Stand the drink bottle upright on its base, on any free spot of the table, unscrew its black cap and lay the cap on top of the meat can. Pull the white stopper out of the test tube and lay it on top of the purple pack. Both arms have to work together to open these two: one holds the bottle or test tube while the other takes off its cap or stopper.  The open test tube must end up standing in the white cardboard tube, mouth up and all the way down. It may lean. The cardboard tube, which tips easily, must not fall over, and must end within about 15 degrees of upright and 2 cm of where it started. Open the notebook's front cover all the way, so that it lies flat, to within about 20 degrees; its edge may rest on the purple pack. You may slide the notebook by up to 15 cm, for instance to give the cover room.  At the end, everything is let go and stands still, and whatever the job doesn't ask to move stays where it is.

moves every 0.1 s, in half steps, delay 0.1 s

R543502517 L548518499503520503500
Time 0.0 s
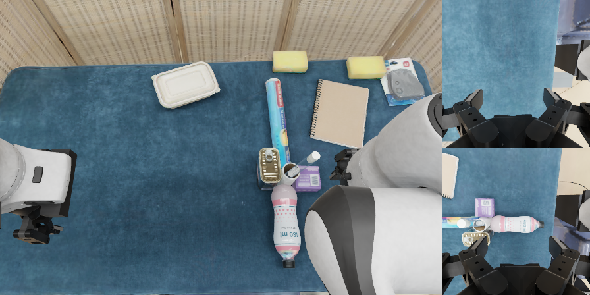C568 R552645280500600500502500400085e554560162 L426643280498600502501502400085e429561160

R588506534 L596534499504540504500
R628510551 L640552496507558507500
R652514562 L663566492507566507500
R654516565 L665574490507570507500
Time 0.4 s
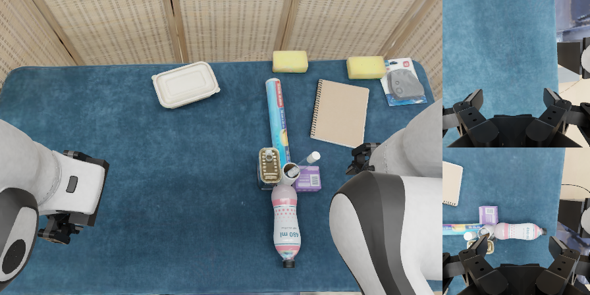C568 R563645284499600501501501400085e554559166 L439646281496600505483504402085e427560160

R651518568 L660576491507570507500
R643524570 L657576494507570507500
R635530574 L659576496504568507500
R627540576 L660576497504568507500
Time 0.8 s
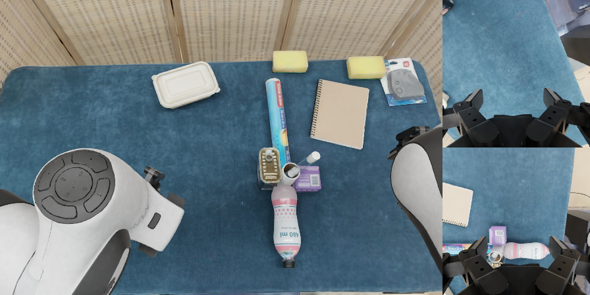C568 R584647292498600502501502400085e556554179 L463654279493599512449507414085e424559165

R623548578496496496500 L661576499501570507500
R613558579496496496500 L664574502502570509500
R605564582 L665572506502570509500
R595574586 L668572509504570510500
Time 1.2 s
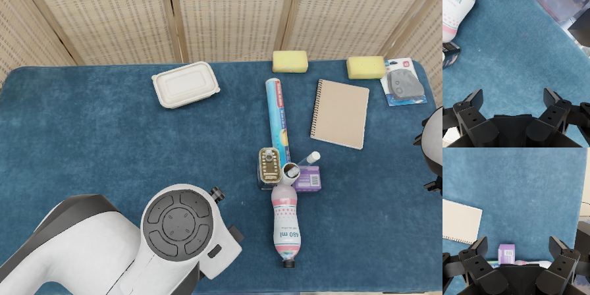C568 R601653302500600501501501400085e559552196 L487663277495598518423508437085e428555176

R585580590 L671572509502572511500
R581584591 L669574510501570510500
R581588591 L669576510500568508500
R581588591 L659582514498560507500
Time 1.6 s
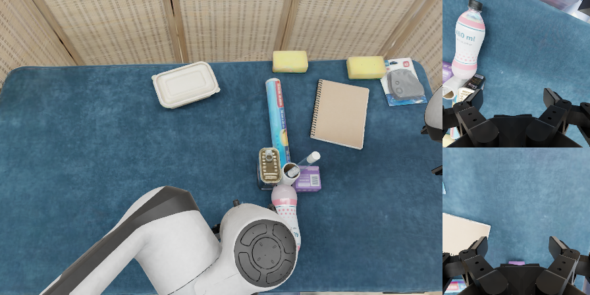C568 R613664313501600500502500400085e563554215 L510672276496597524405504468085e437553192

R582588593 L651586517498554507500
R561564569 L634594519498540504500
R540540547 L621600522497530503500
R520518528 L602606523496518498500
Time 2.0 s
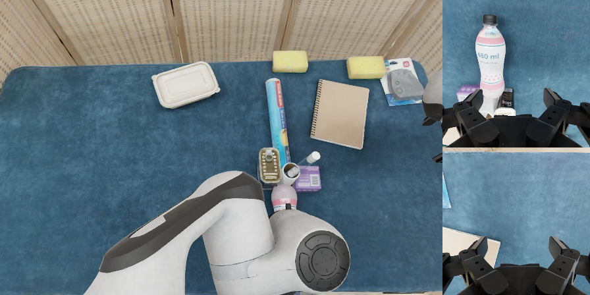C568 R623675323501600499502499400085e566560232 L528681278498596527400500494085e446555211

R508504517 L588610528496510498500
R502498509 L561584525496504498500
R501498504 L540556520
L526530514
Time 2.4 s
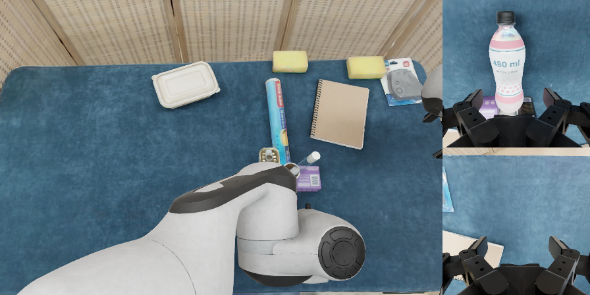C568 R625676326501600499502499400085e567562235 L538694280499597526400499501085e454562226

L518512511
L514506509
L511506506
L508508503
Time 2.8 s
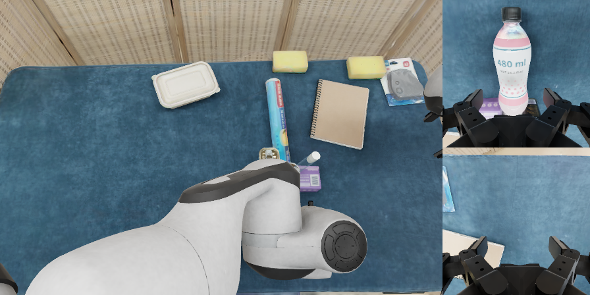C568 R625676326500600500502500400085e567562235 L540695281499597525400499501085e456564229

L506510500
L504508502
L501504501
hold
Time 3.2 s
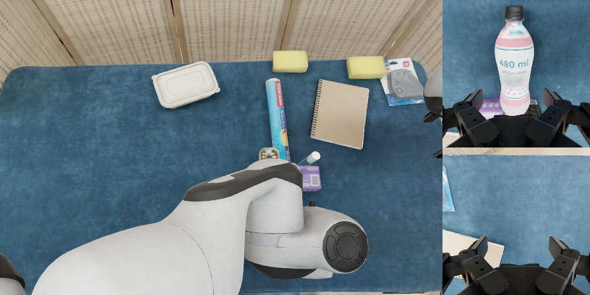C568 R625676326500600500502500400085e567562235 L541696281499597526400499501085e457564230

hold
hold
hold
R455518522500502506486 L497524506
R413536544501502510486 L497548514
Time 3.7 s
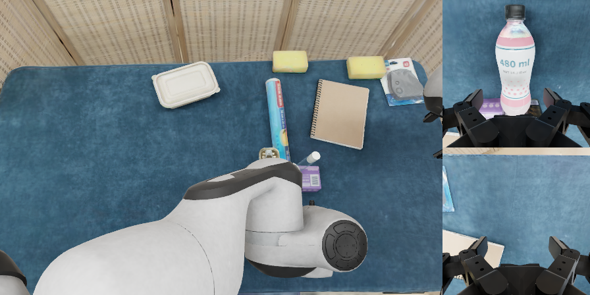C568 R625677326500600500502500400083e567562236 L541697282500597526400500501085e457565231

R377554561499502514475 L493572520
R361564570499504514484 L496588522
R362566575499506514471 L501582518
R366566576498508513478 L505568517
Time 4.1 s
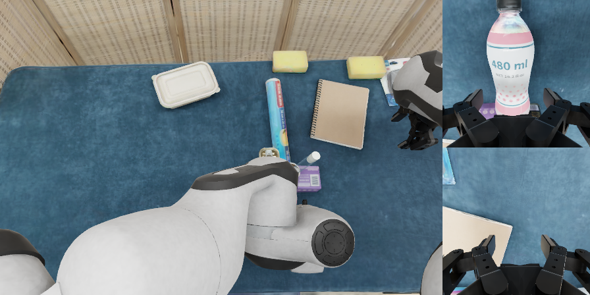C568 R607683334492600500503501400060e565564240 L539705284500596526400499501085e459568235

R372562576498508513473 L509550513
R373562578498508513481 L511538512
R372562579499508514475 L511522509
R372562579499508514483 L510510507
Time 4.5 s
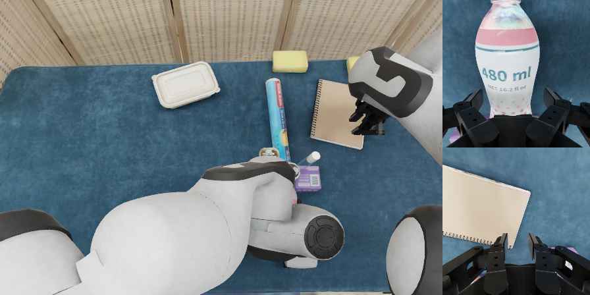C568 R585693344483599500502500400029e562569248 L539714286499597525400499501085e463573240

R376564578501508513472 L508502506
R379564578500508511479 L507498505
R420568557498506507487 L504498504501498499460
R457570539500506503500 L503500503501498499460
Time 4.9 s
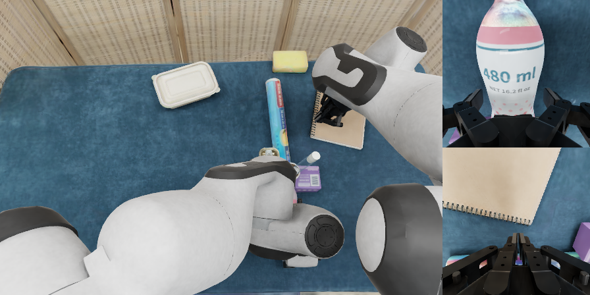C568 R565702353475597500500500400002e559576256 L540715286500597525400499501083e463574241

R493566522 L501500501501498499460
R511562512 L501500501499500499460
R512546508 L500500500499500499460
R510532507 L500500500500500500460
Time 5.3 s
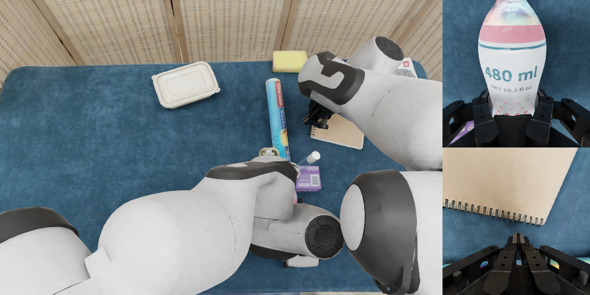C568 R562712356474597500498500400001e558582261 L540714286500597526400500500052e464574241

R507522507 L499478490500500500460
R505518506 L500456479499500501460
R504512507 L493434469494496497460
R501508507 L486414461489492494490
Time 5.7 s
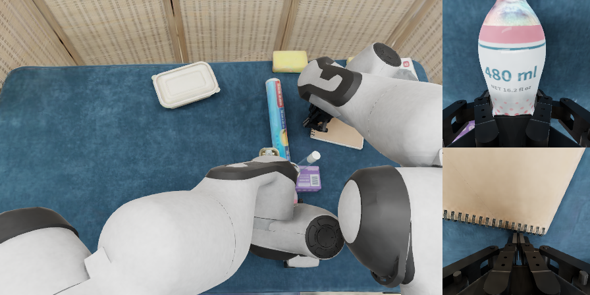C568 R563716355474597500498499400001e559584263 L541714286500597525400501500050e463574240

R513504499 L466402463478484485490
R524502491 L445400466471478478490
R536502483 L432412473467474473490
R544502476 L425426477466474472490
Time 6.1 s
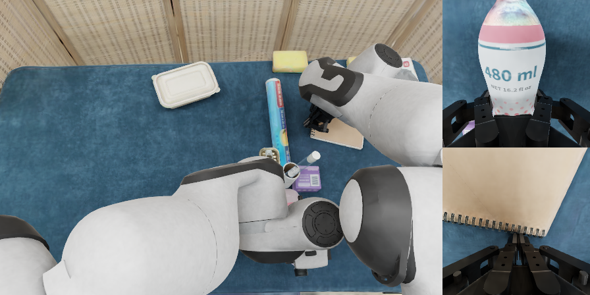C568 R564716355474597500498500400001e559584263 L542705281508599513401509489050e457569238

R545502469 L428438474466474472490
R547502462 L433446472466474472490
R547502457 L438452468467474473490
R550502451 L439456469469476472490
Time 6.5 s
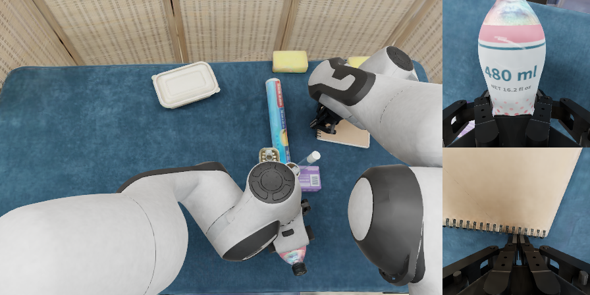C568 R569716354473596501498501400001e562584262 L534697280523597495407520470050e444563236

R552502450 L435460465466472472490
R552502447 L431466463462470470490
R552502447 L421476458456468467490
R552502447 L416482452451468464490
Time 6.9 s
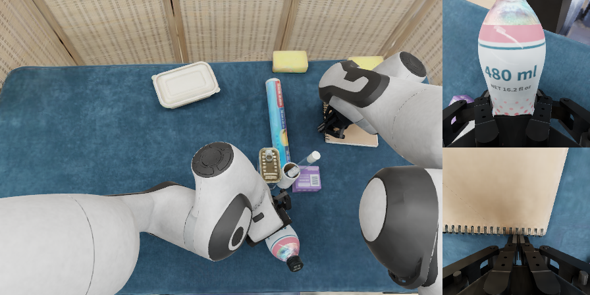C568 R574716351472596502497501400001e564583261 L527691278542589483419528449050e433561234

R552502447 L415490448447466459490
R552502447 L420494443443464452490
R553502446 L428494439440462446490
R500500500500500500499 L500500500500500500490
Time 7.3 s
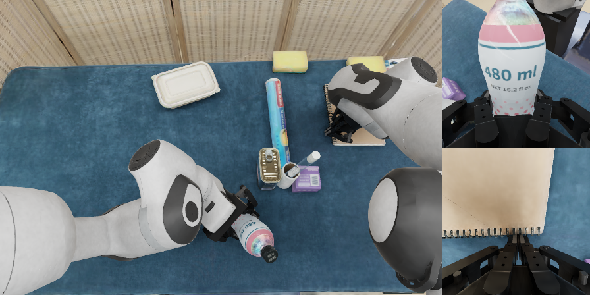C568 R578716348472596502497501400001e566582260 L512691276559577474436524427050e419561234

R500500500 L500500500500500500490
R493500504 L524492502508508509490
R493500504 L522492494505506509490
R496500504 L508498488501504507490
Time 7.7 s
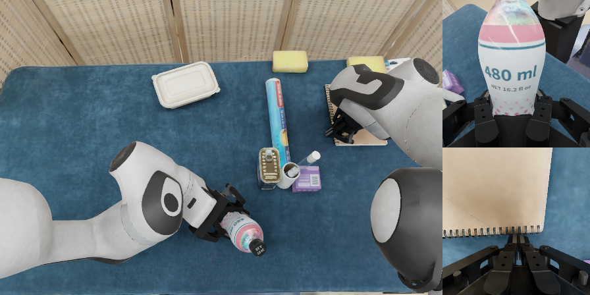C568 R579716347472596502497501400001e566581260 L509692277563573474440525424050e411564236

L499500484
L498500486
L499500484
L499500484
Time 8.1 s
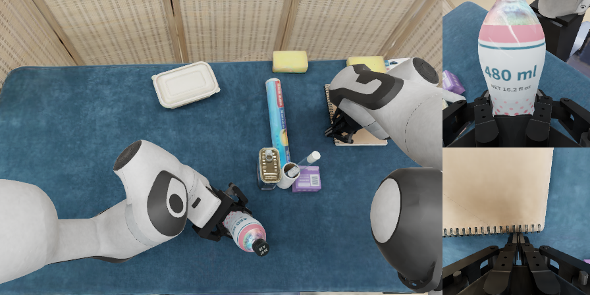C568 R579716348472596502497501400001e566581260 L510691277562574475440524424050e414563236

L501500483
L501500483
L501500486
L499498493
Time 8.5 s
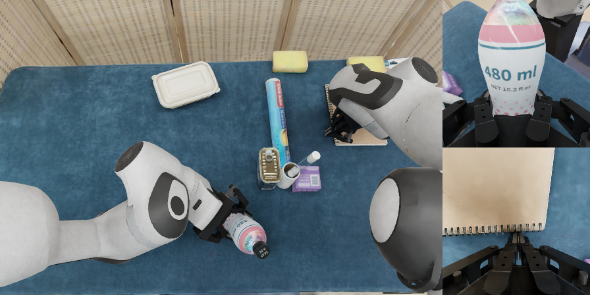C568 R578716348472596502497501400001e566581260 L510692276561575474439523425050e414562235

hold
hold
hold
hold
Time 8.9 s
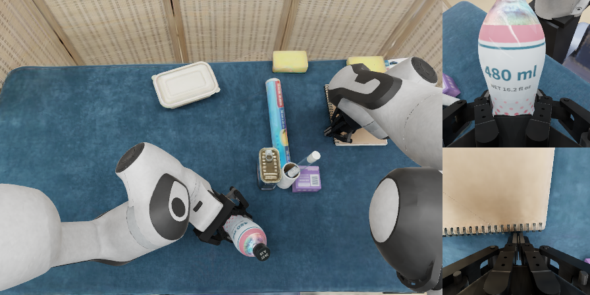C568 R578716348472596502497501400001e566582260 L510692275560575473438523424050e415562234

hold
hold
hold
hold
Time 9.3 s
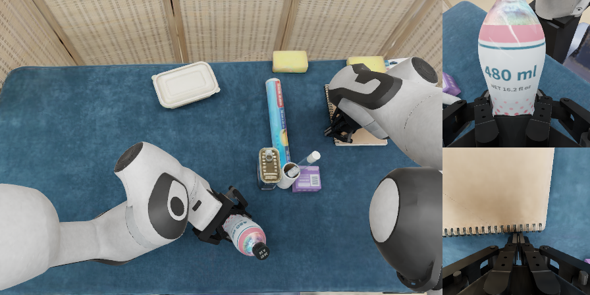C568 R578716348472596502497501400001e566582260 L510691275561575473439523424050e414562234

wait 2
R509498495 L484500485486490485490
R517496489 L465498470472478472490
R529496484 L447498457459470459490
R533496480 L438498451451466450490
R535494476 L441494448452464444490
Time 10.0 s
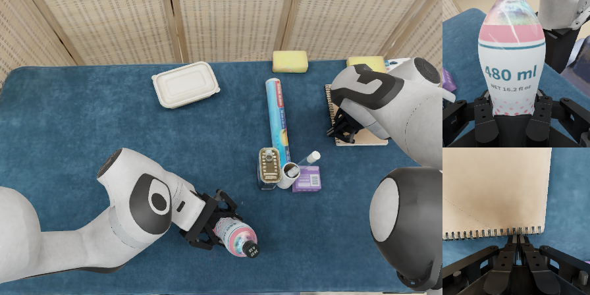C568 R581716348473596502496501400001e566582260 L504692272570565471449518416050e407564234

R538494473 L448490450453462443490
R528494474 L460494453459466446490
R518492475 L467498455464470452490
R504460480500494503499 L486510467473480465490
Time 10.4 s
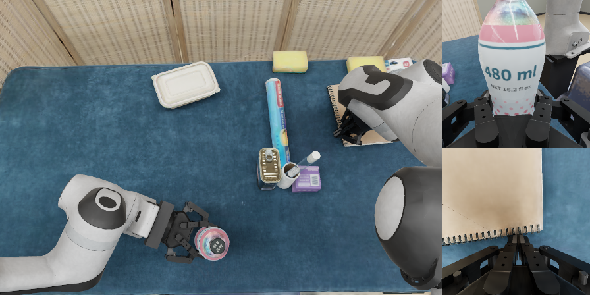C568 R585716347473596503495501400001e567581259 L493692266587541474468508406050e387573233

R494426484500494503499 L500522476484488477490
R474396454499502501499 L511530482491496487490
R457374417496512498499 L515538484495500491490
R440368376493520498499 L515540486496502496490
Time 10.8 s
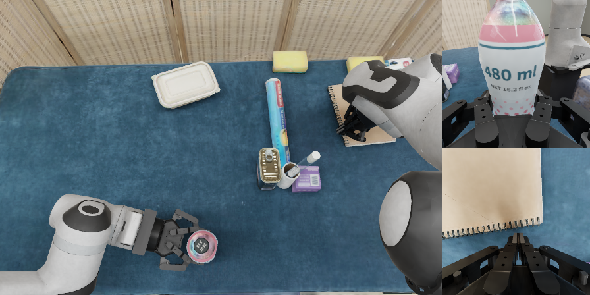C568 R586709347474597504494503400001e567577256 L490694264593529479477504403050e378581233

R427368347492524497499 L513540491e494540544
R421372331492528494499 L512538492e495536539
R423374324492530494499 L510538493
R423378324495530494499 L510532491493502501490
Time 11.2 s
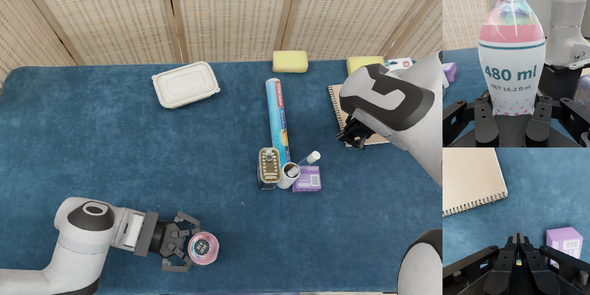C568 R577692333477597503482499402001e561563239 L491697263594527478476504403050e377584237

R427380325496530493499 L512526486487502501490
R424386328498530491499 L512522486489502500490
R421390331496530493499 L510518488490502501490
R407400339496532493499 L509514489492502500490
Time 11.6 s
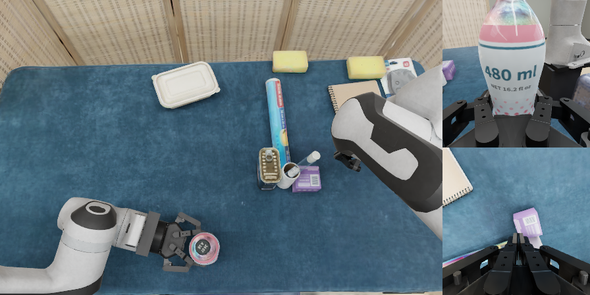C568 R567676313482598504467498406001e557554212 L491699263594526478476502403050e377585239

R399410348495532491499 L507514490493502501490
R387426359496532490514 L507514490493502501490
R381440367496532487512 L507512490493502501490
R371458380496534487523 L505510493
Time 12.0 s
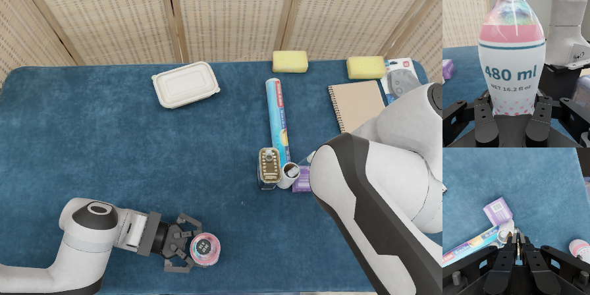C568 R551663296486599503452496413007e553553186 L492699262594526477476500403050e377586240

R363470389495536486514 L503508497
R356482399495538488524 L499506499
R348488406495538488517 L497506497
R348492411493538490522 L497506497
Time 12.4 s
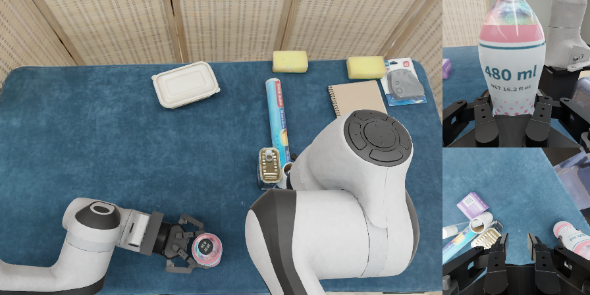C568 R529658284493600503437498422032e549557169 L493700262594525476476498403050e377588241

R348492414493538490514 L497504497
R356496420493536493521 L497504497
R362498429493532493514 L497504497
R380512437493522495506 L497504497e510490502
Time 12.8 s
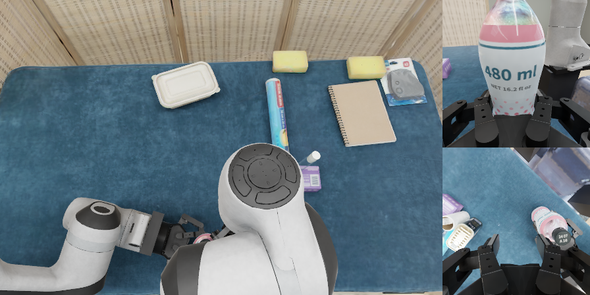C568 R505657273499600502424501435056e547559164 L493700262594525476475499403050e377588241

R392528444494514497500 L496502498e511490500
R431528460493508498500 L496502498
R463524477493506501500 L496502498
R485514492494504503500 L496502498
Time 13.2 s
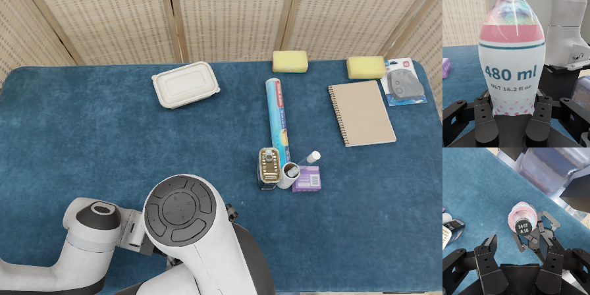C568 R491659265502600502420503440059e545559164 L493700262594525476475499403050e377588241

R496510498497504503500 L496502498
R497506500 L496502498
R499506499 L496502498
R500504500 L496500498
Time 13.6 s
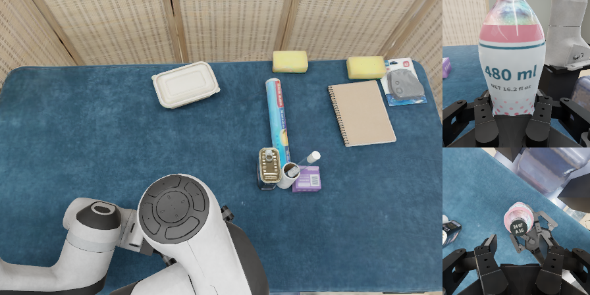C568 R489660265501600500420501440059e545559166 L493700262594525476475498403050e377588241

R501504499 L496500498
R503504500 L496500498
hold
hold
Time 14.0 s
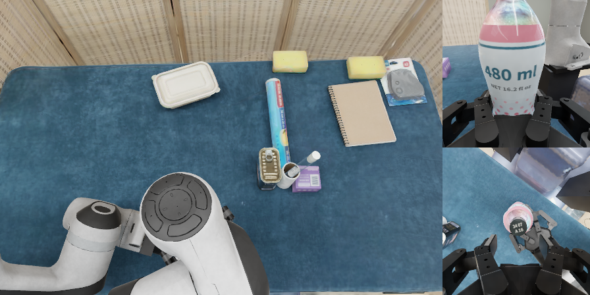C568 R489660265501600499419500441059e545559166 L493700262593526476475499403050e378587242

hold
hold
hold
R510518488501498501500 L499500499
R517536477501496501500 L499500496
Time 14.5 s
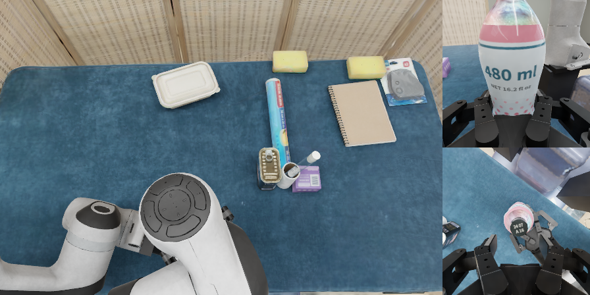C568 R489661265501600500419500441059e544559166 L492700262593526476475499403050e378587242

R518548475 L499500493
R515550478 L500500492
R508534485503496500494 L499500490
R502518487501496501494 L500502489
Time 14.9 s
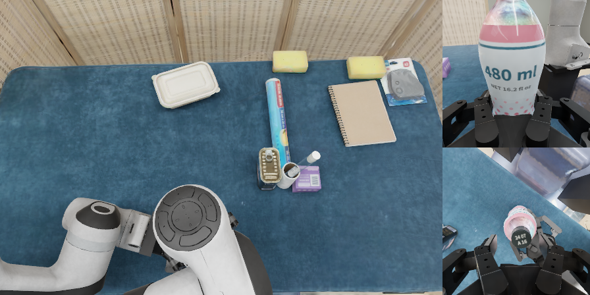C568 R491667263501600500419500441058e544559166 L492700262593526476475499403050e378587242

R498508491501498501490 L500502489
R496502493501498501494 L500500489
R496502493501498501490 L500500489
R495502491500498500494 L500500489
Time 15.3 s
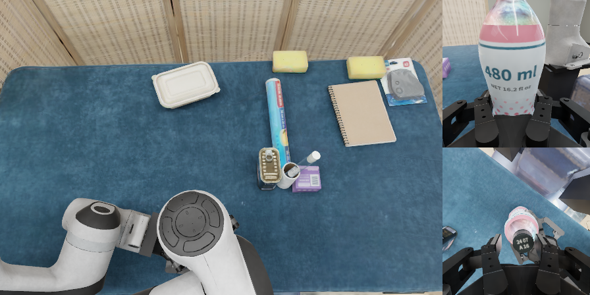C568 R492668263500600500419501441046e544559166 L492700262594526476475499403050e379586241

R498502491500498500460 L500500489
R499500496500498500460 L500500492
R500500497500500500461 L500500492
R507500502500502500470 L500500492
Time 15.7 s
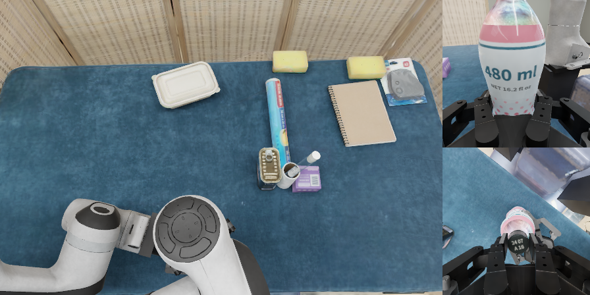C568 R490669261500600500420500439029e545559165 L492700261594526476475499403050e378586241

R508500503500502500471 L500500492
R508500503500502500471 L500500492e506494500
R508500503500468500471 L500500492e506494500
R507500502500432500490 L500500492
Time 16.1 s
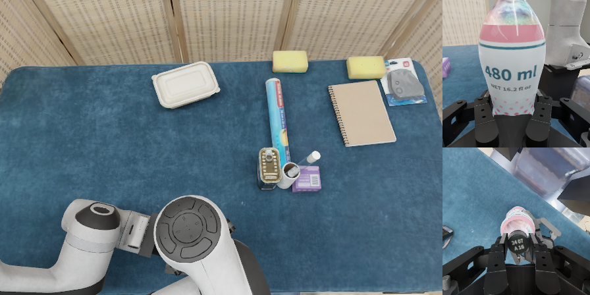C568 R490669261500600500421500439029e546559165 L492700261594526476476499403050e378586241

R506502503501392499490 L500502492
R506502503502366496490 L500502492
R504500504502350496490 L500502494
R503500506502342496490 L502500496
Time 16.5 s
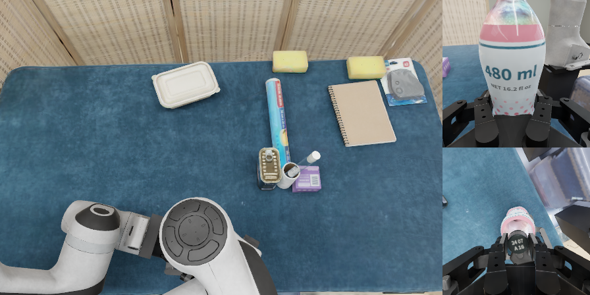C568 R491668261498600501461500408029e550558167 L492700261594526476476499403050e379586241

R503496506502338496490
R503494506502336496490
R501490504500336494490
R501490504500334494490
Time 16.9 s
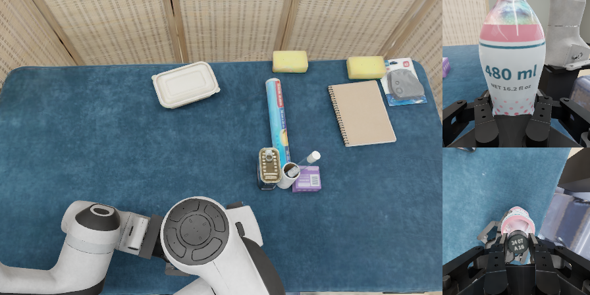C568 R491668261498600501540502409029e556556172 L492700261594526476476499403050e379586241

R503492503500344494490
R503494503500352494490
R504494504500388494490
R504492504499418493490
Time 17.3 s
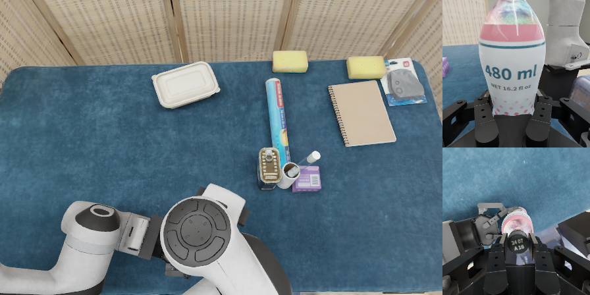C568 R491666261497600501593503463029e561556175 L492700260594526476476499403050e379586241

R504482504499452493490
R504468504499472493490 Le511492503
R504458504499486493490 Le513492505
R504448504499492493490
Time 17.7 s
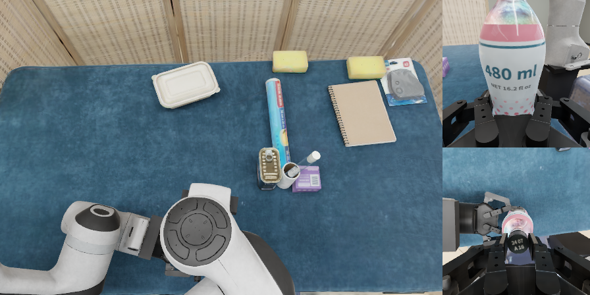C568 R491665261497600501599503487029e563556176 L492700260594526476476498403050e379585241

R504456504499494493490
R503466503500496494490
R504478504500496494490
R506486503499496493490
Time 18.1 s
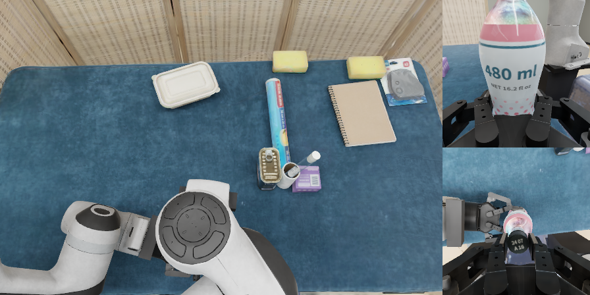C568 R491660261497600501599503489029e565556175 L492700260593526476475499403050e380584241

R506488503499496493490
R504488502499496493490
R503488503
R500492503
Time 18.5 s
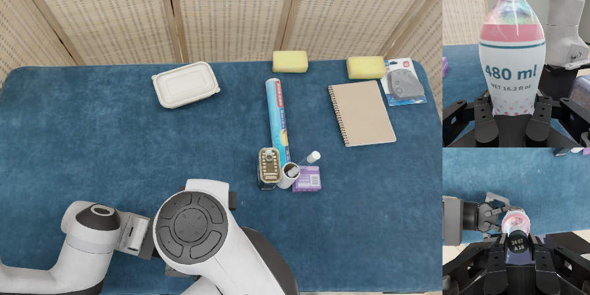C568 R492659261499600501599501490029e565556174 L492700260593526476475498403050e381584241

R499496501
hold
hold
hold
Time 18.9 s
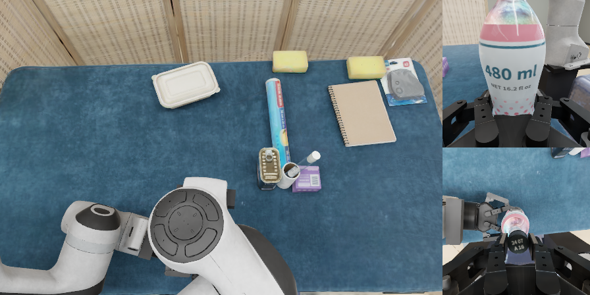C568 R492658261500600501600500491029e565556174 L492700260593526476475498403050e381584242

hold
hold
hold
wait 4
R517504528500528500490 L501500499500500500535
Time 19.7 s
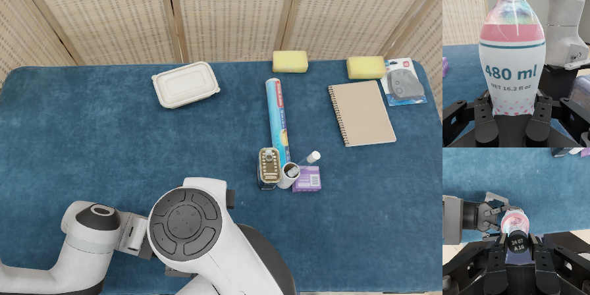C568 R492659261500600500600500491029e564556175 L492700260593526476475498403050e381584242

R536510554500554500490 L503500494500500500535
R553516579500574500490 L486496499500500500535
R562520595501584501490 L471488504501500499527
R562522600501588501490 L456480511501500499518
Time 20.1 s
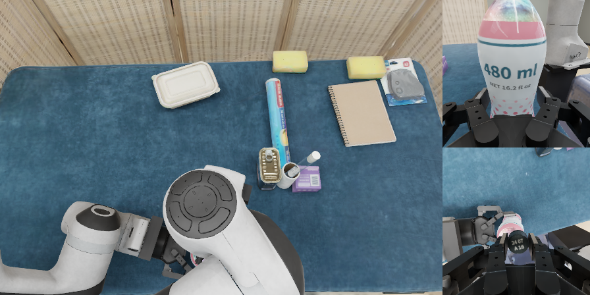C568 R496659267500600500594500467029e562555176 L492701259593526476475498403071e381584241

R561522599501590501490 L447472513503500497509
R558522599501590499490 L440470514
R558522599501590499490 L439470513
R557522597501590499490 L441470513
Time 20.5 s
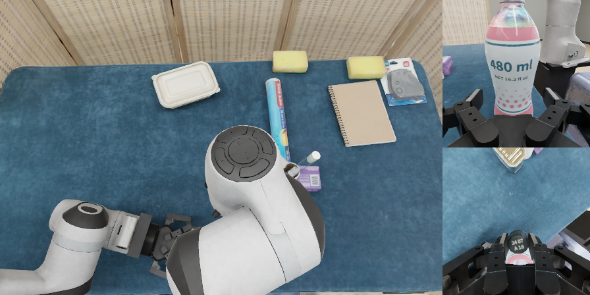C568 R506662281500600500571500429029e556553182 L485699262594526477476499403085e382580237

R555522599503590500490 L443470514e515462460
R555526599503586500490 L455466528497500500500e518466467
R557528597503582500490 L467464541497500503500
R557542597500568500490 L484458563497500506500
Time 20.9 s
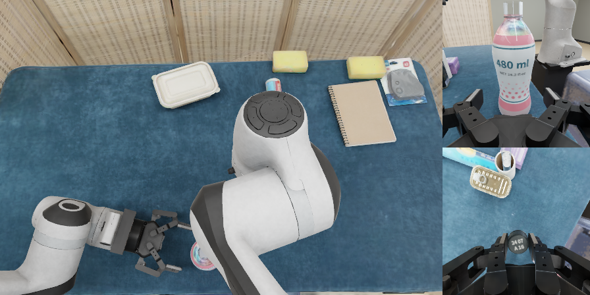C568 R515665294500600500533500406029e551552192 L478696264594526478477500403085e384575233

R555554596500558500490 L501452578497498506500
R555574596500538500490 L513448591497498506500
R554588594500526500490 L523444599497496506500
R547598587500514500490 L527444600496494504500
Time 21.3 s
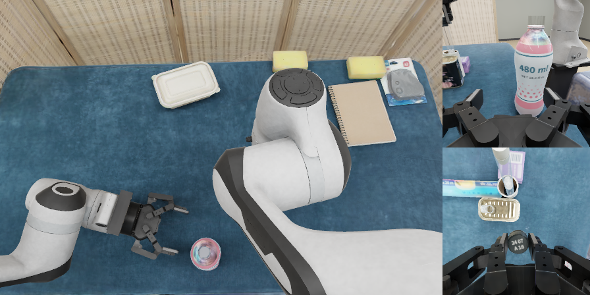C568 R524672306500600500507500400029e550552205 L477691274593529479478499402085e388572232

R542600581501508501490 L528442602496494504500
R526590558 L528442602496494504500
R514580539 L528442602496494504500
R505558523 L531444602497492503500
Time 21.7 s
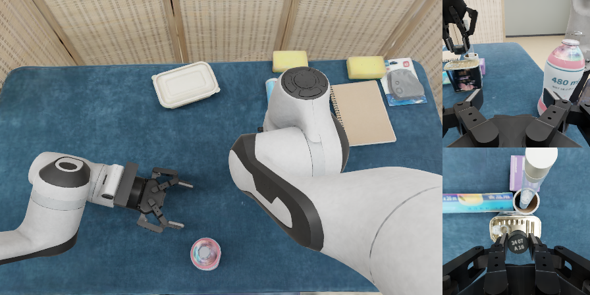C568 R530686316500600499502499400029e549555221 L480685289593532481481498402085e391571234

R501538516 L534444599497492503500
R501518513 L541448595496494501494e519506523
R502506511 L548452591496494501494
R502500509 L557458586496496501487
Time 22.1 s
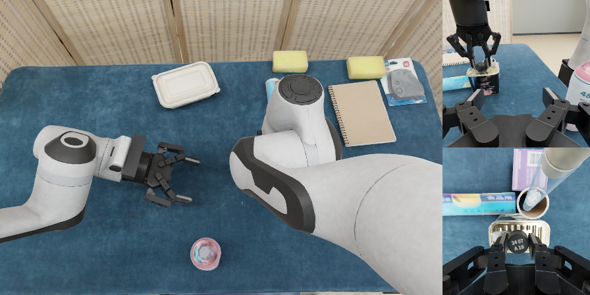C568 R530692317500600498503498400029e549557227 L485679302592534483483498401080e395570237

R502500509 L563464581497496500491
R503500506503502500522 L569474572496494498485
R503502503501502499522 L573480568496494498491
R500502500500500500522 L580490554496494496493
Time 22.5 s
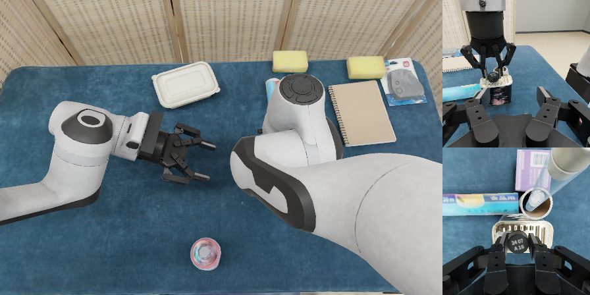C568 R530692318500600500502500400032e549557227 L494674311591536483482497402063e400571241

R499502499500500500515 L584498545496492496500
R497478497500500500507 L591506531495492494500
R499456499 L594512520495492494500
R509410498 L596514513495494494500
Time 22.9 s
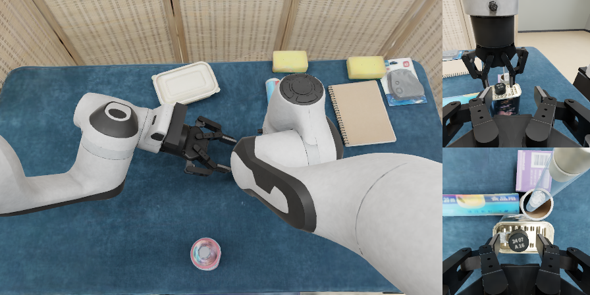C568 R530691319500600501503501400051e549557226 L506674314591537483482497402059e403574247

R519370494 L596514510495494494500
R530346489497502503500 L594512511496492493500
R538336482498500507500 L590512512496492493500
R551362473498498521500 L583512514496492493500
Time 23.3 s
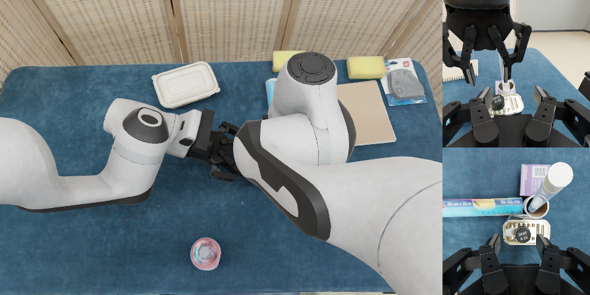C568 R533677321501600502501502400051e550555219 L520677312591537482482496402059e407577252

R561392466497498532500 L579512515499492493500e512546546
R580434460495496548500 L571512516499492493500e512546543
R590464456495496559500 L567514517499494493500
R594484455496494566500 L563516518499494493500
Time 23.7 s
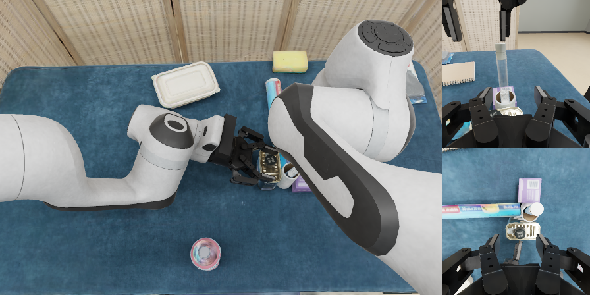C568 R544661319487599502500502400051e553552208 L531679310591537482483495402059e411581257

R593492456498494569500 L561518520499494493500
R554492467502494552500 L544512522500492494500
R516492482501494534500 L527506524500492494500
R483490496502494520500 L513500526500492494500
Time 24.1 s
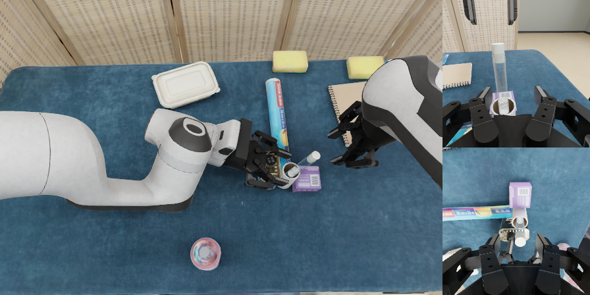C568 R561661313461592501499500400051e557552208 L539682309591537482482495402059e415584261

R464488503501492513500 L504496529500492494500
R464486503502492511500 L503494527500492494500
R470486503502494511500 L505494526500494494500
R480488502501496510500 L505494520500494494500
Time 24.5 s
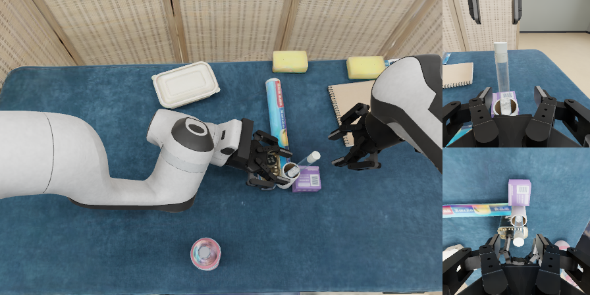C568 R560661313458591500501500400051e558553208 L539683310591537483484495401059e415585262

R490492501500498506500 L505494512500496494500
R499496499 L504494504
L503494500
L501494499
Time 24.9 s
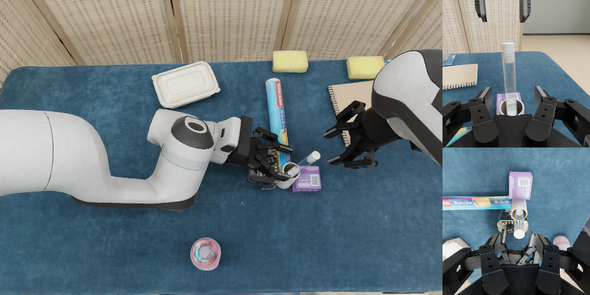C568 R557660313455589500502501400051e558553208 L540683312592535485486496401059e414588263

L499496499
hold
hold
L499502496
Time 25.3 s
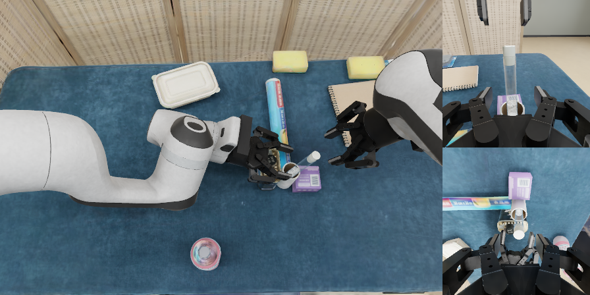C568 R558660313455589500502501400051e558553209 L540682312593534485486496401059e413588263

L497502497
L497502497
R493516501 L516504496499500501491
R486532499497500497500 L534508496499500501491
R480542499496502496500 L551510497497500503486
R480548499496502496500 L564512499496498501492
R483544502499504496500 L561512501494498500495
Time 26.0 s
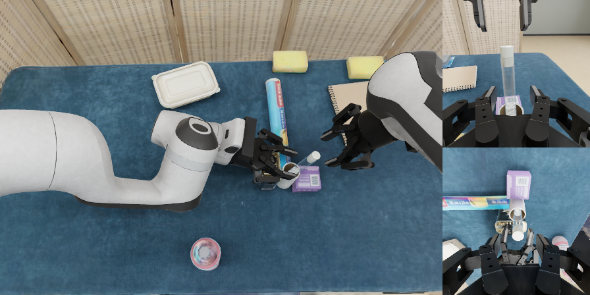C568 R556663313455589497503499400051e558553210 L543682311592535485485496401045e415589264

R486536502500504494500 L552514504
R491524502502504496491 L534512507
R496514501502504496491 L518510511
R499508501503504497488 L509508513497496500495
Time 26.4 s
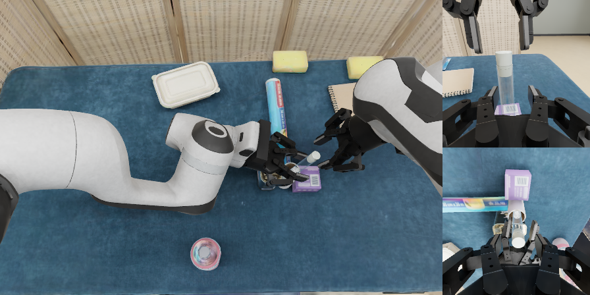C568 R554667313455589495504497400045e557553213 L550683310592535484485496401042e418591266

R499506501504504496495 L507506513497496500495
R499506501504504496491 L507506510497498500493
R499506501504504496495 L507504507
R497506500503504497463 L508504506497500500464
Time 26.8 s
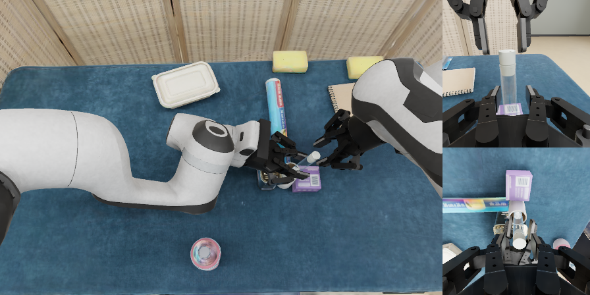C568 R554668313456590496503498400034e557553213 L550684311593534485486495401035e419592267

R497502497501504499468 L507506505497500500466
R499500496500502500469 L504504502499500501470
R501496499501502499477 L503504494499502501479
R501496499500502500482 L502504490500502500480
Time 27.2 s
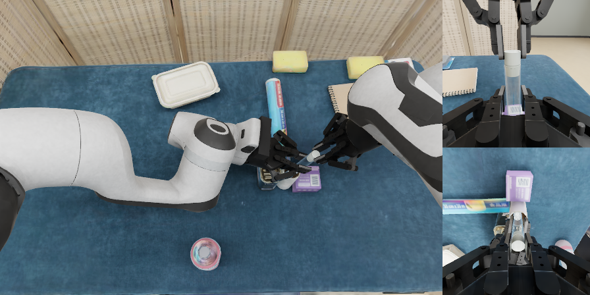C568 R554669313456590497502498400018e557553213 L551684313593534486487494401020e419593267

R499496499500502500482 L502504490500502500480
R500492500500500500482 L499504490
R500486500 L498504491
R503478500 L495504491
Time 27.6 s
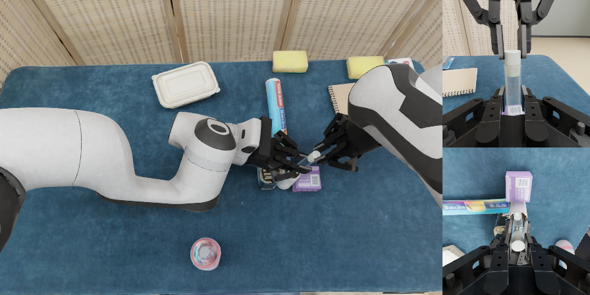C568 R554669313457590498501498400018e557553213 L551684312593534486487494401020e419593267

R504470502 L493504493
R507458502 L493504493
R510450502 L490504493
R511442500 L490504493
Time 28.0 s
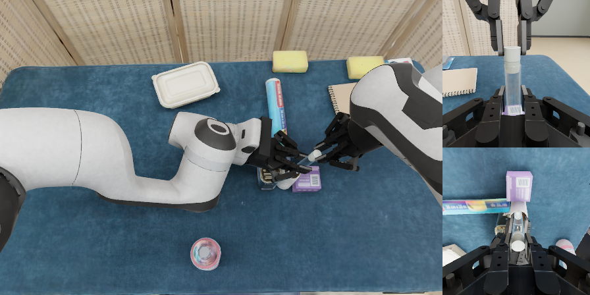C568 R554667313456590499500499400018e557553211 L551684312593534486487494401020e419593267

R511444500 L490504493
R511460498496496498490 L490504493
R513478493493496498490 L490504493
R513492491492496497490 L490504493
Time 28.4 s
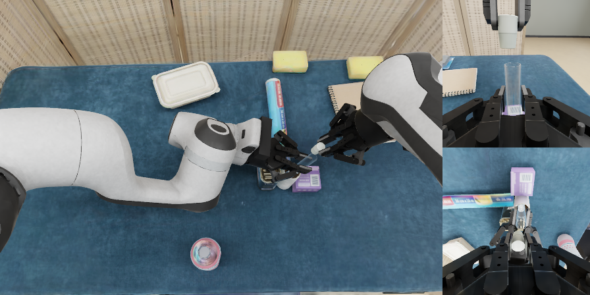C568 R554660314455590502499502400018e557552208 L551684312593534486487494401020e419593267

R513498491492494497490 L490504493
R513498491492494497490 L490504493
R512498492492494497490 L490504493
R510498496493496498490 L492504494
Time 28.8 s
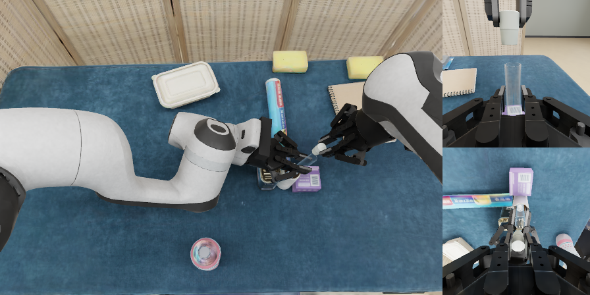C568 R554659313456590500500500400018e557552207 L551684312593534486487494401020e419593267

R508500500 L492504494
R507502505 L490504495
R504506504 L490504495
R503506503 L490504495
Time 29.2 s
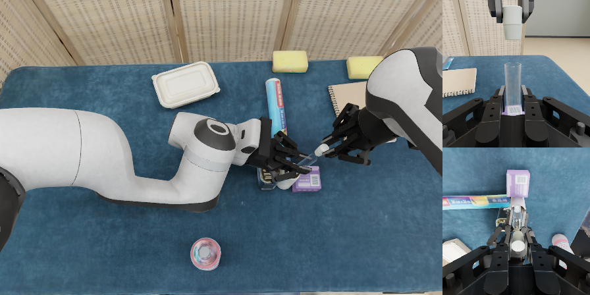C568 R555658313457590498501498400018e557552208 L551684312593534486487494401020e419593267

R501504501 L490504495
L490504495
L490504495
L490504495
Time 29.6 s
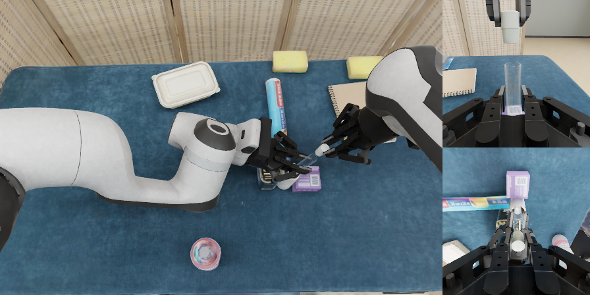C568 R556659313457590497501497400018e557553209 L551684312593534486487494401020e419593267

L490504495
L490504495
L490504495
L490504495
L490504495
L490504495
L490504495
L490504495
L490504495
R528502498 L490504495
R559504500 L490504495
R572524499501500499490 L490504495
R574542500502500496490 L490504495
R547580501500500492490 L490504495500500503531
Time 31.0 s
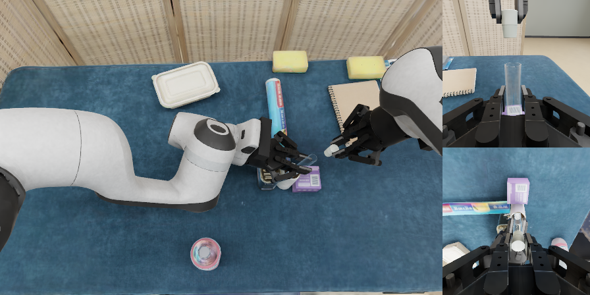C568 R562660312456590498501499400018e558553209 L551684312593534486487494401020e419593267

R521614502502500487490 L490504495500500503531
R500640503502500485490 L472496499500500503530
R486652499504498483490 L459482508501500501521
R473640500503500489490 L447464516503500500513
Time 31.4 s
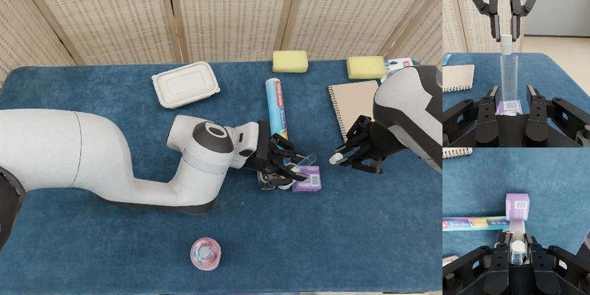C568 R567673312461592498502499400018e559554215 L549686311593535485487493401043e418593267

R467624503503502492490 L437456517
R464606506504502496490 L434452514
R464594508506504497490 L435452508
R471574510504504499490 L456460502
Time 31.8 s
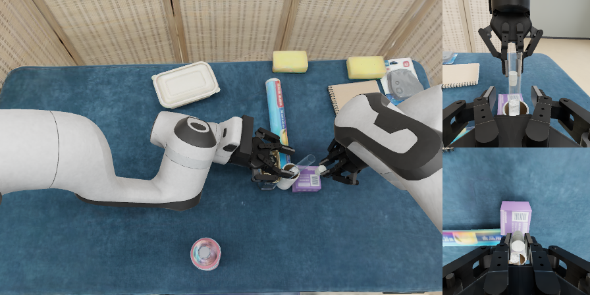C568 R562690311465594497503498400018e558556224 L540684314593534486488493401051e414590264

R480562508 L477468499
R490546507 L496474496
R497538508506504500490 L506476495
R500528508506504500490 L507476496
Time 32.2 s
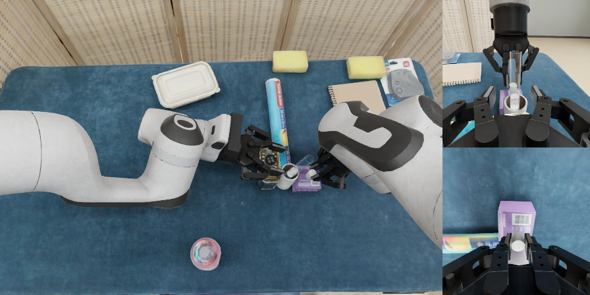C568 R559697311466594497503498400018e557558229 L535682314593534486488494401051e412586262

R500522508506504500490 L506476500
R498518507 L504478502
R498514507 L500484503
R498514507503504500520 L497490503
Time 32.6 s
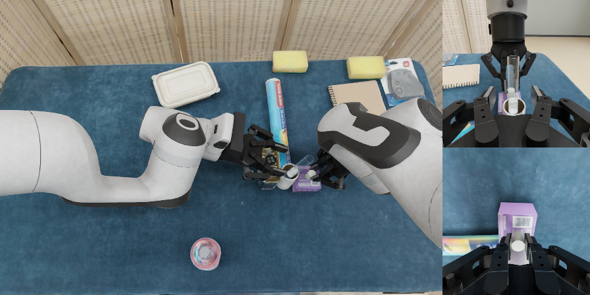C568 R559699311466594498503499400018e557559231 L536680313593535485487494401051e412585261

R498514507503504500520 L497498503
R498514504503504500520
R500512503501502499512
R501506499 L500504497
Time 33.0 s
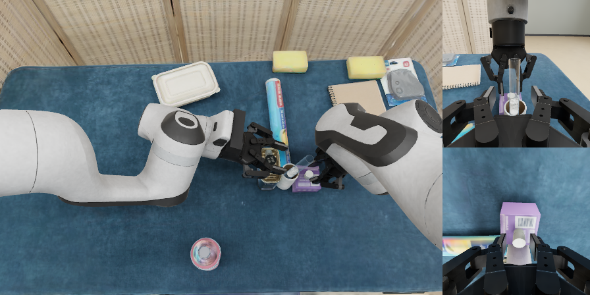C568 R558700312466594500502500400036e557559231 L536679314592535486487494401051e412584260

hold
R501498499
R501496499
hold
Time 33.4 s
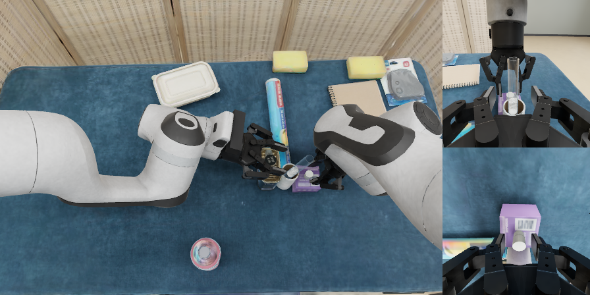C568 R559701312466594500502500400038e557559232 L536679313592535485487494401051e412584260

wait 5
R507476499
R516454499
R526446514
R533442527
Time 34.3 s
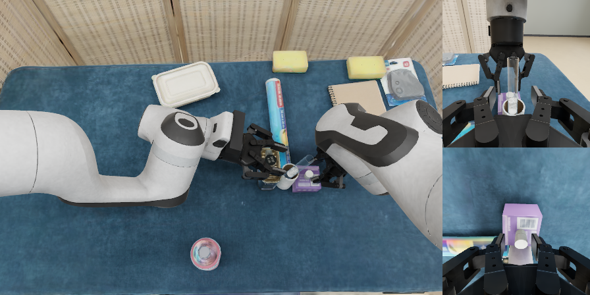C568 R559699313466594501502502400038e557559231 L536679313592535485487493401051e412585260

R540458558496506501500 L503498503
R546476586493510501500 L503498503
R545492600490524498500 L503498503
R546508604487534498500 L503498503
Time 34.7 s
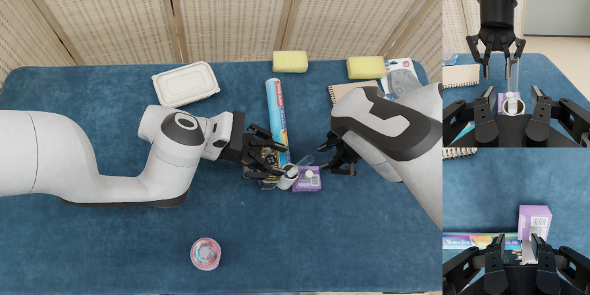C568 R564691321466594505499505400038e558558230 L536679313592535485487493401051e412585260

R545516602485544498492 L503498503
R544518601485548498492 L503498503
R542516602486552497491
R541514604487554498500
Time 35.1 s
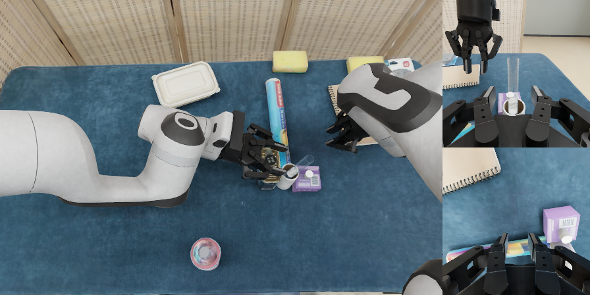C568 R570690335468594510478502402029e559562238 L536679313593535485487494401051e412585260

R539514605489554497494
R541514607489554497500
R539516608490554495494
R539516611490556495500
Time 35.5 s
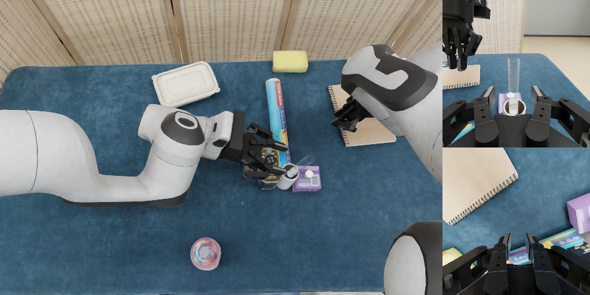C568 R576689348472595514453499412022e560567245 L536679314593535485487494401051e412585260

R539518611492556494494
R539518611492556494500
R540518612490554493494
R540518612490554493500
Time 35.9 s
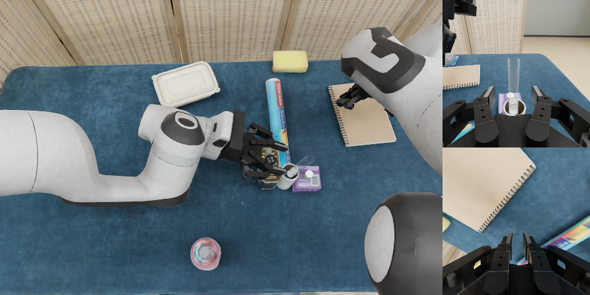C568 R581688362477595519431498428015e559572252 L536679314593535485487494401051e412585261

R542518611490554493494
R540520609489554491500
R541520607488554492494
R539520605486552491500
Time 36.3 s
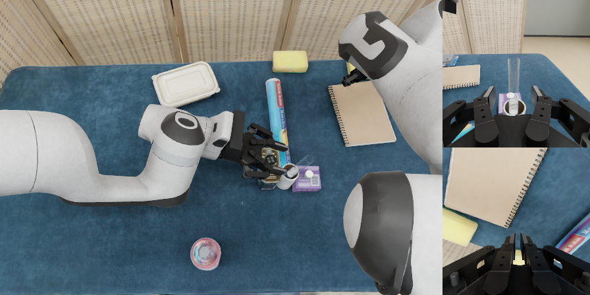C568 R586688376484596524414498450008e558580260 L536679314593535485487494401051e412585261

R539520605486552491494
R538522604486550491500
R532542588486542491500
R524562570489532491500
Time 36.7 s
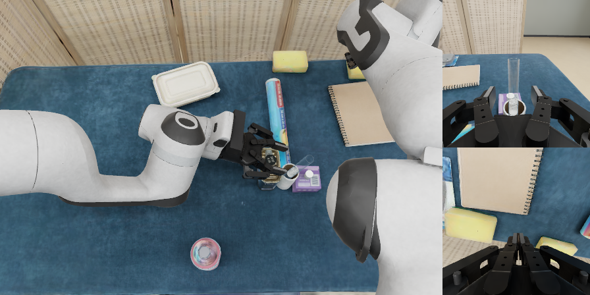C568 R592687390490597524404497474002e558591268 L536679314593535485486494401051e412585261

R515560546489520491500
R509550527490510493500
R505532514492506494498
R504518507492502494498
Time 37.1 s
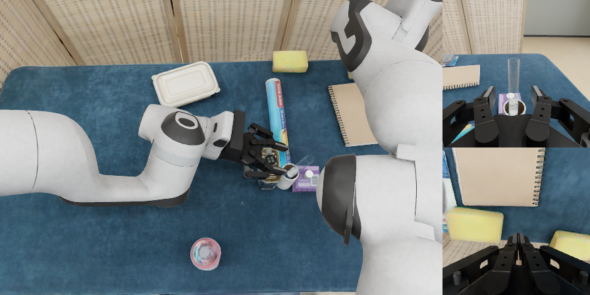C568 R594693396494597524401498484002e559601273 L536679314593535485486494401051e412585261

R503510503493502495498
R503510500493502495498
R501512501493502495498
R500512503494500497498
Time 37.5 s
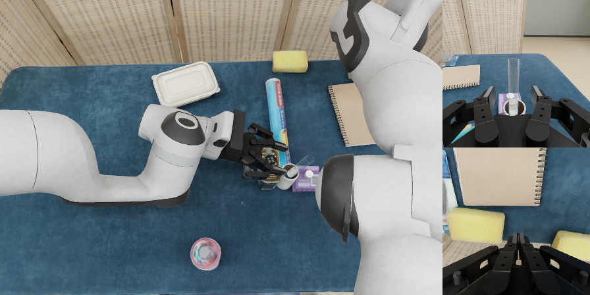C568 R594694397495597522401499485002e559603274 L536679314593535485486494401051e412585261

R500508503
R500504503
hold
hold
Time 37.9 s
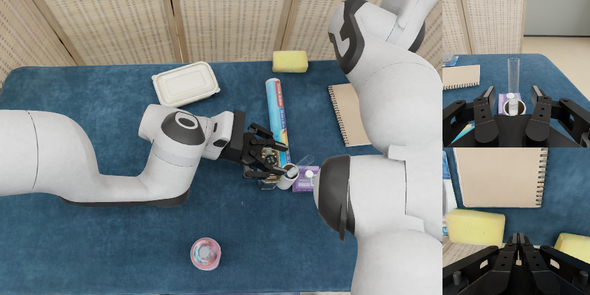C568 R594695397497598520401500485002e559605275 L536679314593535485486494401051e412585261

R499496499
R497496497
R497498497
R497498497
R497498497
R497498497
R497498497
R497498497
R499498496
R499498496
R499498496
R499498496
R499498496
R500536497500490500498
R500576497500482500498
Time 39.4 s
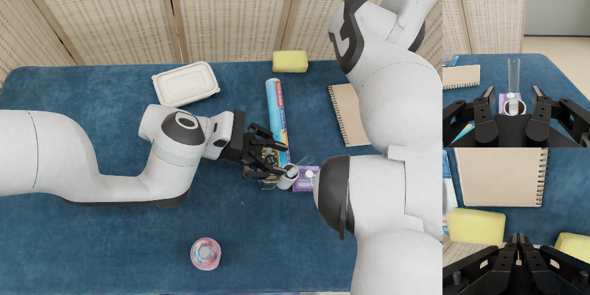C568 R594695397497598520401500485002e559606275 L536679314593535485487494401051e412585261

R500594497501482499498
R503602503503486500498
R507590507504492499498
R509574510507494499498
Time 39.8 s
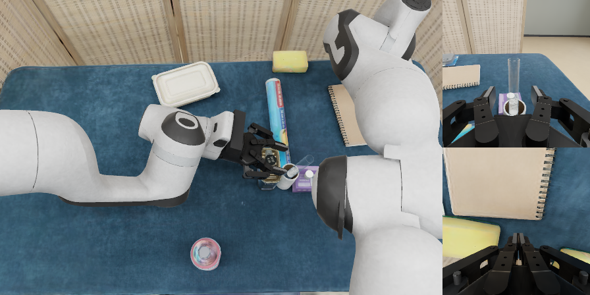C568 R593706394495598517402499479002e559609276 L536679314593535485487494401051e412585261

R509554513507496499498
R508544512508496500498
R508530515508496500498
R506520516508496500498
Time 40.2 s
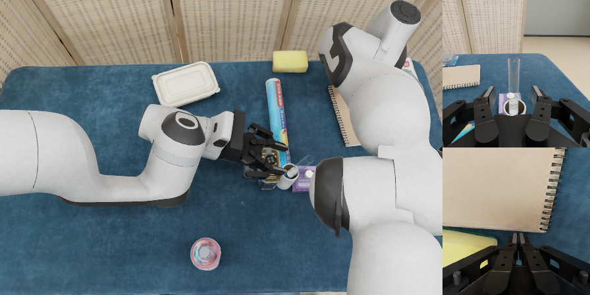C568 R593713393496599516402500478002e559612277 L536679314593535485487494401051e412585261

R507514505508496500498
R506512495508498500498
R504514483508498500498
R503514470507498502498
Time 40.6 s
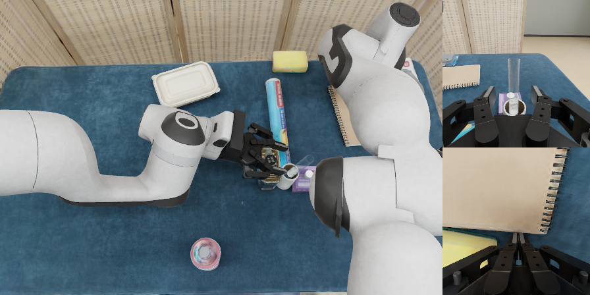C568 R594714393496598518402500478002e559611277 L536679314593535485487494401051e412585261

R502514460504498502498
R499514455
R496514452
R494514452
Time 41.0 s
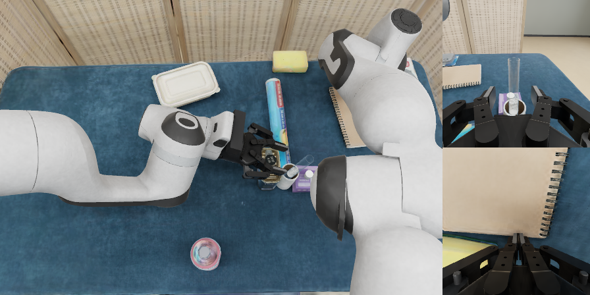C568 R594714390497598519402501478002e558607275 L536679314593535485487494401051e412585261

R492514450504498504498
R492514450504498504498
R492514450
R492514450
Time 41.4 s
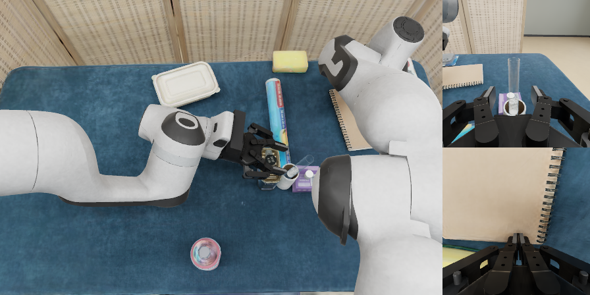C568 R594714384497598519403501478002e557601273 L536679314593535485487494401051e412585261

R492514450
R492514453
R492514453
R494514452
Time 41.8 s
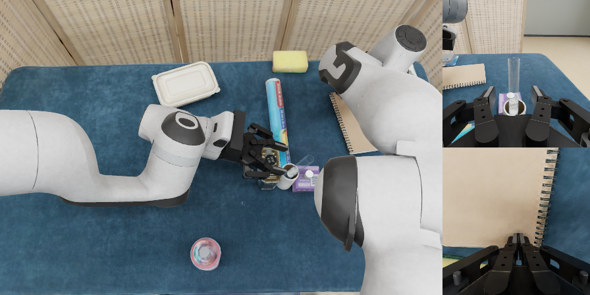C568 R593714378496598519403501478002e557596271 L536679314593535485487494401051e412585261

R494514452
R494514452
R496512463 L500472508508508515488
R497510476 L499442517517514530488
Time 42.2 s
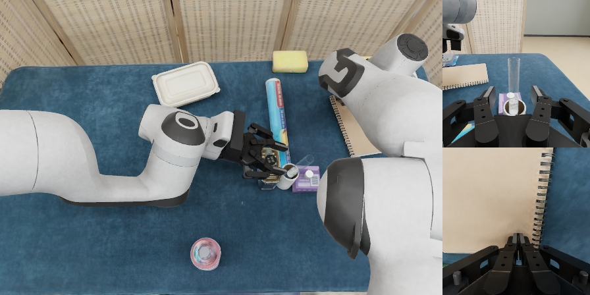C568 R593714373496598519403500477002e556592269 L536679314593535485487494401049e413584260

R499476490 L499416523523520546478
R501444501504496502498 L498396524529524555487
R520438492506478503498 L496390520530526559476
R538440479506458503498 L492394515530524562485
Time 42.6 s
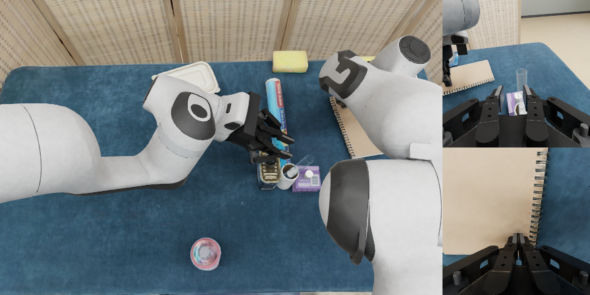C568 R592711371495598519403500476002e557589267 L538669319584552483479502402027e421576254

R560458459505442506498 L498418518526516561475
R573474447505432509498 L505440523522510556483
R575486442505428509498 L523474531518498549491
R573488444507426510498 L541502539514488542500
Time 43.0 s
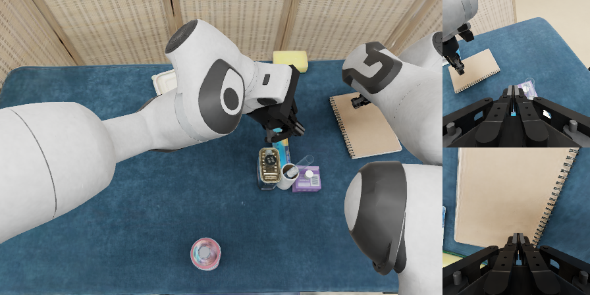C568 R599705365488598518413498451002e562584263 L541655323565575488470510405001e433567243

R567488449508424509498 L563538548511476536500
R564486452508424509498 L585562560511464530500
R566484456508422509498 L606584571510456523499
R568484459510422507498 L618596576510452520499
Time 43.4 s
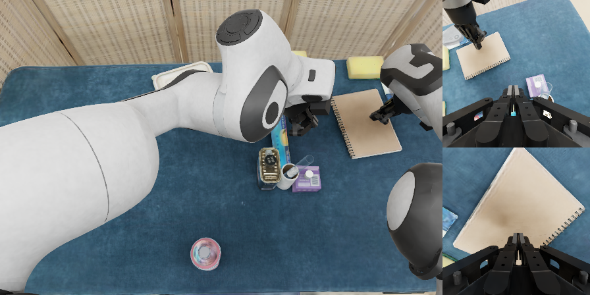C568 R610704354478597512437495423002e572582259 L551658328550586501480513403001e444569244

R572484464510424507498 L621600573509450519499
R575486464510424507498 L620598569511450517499
R577488465510424507498 L613590549511450517499
R579492468510424507498 L606582530513448518499
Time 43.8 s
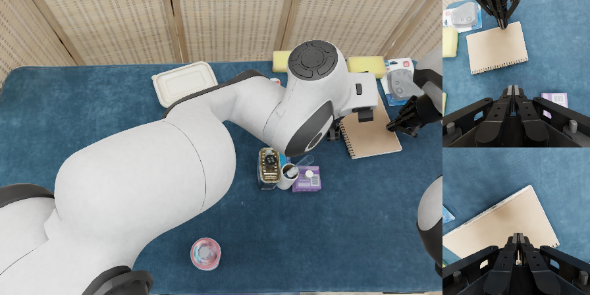C568 R619702345471596504470494405002e580582256 L568672334539591516502516401001e461580249

R581496470508424509498 L596574496513448518499
R582500471508424509498 L588568468513448518499
R583504473508424509498 L576564441511450517499
R586506473509424510498 L564562428509450519499
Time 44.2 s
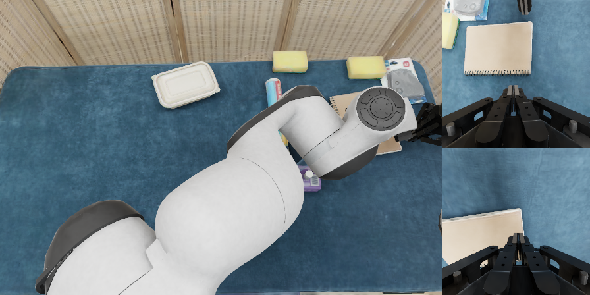C568 R628699336467594493508495400002e586584254 L584684329527592528524521405001e479590244

R566508489510444507498 L547566438506456519499
R546512506507466505498 L533570456508462517499
R528512518506484503498 L513580491507472513499
R516512523504490502498 L498590518507480510499
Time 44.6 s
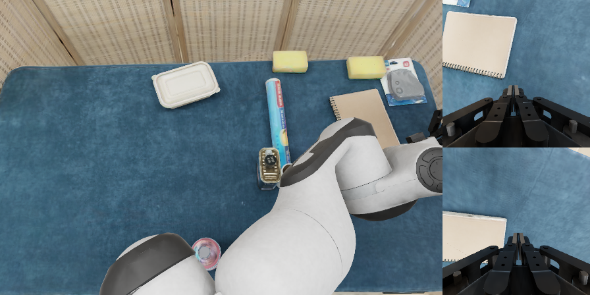C568 R636699330467593486533498406002e590587254 L594695313515593533540525412001e490596236

R516510523504494502498 L486566535507486507499
R519510521506494500498 L484538542505490506499
R519508518 L488510538506494503499
R516506512 L494494532506494500499
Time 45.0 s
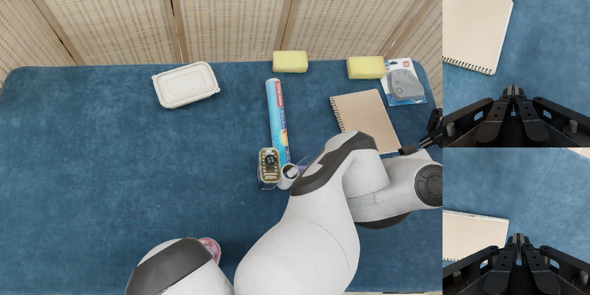C568 R636700332467593486536499407002e591588255 L594705313510594534543527414001e494603235

R511500509 L494492529506494500499
R505498506 L492494527504494502499
R500496503 L491498522
R496496501 L492502515
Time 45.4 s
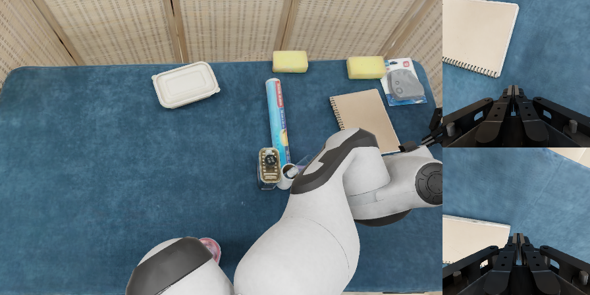C568 R638700333467593487536500407002e592590256 L594704315510593536545528415001e494603235

R496498498 L494504508
R496498496 L496504501
R496498496
R497498494 L502500496
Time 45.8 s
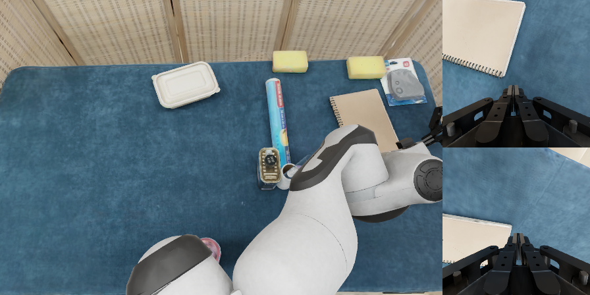C568 R638700334467593488537501407002e592590256 L593704317509593536545529416001e494604236

R497498494 L502500496
R499498496 L502498496
R497498497 L502500496
R497498497 L502500496
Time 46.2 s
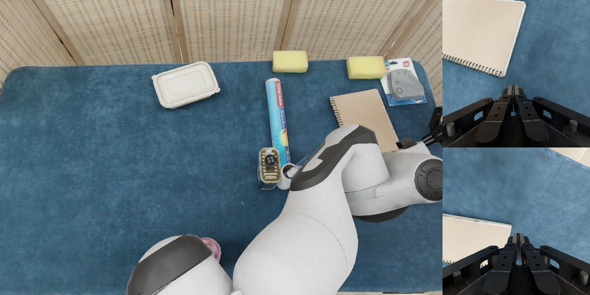C568 R638700334467593487537501407002e592590256 L593704317509593536545529416001e494604236

R497498497
R497498497
R497498497
R497498497
R497498497
hold
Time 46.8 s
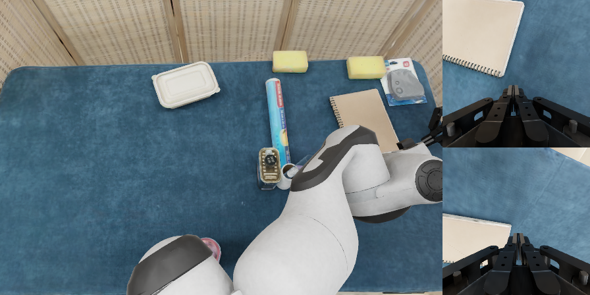C568 R638700333467593487537500407002e592590256 L593704317509593536545529416001e494604236

hold
hold
hold
hold
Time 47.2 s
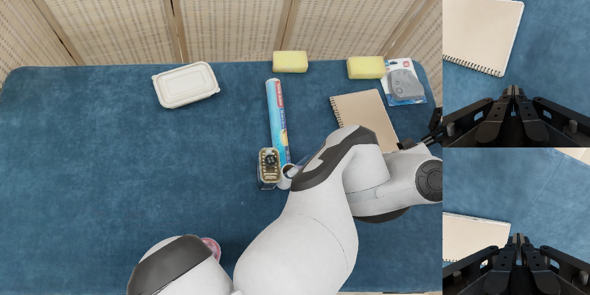C568 R637700333466593487537500407002e592590255 L593704317509593536545529416001e494604236

hold
R504502502
R504502502
R496526528500518500498 L483504540512496508499
R485550555500532500498 L465508581523490514499
R483568559500532500498 L462522595529486517499
R485582555501524501498 L469536591529486514499
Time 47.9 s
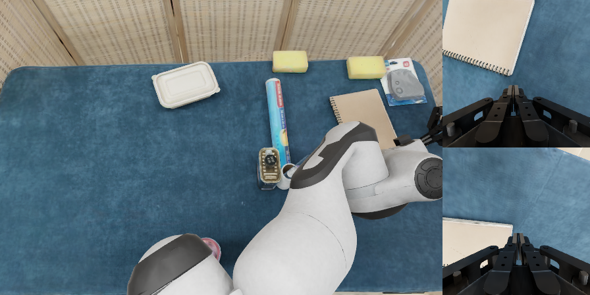C568 R636702335467594488529498404002e592590256 L589704322504591540546534418001e494606237

R492578542503514503498 L490550558521492508499
R501568534504510504498 L506558530515496505499
R507550529507506505498 L512546513510498502499
R507536529507506505498 L514532509508500500499
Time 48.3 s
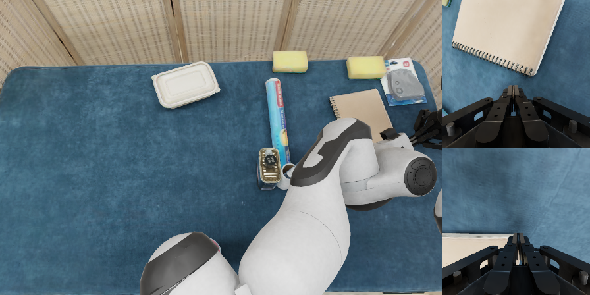C568 R634712337467594489523496403002e592595259 L585712330498588547548542423001e496613238

R507526529507504505498 L514518509508500500499
R506524527507504505498 L511512512508500500499
R506520527507504505498 L509504510507500499499
R506518524507504505498 L507502510507500499499
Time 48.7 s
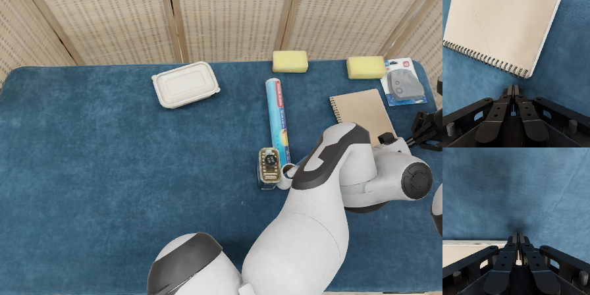C568 R634714338467594489522496403002e592597260 L586716330497588547548543423001e497617238

R503514524505504506498 L507498510507500499499
R503512524505504506498 L507498510507500499499
R503512524505504506498 L515498511507500499499
R503512524505504506498 L524498511507500499499
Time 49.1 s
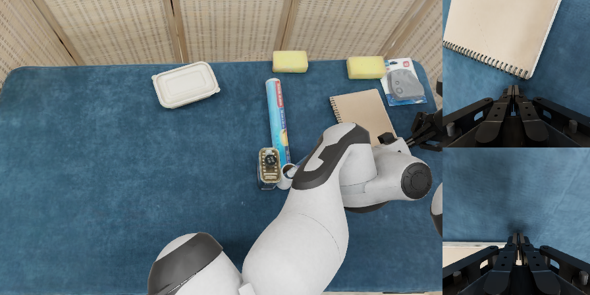C568 R635715338467594489522497403002e592598260 L586716331497588548548543423001e497618239

R503512519505504506498 L532500511
R504508513 L534500510
R503504506 L535502509
R501504504 L535502509
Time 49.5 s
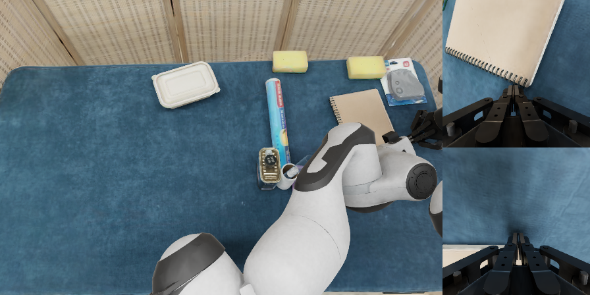C568 R635716340465593492520499402002e593600261 L589715332497587549548545424001e498622239

R500504503 L529504506
R500502503 L525504504
R493500501 L518506502
R486496499 L513506502
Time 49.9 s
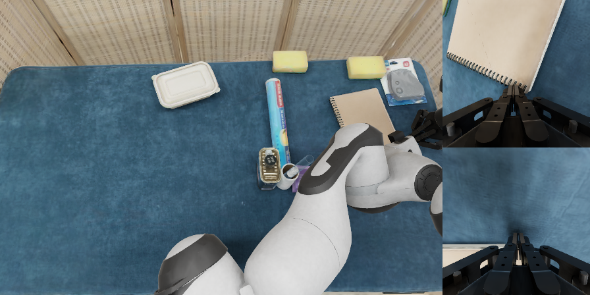C568 R635716341465593492519499402002e594600261 L592715333497586551548546425001e498628239

R480494499 L508506500
R475490496500498503498 L506506500
R475482496 L506504500
R478476493500498506498 L504504499
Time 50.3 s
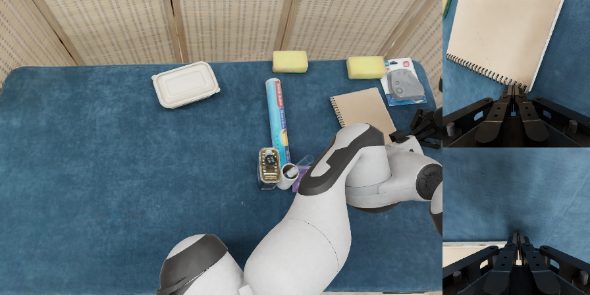C568 R635716341465593492520500402002e594600261 L593715333497586551548546425001e498630239

R476464492500498508498 L504504499
R473452492498498513498 L504504499
R472440490497498514498 L504504499
R471432489496498517498 L503504497
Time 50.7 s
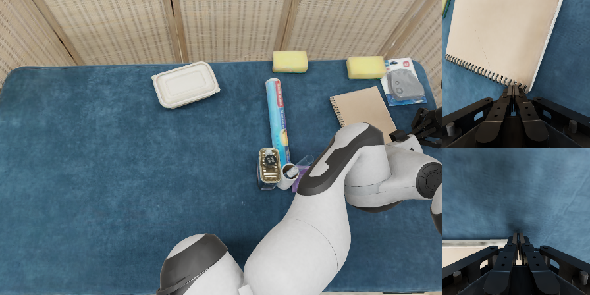C568 R635714341463593493519500402002e594600261 L593715333497586550548545425001e498630239

R467428487495498518498 L503504497
R464428487495498518498 L503504497
R467444487497498514498 L503504497
R469460487497498511498 L503504497
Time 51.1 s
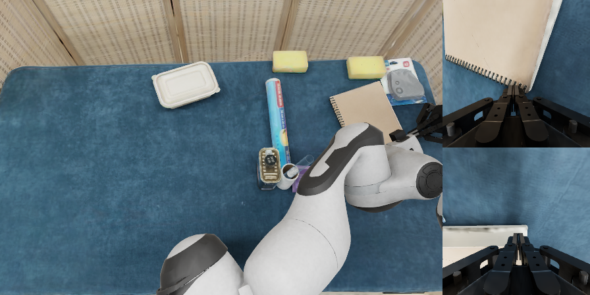C568 R634707341458590492520500402002e595599260 L593715333497586550548545425001e498630239

R472472487497498508498 L503504497
R474478489497498506498 L503504497
R475480488497498506498 L503504497
R475482488 L503502497
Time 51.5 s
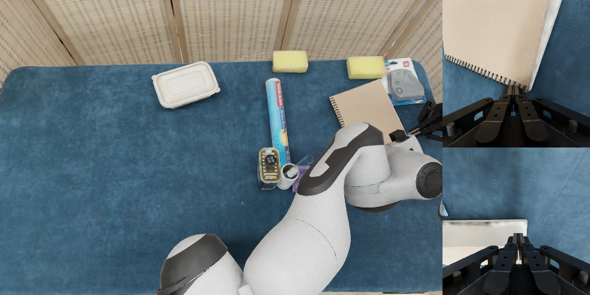C568 R633705341456589491520500402002e595599259 L593715333497586550548545425001e498630239

R475482488 L503502497
R476488489 L503502497
R479492489 L503502497
R482496489 L504502499
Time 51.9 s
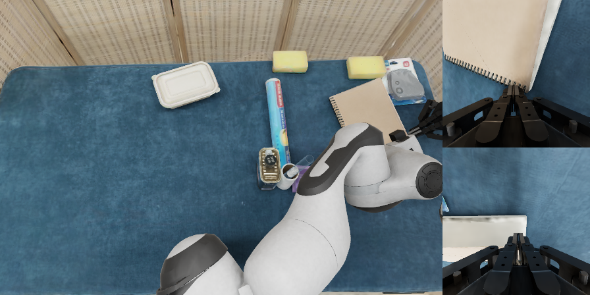C568 R632703341455589491521500402002e595598259 L593715333497586550548545425001e498631239

R482500489 L506502497
R482500489 L506502497
R483502491 L506502497
R475490496497496506498 L506502497
R466478501497492508498 L506502497
R456464499497492514498 L506502497
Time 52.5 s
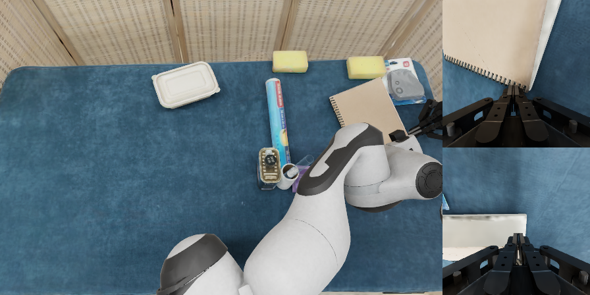C568 R632702341455589490521500402002e595598259 L593716333497586550548545425001e498631239

R451454496495494518498 L506502497
R447450492493496520498 L506502497500498497499
R444450489495498521498 L504502496500492494499
R440456487493498522498 L506502495500486489499
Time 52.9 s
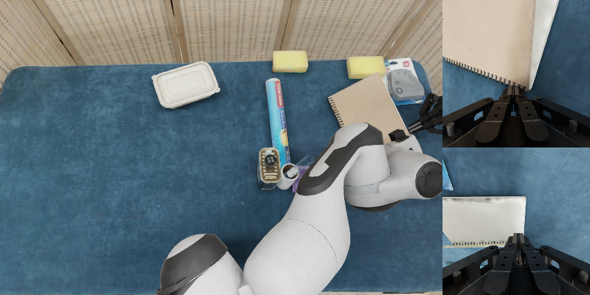C568 R627694341449585488524500403002e595596258 L593716333497587550548545425001e498631239

R441460486492500521498 L507502496501478486499
R443468488492500518498 L507502496501474483499
R445474488494502517498 L507500496502472482499
R448480488494504514498 L507500496505470482499
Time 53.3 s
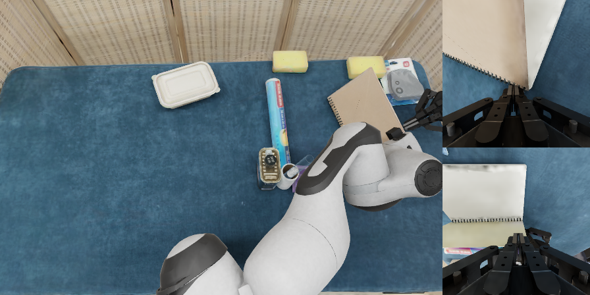C568 R619686339440578485526501403002e595594257 L593716333497587549557542429001e498631239

R452484487495504513498 L507500496505470482499
R466484490495504510498 L503498494505474482499
R479484492495504507498 L499496493504478483499
R489486494496506504498 L484484485502480482499
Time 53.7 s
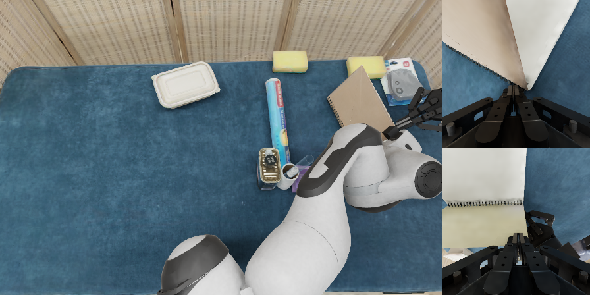C568 R612682338434573482526501404002e594593256 L593716333498587550568538437001e498630239

R495486491497506503498 L464472476501478483499
R486488488497506503498 L448448467501476483499
R477486483 L432426459501474483499
R461488478 L420402454499472484499
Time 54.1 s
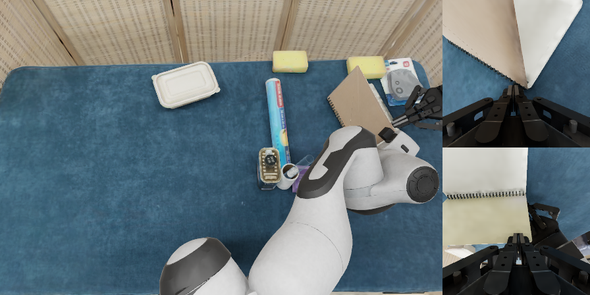C568 R608680338431570482526501403002e594592256 L594715332503585552576532443001e499624237

R449488474497504497498 L412388451498470483499
R442494475499504493498 L410388449498470483499
R439500475500506492498 L410396447497472481499
R442508475499506490498 L419418450495476486499
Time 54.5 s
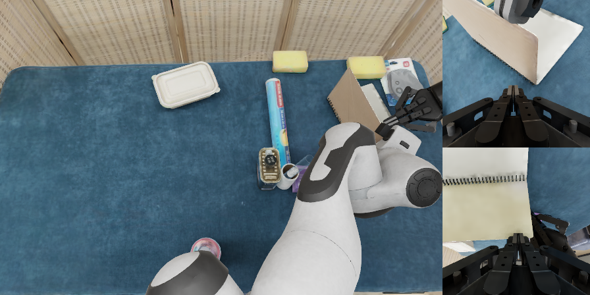C568 R600678336429568481527501404002e591587254 L589701330506584554585524453001e497607231

R444514475499506490498 L424440453495480488499
R457516477500506489498 L437464460495486494499
R468516480502508490498 L449480468497490497499
R486512485502508490498 L457490474497494500499
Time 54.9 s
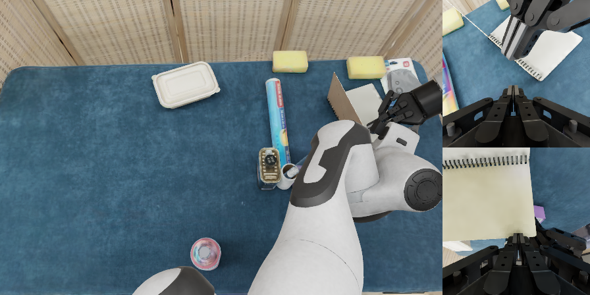C568 R590679333429568480527500404002e587582252 L584693326507584554589519459001e494596227

R502510490502508490498 L463492477497494500499
R535500500502508490498 L467500482498498504499
R565492511502506490498 L471508483498502507499
R588482517503506486498 L474524486499510514499
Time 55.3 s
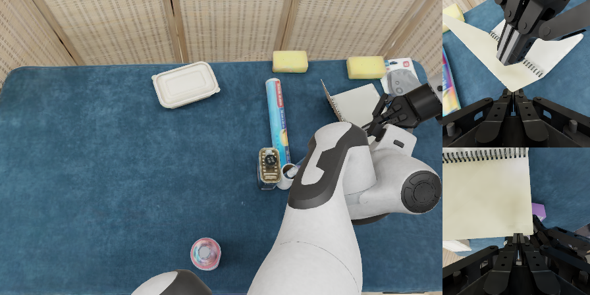C568 R588679332429568481527500404002e586579250 L582693325507584553589518459001e494595226

R604474522504506483498 L476542489500516521499
R605468520504502472528 L480558493500522527499
R604466519504500463528 L486572497500524530499
R597462517505500452540 L492578500499526531499
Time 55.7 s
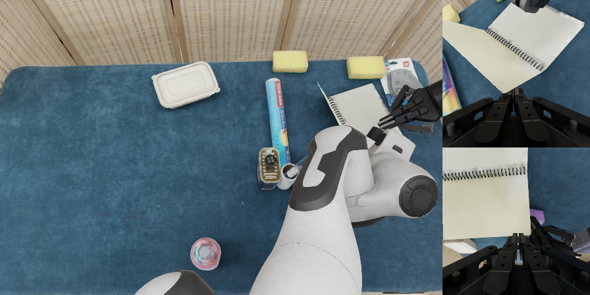C568 R599674335433573485524503403008e587579249 L581697324505585553585525453001e495596226

R593454518508500444540 L497576506501526531499
R590450518510502437540 L500570511500524530499
R588444517511502435540 L499564514502522528499
R566460507508502449540 L499552514500516524499
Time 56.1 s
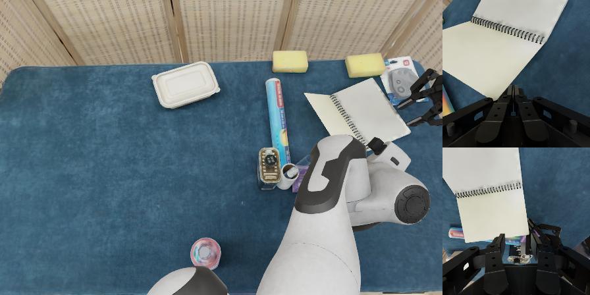C568 R610667338450586489525502403041e584576247 L582708323502585553574534442001e497602227

R545480496504502466539 L498542515500512521499
R533500489501502477531 L497526506501508516499
R530512489499502484523 L496514498501504513499
R529514490499502484515 L492506488501502510499
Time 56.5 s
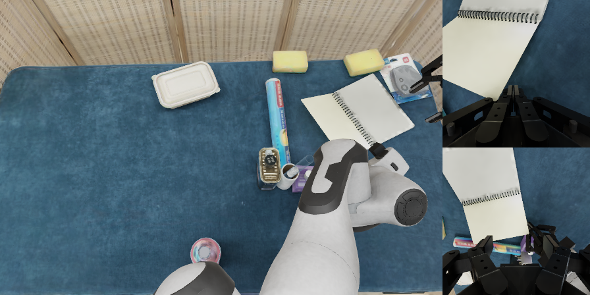C568 R613662340461592491525501403074e580572245 L583714323500585553568539438001e499607228

R529510493501502486506 L491502481501500510499
R522504494500502489500 L490498474500500508499
R512498495499502493500 L487498468500498508499
R506496497 L483480458500498508499
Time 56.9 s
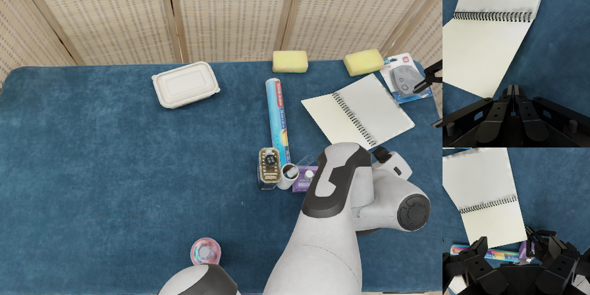C568 R616664339466594491525500403085e580572245 L585714320500585553567540437001e499607227

L478464449500496508499
L471436445500494508514
L466412445500494508513
L461398449501494510534
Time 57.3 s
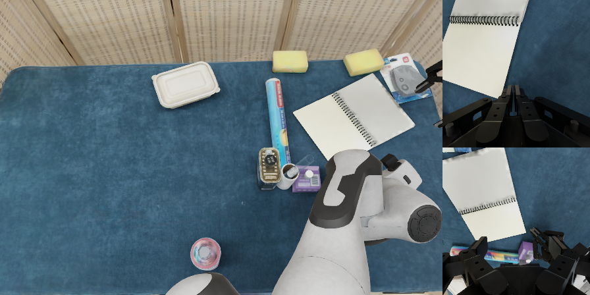C568 R617663339467594491524499403085e579571244 L588710314501585553566539436008e499604224

L455394454501494510525
L452400457500494508540
L452406460500494508540
L450438470498494510537
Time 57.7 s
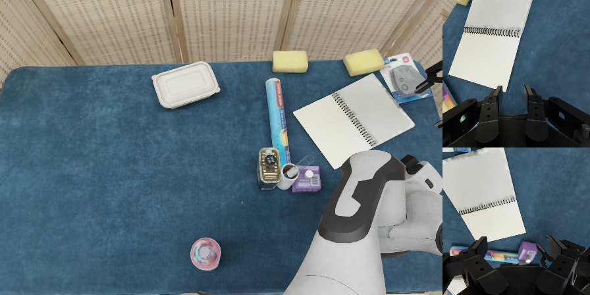C568 R617663338467594491524499403085e579571244 L589695309501584554566539436036e497595220

L450464478500494511528
L451488485500496511519
L454500491500496511510
L456504494501496510500
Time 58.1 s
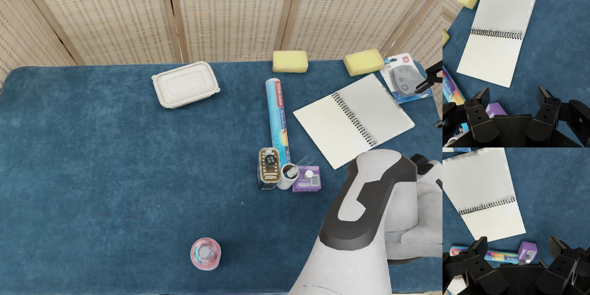C568 R617663338467594491524499403085e579571244 L588689307501585553567539437068e494590218

L459500494501496510500
L466496493501496507500
L478492493
L489492494
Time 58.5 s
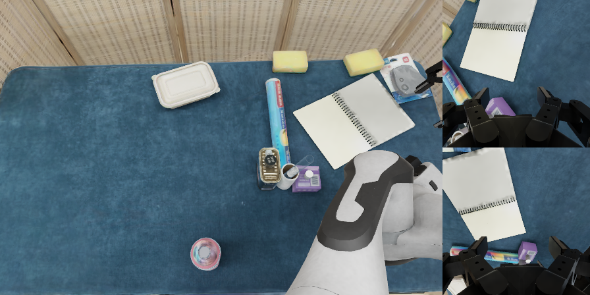C568 R617663338467594491524499403085e579571244 L584690306497585553566542437068e493589218

L497496497
hold
L503504503
L503504503
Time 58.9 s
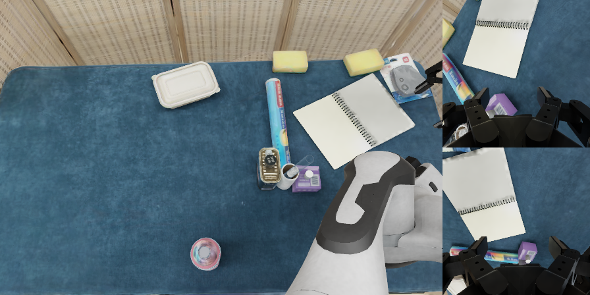C568 R617664338467594491524499403085e579571244 L582688305496585553566542438068e493587217

L503504503
L506504503
L506502503
L506502503
L506502503
L506502503
L506502503
L506502503
L506502503
L506502503
L506502503
L506502503
L506500503
L503500503
hold
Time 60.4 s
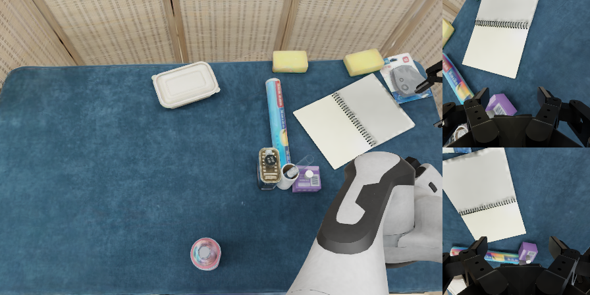C568 R617664339467594491524499403085e580572245 L583689305496584553566542438068e493588217

hold
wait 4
L493476525
L485452552
L477430575
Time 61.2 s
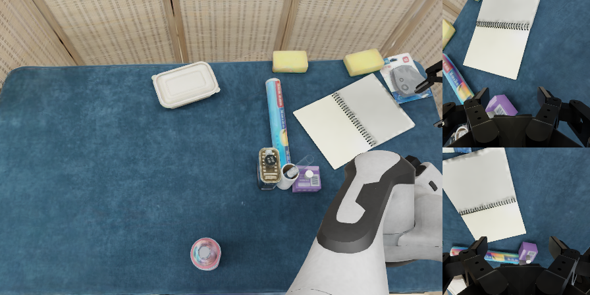C568 R617664339467594491524499403085e580572245 L583688307496584554566543438068e493588218

L468418586
L450414581493504498500
L436416572489504497500
R512514516505496493488 L417420563485506492500
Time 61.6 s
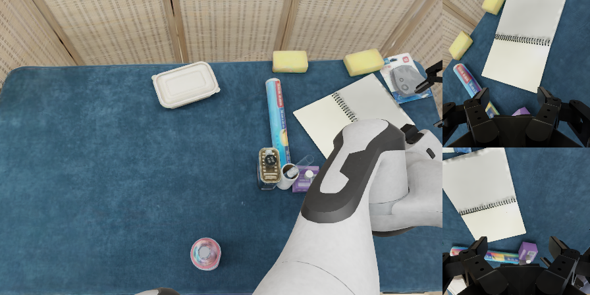C568 R617664339467594491524499403085e580572245 L579678322497583556567543440068e489586223

R527530535508492485488 L406426554482508486500
R541546554511488476479 L393432543481510482500
R551558565511484471487 L387436533480512481500
R554564570511484468476 L379444510480510481500
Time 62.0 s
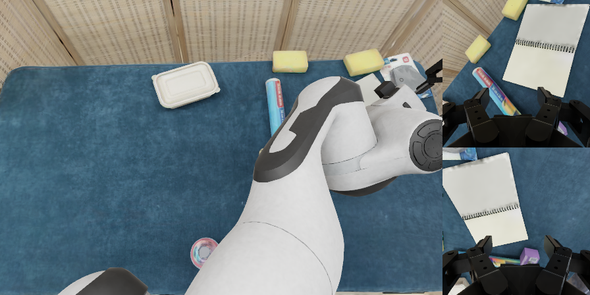C568 R620666342472596493526501404068e580573246 L566666336502585553569537438068e481579228

R555564572511482468485 L376448489480508481500
R555560572513482467476 L370458456481504482506
R558558572513482467482 L367464432481502482506
R559556571513482467479 L362468415482500484507
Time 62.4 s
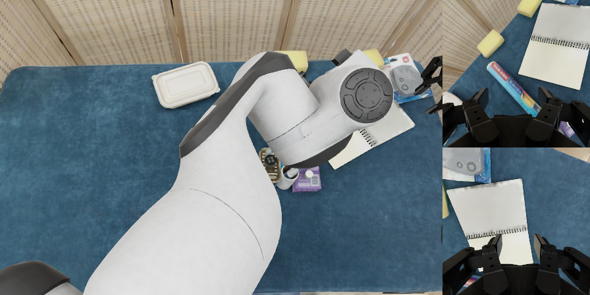C568 R626675351485599497533502406041e581578252 L548659343508587548572528436072e469570229

R559554571513482467487 L360470406482498484500
R561554572513482467476 L356470404482498484506
R561554572511482465484 L356470404485498484500
R561554572511482465479 L354472406485498484506
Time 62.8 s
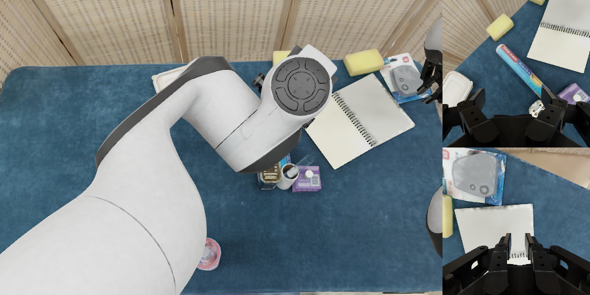C568 R633683360499600503539503408016e582584257 L528654338511590543576521439080e454561223

R559554573511482465487 L355472407485496484500
R544538557508486473488 L399482419488500487500
R529522538505490482500 L441490432493504490500
R520506525502492487500 L477500442496506493500
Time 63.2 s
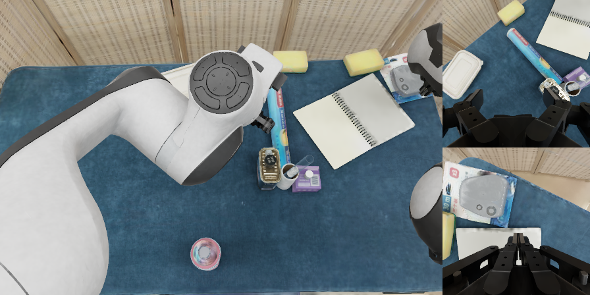C568 R640691368510599507545502411001e582591262 L509649332513591540580514442084e441555215

R516496518503494489500 L498508453496508496500
R512494513502494490500 L503510462496508496500
R509496510502494490499 L504508466496508496500
R507500507502496493499 L503504470497506497500
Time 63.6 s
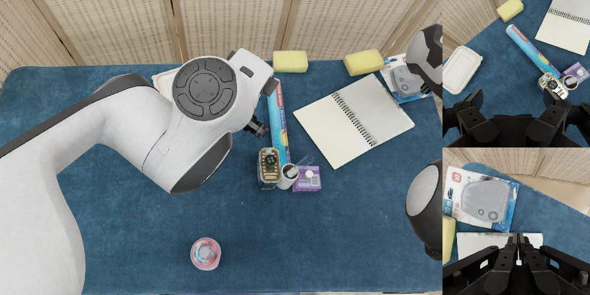C568 R641691369513599508546501411001e582593263 L507649328515591538580512441084e437554213

R503502506 L500500479
R501504501 L498496489
L497496497
hold
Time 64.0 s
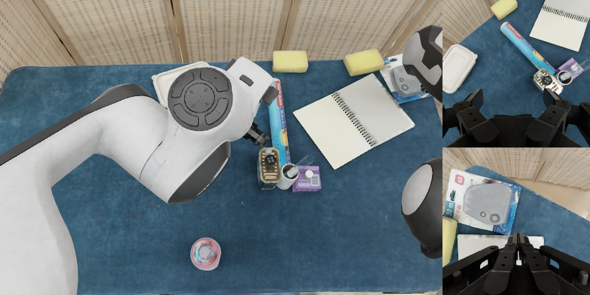C568 R642691371515598509548501412001e581593263 L507650325517591537579510439084e436553211

L498502504
L500504506
L501504504
L501504504
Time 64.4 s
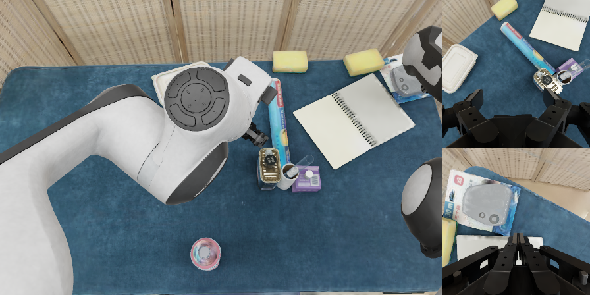C568 R642691371515598509547500412001e581593263 L507649325517591537579510439084e435553211

L501504504
L501504504
L501504504
L501502504
L501502504
L503500503
L504500504
L504498504
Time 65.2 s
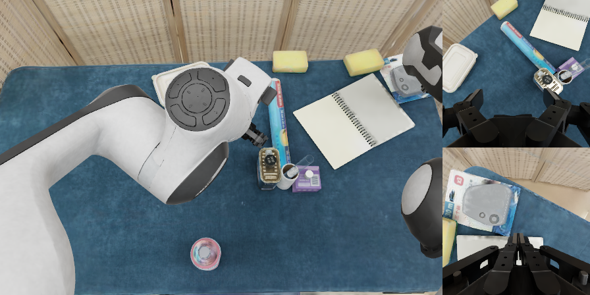C568 R642691371515598509547500412001e581593263 L507650325517591537579510439084e435553211

L501498504
L501496504
L501496504
L501498504
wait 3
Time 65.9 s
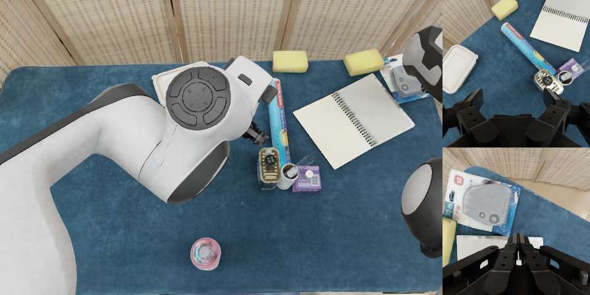C568 R642691371515598509547500412001e581593263 L507650325517591537579510439084e436553211

hold
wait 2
R503532500
R506566500
R508594500
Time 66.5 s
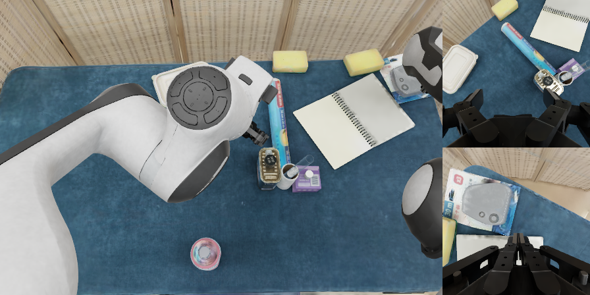C568 R642692370515598509547501412001e582594264 L507650325517591537579510439084e436553211

R510610505
R508606509
R508594512
R505570514
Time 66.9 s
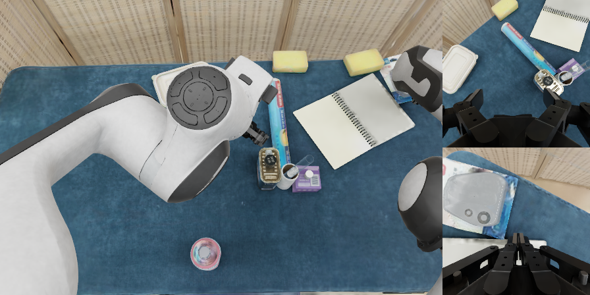C568 R642706368514599508548500412001e583598265 L507650325517591537579510439084e436553211

R505552514
R504540516
R504534516
R506526516
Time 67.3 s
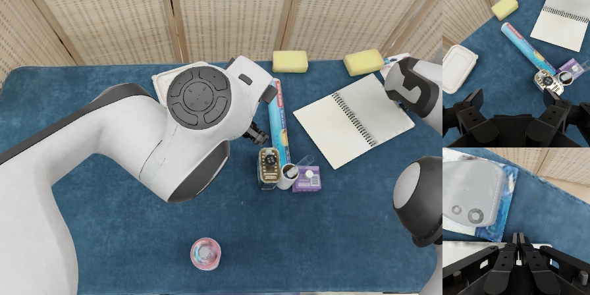C568 R641713368514599508548500412001e584602267 L507650325517591537579510439084e436553211

R506520516
R502514509
R497510503
R493510495
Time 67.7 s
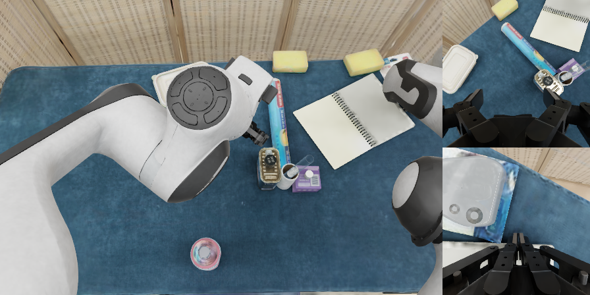C568 R641714368514599509548501412001e584602267 L507650325517591537579510439084e436553211

R488510487
R484506482
R480506475
R476506471
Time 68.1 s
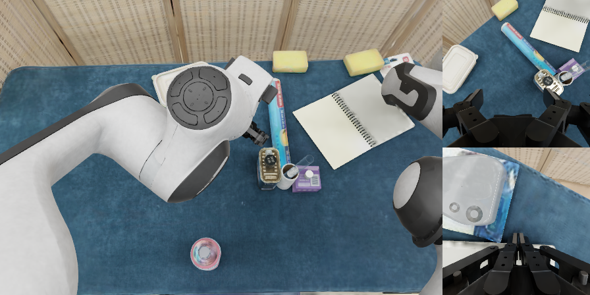C568 R640715368515598510548502412001e584601267 L507650325517591537579510439084e436553211

R474506469
R479504474
R482502481
R492468491
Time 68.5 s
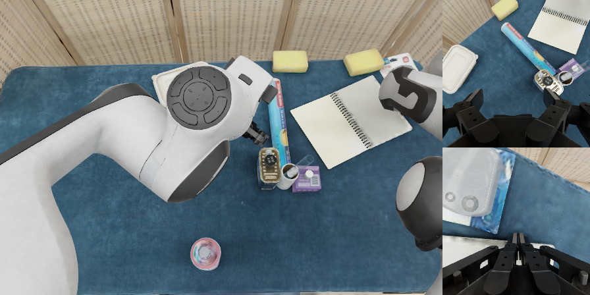C568 R638715365514598510548502412001e583598265 L507650325517591537579510439084e436553211

R499434501497500497499
R490424534505488490499
R479426560512476484499
R462442583518464478499
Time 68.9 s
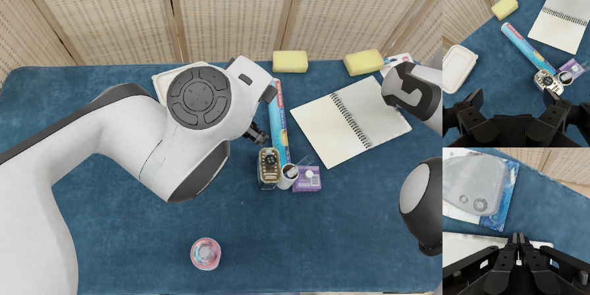C568 R637707367516598513550504414001e581594264 L507650325517591537579510439084e436553211

R455460599524458476499
R454474604525454474499
R459478606525454474499
R465484610527454473499
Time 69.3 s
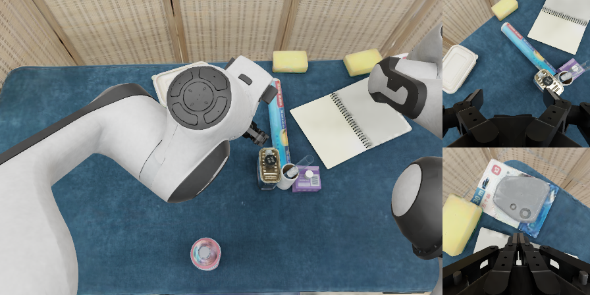C568 R629698381522593530567508426001e578593265 L507650325517591537579510439084e436553211

R469490615527454473499
R473500622525456471499
R473508628525456471499
R476518633527458473499
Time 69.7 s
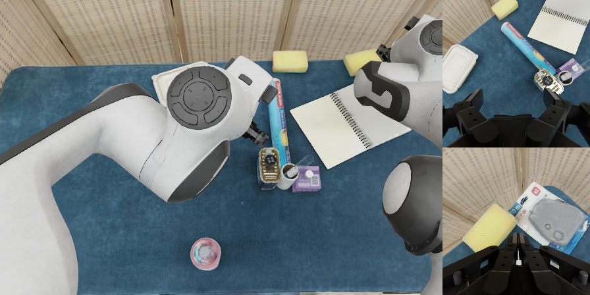C568 R622694396523585548583509445001e577597267 L507650325517591537579510439084e436553211

R474524638527458473499
R475528639525460474499
R478530639528460474499
R494526606521472481499
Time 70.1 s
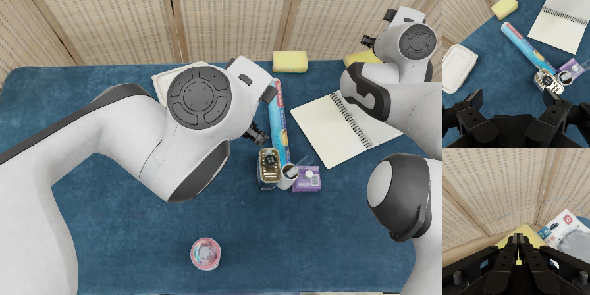C568 R615695412520576562593504465001e578609272 L507650325517591537579510439084e436553211

R511522571515486486499
R524518541510494491499
R524510527506498492499
R518508519505498493499
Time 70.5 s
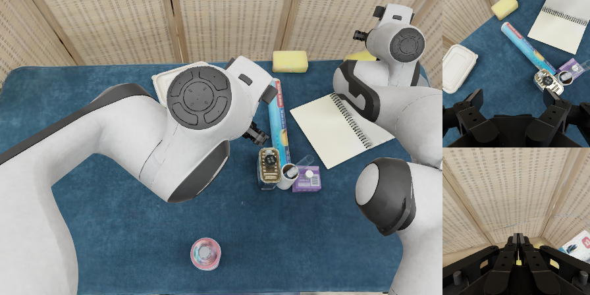C568 R613697421518571568596502473001e579621275 L507650325517591537579510439084e436553211

R512510516
R509508513
R508500512
R508488512
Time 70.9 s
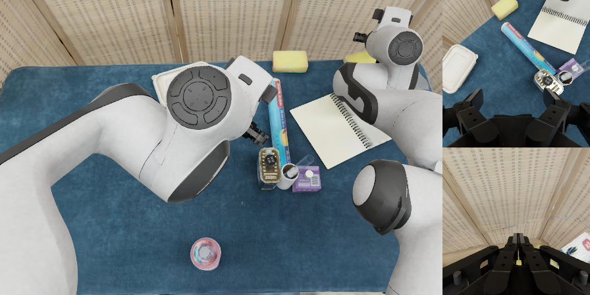C568 R615700422519570569596500474001e579625275 L507650325517591537579510439084e436553211

R504482510
R503484506
R499492501
R497500497
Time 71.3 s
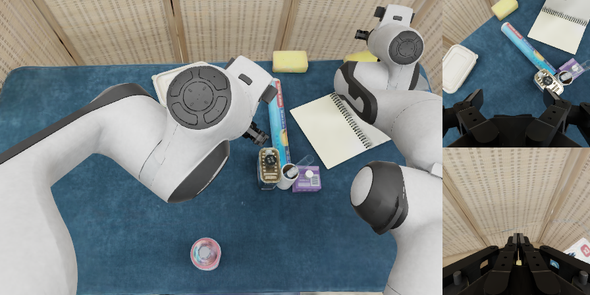C568 R616698424519568570596500474001e579627275 L507650325517591537579510439084e436553211

R496506496
R496506496
R496504496
R497502497
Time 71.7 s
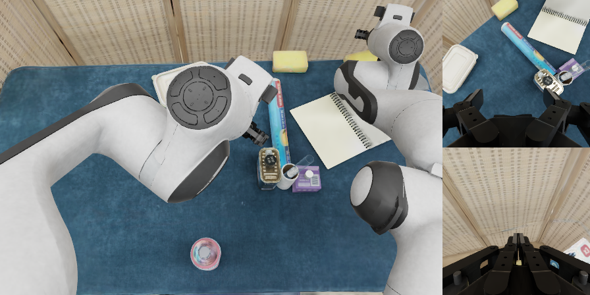C568 R616698424519569570596500474001e579627275 L507650325517591537579510439084e436553211

R499500496
hold
hold
hold
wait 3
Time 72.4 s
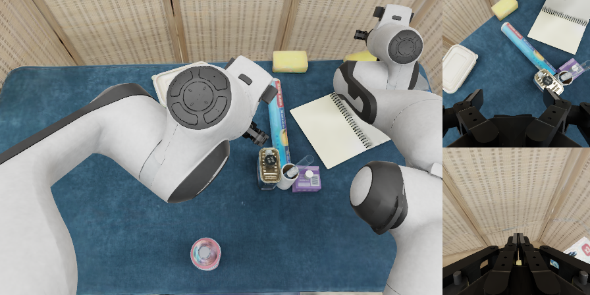C568 R615698423519569570596500474001e579627275 L507650325517591537579510439084e436553211

R500496497
R501496499
R501496499
hold
hold
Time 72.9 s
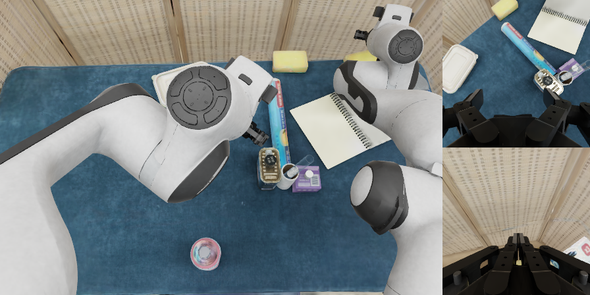C568 R615698423519569570596500474001e579626275 L507650325517591537579510439084e436553211

hold
hold
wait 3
R505516512507506499499
R510532520514510498499
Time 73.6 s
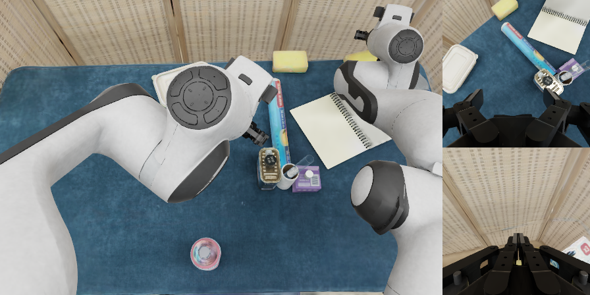C568 R615698423519569569596500473001e579627275 L507650325517591537579510439084e436553211

R509546524517510495499
R503556530519508497499
R494556529516504496499
R490552528513502499499
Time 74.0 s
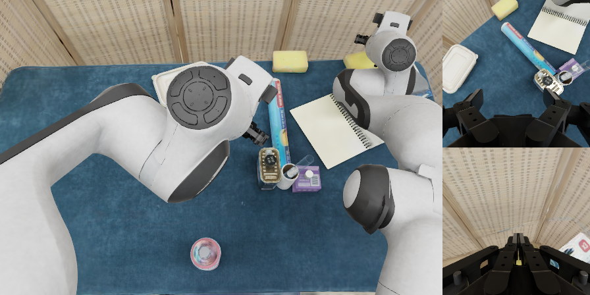C568 R618704423524567570595499469001e578632276 L507650325517591537579510439084e436553211

R490530525513500499499
R493514522511500500499
R494504511508502500499
R496500501504502502499
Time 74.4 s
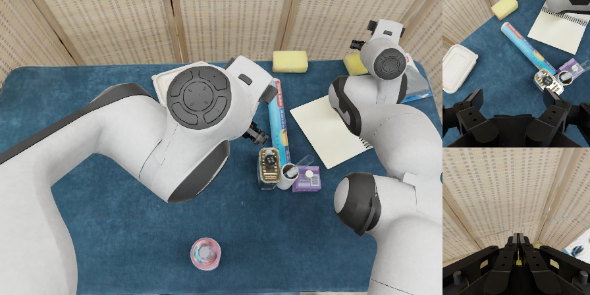C568 R618709424524565572595499469001e577641276 L507650325517591537579510439084e436553211

R495500491
R492504483498500504499
R493504477
R491504473494500505499
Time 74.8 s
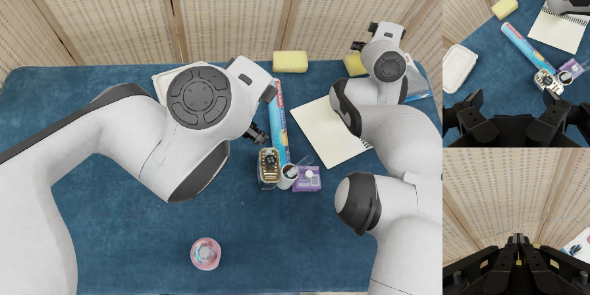C568 R618710423525565572595499468001e578640276 L507650325517591537579510439084e436553211

R492500480496500504499
R494498484
R493470493
R494446500
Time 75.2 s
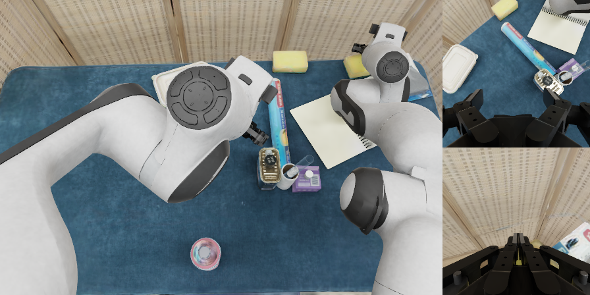C568 R618709421524567571595499468001e578634276 L507650325517591537579510439084e436553211

R514436495500504503499
R533438489497510503499
R571464471494520505499
R600488455490528507499
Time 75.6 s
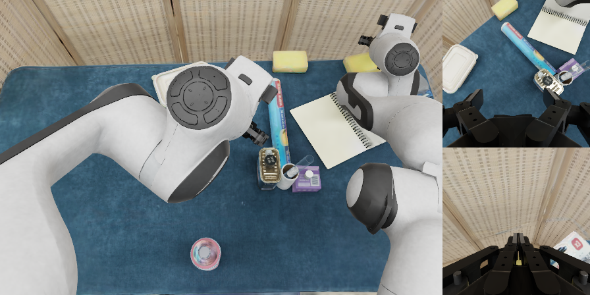C568 R622700421526566571594500466001e579628276 L507650325517591537579510439084e436553211

R618506446488532508499
R624512443488534508499
R623512447490536509499
R618510451490536509499
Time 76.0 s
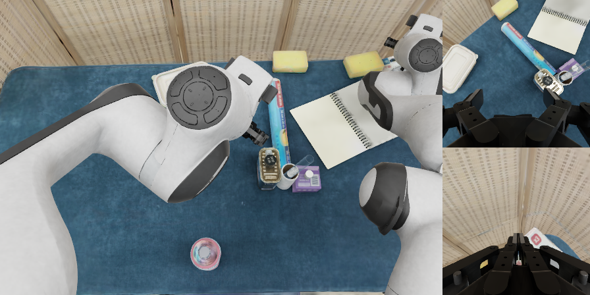C568 R641699412535570563587499451001e583624274 L507650325517591537579510439084e436553211

R602512461491532508499
R590516471494528508499
R556536487497518506499
R530556500501510504499
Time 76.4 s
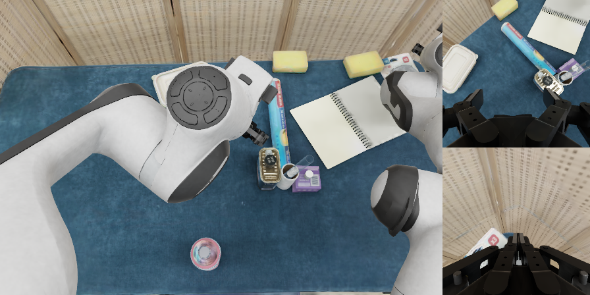C568 R660700403543574552578499438001e587625272 L507650325517591537579510439084e436553211

R505568512
R494570517
R491558522
R490546525
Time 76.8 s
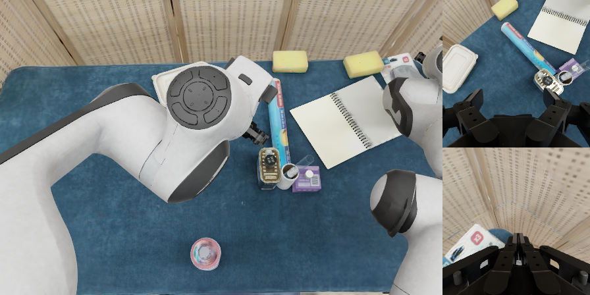C568 R663708400543575549576499435001e589630272 L507650325517591537579510439084e436553211

R493528525
R493516522
R487510515
R478506506
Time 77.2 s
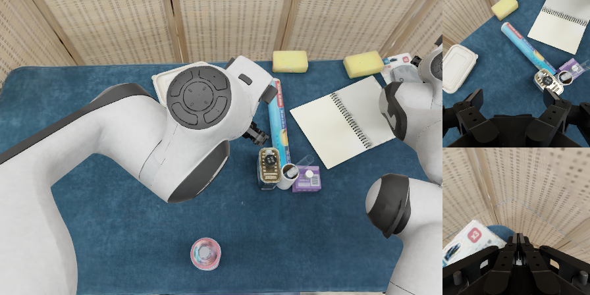C568 R663712401543575550576499435001e589635272 L507650325517591537579510439084e436553211

R472506502
R463506496
R458504490
R457500485
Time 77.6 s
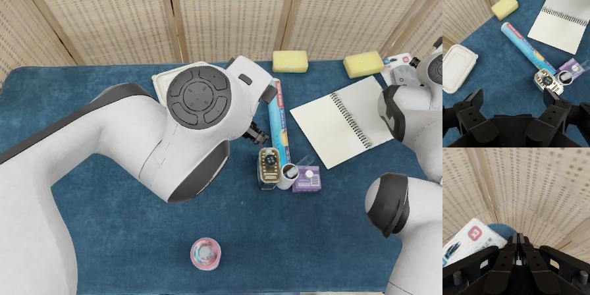C568 R662713400544574551576500435001e588633272 L507650325517591537579510439084e436553211

R462498488
R471496492
R479466500
R484438506
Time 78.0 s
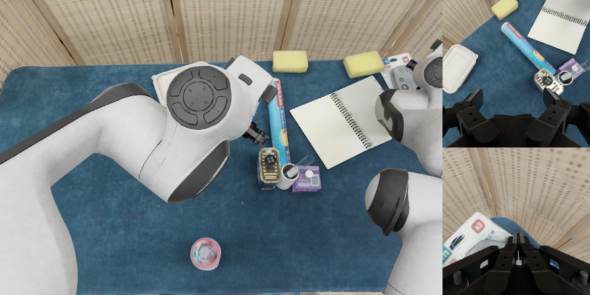C568 R660713398544574551576500435001e586627273 L507650325517591537579510439084e436553211

R476414503497496503514
R465404494491492505505
R436408472478482512523
R410414449470474517515
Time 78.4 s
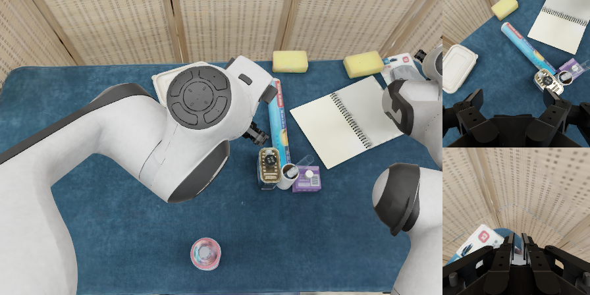C568 R660701398543574551576501435010e586618271 L507650325517591537579510439084e436553211

R394416434462466521536
R386414423461462522528
R385412416461462522539
R386412414461462522531
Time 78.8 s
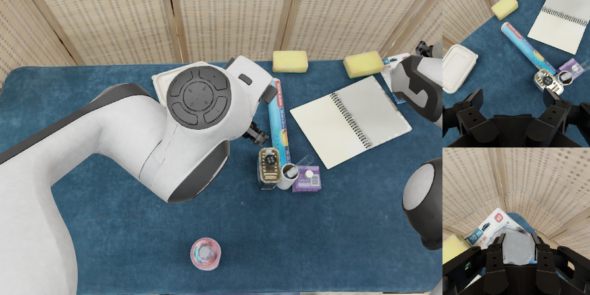C568 R649688391530585543583499445038e586599264 L507650325517591537579510439084e436553211

R389414414461462522540
R389416417462462524534
R418442443475472517526
R449466468487482512518
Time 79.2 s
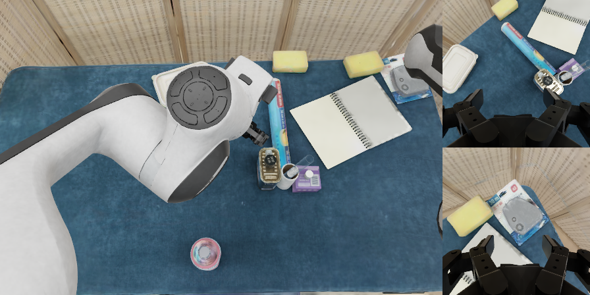C568 R635674379516594529591497459071e585584255 L507650325517591537579510439084e436553211

R472492487495488510509
R485506498498492507500
R488508505500494508500
R488502508501494507500
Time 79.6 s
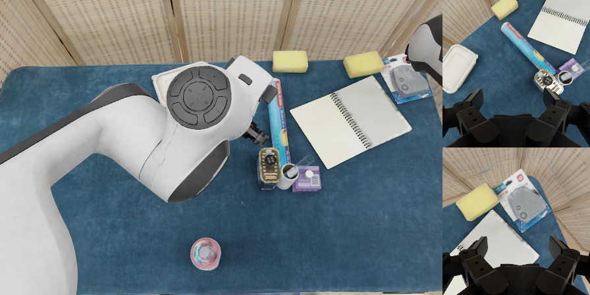C568 R631672375512596525593498463085e584580252 L507650325517591537579510439084e436553211

R490498512503496506500
R494498511
R498498510
R502500509
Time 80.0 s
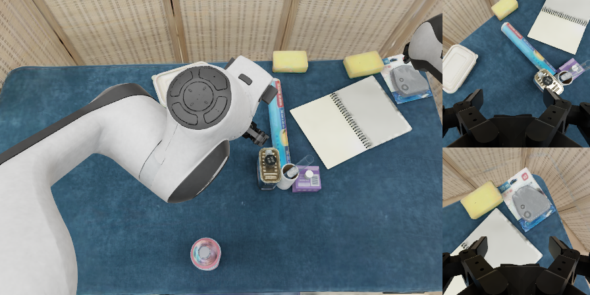C568 R630672375509596526594500465085e584580252 L507650325517591537579510439084e436553211

R504500507
R505500506
R504502504
R503502506
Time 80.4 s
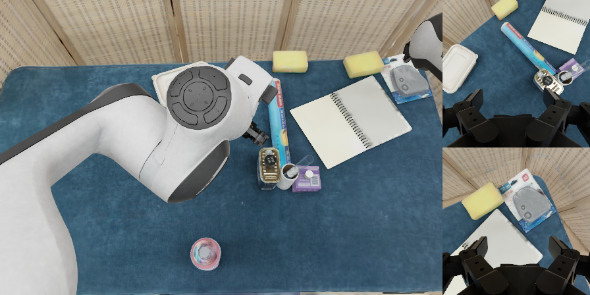C568 R630671376509596526594501465085e584580252 L507650325517591537579510439084e436553211

R501502504
hold
hold
hold
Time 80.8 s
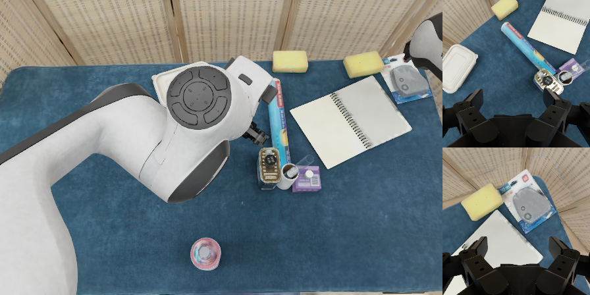C568 R630672377509596527594501465085e584581253 L507650325517591537579510439084e436553211

hold
hold
R512528486496520501481
R524556473494540503481
R537582463493558504465
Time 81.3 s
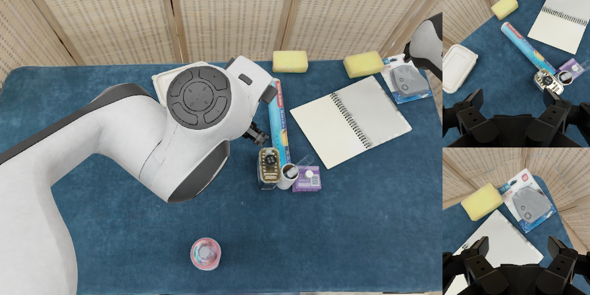C568 R631673376509596526592502462077e585582253 L507650325517591537579510439084e436553211

R542598457493566504473
R542602457493570504463
R542598457494570503472
R541594459496570501461
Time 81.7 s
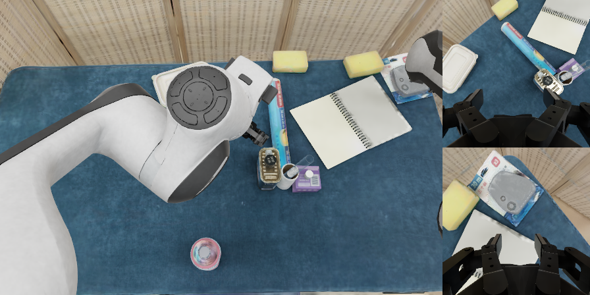C568 R636687369511598517576502435042e585586256 L507650325517591537579510439084e436553211

R543590464497570500470
R535584473499560499471
R529580484500548497479
R519572497503532497488
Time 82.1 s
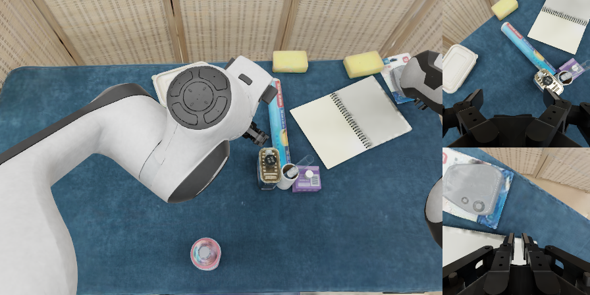C568 R641701362513599508553500415007e586591260 L507650325517591537579510439084e436553211

R511568506504520496500
R507556510506512495500
R504544510506508495500
R504534510506506495500
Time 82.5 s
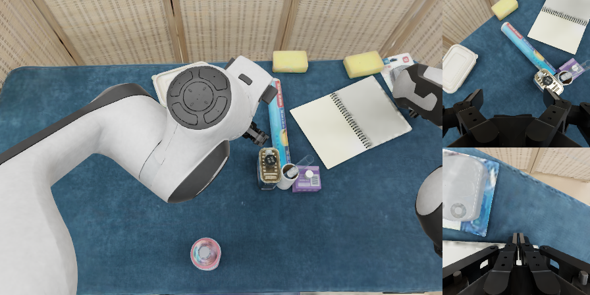C568 R642711361513599506545500411001e587596263 L507650325517591537579510439084e436553211

R504526507506506495499
R505514509505504493499
R507506507505504493499
R508502509503504494499
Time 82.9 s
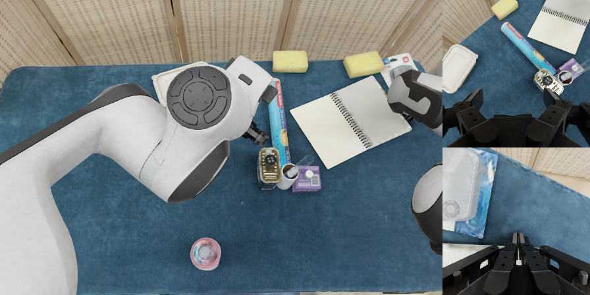C568 R641716361513599506545500411001e587598264 L507650325517591537579510439084e436553211

R508498509503504494499
R503498500503506494499
R496498490503506494499
R489500483504504496499
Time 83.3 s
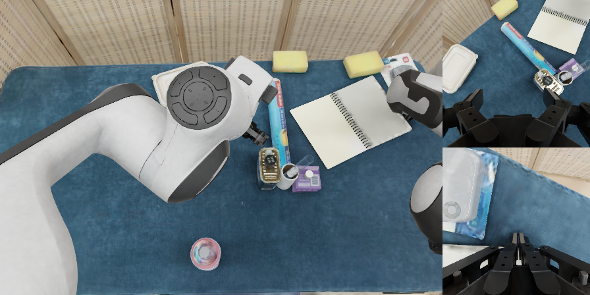C568 R641715361514599506544500410001e587598264 L507650325517591537579510439084e436553211

R481500474
R479496465
R475492458
R476492459
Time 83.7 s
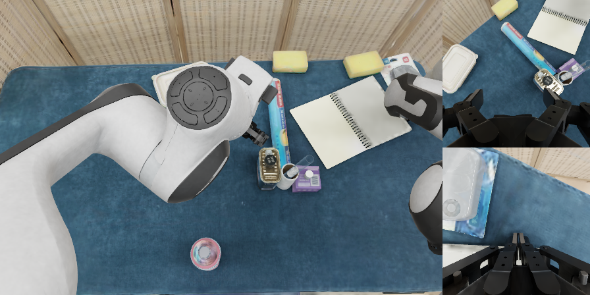C568 R641716361514599508544501410001e586598264 L507650325517591537579510439084e436553211

R479492465
R484492471
R488492475
R491492478
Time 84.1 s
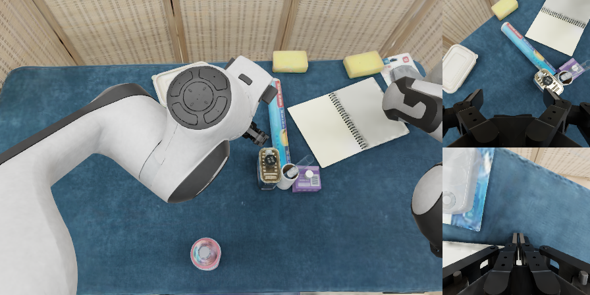C568 R639716359514599508544501410001e586595263 L507650325517591537579510439084e436553211

R491492481
R491494481
R492496483
R495498488
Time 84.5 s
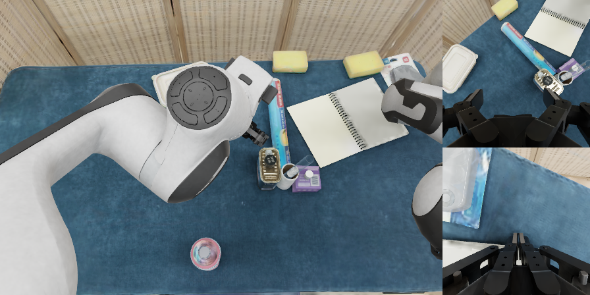C568 R638715358515599509543501410001e585594262 L507650325517591537579510439084e436553211

R499502493
hold
R503504500
R503504503
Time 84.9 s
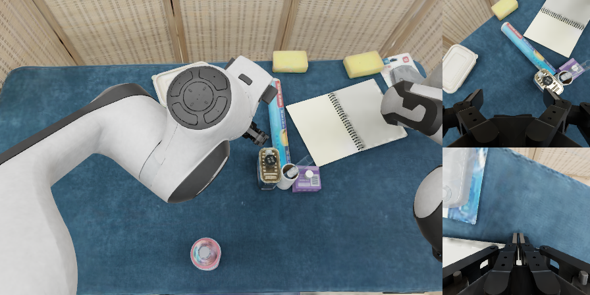C568 R637715356515599508543501410001e584592261 L507650325517591537579510439084e436553211

R503504503
R503502503
R503502503
R501502504
R501502504
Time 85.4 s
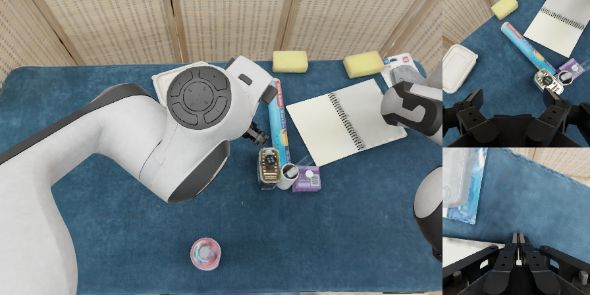C568 R638715356515599508543501410001e584592261 L507650325517591537579510439084e436553211

R501502504
R501502504
R501502504
R501502504
R501502504
R501502504
R501502504
R504474507
R507444510
R499430534506492495499
R485422549509484489499
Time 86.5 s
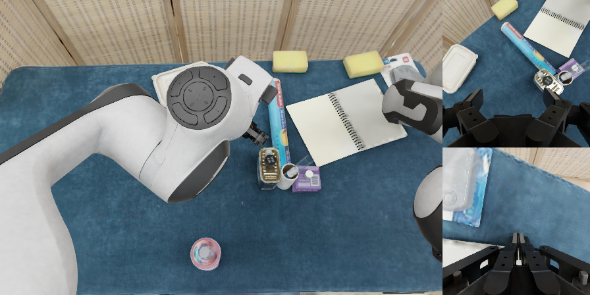C568 R639712358516598510543502410001e584592262 L507650325517591537579510439084e436553211

R466432575515470484499
R452444596522460480499
R446458609527454476499
R448466615530452473499
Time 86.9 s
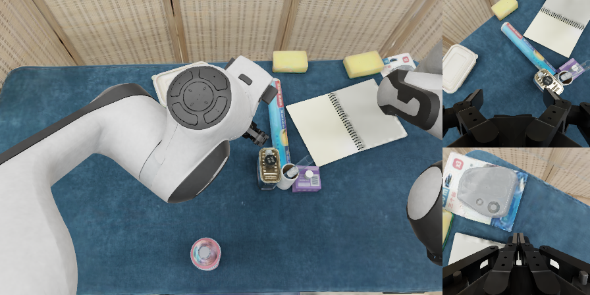C568 R635703371523595521555505416001e581591262 L507650325517591537579510439084e436553211

R455474617528452472499
R464480620528452472499
R472488621527454470499
R479494622527456470499
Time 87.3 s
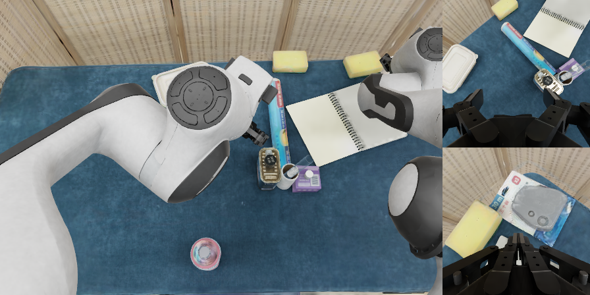C568 R625698388527587542573509433001e577594266 L507650325517591537579510439084e436553211

R485504625525460471499
R486512627527462473499
R489516630527462473499
R491518633527462473499
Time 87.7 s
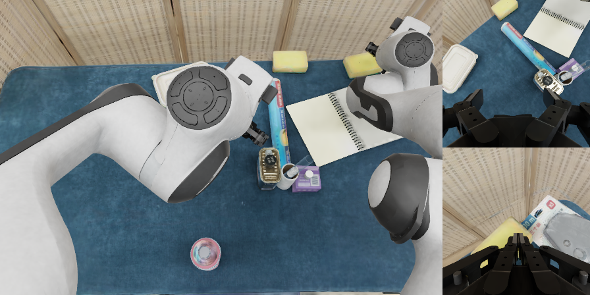C568 R620698405527577558586507450001e577606271 L507650325517591537579510439084e436553211

R493522623524466476499
R496522615524470478499
R509528581519480485499
R522534551513490491499
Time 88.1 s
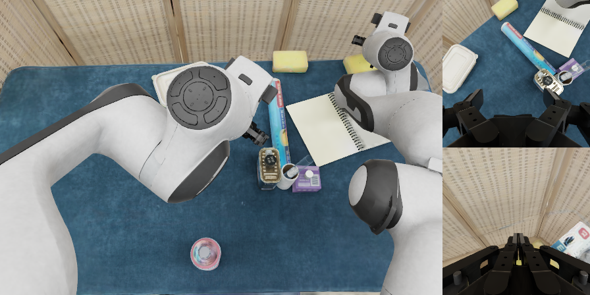C568 R614702421524568569594502466001e578625276 L507650325517591537579510439084e436553211

R529540525507496493499
R529540514506500495499
R524524508
R520510507
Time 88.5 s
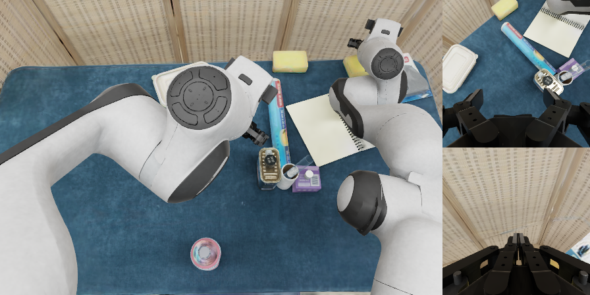C568 R615709425523565573595501468001e578640276 L507650325517591537579510439084e436553211

R517498506
R515490505
R514492495496500498499
R513496485494500500499
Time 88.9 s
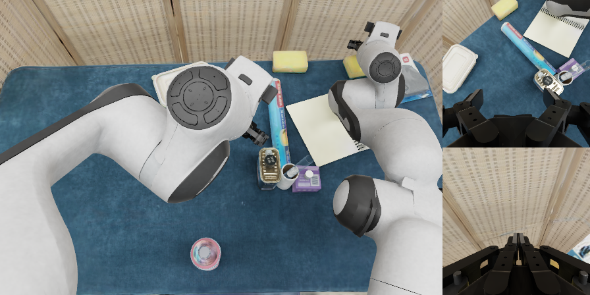C568 R616710425524563574595501468001e578645275 L507650325517591537579510439084e436553211

R514500477492500500499
R514502468492500500499
R512498462490498501499
R510496458491500502499
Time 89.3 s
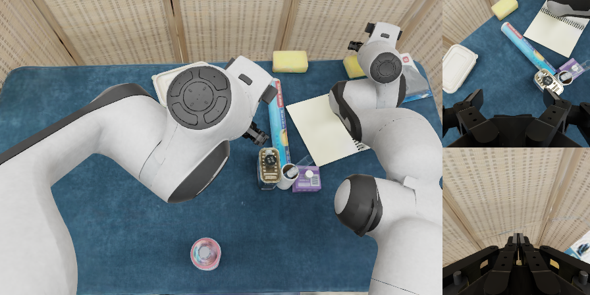C568 R617711424524564573595501468001e578643275 L507650325517591537579510439084e436553211

R510492464493500501499
R507492469
R507492475
R507492478
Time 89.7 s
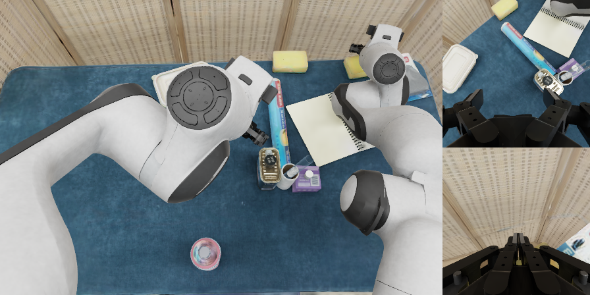C568 R617711422524566572595500469001e579638276 L507650325517591537579510439084e436553211

R507492480
R506492483
R505498482
R502510482
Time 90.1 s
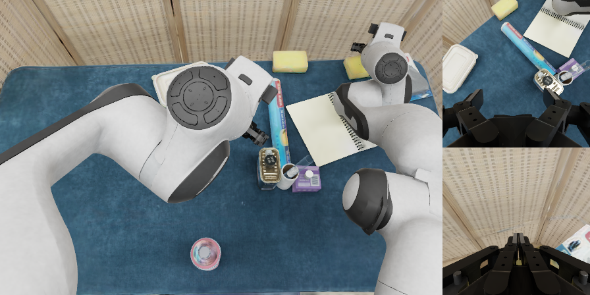C568 R618708422524565572595500469001e579635276 L507650325517591537579510439084e436553211

R497522481494500503499
R495528486
R495524491
R496514496
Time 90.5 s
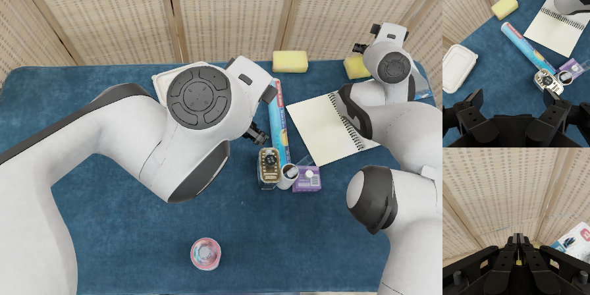C568 R618709419524567571595500468001e580632275 L507650325517591537579510439084e436553211

R499504501
R498498504
R500496506
R500496506
R500498506
R500498506
R501498504
R501498504
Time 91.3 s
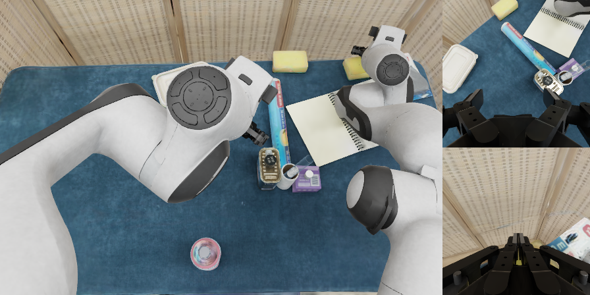C568 R618710419523567570595500468001e580632275 L507650325517591537579510439084e436553211

hold
R503502503
R503504500
R503506500
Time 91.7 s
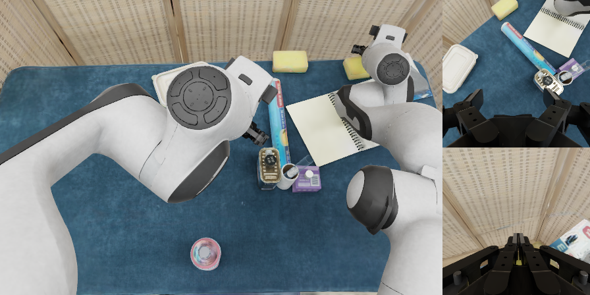C568 R618709419523567571595500468001e580632275 L507650325517591537579510439084e436553211

R501506501
R500506500
R500504500
hold
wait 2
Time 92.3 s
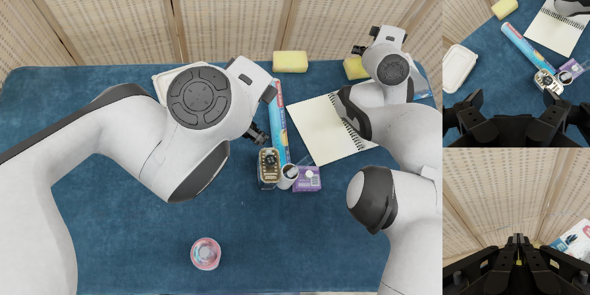C568 R618710419523567571595500468001e580632275 L507650325517591537579510439084e436553211

hold
R501472504
R501444507
R520432501499504501499
R539430489496510501499
R576450468493520504499
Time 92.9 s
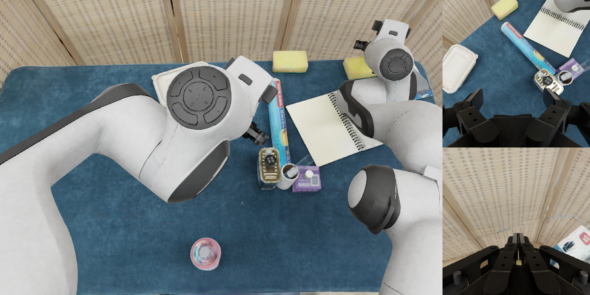C568 R619705421524566571595500468001e580631275 L507650325517591537579510439084e436553211

R603472452491528505499
R622492437488534508499
R629502433490538509499
R628504432490538509499
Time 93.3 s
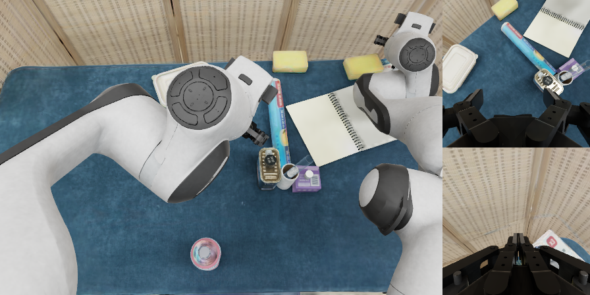C568 R635700416532569565590499457001e584627274 L507650325517591537579510439084e436553211

R624498438491540511499
R613500446493536510499
R603502452494534508499
R571524468498524507499
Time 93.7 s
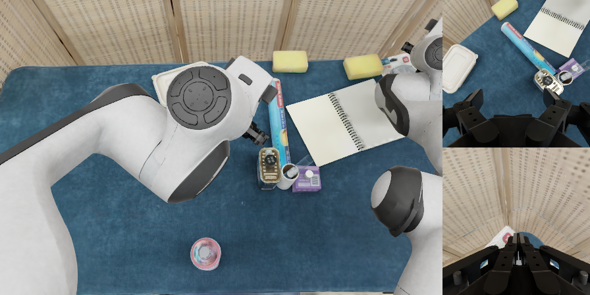C568 R654702407540573555582498442001e588627272 L507650325517591537579510439084e436553211

R542548481501516504499
R517560492504510504499
R506564497504506504499
R501550504506506503499
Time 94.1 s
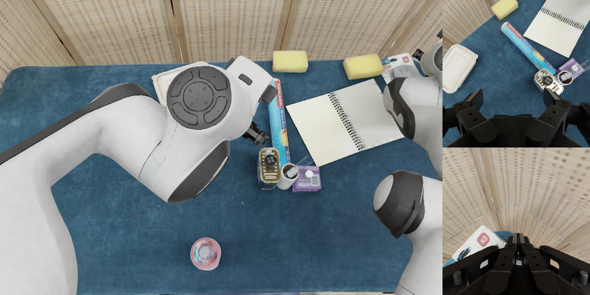C568 R662708402543575550577498437001e590632271 L507650325517591537579510439084e436553211

R503536506507504502499
R504516507507504502499
R504504507507504502499
R504494507507504502499
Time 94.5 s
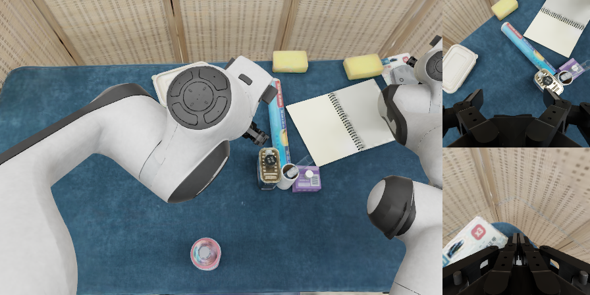C568 R661714402543575550577498437001e590638271 L507650325517591537579510439084e436553211

R503492506506504500499
R497494500504504502499
R490496493504504502499
R484498488
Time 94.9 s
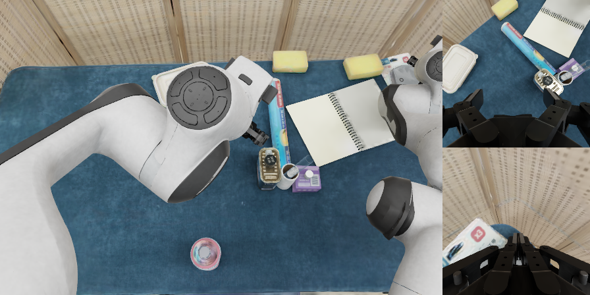C568 R662714402543575550577499436001e590639271 L507650325517591537579510439084e436553211

R477498483
R474496475
R476492471
R473490465
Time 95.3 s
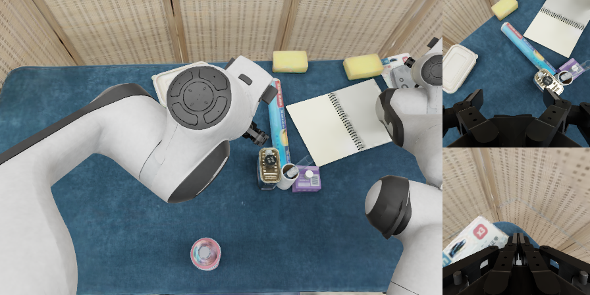C568 R660715402544573552577499436001e589637271 L507650325517591537579510439084e436553211

R472490463
R477492466
R481492471
R487494474
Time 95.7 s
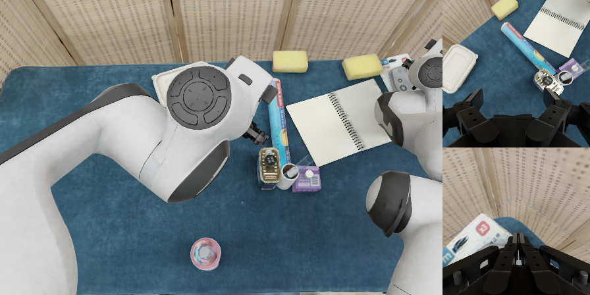C568 R658714400544573552577500436001e588632272 L507650325517591537579510439084e436553211

R490494477
R491494478
R492494480
R492500480
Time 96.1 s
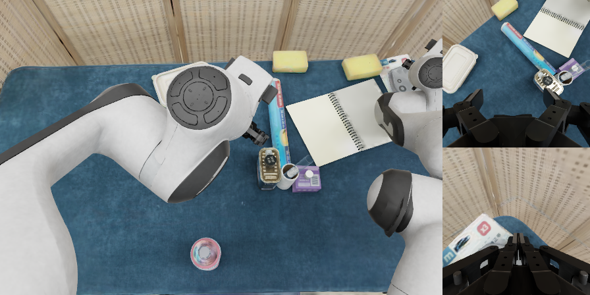C568 R657713400543573552577500436001e587629272 L507650325517591537579510439084e436553211

R493510477
R494524476494502503499
R494530478494502503499
R498528486
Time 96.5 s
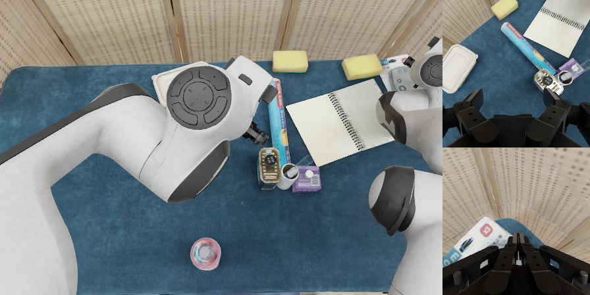C568 R657711399544573552576501435001e587625272 L507650325517591537579510439084e436553211

R499518496
R500512497
R500512497
R501482499
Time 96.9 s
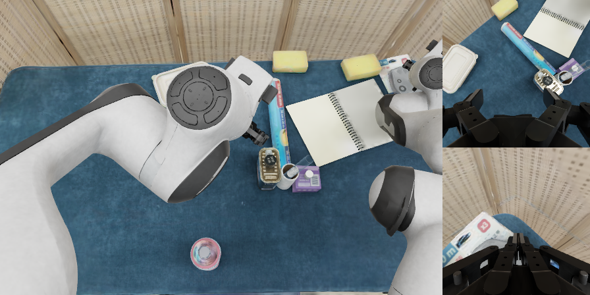C568 R656712398544574552576500435001e586624272 L507650325517591537579510439084e436553211

R503452500
R497424497497498503514
R492398494494496503500
R467388470485488508516
R443386447477482513508
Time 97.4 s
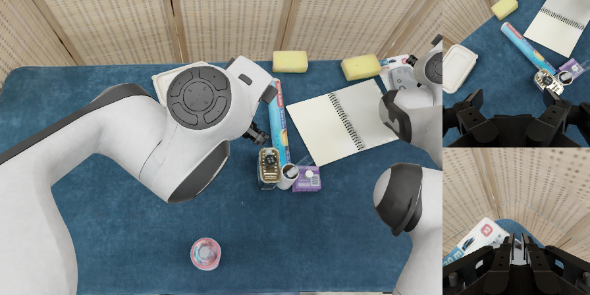C568 R656705397543574551576500435014e586618271 L507650325517591537579510439084e436553211

R421390426472476517519
R408392411468472518516
R402392402468470518530
R403394397468468518522
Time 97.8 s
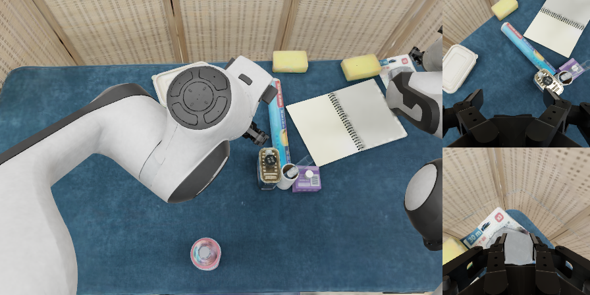C568 R646691390533583545582499442034e587599264 L507650325517591537579510439084e436553211

R405394397468468518530
R408394397469470520522
R410394401469470520530
R411394405472470520522
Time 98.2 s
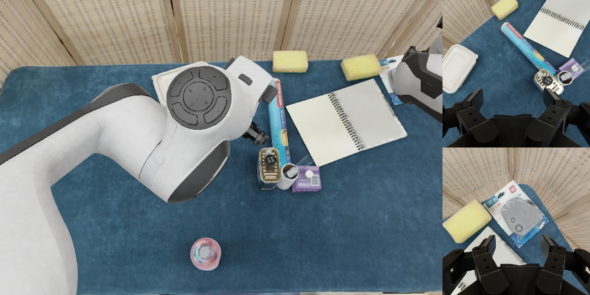C568 R632679376520592534589497455067e585581252 L507650325517591537579510439084e436553211

R439418434482478516514
R468444462491486511506
R491468487498492507500
R501482501503494506500
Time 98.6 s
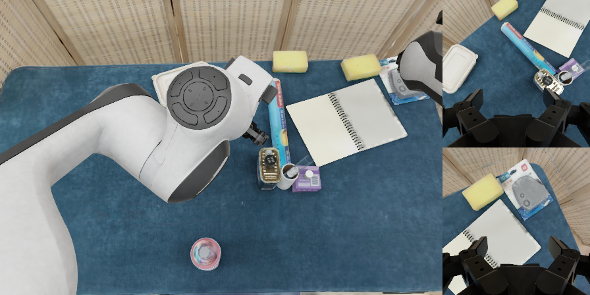C568 R623669366513596525593497463085e581571244 L507650325517591537579510439084e436553211

R505486509504494507500
R505480512505496506500
R506478516505496506500
R505480514
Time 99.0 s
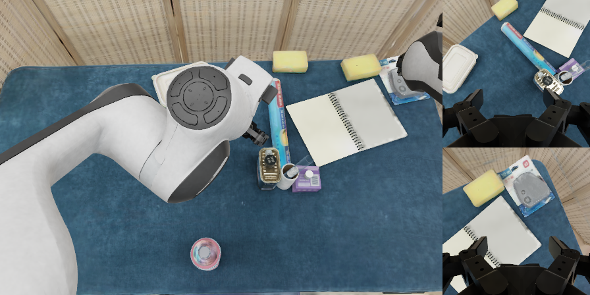C568 R622669364510596524593499464085e581571243 L507650325517591537579510439084e436553211

R502486514
R500494508
R498500504
R499504501
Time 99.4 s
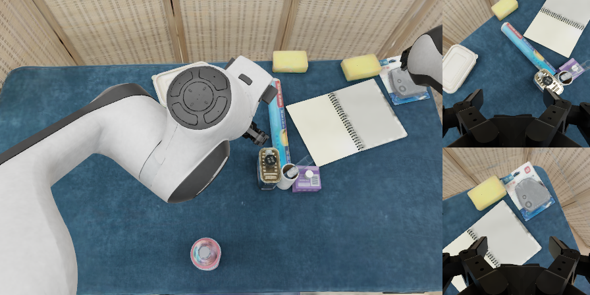C568 R623666366509596527594501465085e582571242 L507650325517591537579510439084e436553211

R500504500
R501504501
R501504501
R503504503
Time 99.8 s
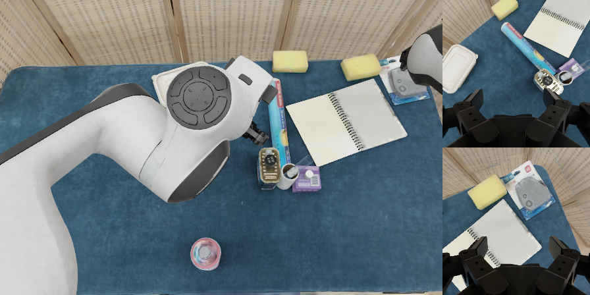C568 R623666366509596526594501465085e582571242 L507650325517591537579510439084e436553211

R503504503
R503502503
hold
hold
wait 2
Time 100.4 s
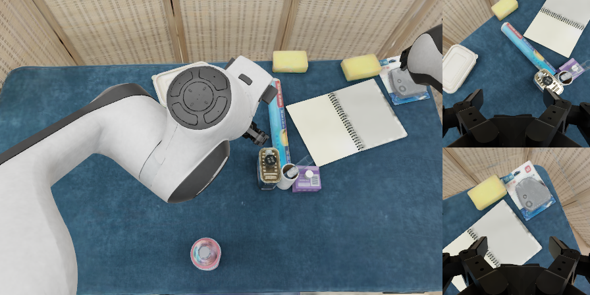C568 R623667366509596526594501465085e582571243 L507650325517591537579510439084e436553211

hold
hold
hold
hold
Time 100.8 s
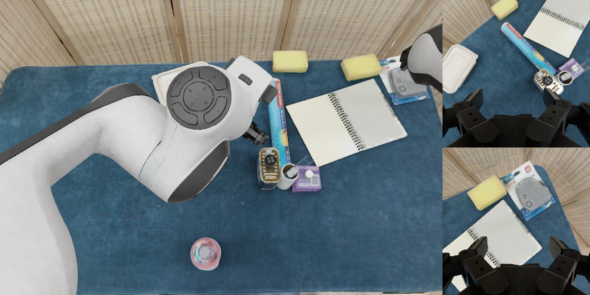C568 R623667366509596526594501465085e582571243 L507650325517591537579510439084e436553211

hold
hold
hold
hold
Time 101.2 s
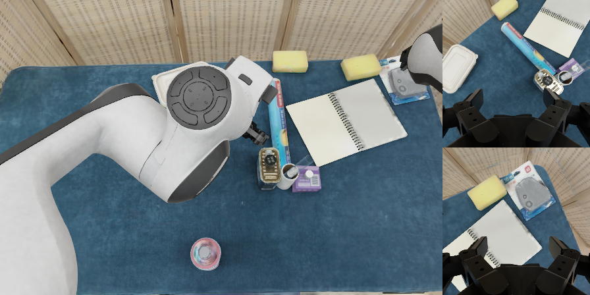C568 R623667366509596526594501465085e582571243 L507650325517591537579510439084e436553211

hold
hold
hold
hold
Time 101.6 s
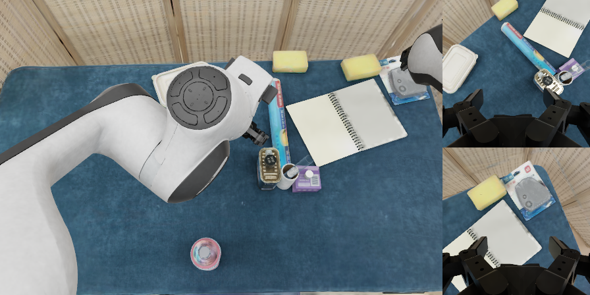C568 R623667366509596526594501465085e582571243 L507650325517591537579510439084e436553211

done
